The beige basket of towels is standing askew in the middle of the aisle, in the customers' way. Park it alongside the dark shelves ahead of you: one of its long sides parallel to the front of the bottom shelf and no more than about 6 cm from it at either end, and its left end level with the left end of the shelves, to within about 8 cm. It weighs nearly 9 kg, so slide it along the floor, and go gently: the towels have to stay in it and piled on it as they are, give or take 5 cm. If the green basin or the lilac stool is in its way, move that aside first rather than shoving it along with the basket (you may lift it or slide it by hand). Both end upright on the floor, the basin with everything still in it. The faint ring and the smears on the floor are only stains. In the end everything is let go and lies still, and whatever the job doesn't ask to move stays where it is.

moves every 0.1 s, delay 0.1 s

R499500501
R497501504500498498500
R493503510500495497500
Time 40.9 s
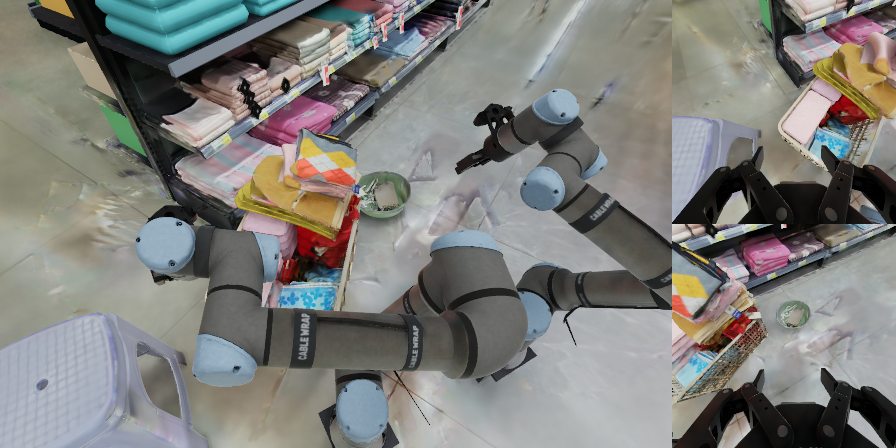C549 R597668445476587542589503545087 L424666359478587544589501545087

R488506517500492494500
R483508524500488492500
R479512531500485489500
R475516539500481487500
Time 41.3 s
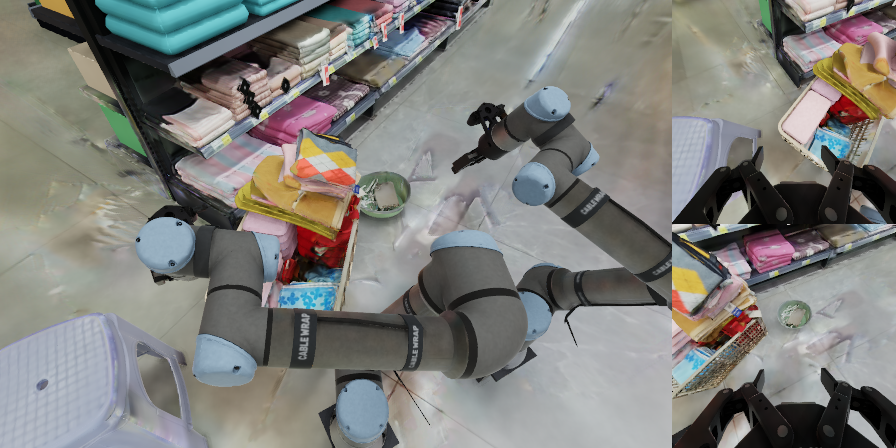C549 R594669448478589541586499550087 L424666359478587544589501545087

R471522546500478486500
R468528552499475484500
R466535558499472484500
R466543563498469483500
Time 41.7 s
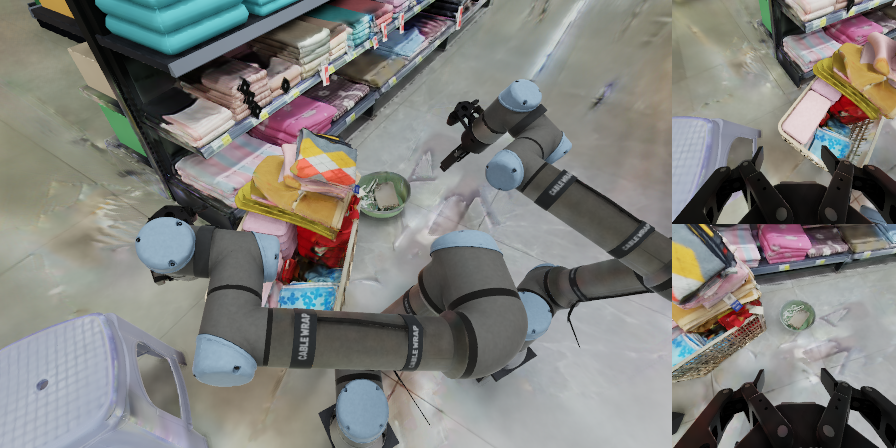C549 R588674459481591537576489565087 L424666359478587544589501545087

R466551568497467482500
R467560572496465482500
R469569574496464482500
R471577576495463483500
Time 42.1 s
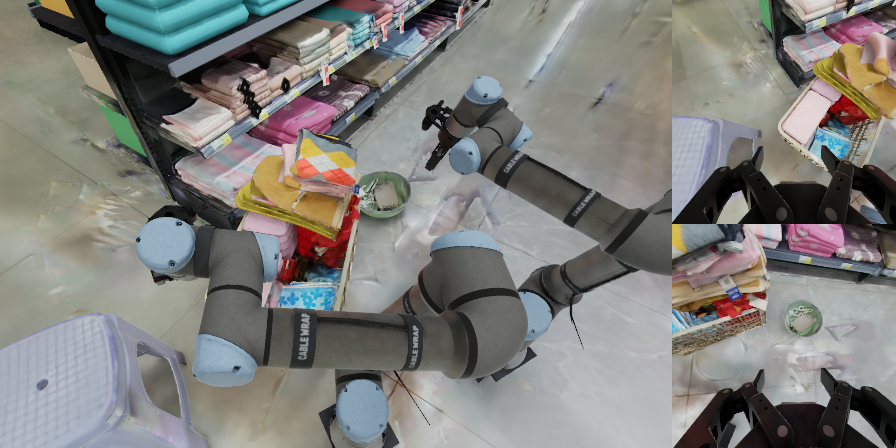C549 R579685474486594530553481582087 L424666359478587544589501545087

R475586575494462484500
R478593574494461485500
R483600572493461486500
R488605568492461487500
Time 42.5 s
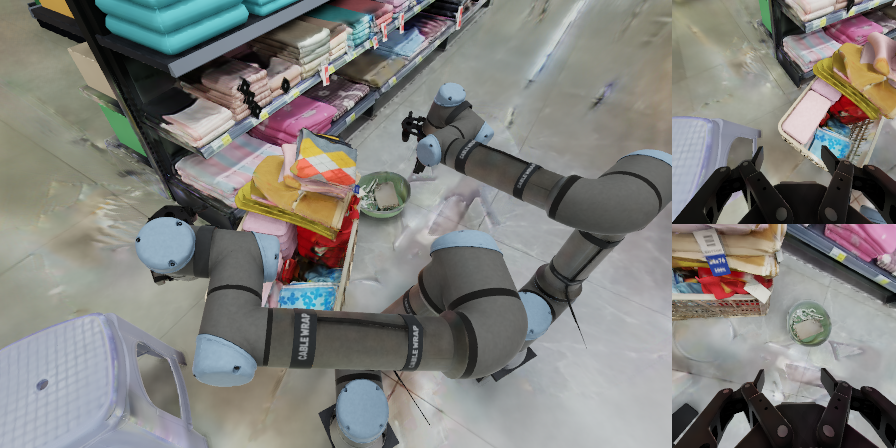C549 R573705492491597522522480595087 L424666359478587544589501545087

R492609564492462489500
R497611558492463490500
R501612552492464492500
R505610546492466493500
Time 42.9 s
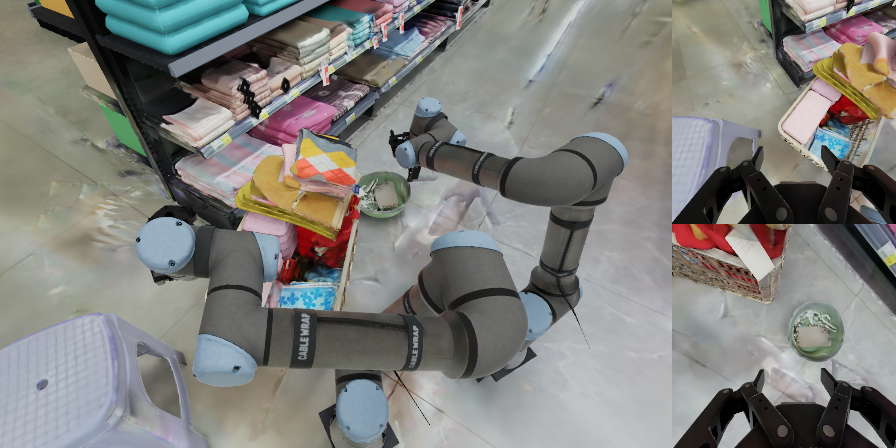C549 R571731508496599514489486598087 L424666359478587544589501545087

R508606539492468494500
R510600533492471495500
R511593527493474496500
R511583522493477497500
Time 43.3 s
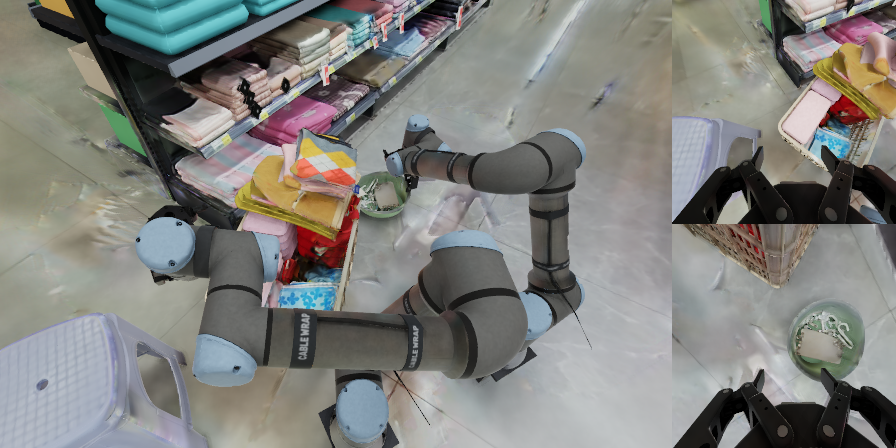C549 R572756518499600506462494592087 L424666359478587544589501545087

R510571517494481498500
R509557512495485499500
R507541508497489499500
R505527505498493500500
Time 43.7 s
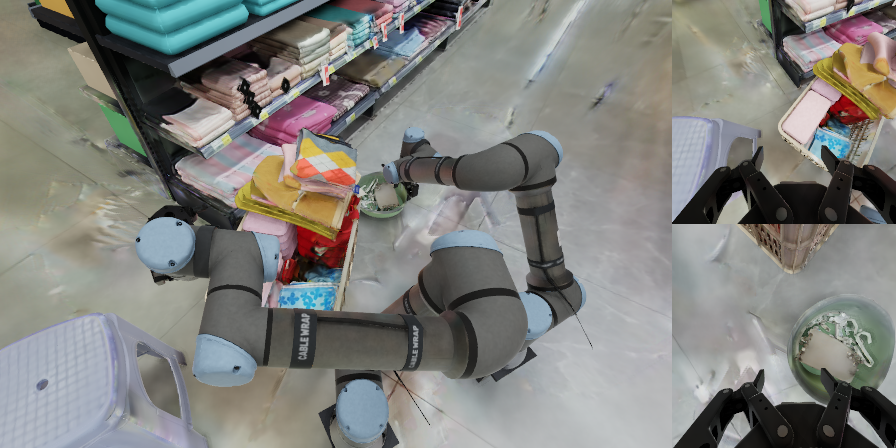C549 R574774522500600501447499585087 L424666359478587544589501545087

R503516503499496500500
R501508502
R500504502
R500502501
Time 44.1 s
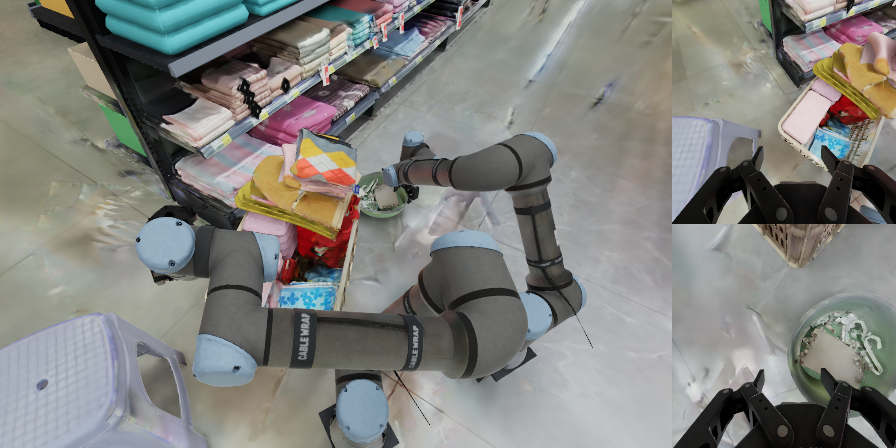C549 R575778523500600500443500582087 L424666359478587544589501545087

hold
hold
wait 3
R501503500500500500483 L499506499500498499500
R501505500500500500483 L499512497500496498500
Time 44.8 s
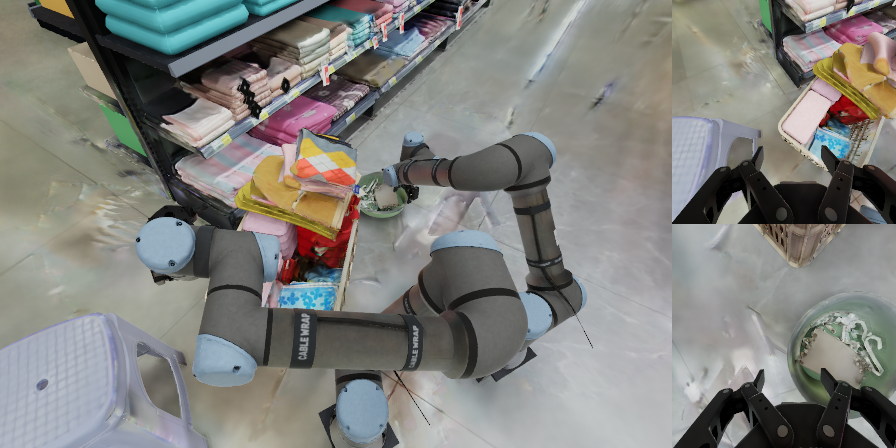C549 R575779523500600500443500582087 L424666359478587544589501545087

R502508500500500500483 L498517496500494497500
R502510500 L497521495499492496500
R502511499500500500494 L497523495499492496500
R503512499 L497524494499491496500
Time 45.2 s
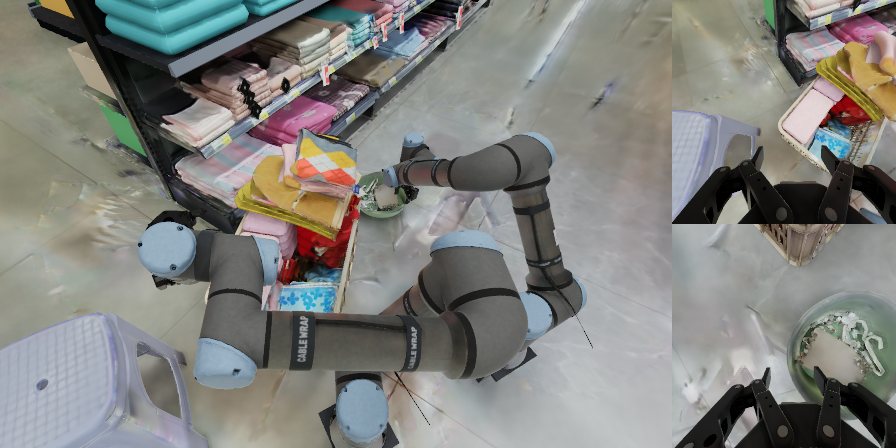C549 R576780524500600500443500582070 L424669358478588543587499549087

R503511499 L497523495500492496500
R503511499500500500484 L497523495500492496500
R502511499500500500484 L497523495500492496500
R502512499500500500485 L497524494499492496500
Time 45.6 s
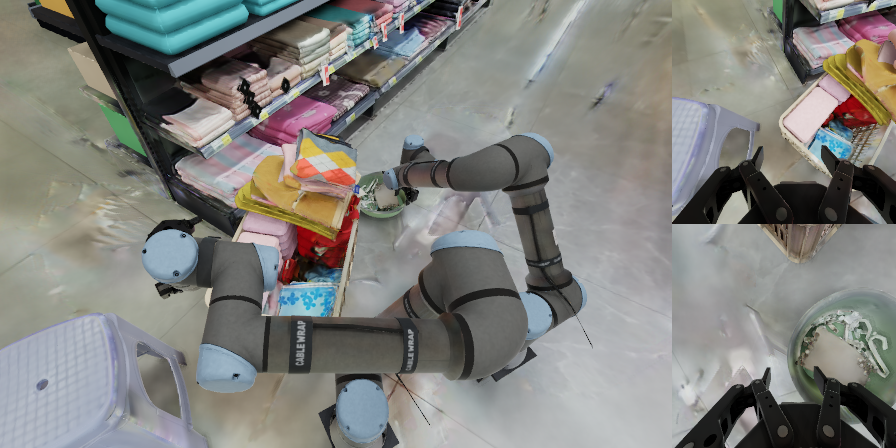C549 R576783524500600500443500582070 L423675357478589541584496554087

R502512499 L497524494499491496500
R502512499 L497525494499491496500
R502512499 L497525495499491496500
R502512499 L497524495500492496500
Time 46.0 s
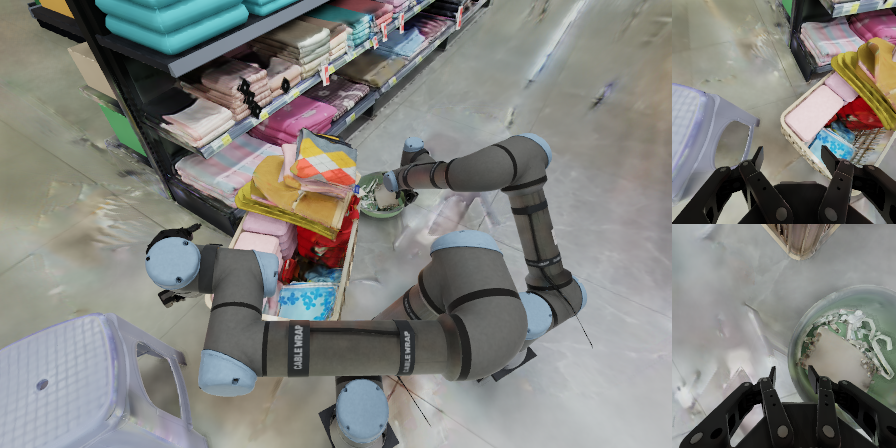C549 R576785524500600500443500582054 L423681355478589539579494560087

R502512499 L497524495500492496500
R502512498 L497524495500492496500
R502512498 L497524495500491495500
R502512498 L497524495499491495500
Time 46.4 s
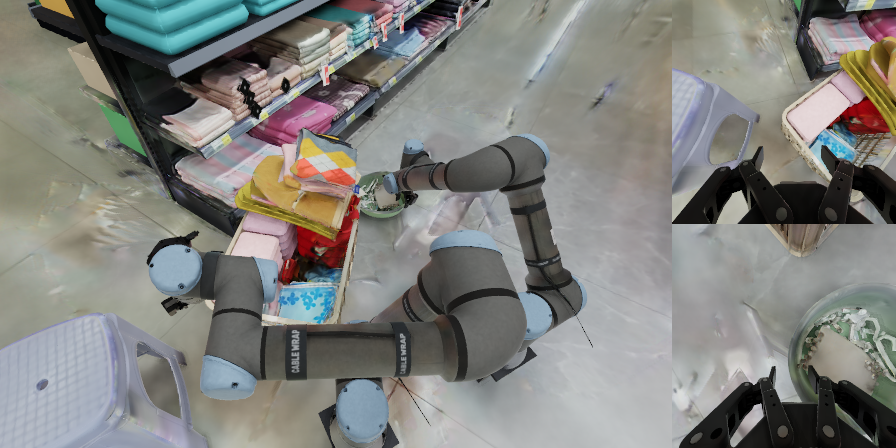C549 R577788524500600500443500582054 L422686354478590537575491566087

R501512499 L497525495499491495500
R501512499 L498524495499492496500
R501511499 L498523495499492496500
R501509499 L498518496500494497500
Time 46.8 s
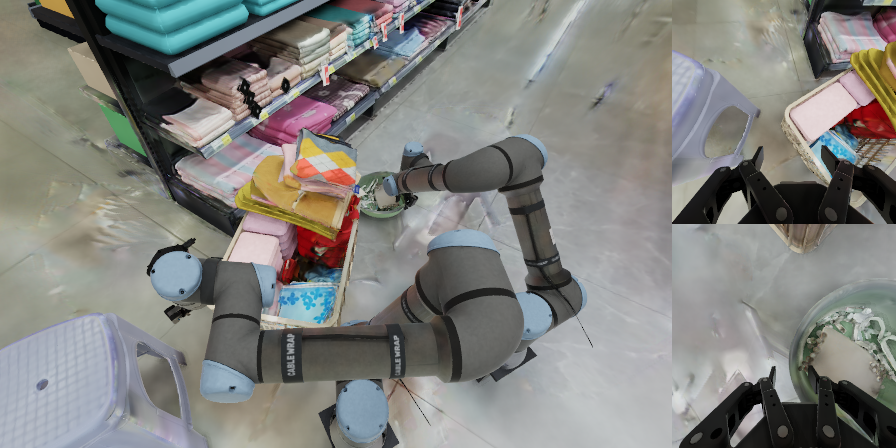C549 R577791524500600500443500582054 L421692353479591535570489571087

R501508499 L498516497500494497500
R501508499 L498515497500495497500
R501508498 L498515497500495497500
R501507498 L499515497500495498500
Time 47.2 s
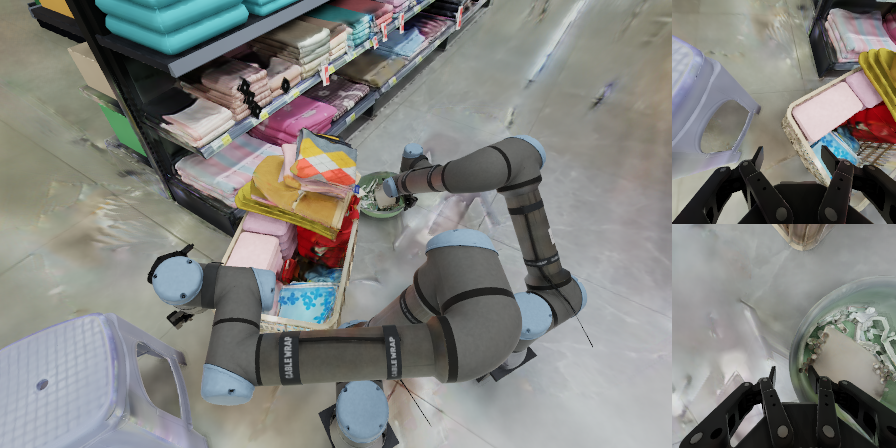C549 R577793524500600500443500582054 L421696352480592534566487574087

R501507498 L499514497500495498500
R501506499 L499513498500495498500
R501506499 L499512498499496498500
R501506499 L499511498499496498500
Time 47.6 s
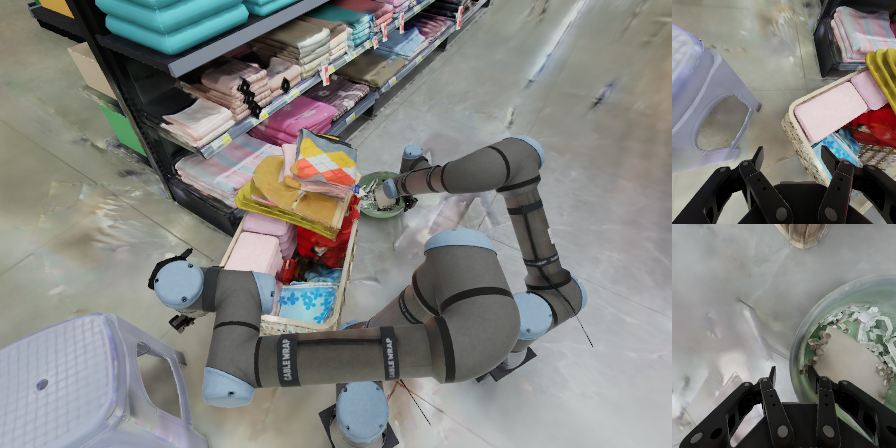C549 R577794524500600500443500582054 L421699352480592533562486577087

R500505499 L499509498499497498500
R500505499 L499509499500497498500
R500504499 L499508499
R500504499 L499507499
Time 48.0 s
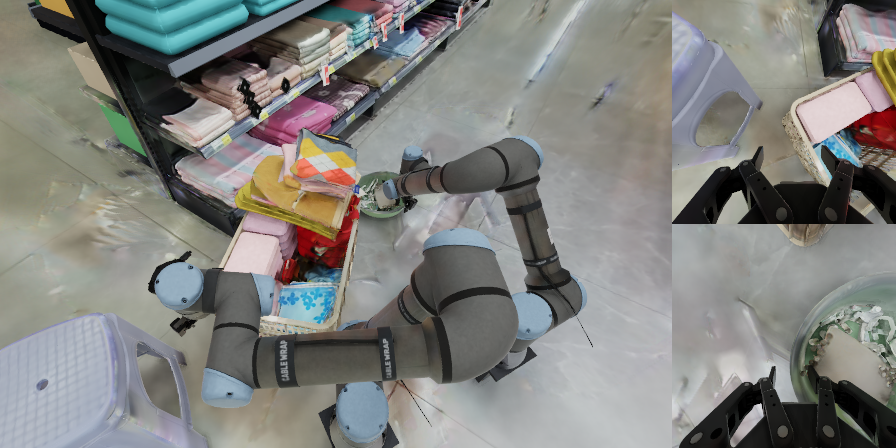C549 R577795524500600500443500582054 L420701351481593532560485579087

R500503499 L499506499500498499500
R500503499 L499506499
R500503499 L499505499
R500503499 L499505499500498499500
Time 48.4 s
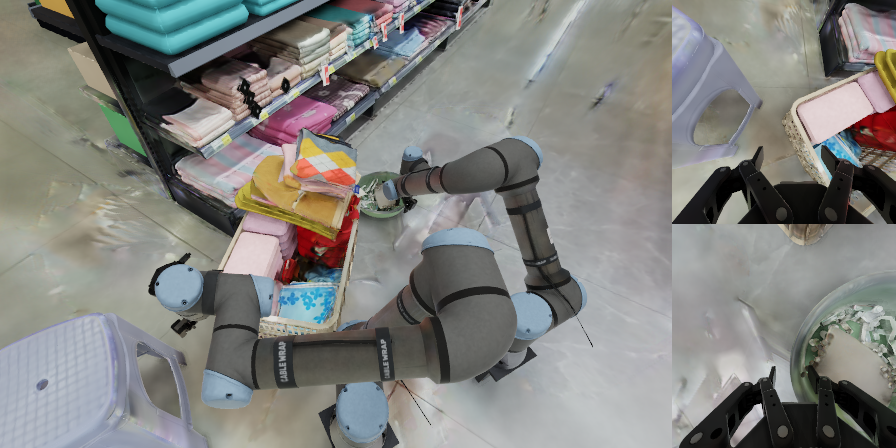C549 R577796524500600500443500582054 L420703351481593532559485580087

R500503499 L500505499
R500502499 L500505499
R500502499 L500505499500498499500
R500502499 L499505499
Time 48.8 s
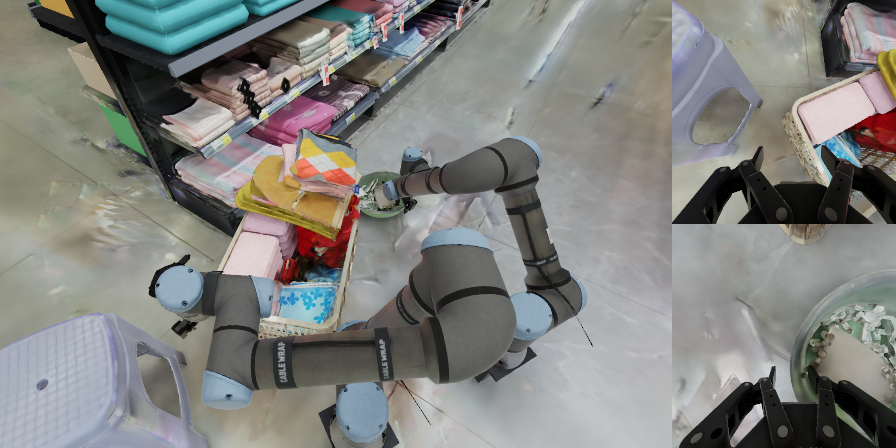C549 R577797524500600500443500582054 L420704351481593532558484580087

R500502499 L499505499
L499504499500498499500
R500500500500500500460 L500503499
R500498500500500500460 L500503499
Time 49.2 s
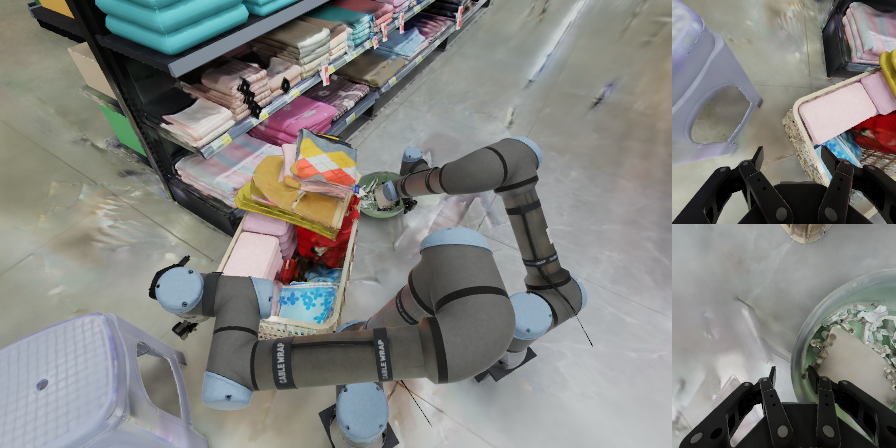C549 R577797524500600500443500582054 L420705351481593531556484581087

R500498500500500500460
R500498500
R500498500500500500460
R500498500500500500473
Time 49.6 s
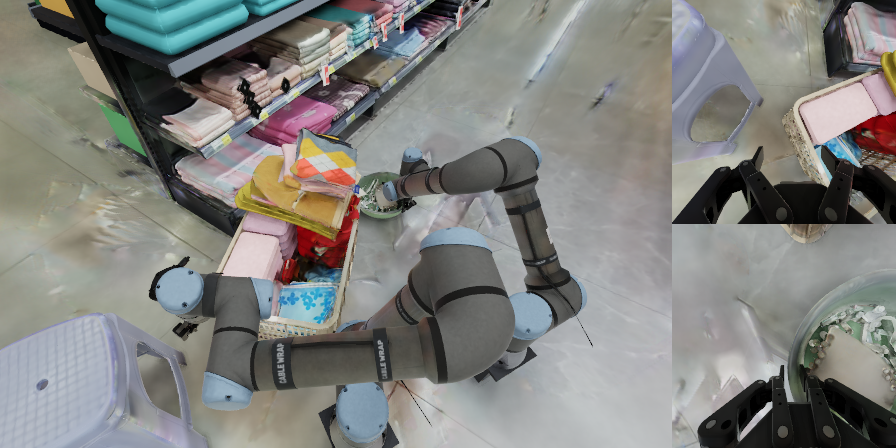C549 R577797524500600500443500582025 L420705351481593531556484582087

R500498500500500500478
R500498500500500500478
R500498500500500500478
R500498500
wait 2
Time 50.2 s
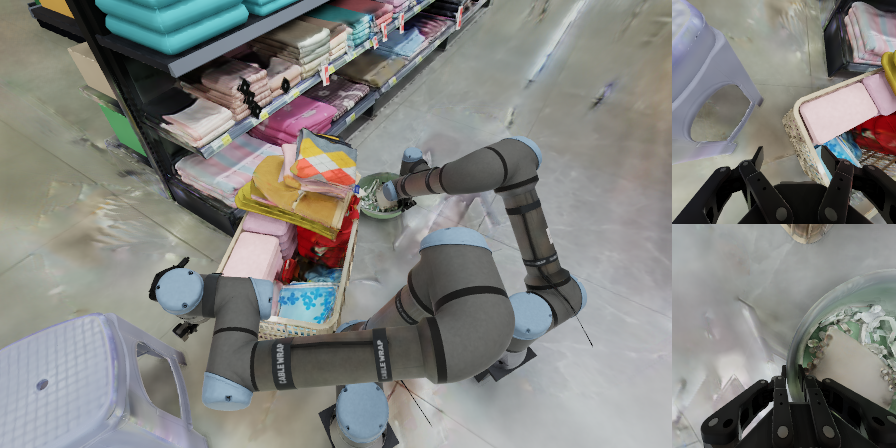C549 R577797523500600500443500582022 L420706351481593531555484582087

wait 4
R502497498 L499503499
R505493496 L499507499
R508493493 L498513497499498499500
R511495491 L498518496499495498500
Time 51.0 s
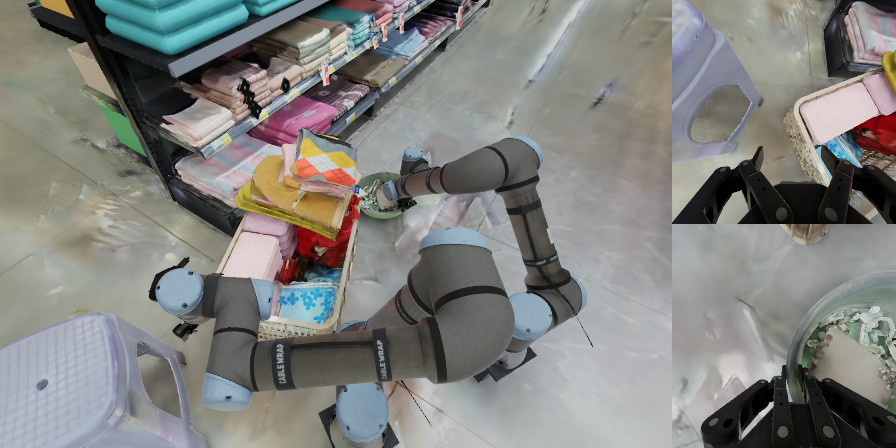C549 R578796523500600500443500582022 L420706350481593531556484582087

R513497489 L498522495499493497500
R515498488 L498523495499491496500
R515499487 L498524495500490495500
R514500488 L498522495500491495500
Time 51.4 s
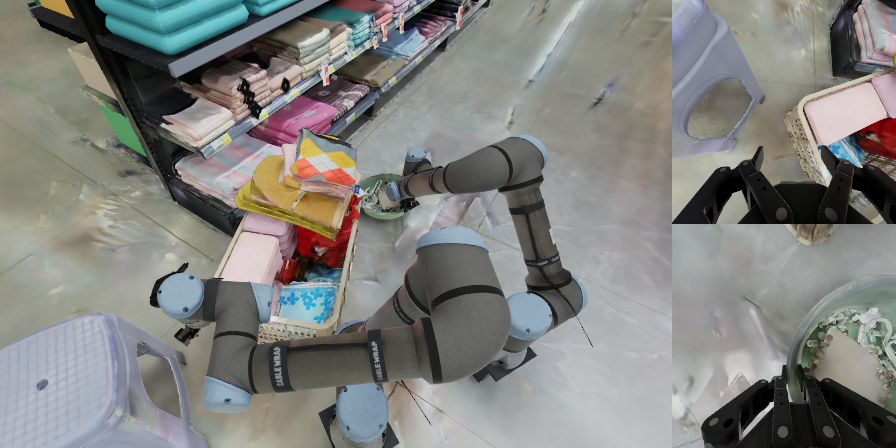C549 R580795521500600500443500582021 L419711349482594529551483584087

R514500488 L498522496500492496500
R513501488 L498522496500492496500
R514501488 L498523495499492496500
R514501488 L498524495499492496500
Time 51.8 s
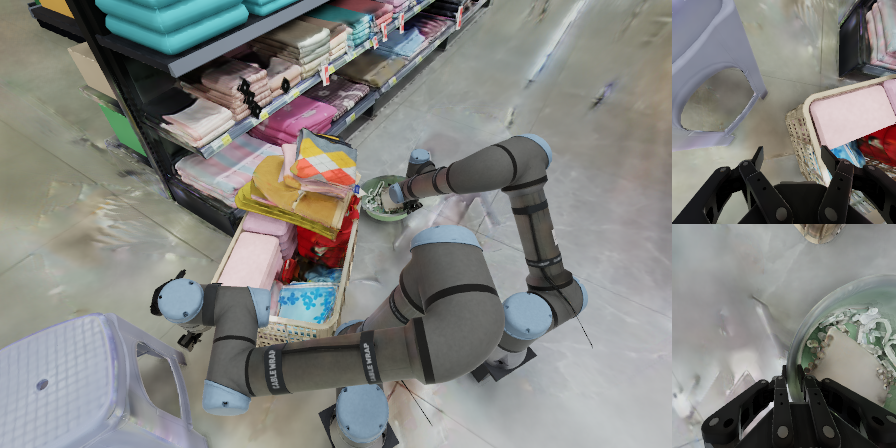C549 R583795518500600500443500582021 L419716348483594528544482588087

R514501488 L498525495499492496500
R514501487 L498525496500493496500
R514501487 L498525496500493496500
R513501488 L498522496500494497500
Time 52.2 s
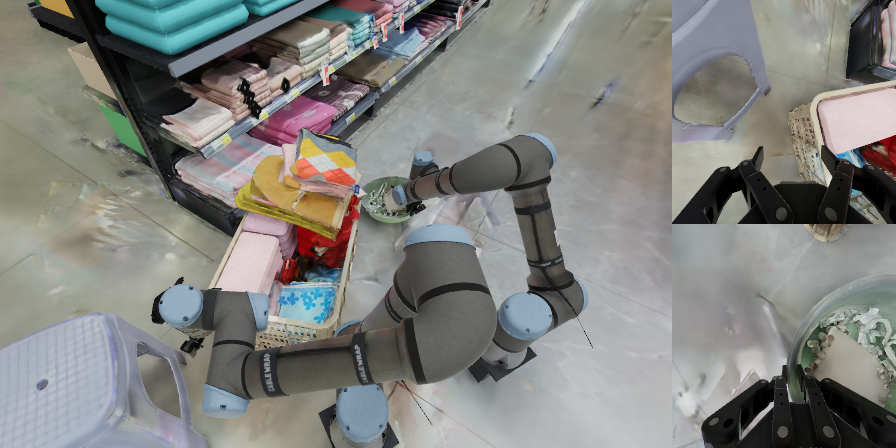C549 R586795515500600500443500582021 L418722347485595527538481591087

R513500489 L498522496500494497500
R513500489 L498523496499494497500
R514500488 L498524497499494497500
R514501488 L498525497499493497500
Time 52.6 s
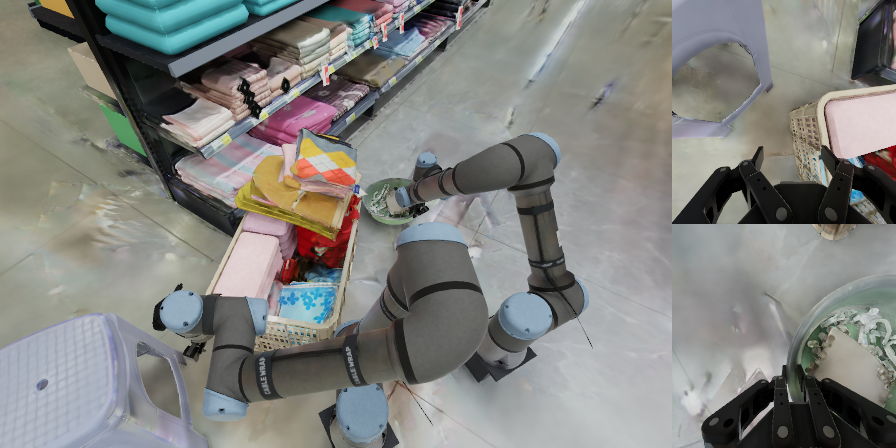C549 R589795512500600500443500582021 L418727346486596526533480592087

R514501488 L498525497500493497500
R514501488 L498525497500494497500
R514501487 L498525497500494497500
R513501488 L498523497500494497500
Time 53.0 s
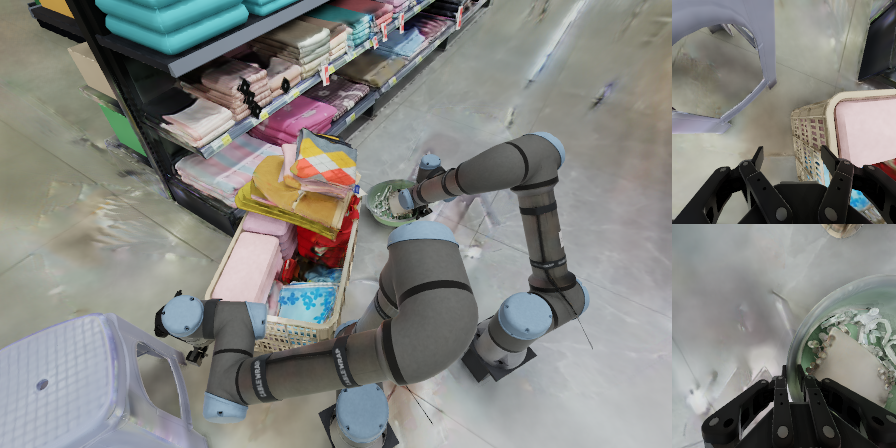C549 R592795509500600500443500582021 L417733346487596525527480594087

R513501488 L498523498500496498500
R513501488 L499523498500497499500
R514501488 L499524498
R514500488 L499525498
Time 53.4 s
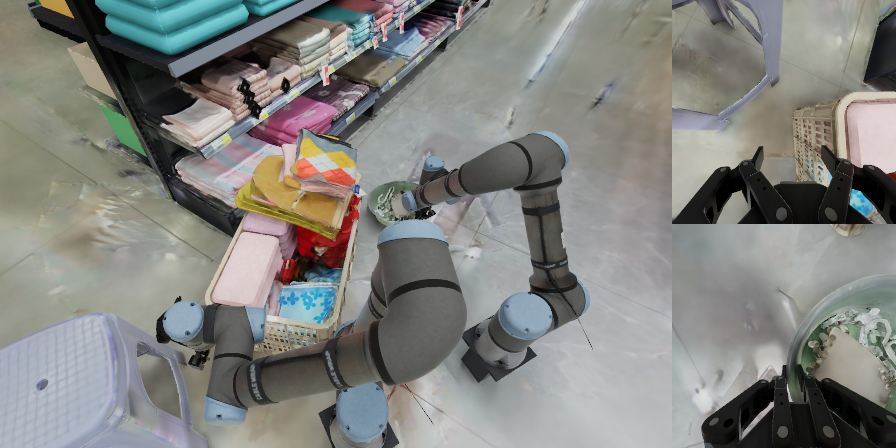C549 R595795507500600500443500582021 L416738345488596524524479595087

R514500488 L498525498
R514500488 L498525498
R514501488 L498525498
R513501489 L499523499
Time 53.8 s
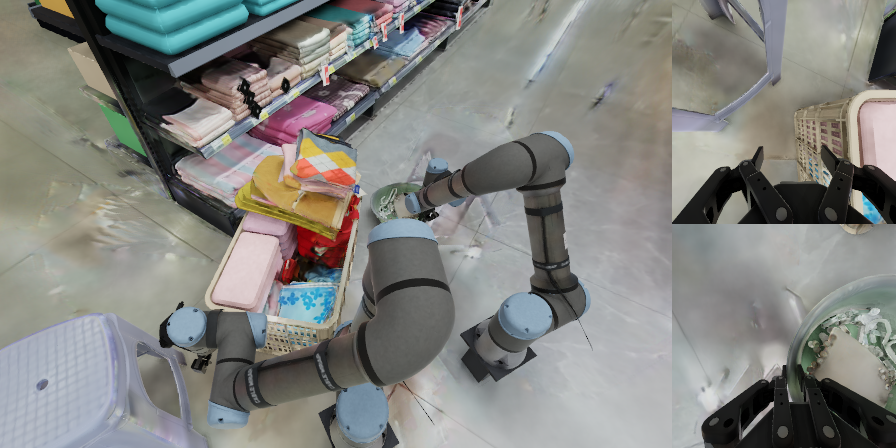C549 R598795504500600500443500582021 L416744345487596524523479595087

R513501488 L499523499
R513501488 L499523499
R514501488 L499524499
R514500488 L499525499
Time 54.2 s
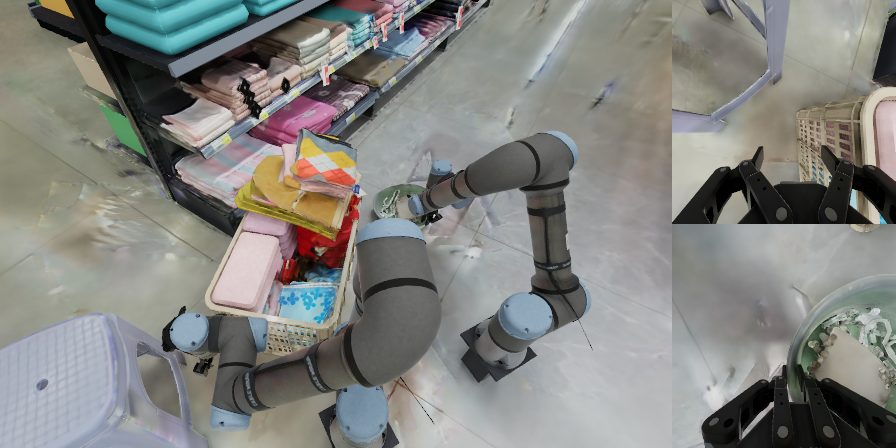C549 R601795501500600500443500582021 L416750344487596524523479595087

R514500488 L499525500
R514500488 L499525500
R514501487 L499525500
R513501488 L499523500
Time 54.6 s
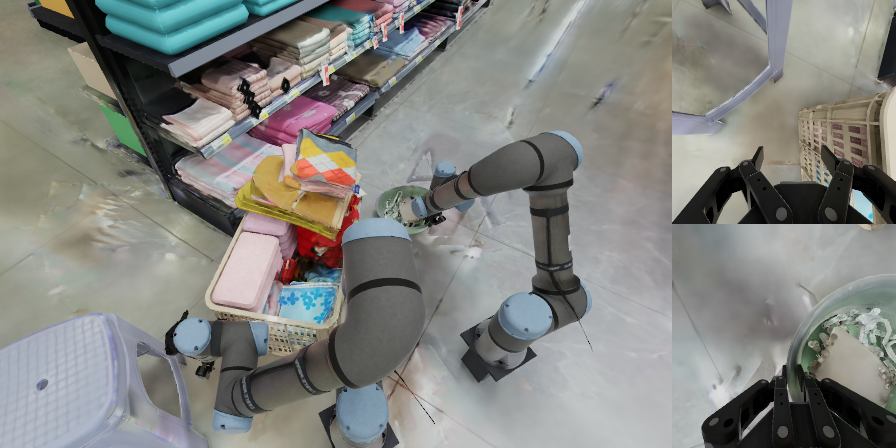C549 R604795498500600500443500582021 L415756344487596524523479595087

R513501488 L499523500
R513501488 L499523500
R513500488 L499524500
R514500488 L499525500
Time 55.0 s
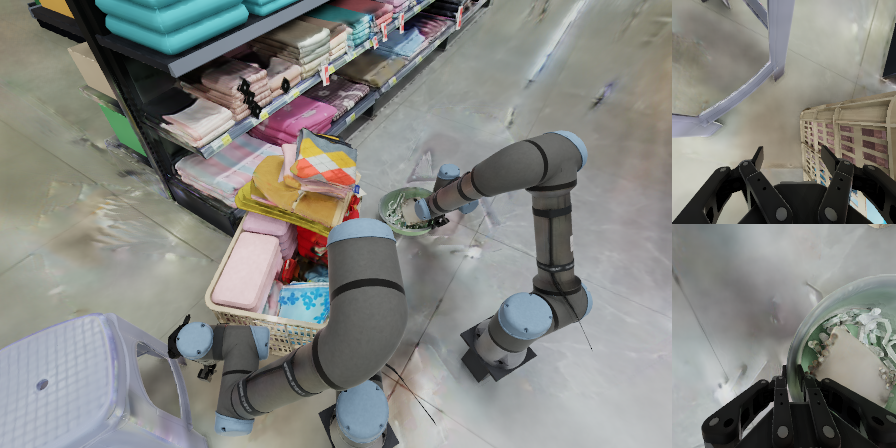C549 R607795496500600500443500582021 L415761344487596524523479595087

R514500488 L499525500
R514501488 L499525500
R514501487 L499525500
R513501488 L499523500
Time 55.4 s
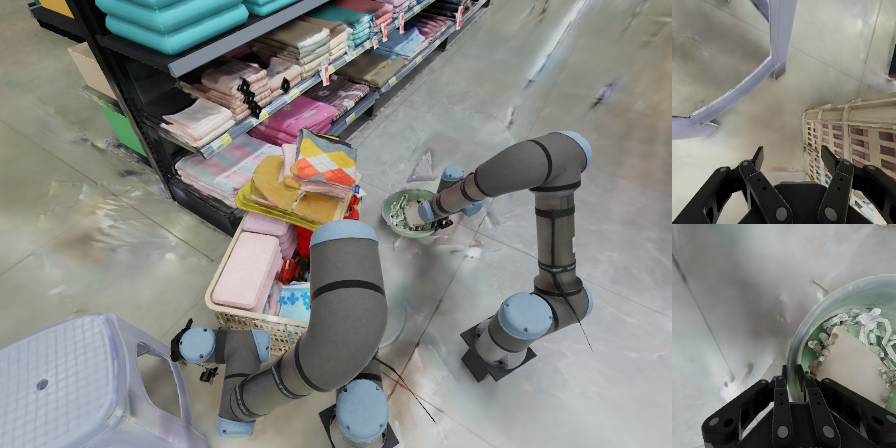C549 R610795493500600500443500582021 L414767344487596524523479595087

R513501488 L499523500
R513501488 L499523501
R513500488 L499524501
R514500488 L499525501
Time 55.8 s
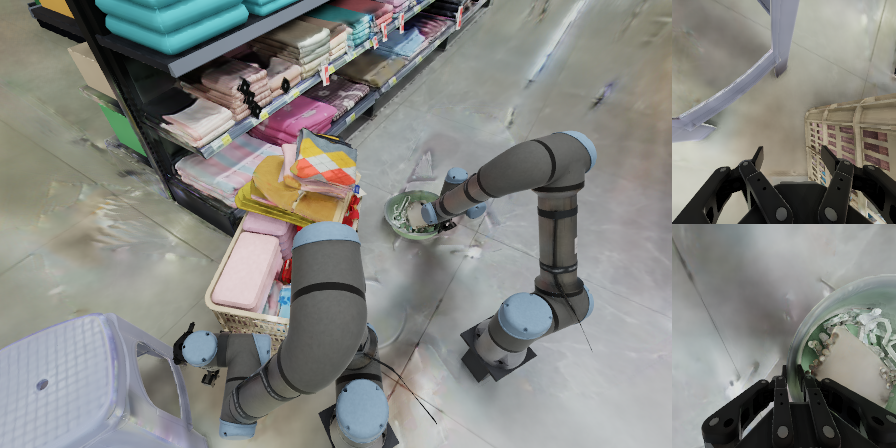C549 R613795490500600500443500582021 L414772344487596524523479595087

R514500488 L500525501
R514501488 L500525500
R514501488 L500525500
R513501489 L500523500
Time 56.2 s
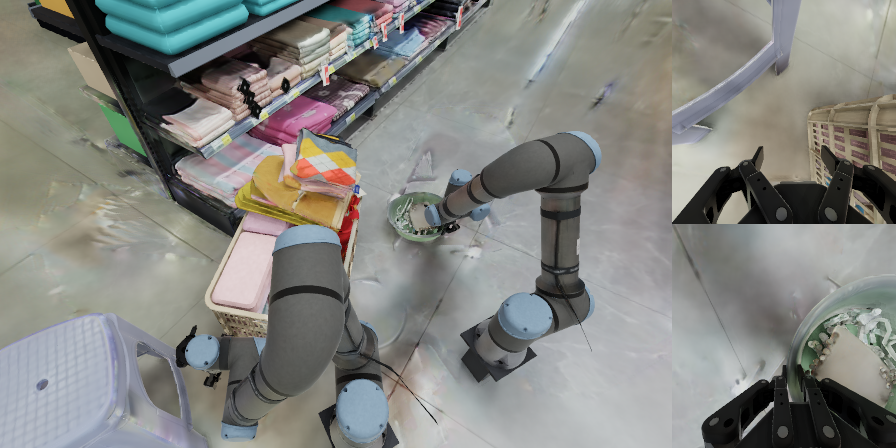C549 R616795487500600500443500582021 L414778344487596524523479595087

R512501489 L499522500
R511500490 L499520500
R510500490 L499518501
R509500491 L500517501
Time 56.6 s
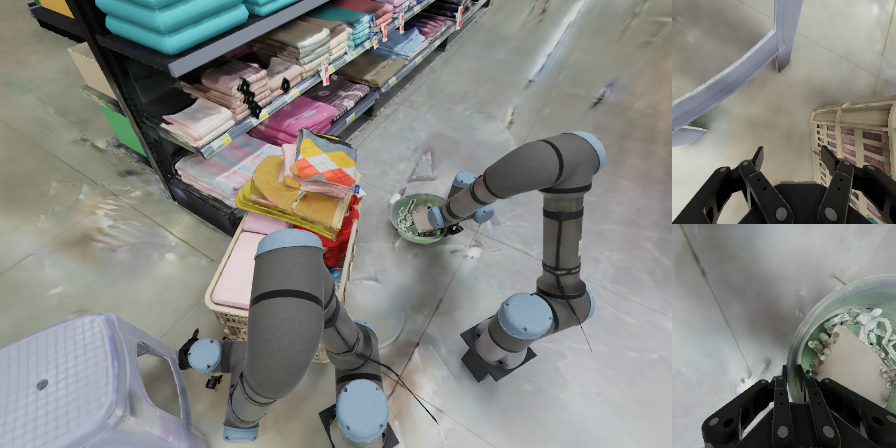C549 R619795485500600500443500582021 L413784344487596524523479595087

R509501492 L500516501
R508501493 L500514501
R508501493 L500513500
R507501494 L500512500
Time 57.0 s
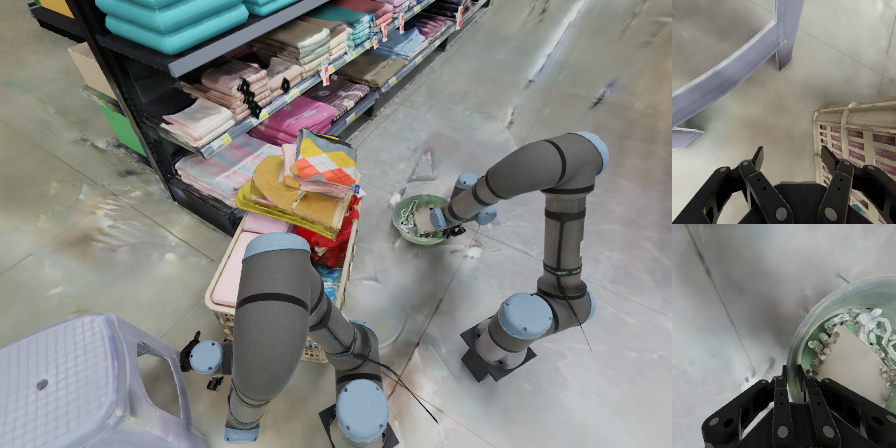C549 R621795483500600500443500582020 L413787345487596524523479595087

R506501494 L500510500
R506501495 L500509500
R505501495 L500508500
R505501496 L500508500
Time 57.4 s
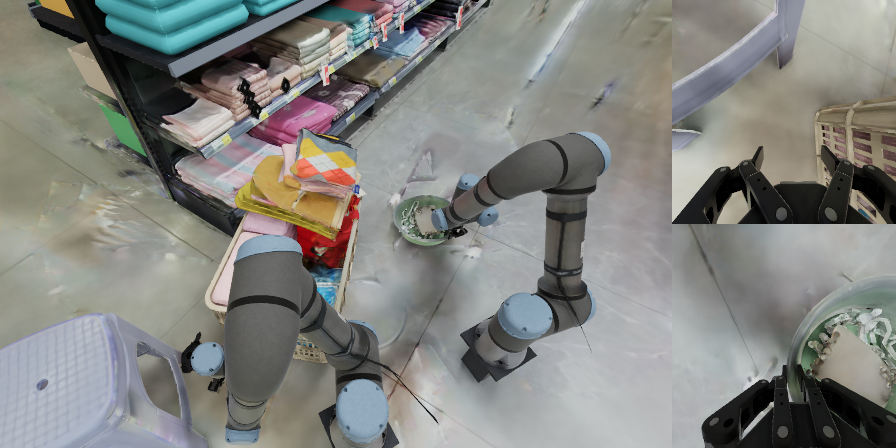C549 R622795482500600500443500582020 L413790345487596524523479595087

R505501496 L500507500
R504500496 L500507500
R504500496 L500506500
R504500497 L500505500
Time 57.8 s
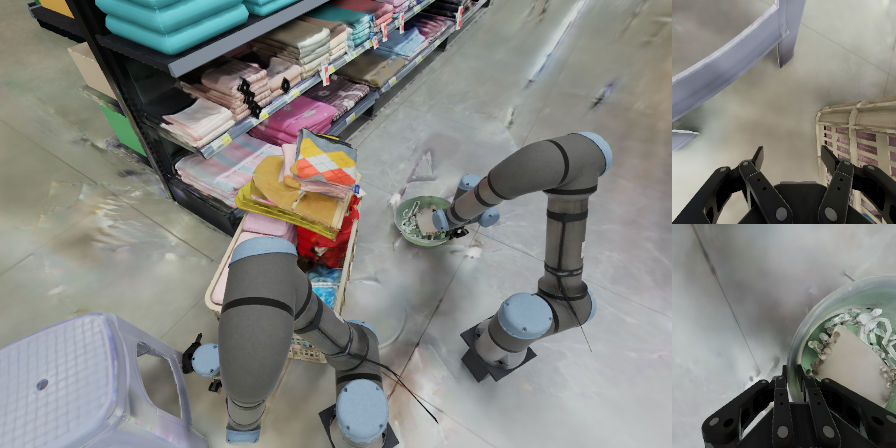C549 R623795481500600500443500582020 L413792345487596524523479595087

R503501497 L500505500
R503501497 L500504500
R503501497 L500504500
R503501497 L500504500
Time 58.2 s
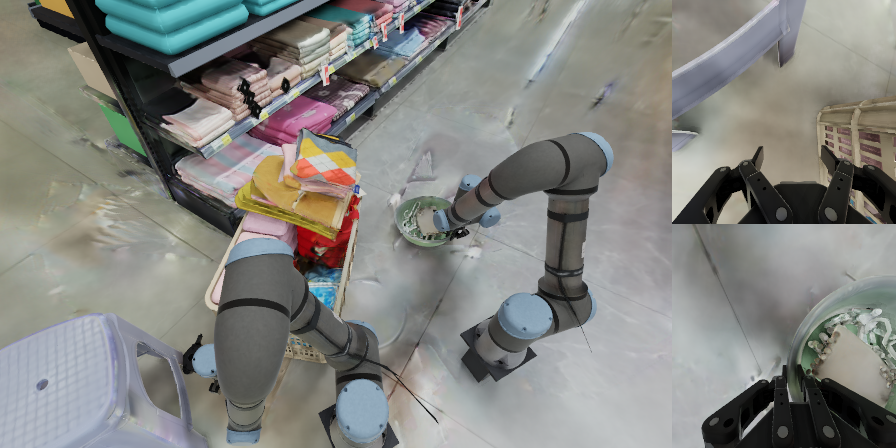C549 R623795480500600500443500582020 L413793345487596524523479595087

R503501497 L500505500
R503501497 L500505500
R504501497 L499505500
R504501497 L499504500
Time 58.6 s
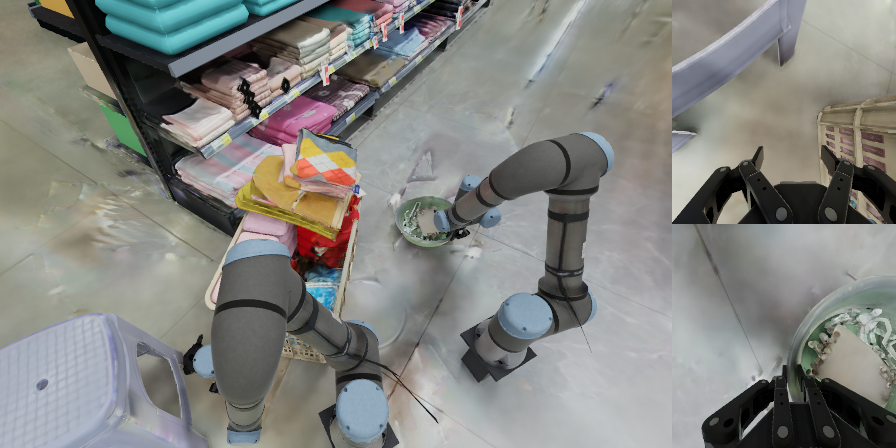C549 R624795480500600500443500582020 L413794345487596524523479595087

R503501497 L499504500
R503501498499500499540 L499502500
R502500498499500499540
R502500499499500500540
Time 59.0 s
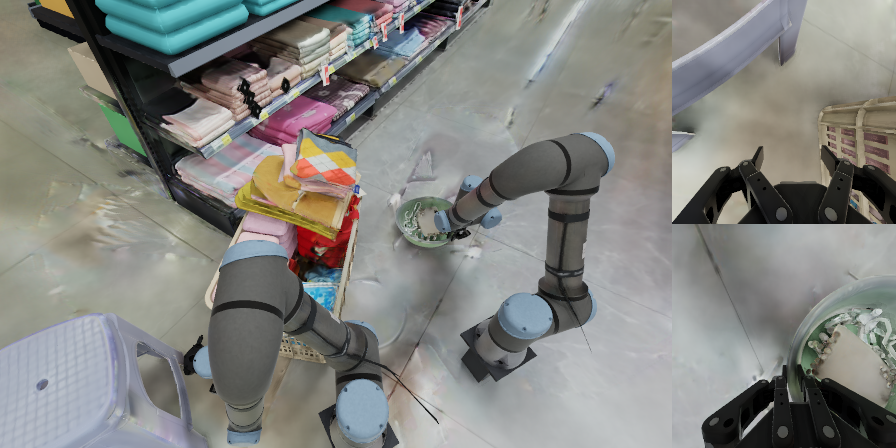C549 R624795479500600500443500582020 L413795345487596524523479595087

R501500499500500500540
R500500500500500500540
R500500501500500500527
R500500501500500500512
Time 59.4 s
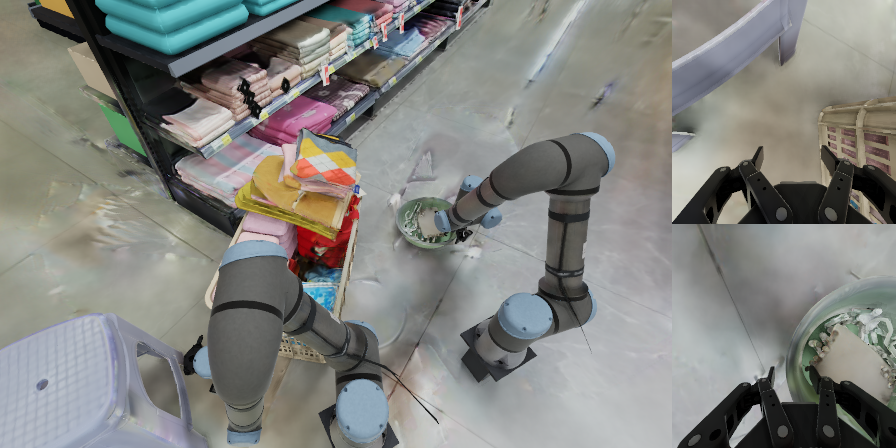C549 R625795479500600500443500582059 L413795345487596524523479595087

R500500501500500500509
hold
hold
hold
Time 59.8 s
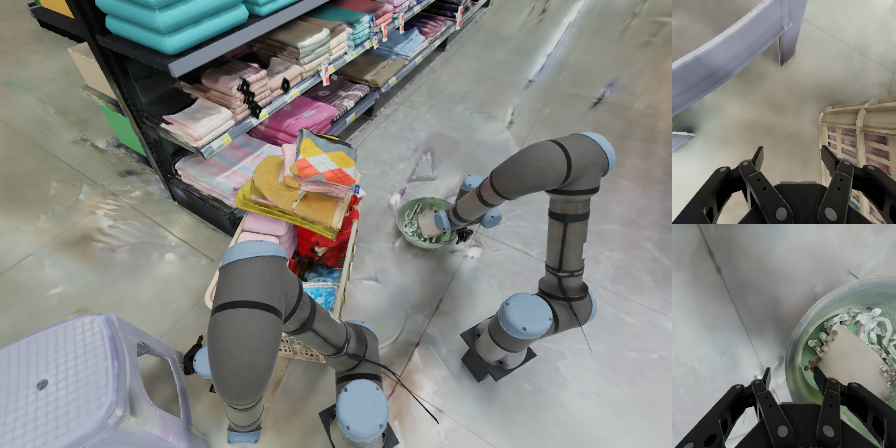C549 R625795479500600500443500582070 L413795345487596524523479595087

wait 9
R499479499
R498458498
R490440490500497500500
R482429483501494500500
R469428471501488500500
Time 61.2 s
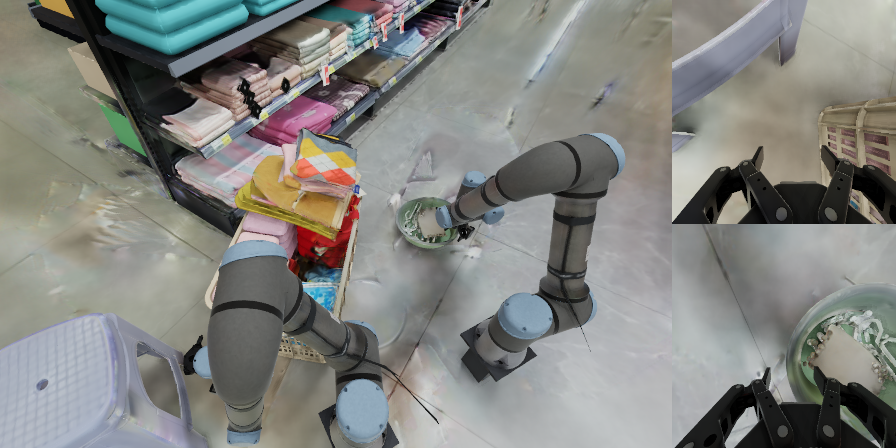C549 R624787478500600499443501582070 L413795345487596524523479595087

R460431459500484500500
R466448465500486500500
R462451460500484500500
R459451457500483500500
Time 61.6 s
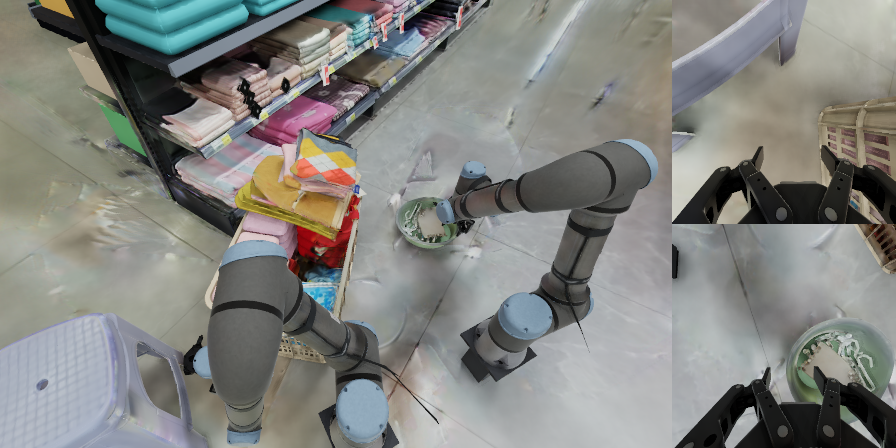C549 R616771471500600499434501575070 L413795345487596524523479595087

R454447452500481500500
R449443448500480500500
R461455459500484500500
R459454457500484500500
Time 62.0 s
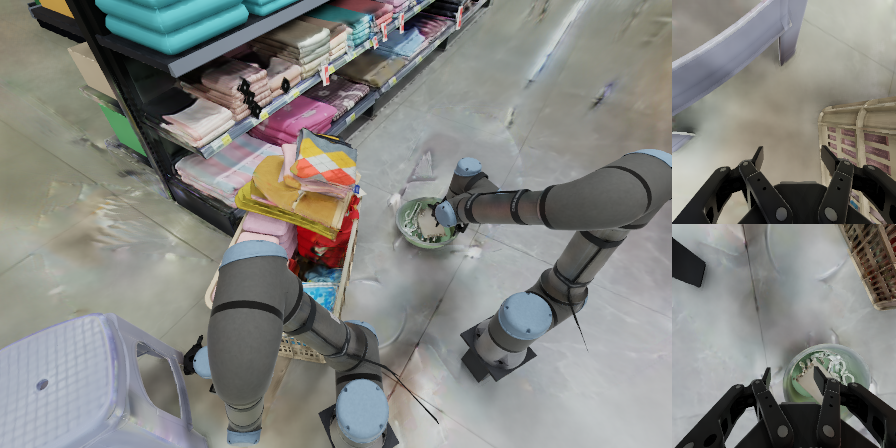C549 R605759460500600499424501565070 L413795345487596524523479595087

R458453456500483500500
R453448451500481500500
R449444447500480500500
R460455458501484500500
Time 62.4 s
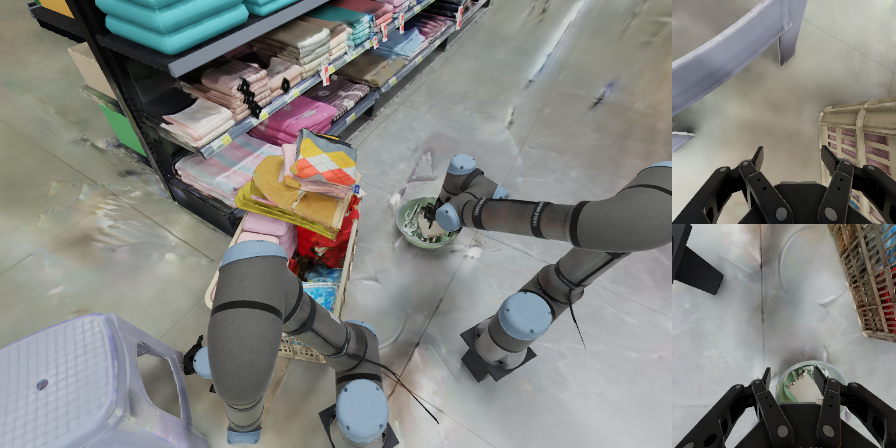C549 R595748450501600499415501553070 L413795345487596524523479595087

R459453458501484501500
R458452456501484501500
R453447452500482501500
R449442448500480500500
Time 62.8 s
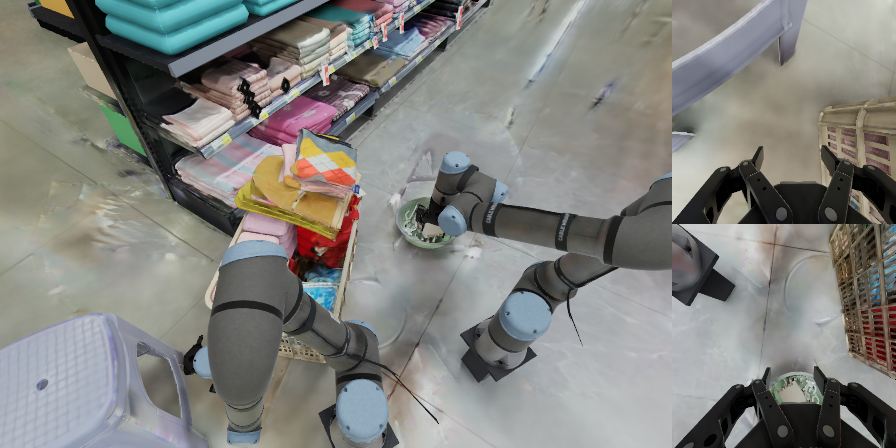C549 R585736439501600500409501541070 L413795345487596524523479595087

R460454459500484500500
R462457461500485500500
R464459462500486500500
R473469471500490501500
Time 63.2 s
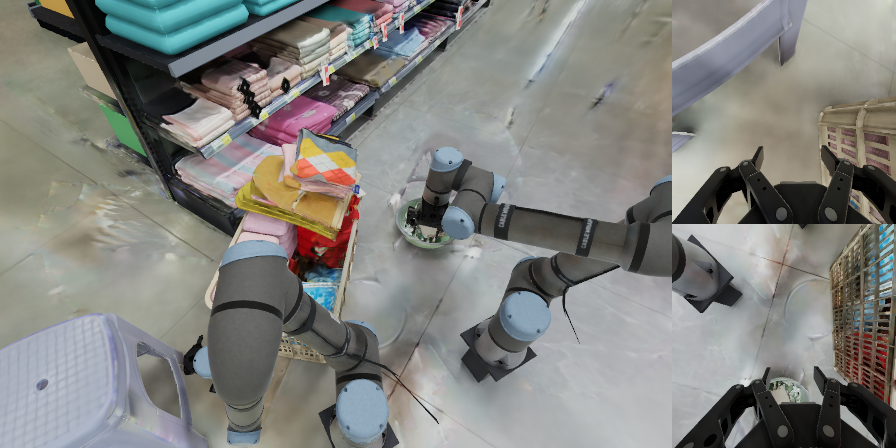C549 R574725428501600499404501527070 L413795345487596524523479595087

R481478480500493501500
R489486488500496501500
R494492494
R497496497
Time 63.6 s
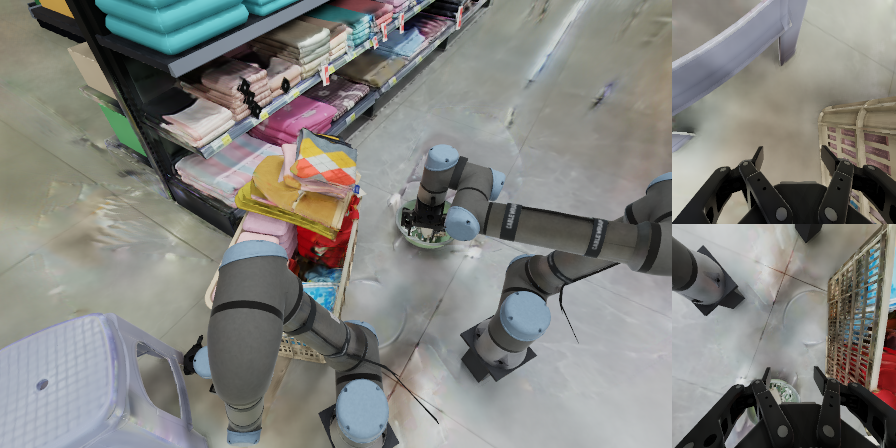C549 R569719423500600499402501520070 L413795345487596524523479595087

R498497499
R499498499
hold
hold
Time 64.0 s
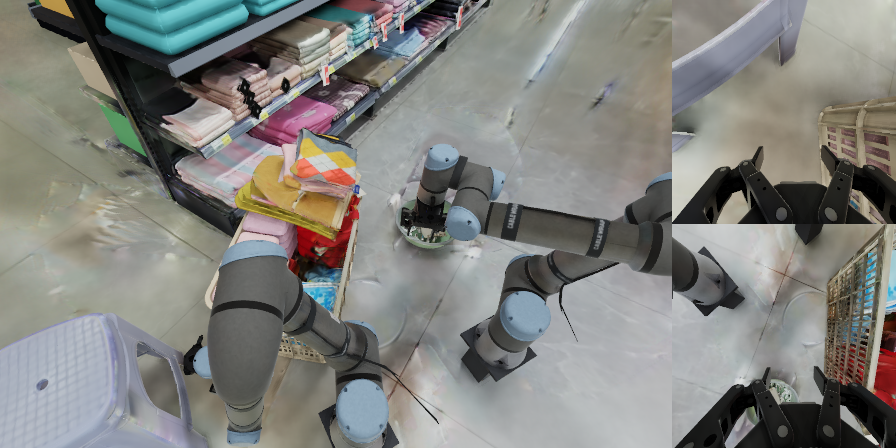C549 R568718422500600499402500520070 L413795345487596524523479595087

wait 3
R484502497
R444506486
R394513465
R401512466
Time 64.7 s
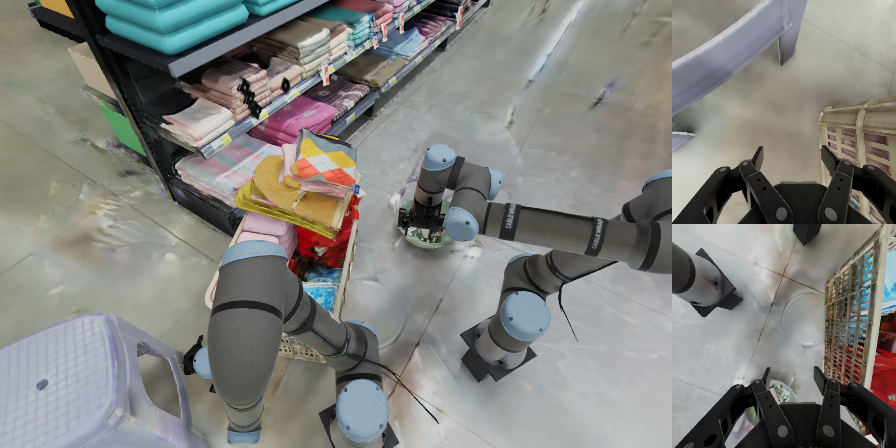C549 R563718421500600500402500520070 L413795345487596524523479595087

R373520442
R403517451
R393523434
R408522436
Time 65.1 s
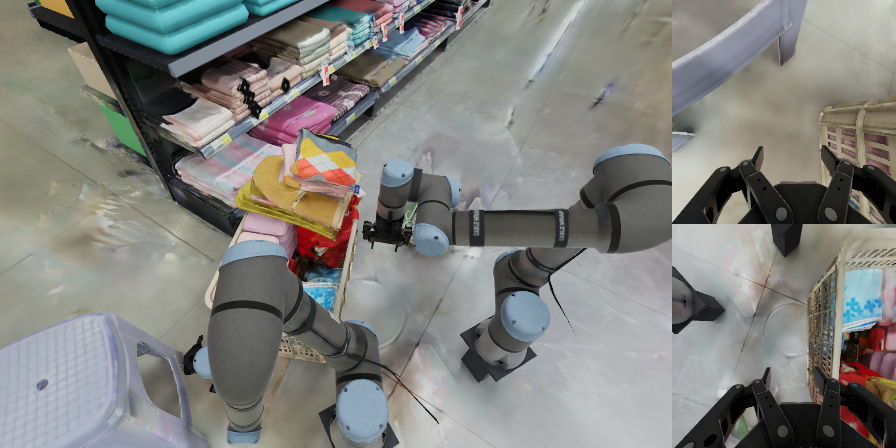C549 R536722410500600499402500520070 L413795345487596524523479595087

R431518449
R455512465
R476507480
R488504490
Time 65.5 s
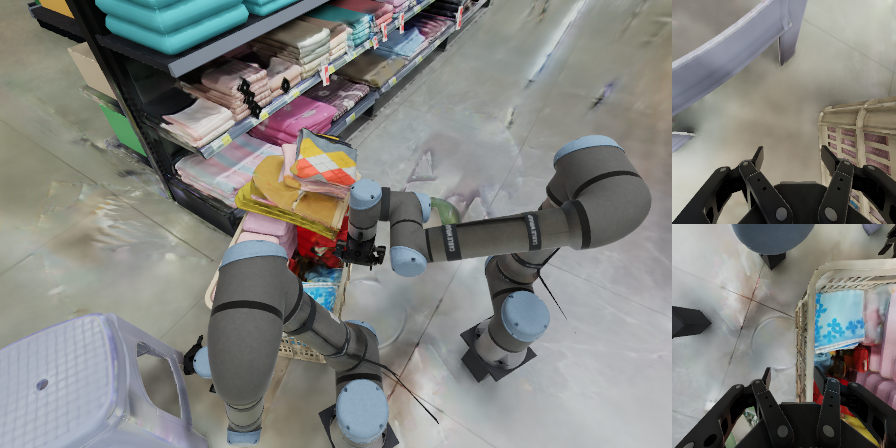C549 R519726398500600499402500520070 L413795345487596524523479595087

R494502495
R497501498
hold
hold
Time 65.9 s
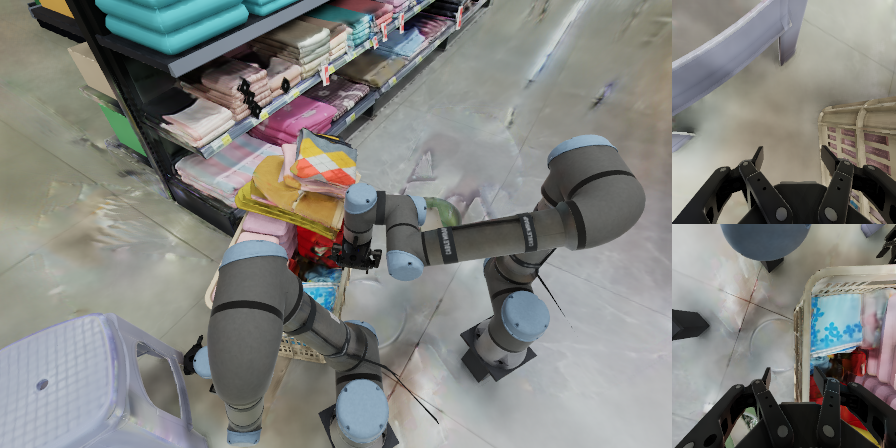C549 R516727396500600499402500520070 L413795345487596524523479595087

hold
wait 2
R497504501500500500493 L501502502
R493508502500500500493 L501503504
R488512503500500500493 L502504506
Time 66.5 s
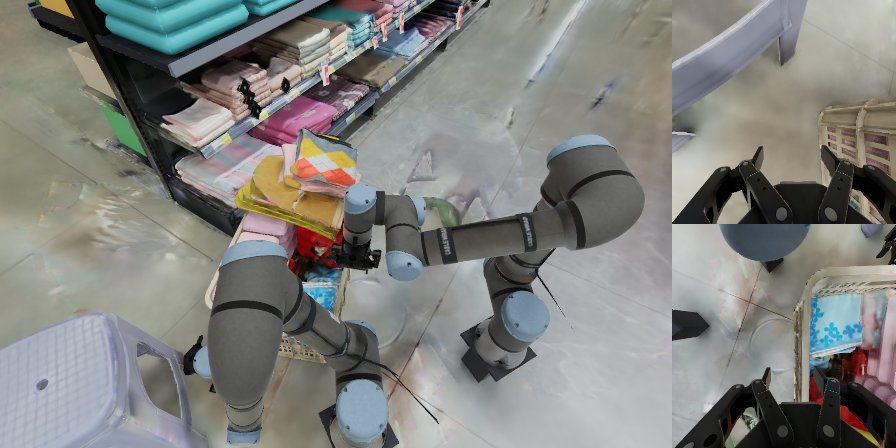C549 R516727396500600499402500520070 L413795345487596524523479595087

R485515504 L503506507
R483516504 L503506508
R486514504 L502506506
R488515503500500500491 L502506506
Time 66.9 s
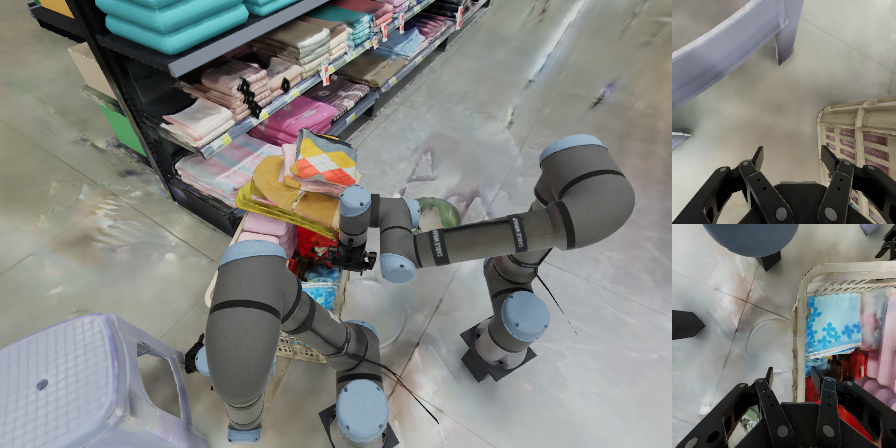C549 R513730397500600499402500520063 L413796346487596524523479595087

R490516503500500500491 L502506506
R491518502500500500491 L502505507
R492518502 L502505507
R493519502 L502505507
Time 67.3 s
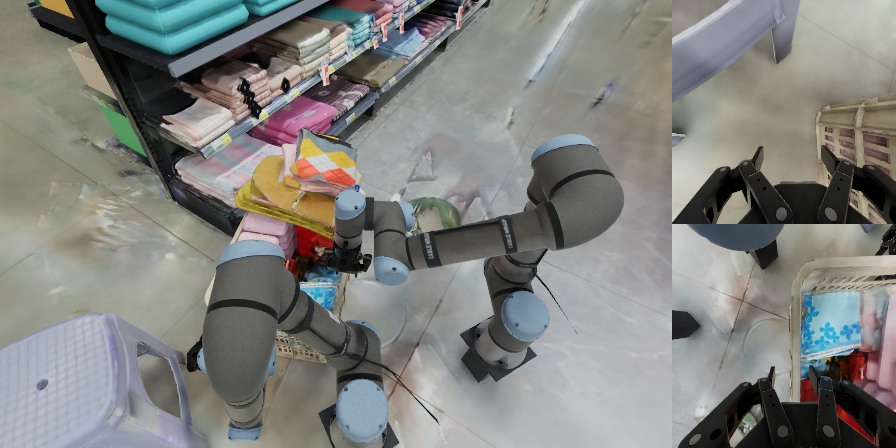C549 R510734397500600500402500520055 L414797348487596524523479595087

R494518502 L502505506
R495515502 L501504505
R497514501500500499491 L501504504
R499513501500500499491 L501504504
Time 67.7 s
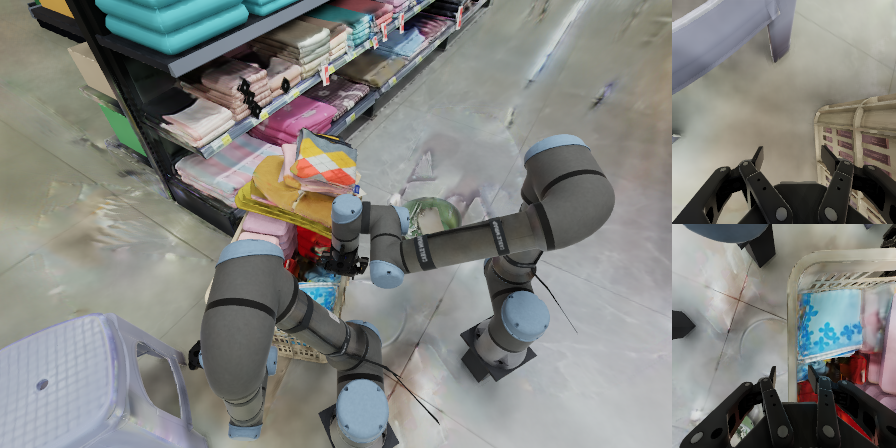C549 R508738398500600500402500520054 L414798349487596524523479595087

R500513500500500499491 L501504504
R501512500 L501504504
R501512500 L501503503
R501511500 L501503503
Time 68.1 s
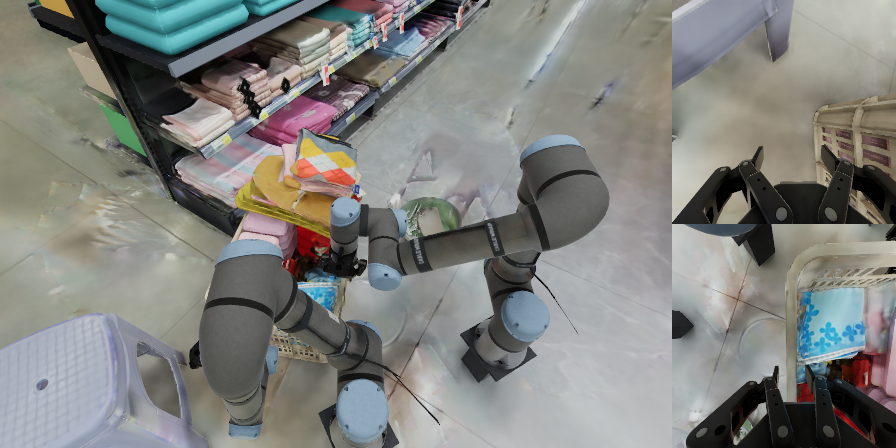C549 R508740398500600500402500520045 L414798350487596524523479595087

R501510500 L501503503
R501509500 L501503502
R501508500 L501503502
R501507500 L501502502
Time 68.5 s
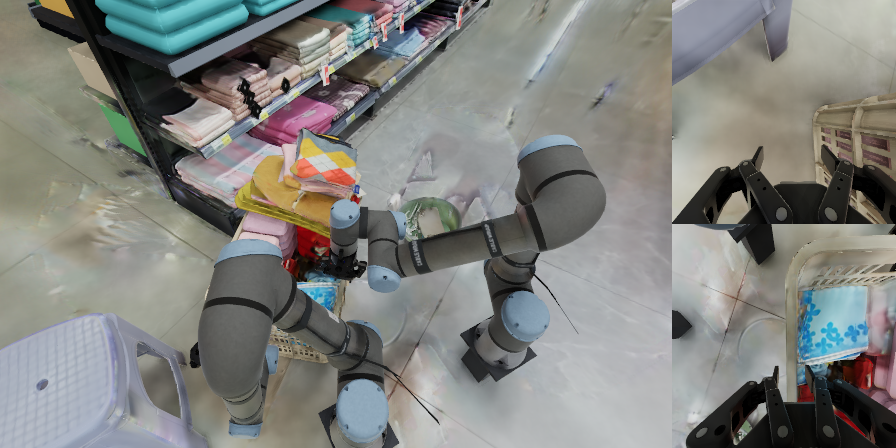C549 R507743398500600500402500520045 L415799351487596524523479595087

R501507500 L501502502
R501506500 L500502502
R501506500 L500502502
R501506500 L500502501
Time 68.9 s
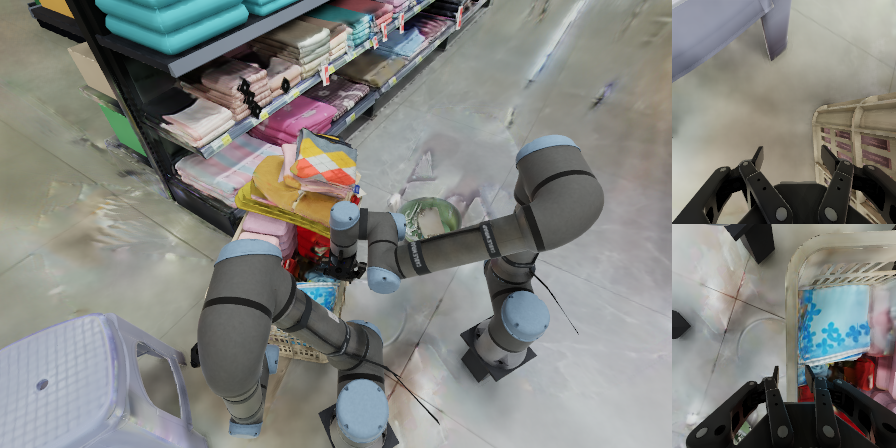C549 R507744398500600500402500520045 L415799351487596524523479595087

R501506500 L501502501
R501506500 L501502501
R501506500 L501502501
R501505500 L501502502
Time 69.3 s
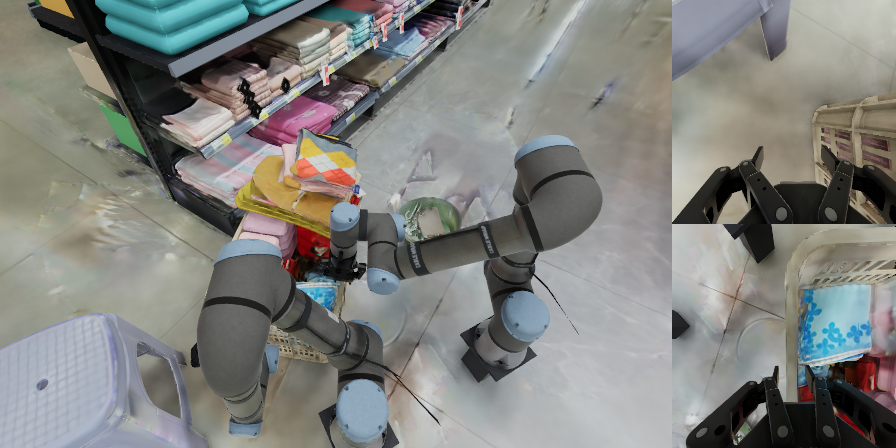C549 R507745398500600500402500520045 L415799351487596524523479595087

R501505500 L501502502
R501505500 L500501502
R501505500
R501504500500500500460
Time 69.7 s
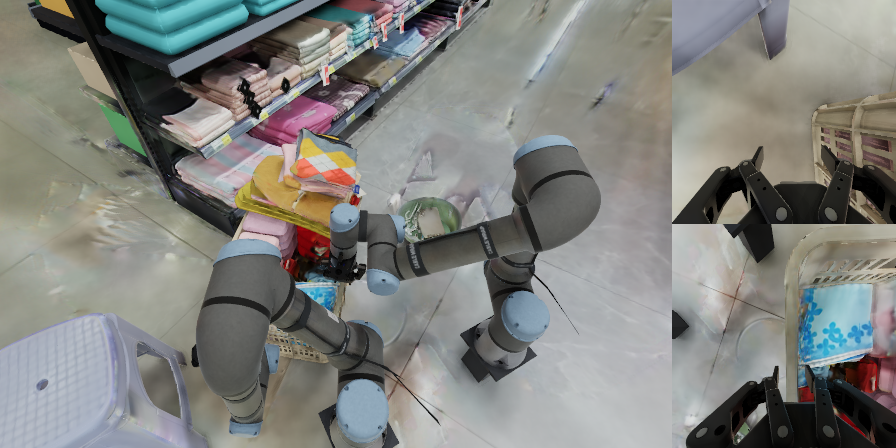C549 R507746398500600500402500520045 L415800352487596524523479595087

R501504500500500500460
R501503500500500500460
R501502500
R502502500500500500467
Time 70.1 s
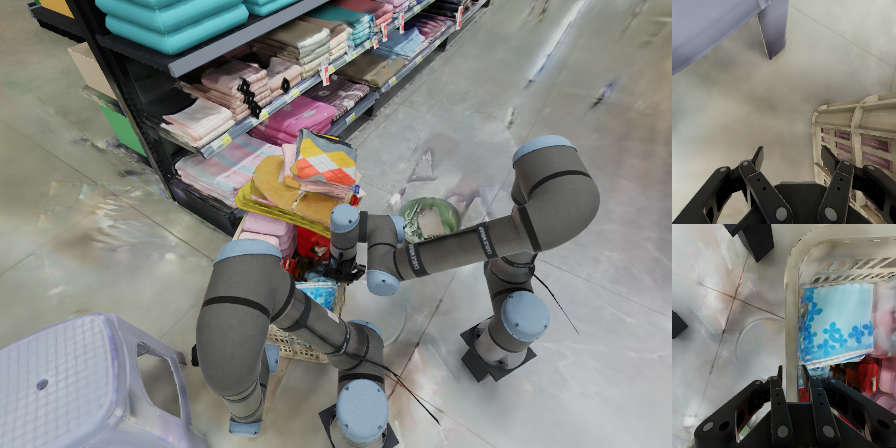C549 R507747398500600500402500520025 L415800352487596524523479595087

R502500500500500500481
R502500500500500500481
R502500500500500500481
R502500500
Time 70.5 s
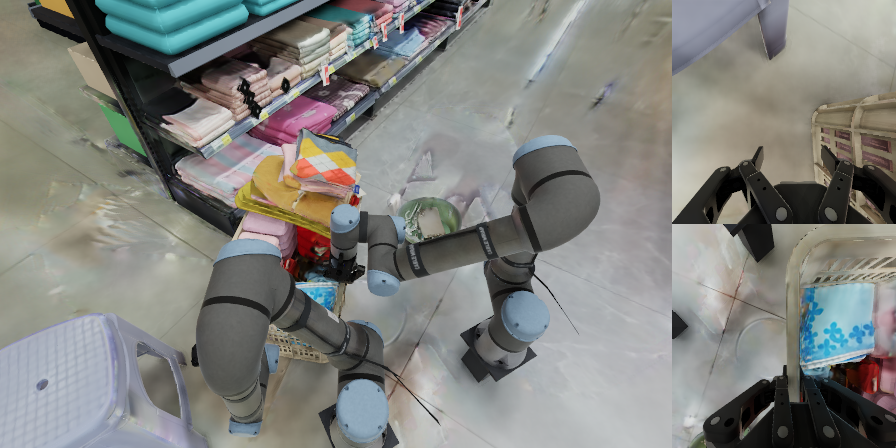C549 R507747398500600500402500520018 L415800352487596524523479595087

R502500500
R502500500
R502500500
R502500500
R502500500
R502500500
R502500500
R502500500
R502500500
R502500500
R502500500
R502500500 L500500501
R502500500 L501501503
R502500500 L501502504
R502500500 L501502505
R503500501 L501503505
R503500501 L501503506
R503500502 L501502506
R504501503 L501501507
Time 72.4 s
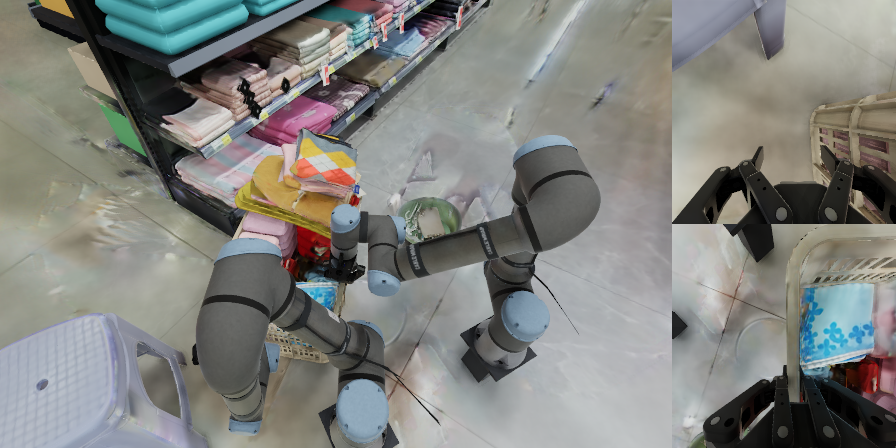C549 R507747398500600500402500520018 L415800353487596524523479595087

R504501504500501499490 L501500508500501499500
R505501506 L501499510
R506501508501502499490 L501496514500502499500
R507501510501503500490 L502493518
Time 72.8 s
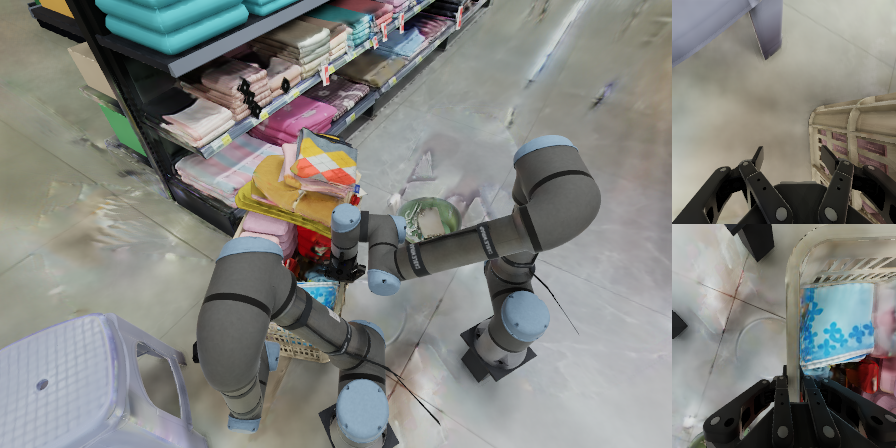C549 R508747398500600499402500520018 L415800355488596524523480595087

R507501511500503500490 L501491521500503500500
R508502513500504500490 L502489523500503500500
R509502514500504500490 L502490524500504500500
R509502515500504499490 L502490525501503500500
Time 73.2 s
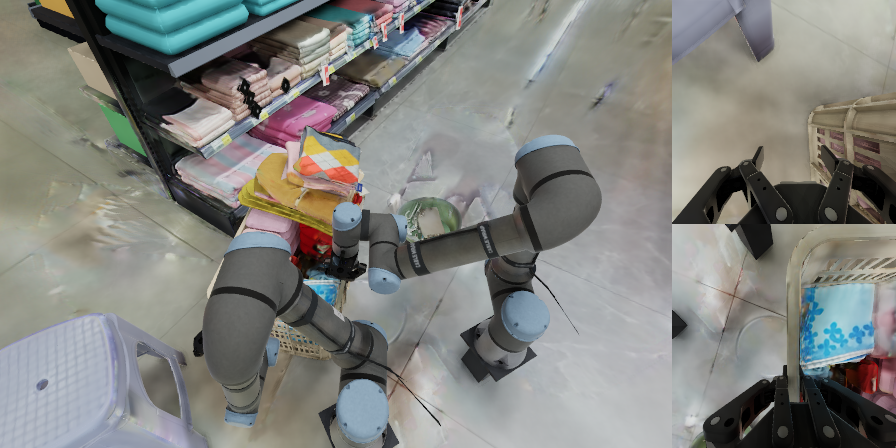C549 R509747400500600500402500521018 L415798359488597523525480595087

R509502515500504500490 L502492523501503500500
R510501518499505500490 L502493523501503500500
R510501520499506500490 L503492524501503500500
R511502523500506500490 L503490530501504500500
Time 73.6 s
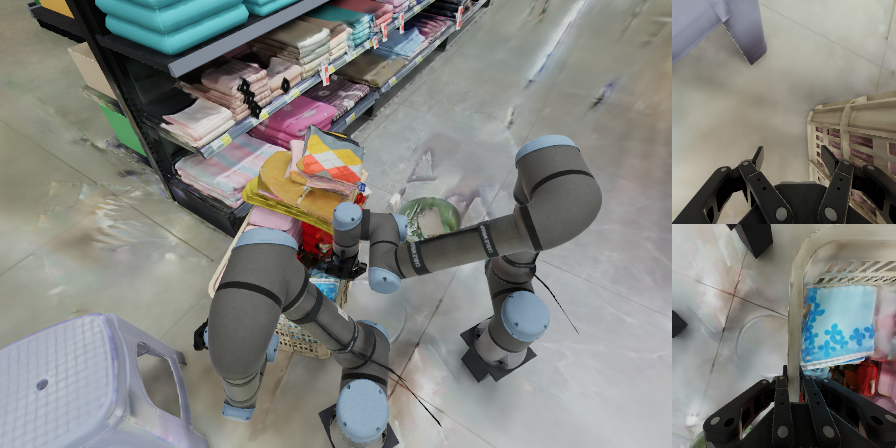C549 R509747401500600500402500522018 L415797362489597524527480594087

R510502521500505499490 L502489530501504500500
R509503517500504499490 L501490528501503500500
R508502515500504499490 L501491527500503500500
R507501512500503499490 L501492523
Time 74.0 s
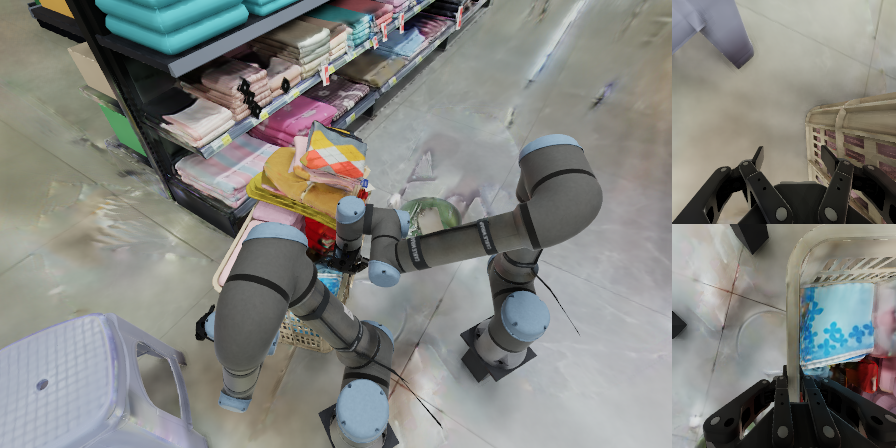C549 R511747406500600500403500526018 L416794369489596524529480593087

R507501513499503499490 L501492523500503500500
R507501515499504500490 L501492524501503500500
R506501516500504500490 L501492524501503500500
R505502515500503500490 L500492524
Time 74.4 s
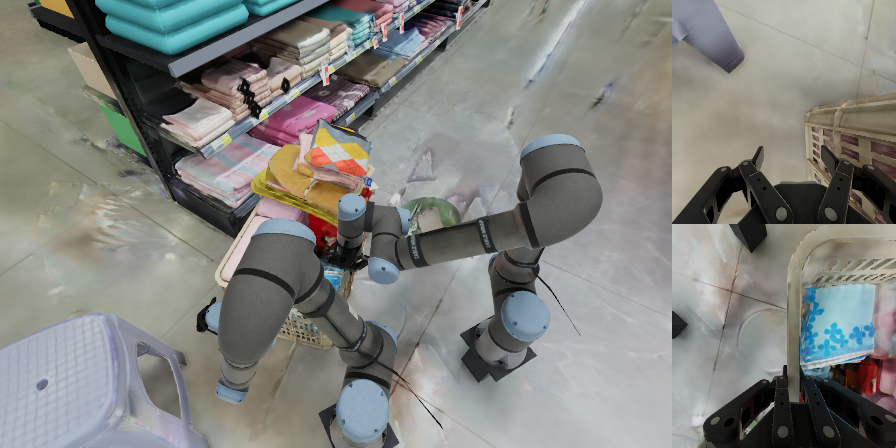C549 R512747409500600500404500528018 L416793374490596524531480593087

R505502515500503499490 L500491525501503500500
R505502514 L500491525
R504502512500503499490 L500492523
R504501512 L500492523500503500500
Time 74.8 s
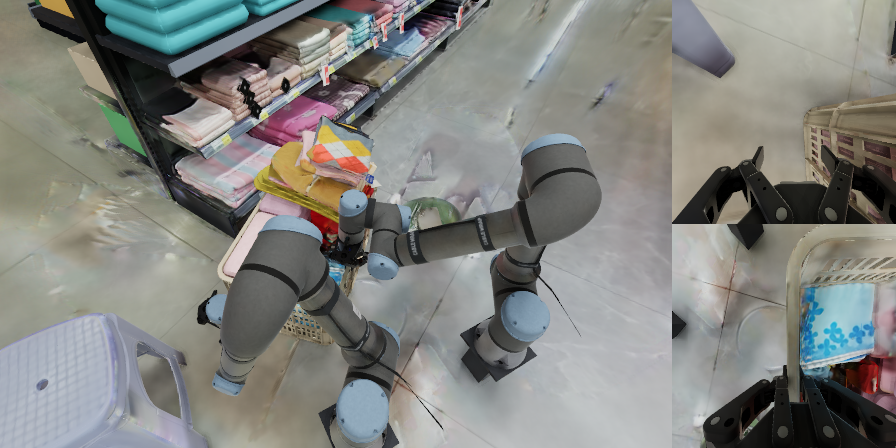C549 R513747412500600500405500531018 L416791379490596525533480592087

R504501513 L500492524
R505500516500503500490 L501490525500503500500
R504501517499504500490 L501490526501503500500
R504501518500504500490 L501490525501503500500
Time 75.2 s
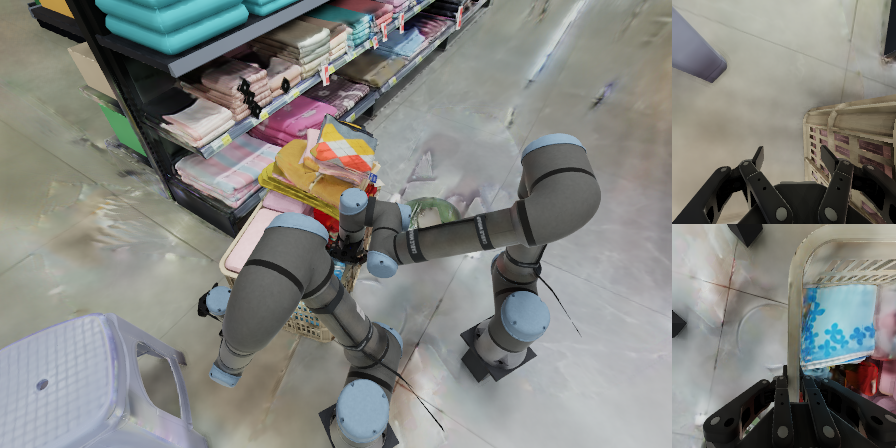C549 R514747414500600500405500531018 L415789384490596524535480592087

R504502520499504500490 L501490526501503499500
R504502521499505500490 L501491525501503499500
R505502524499505500490 L501490529501503499500
R504502524500505500490 L501490529501503500500
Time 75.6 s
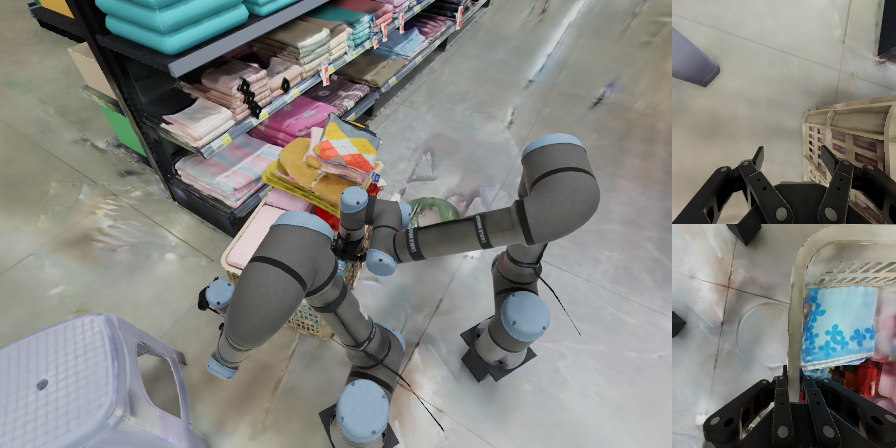C549 R514747416500600500406500533018 L415787389491596525537480591087

R504502520500504500490 L500491527
R504501518500504500490 L500491526500503500500
R503501520500504500490 L500491527501503500500
R503502521499504500490 L500492527501503500500
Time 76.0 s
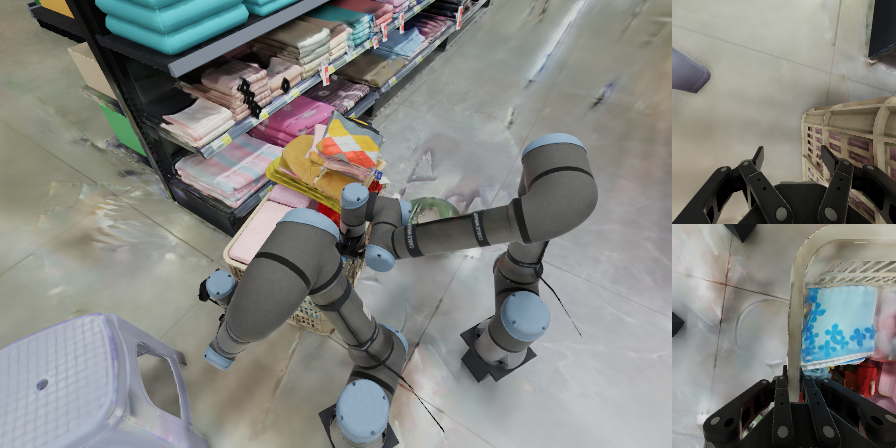C549 R515747419500600500406500535018 L415785395492596525539480590087

R503501520500504500490 L501493525
R502502520500504500490 L501493525500503500500
R502503520500503499490 L501494524
R502502518500503499490 L501494524500503499500
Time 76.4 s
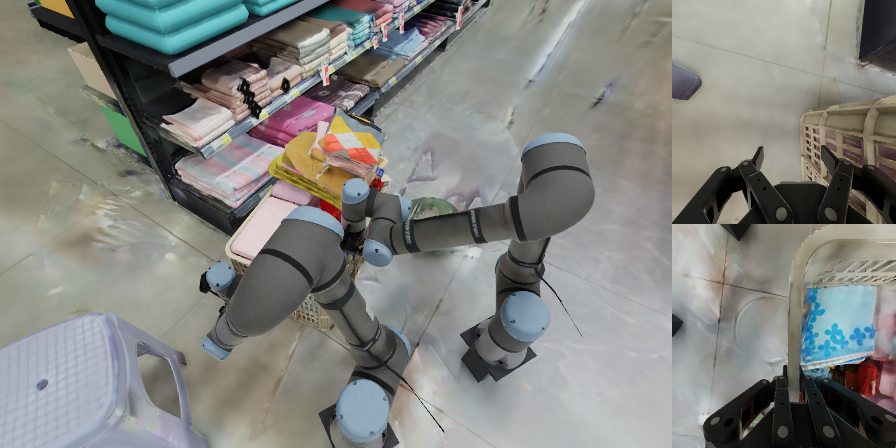C549 R515747423500600500407500538018 L415783401492596526541480589087

R500500500500500500490 L500500500500500500500
R500500500 L500500500
R500500493 L500502495
R500500493 L500502495
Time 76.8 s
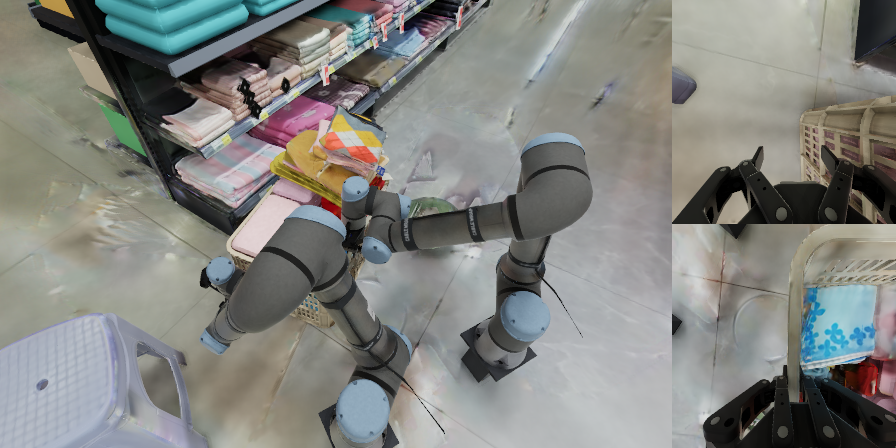C549 R515747425500600500408500539018 L415782403492596526541480589087

R500500493 L499501497
R500500493
R500500494
R500500495
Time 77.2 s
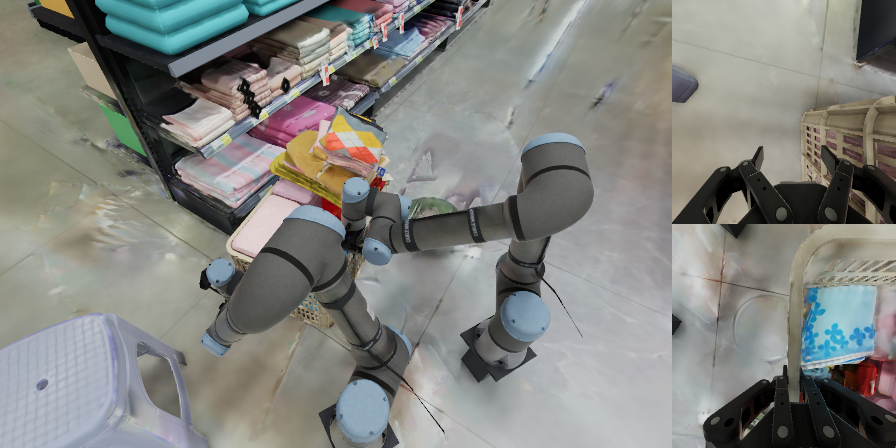C549 R515747424500600501408499539018 L415782402492596526541480589087

R500500496
R500500496
R500500497
R500500497
R500500498 L501499502500503500500
R500500499499501499490 L501499504500505499500
R500501501 L500499507500505499500
R500501503499502499490 L499498511500505499500
R499502506499503499490 L498497514500504500500
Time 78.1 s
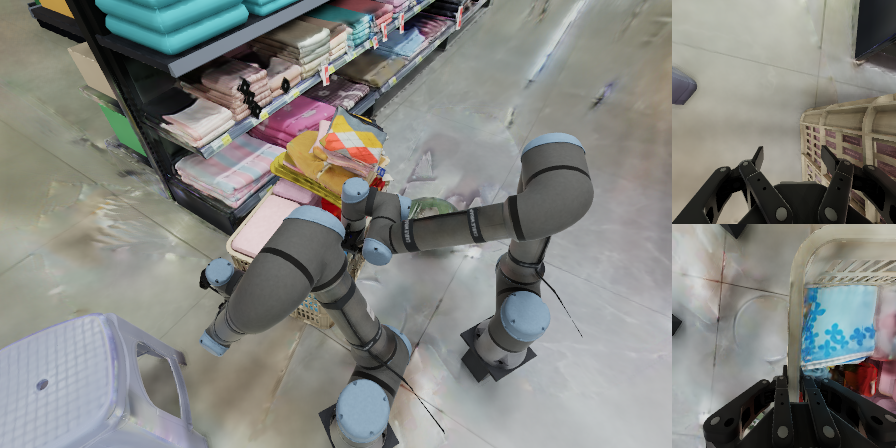C549 R515747424500600500408500539018 L415782403493596526543480588087

R499502508499503500490 L498497516
R499501512500504500490 L499495520
R499502514500504500490 L499494522500503500500
R499502515500504500490 L499493524
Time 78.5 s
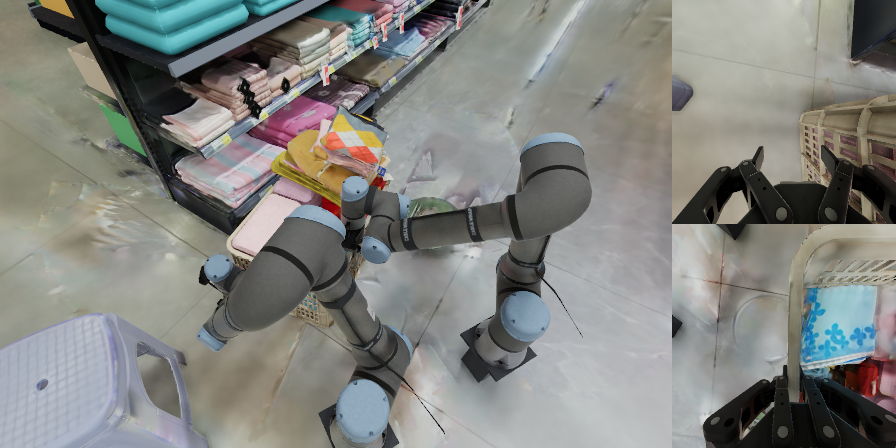C549 R515747425500600500409500540018 L414781406493596526545480587087

R499502516500504500490 L499493525
R498502519499505500490 L499492526501502499500
R498502522499506500490 L499492526501502499500
R498501523499506499490 L499493525501503499500
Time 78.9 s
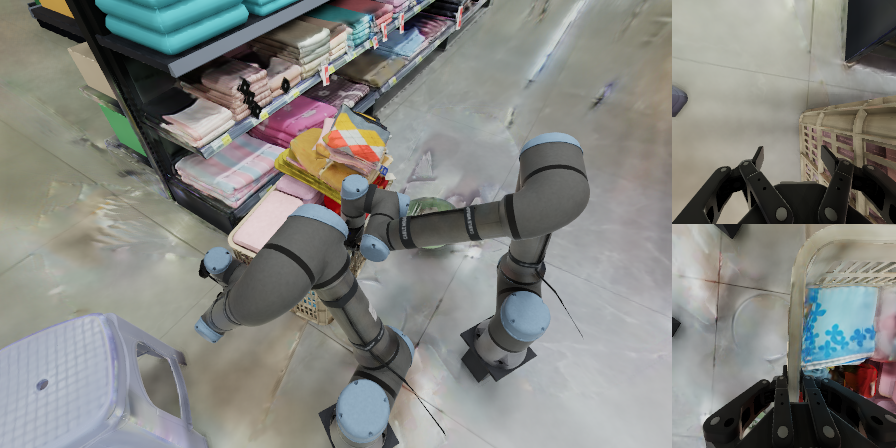C549 R515747427500600500409500542018 L413780411494597525547480586087

R497501525499506499490 L498492526
R496502528499506500490 L499492526
R497502529500505500490 L498492529500503500500
R498503524500504500490 L498492529
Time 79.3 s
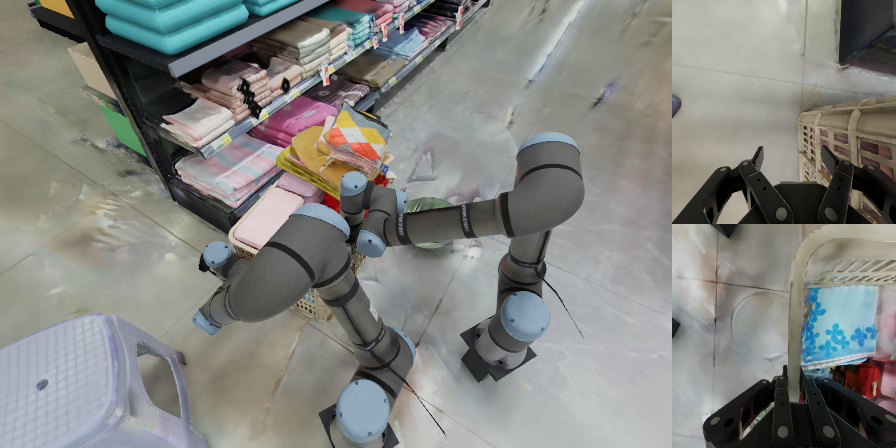C549 R514747430500600500410501544018 L412778415495596526548480585087

R497502526500504500490 L499491529500503500500
R497502525500504500490 L499492527
R498502524500504500490 L499493526500503499500
R497502526500504500490 L499492527
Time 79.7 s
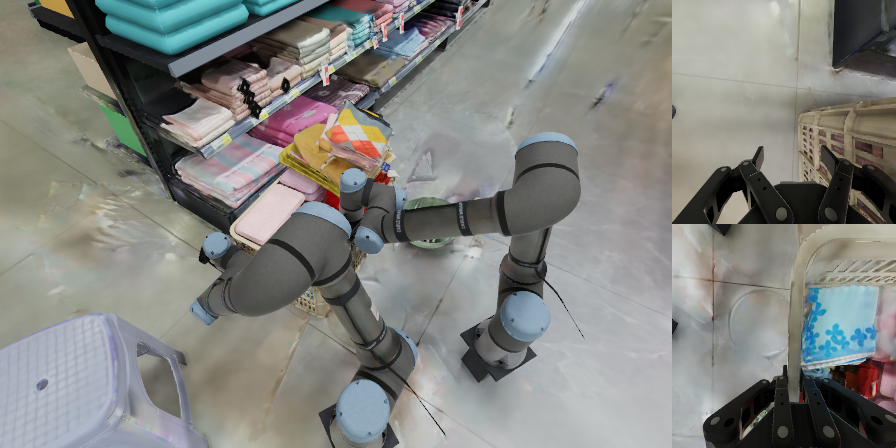C549 R514747434500600499411501546018 L412776421495597526550480585087

R498501526501504500490 L498492529
R498501527501504500490 L498490534500503500500
R498501529501504500490 L499490535501503500500
R498502528501503500490 L498490536500503500500
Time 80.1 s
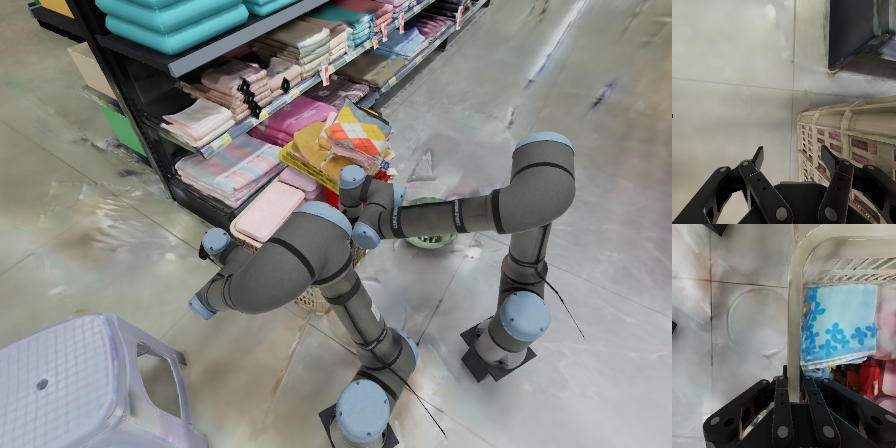C549 R513747438500600499412501548018 L411775425495597526551480584087

R498501524 L499490535500503499500
R497501525500503500490 L499491532501503499500
R497501528499504500490 L500492530501503499500
R497501532499504500490 L500491532501503499500
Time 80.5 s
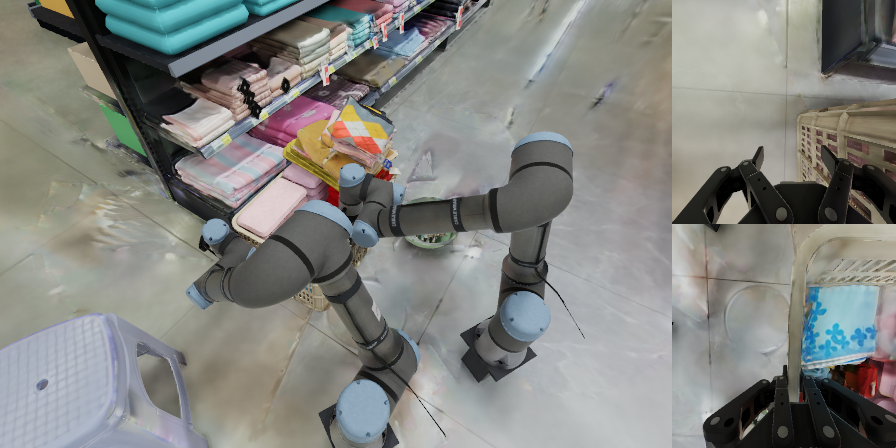C549 R514747439500600500413500549018 L410773430495597526552481583087

R496501536499505500490 L499490538501504499500
R497501537500504500490 L500490538501503499500
R496501539499505500490 L500491535501503500500
R496501539499505500490 L500491534501503500500
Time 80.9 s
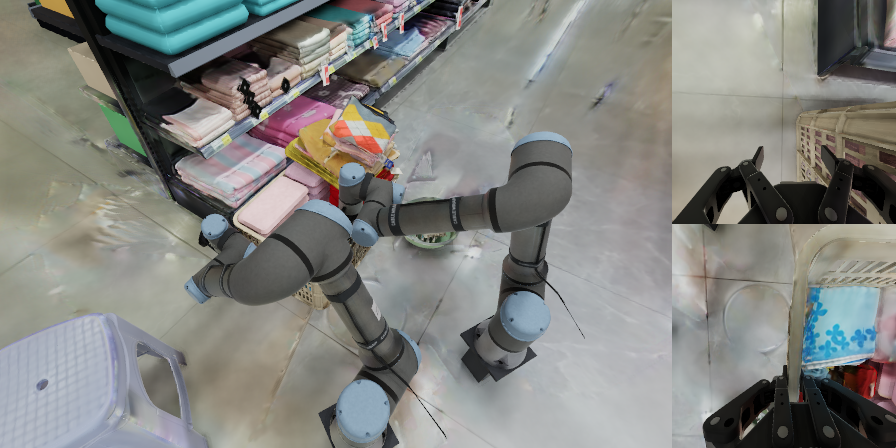C549 R513747441500600500413500550019 L409771435496597526553480582087

R497500539499505500490 L502491533501503500500
R496501542499505500490 L502492529
R495501545499506500490 L501492527500503499500
R495500547499506500490 L501492527
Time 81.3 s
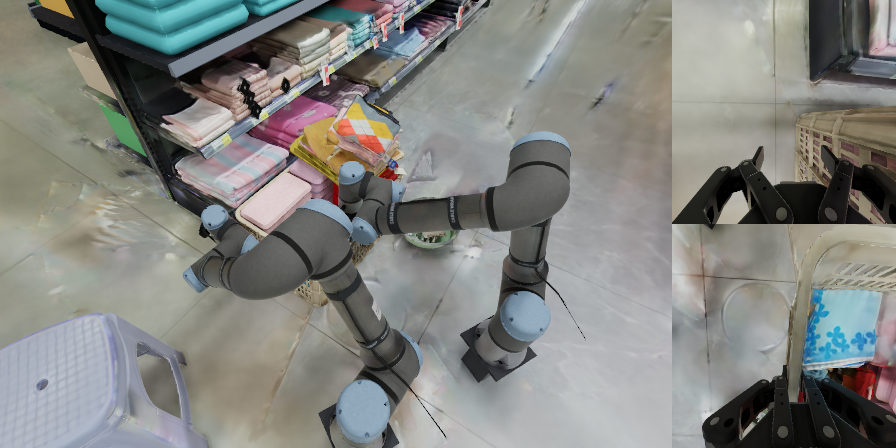C549 R513747443500600501414500550020 L409769442496596526555480581087

R495500541499505500490 L501496520
R495500544498506500490 L501495522
R494499548498506500490 L501494523501502500500
R495499547499506500490 L501495522
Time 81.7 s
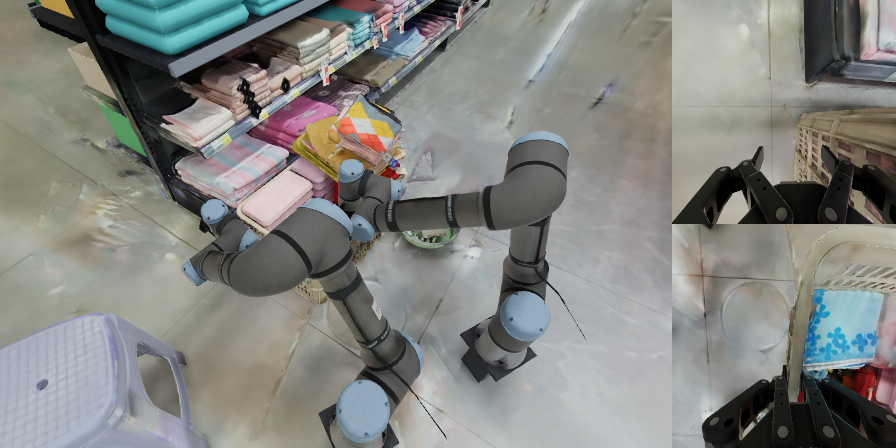C549 R513747444500600500414500551020 L408768446497597526556480581087

R494499550499506500490 L502494524
R495499543500505500490 L501496520500502499500
R496500534500504500490 L500497517
R497501530500503500490 L500498516
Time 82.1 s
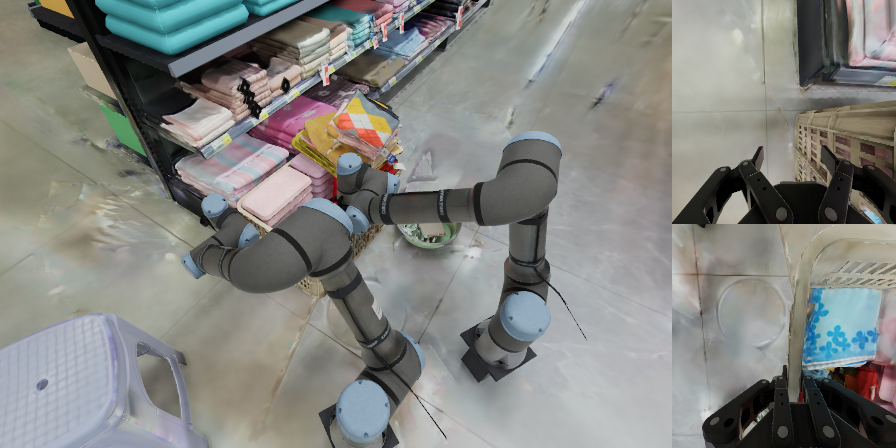C549 R512747452500600499416501554019 L408766451497596527557480579087

R497502526500503500490 L500498516500502500500
R498502523 L500499515
R499503516 L500500513
R499502517 L500499512
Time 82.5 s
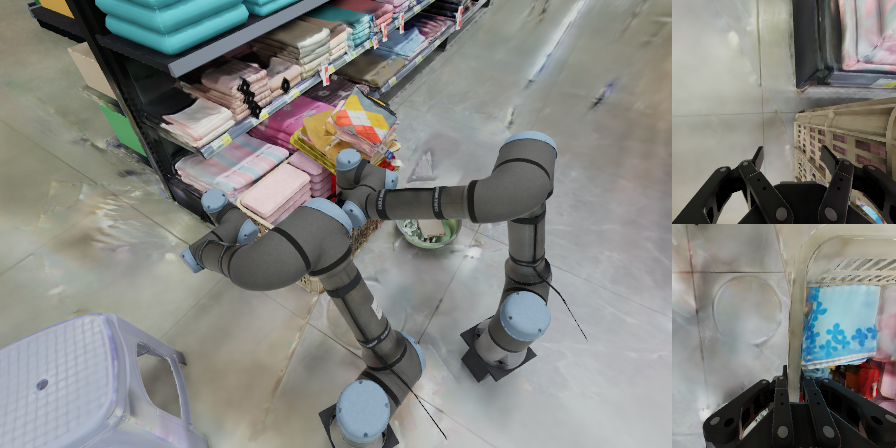C549 R511747456500600499417501555019 L408765455498596527558480579087

R499502516 L501500512
R499503517 L502499513
R499503516500502500490 L502499512
R500503514 L501499510500501499500
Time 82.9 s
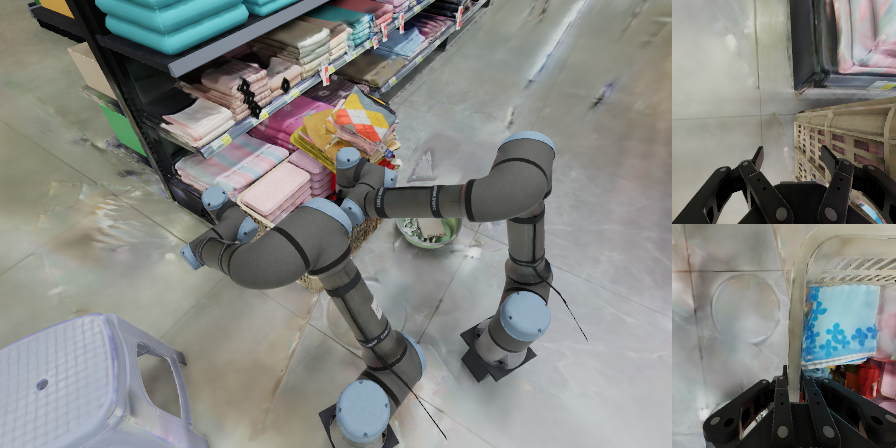C549 R511747458500600499417501556019 L408765457497596526559480579087

R500503514 L502499510
R500503512 L502500509
R500503512 L501500509
R500503511 L501501508
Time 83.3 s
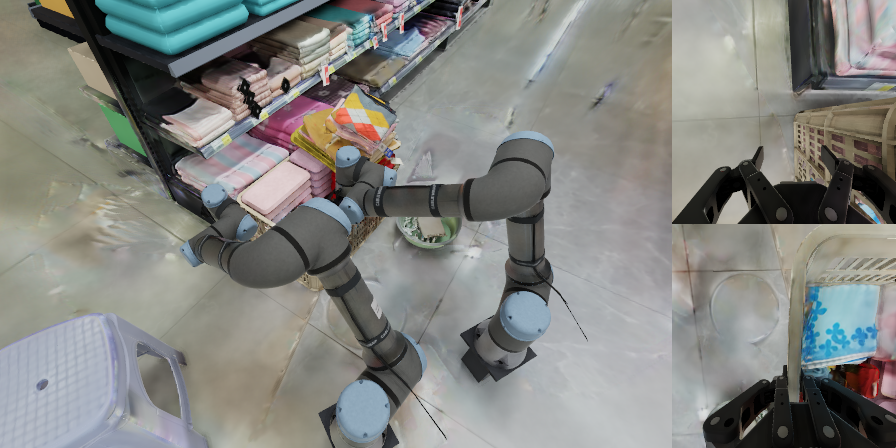C549 R511747460500600499418501557019 L407764459498596526559480578087

R500504512 L502501508
R500503511 L502501507
R500500500 L500500500
L500500500
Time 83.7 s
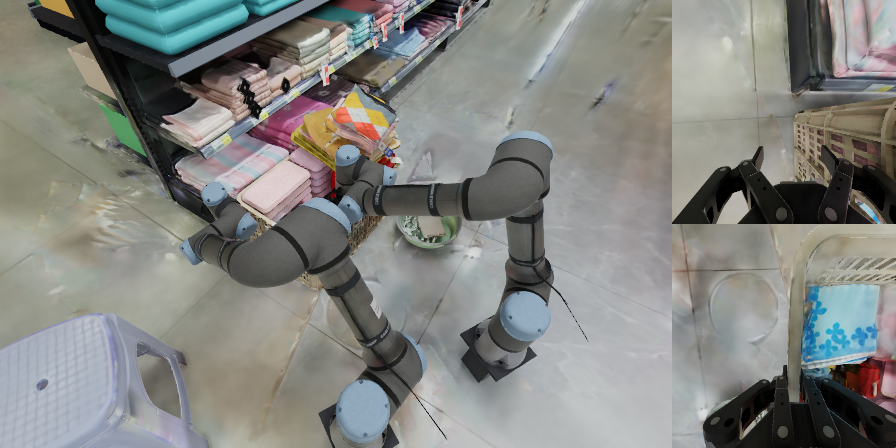C549 R511748461500600499418501557018 L407764460498596527559480578087

R501497495
R501496494
R502496493
R501496494
R500496496
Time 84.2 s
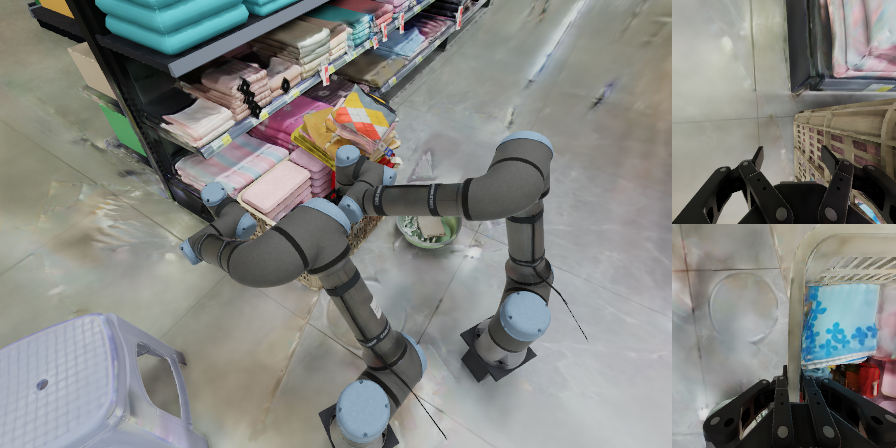C549 R511748461500600499418501557018 L407764460498596527559479578087

R499497499
R498497500
R498497501
R497497502
R497497503
R497497498
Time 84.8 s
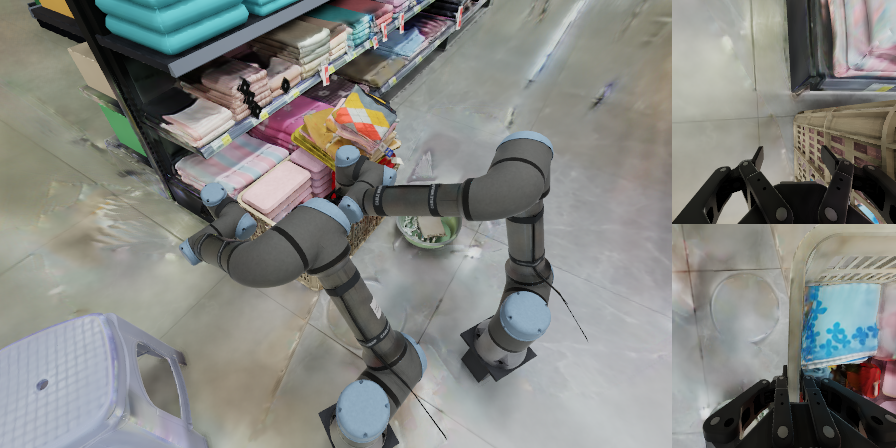C549 R511748460501600499418501557019 L407764460499596527559479578087

R497497498
R497497498
R497497498
R497497498
R497497498
R497497498
R497497498
R497497498
R498496499 L500499500500502501500
R498497500501500502490 L499499500500503501500
R498497502 L500499501500503501500
R498498503 L500500502
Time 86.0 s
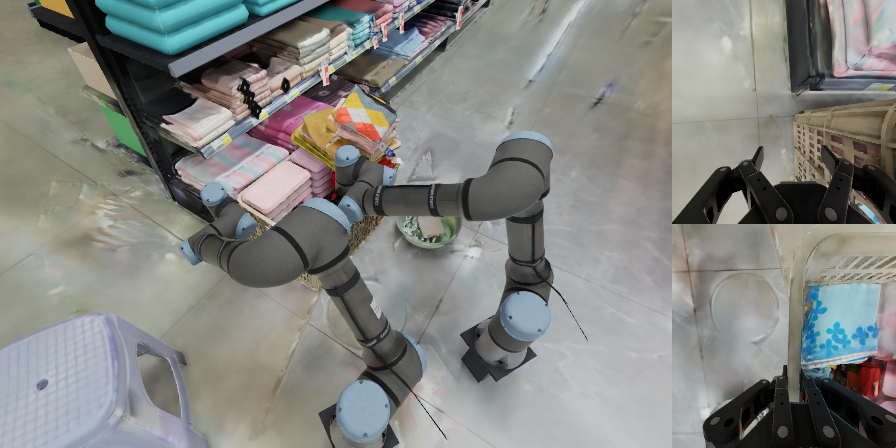C549 R511748460501600499418501557019 L407764460499596527560480577087

R499499505 L500499504
R499499508 L501498505
R500500510 L501498507
R501501511 L502499507
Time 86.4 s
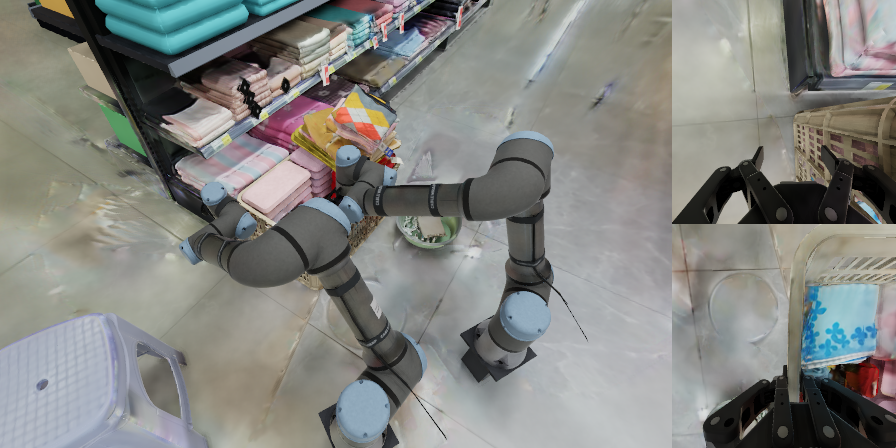C549 R511747461500600500418500557018 L407764461498596527561480576087

R501501510 L501500506
R501502510 L501501506500499500500
R502502509 L501502506
R502501509 L501502506
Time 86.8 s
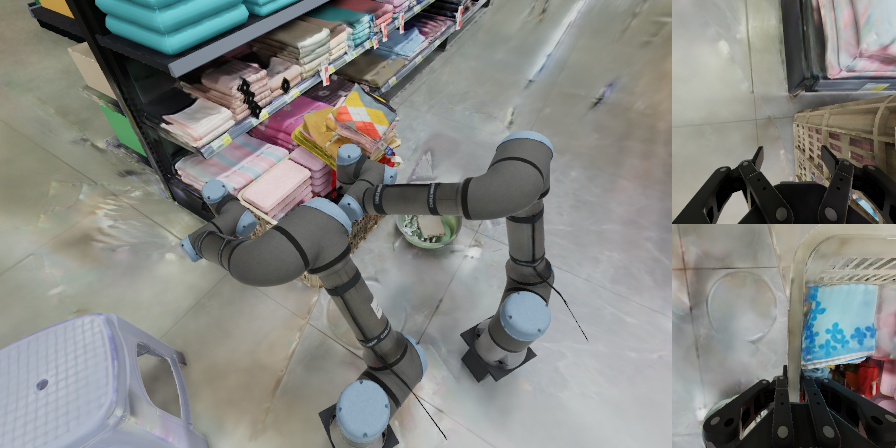C549 R511747463499600500418500557018 L408763462498596527561480576087

R502502510 L502501505
R502502510 L502501505
R500500500 L500500500
hold
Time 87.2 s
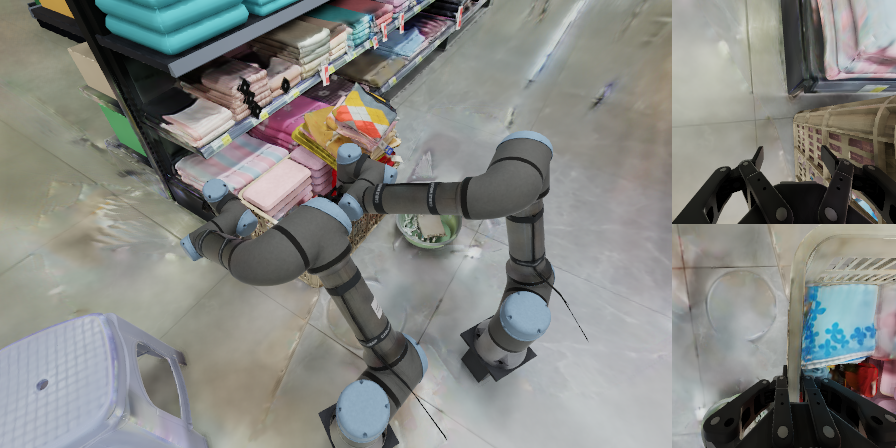C549 R511748464499600500418499557018 L408763463498596527561480577087

L500500499
L499501498
L498501498
L498501497
R501500499 L497501497
R501499499 L497501497
R502499498 L497500498
R502498498 L498500498
R502498498 L498500499
R502498498
R502498498
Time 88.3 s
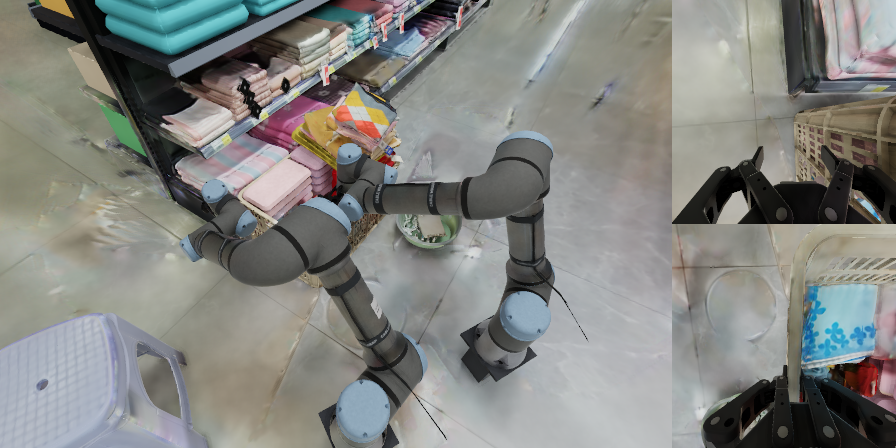C549 R512748464499600500418499557018 L407763463498596527561480577087

R502498498
R501498498
R501498498
R501498498
R501498498
R501498498
R501498498500500500531
R501498499500500500531
R501498499500500500531
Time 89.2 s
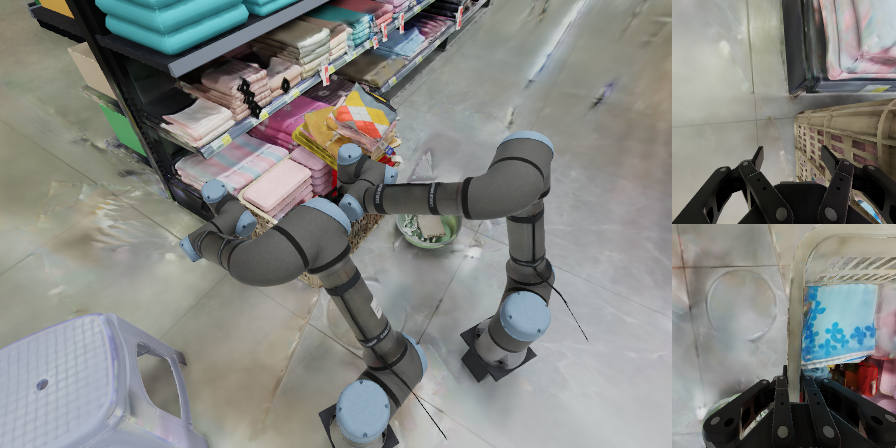C549 R512748463499600500418499557018 L407763463498596527561480577087

R500498499500500500531
R500498499500500500525
R500499499500500500510
hold
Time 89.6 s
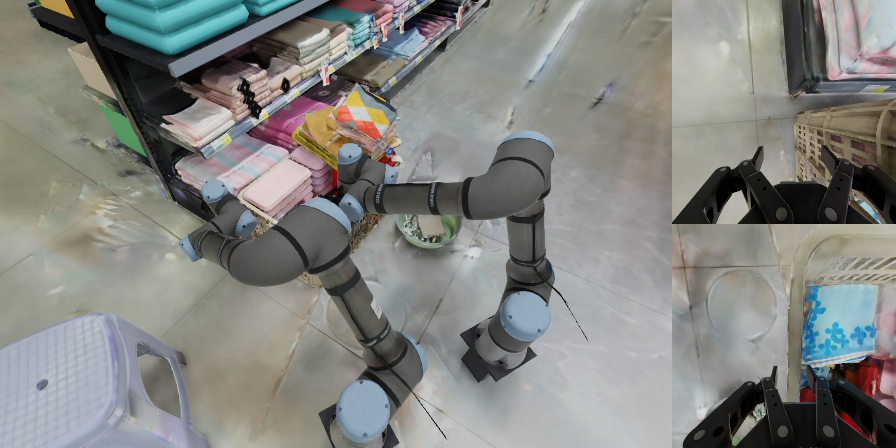C549 R512747463499600500418499557049 L407763463498596527561480577087

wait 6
R500485500499500500505 L494489491
R500469500500500500505 L487478482
R505447496500500500514 L480458469
R510429493500500501514 L475441460
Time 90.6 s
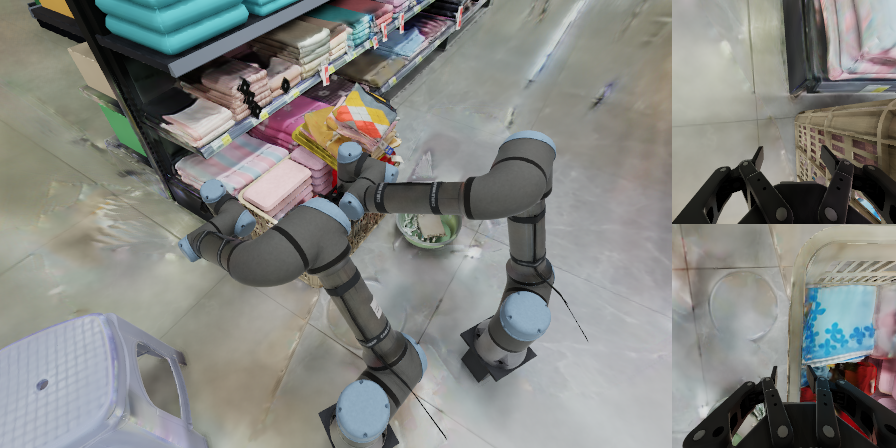C549 R512744463500600500418500557051 L406761461498596527561480577087

R522422484500500501520 L475428455
R520437486500500501518 L481441464
R528438479500500500512 L483436463
R533439475500500500518 L485432463
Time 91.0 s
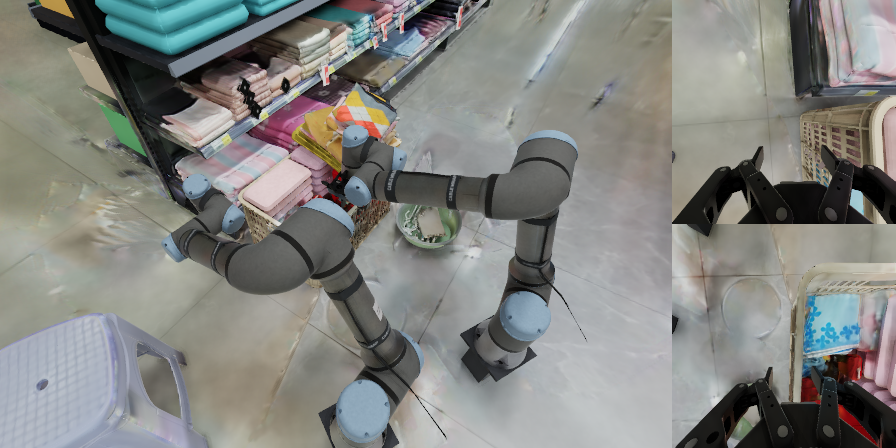C549 R516728460499600500418500557067 L400747452498596527561480577087

R539434471500500500511 L484424460
R532449476500500500514 L487438469
R530454478500500500514 L489443471
R527459480500500500508 L490449474
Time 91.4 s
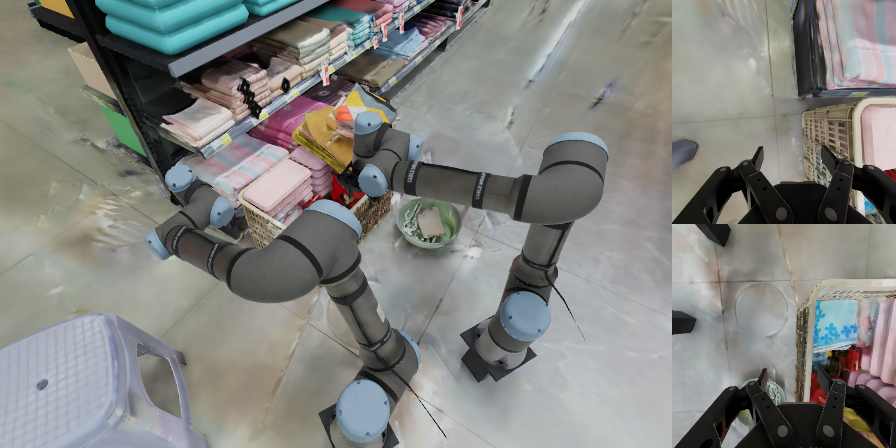C549 R524713454499600500418499557080 L397732443498596527561480577087

R520470485500500500505 L493462481
R514479489 L495472487
R508488494 L497483492
R504494497 L498490496
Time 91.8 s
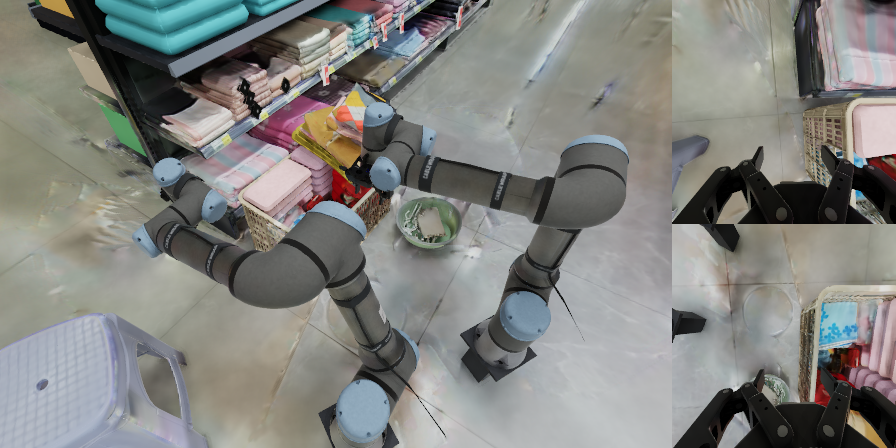C549 R529705450499600500418499557087 L395723438498596527561480577087

R502497499 L498494498
L499495499
L499496499
L499497500
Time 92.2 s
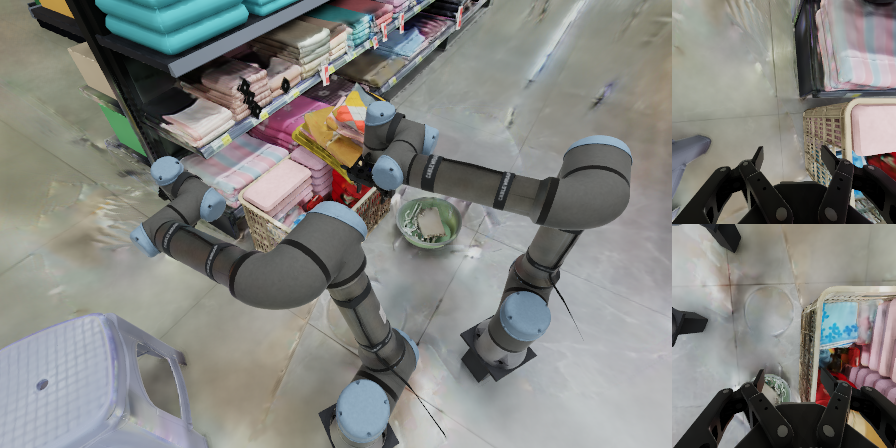C549 R530704450499600500418499557087 L395721438498596527561480577087

hold
hold
hold
hold
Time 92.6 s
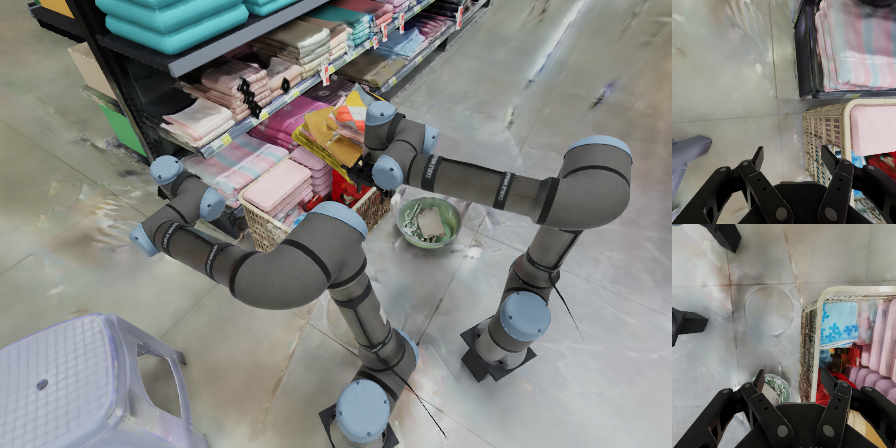C549 R530704450499600500418500557087 L395720438498596527561480577087

hold
hold
hold
hold
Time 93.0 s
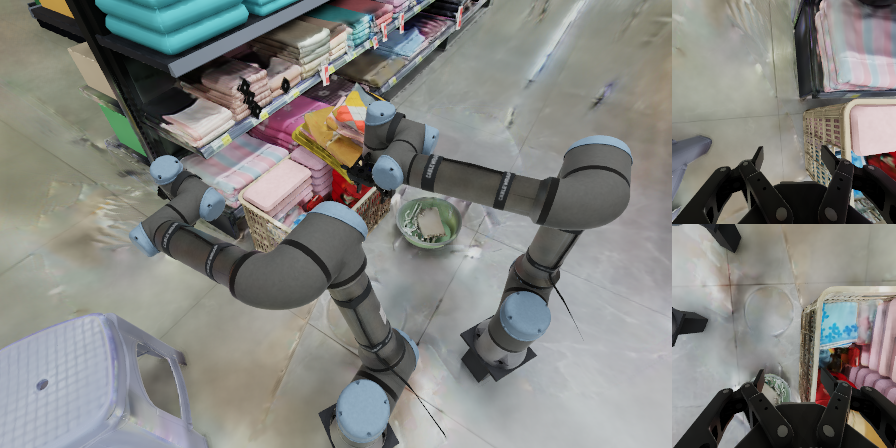C549 R530704450499600500418499557087 L395720438498596527561480577087

hold
hold
hold
hold
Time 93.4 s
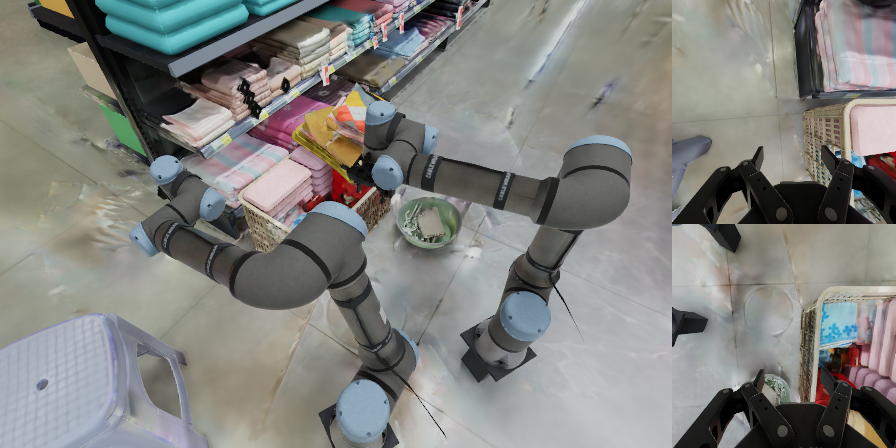C549 R530704450499600500418499557087 L395720438498596527561480577087

hold
hold
hold
hold
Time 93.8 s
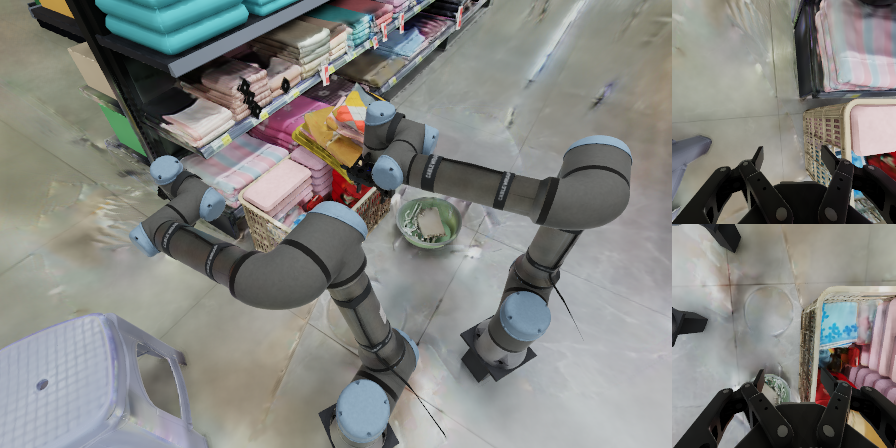C549 R530704450499600500418499557087 L395720438498596527561480577087

done
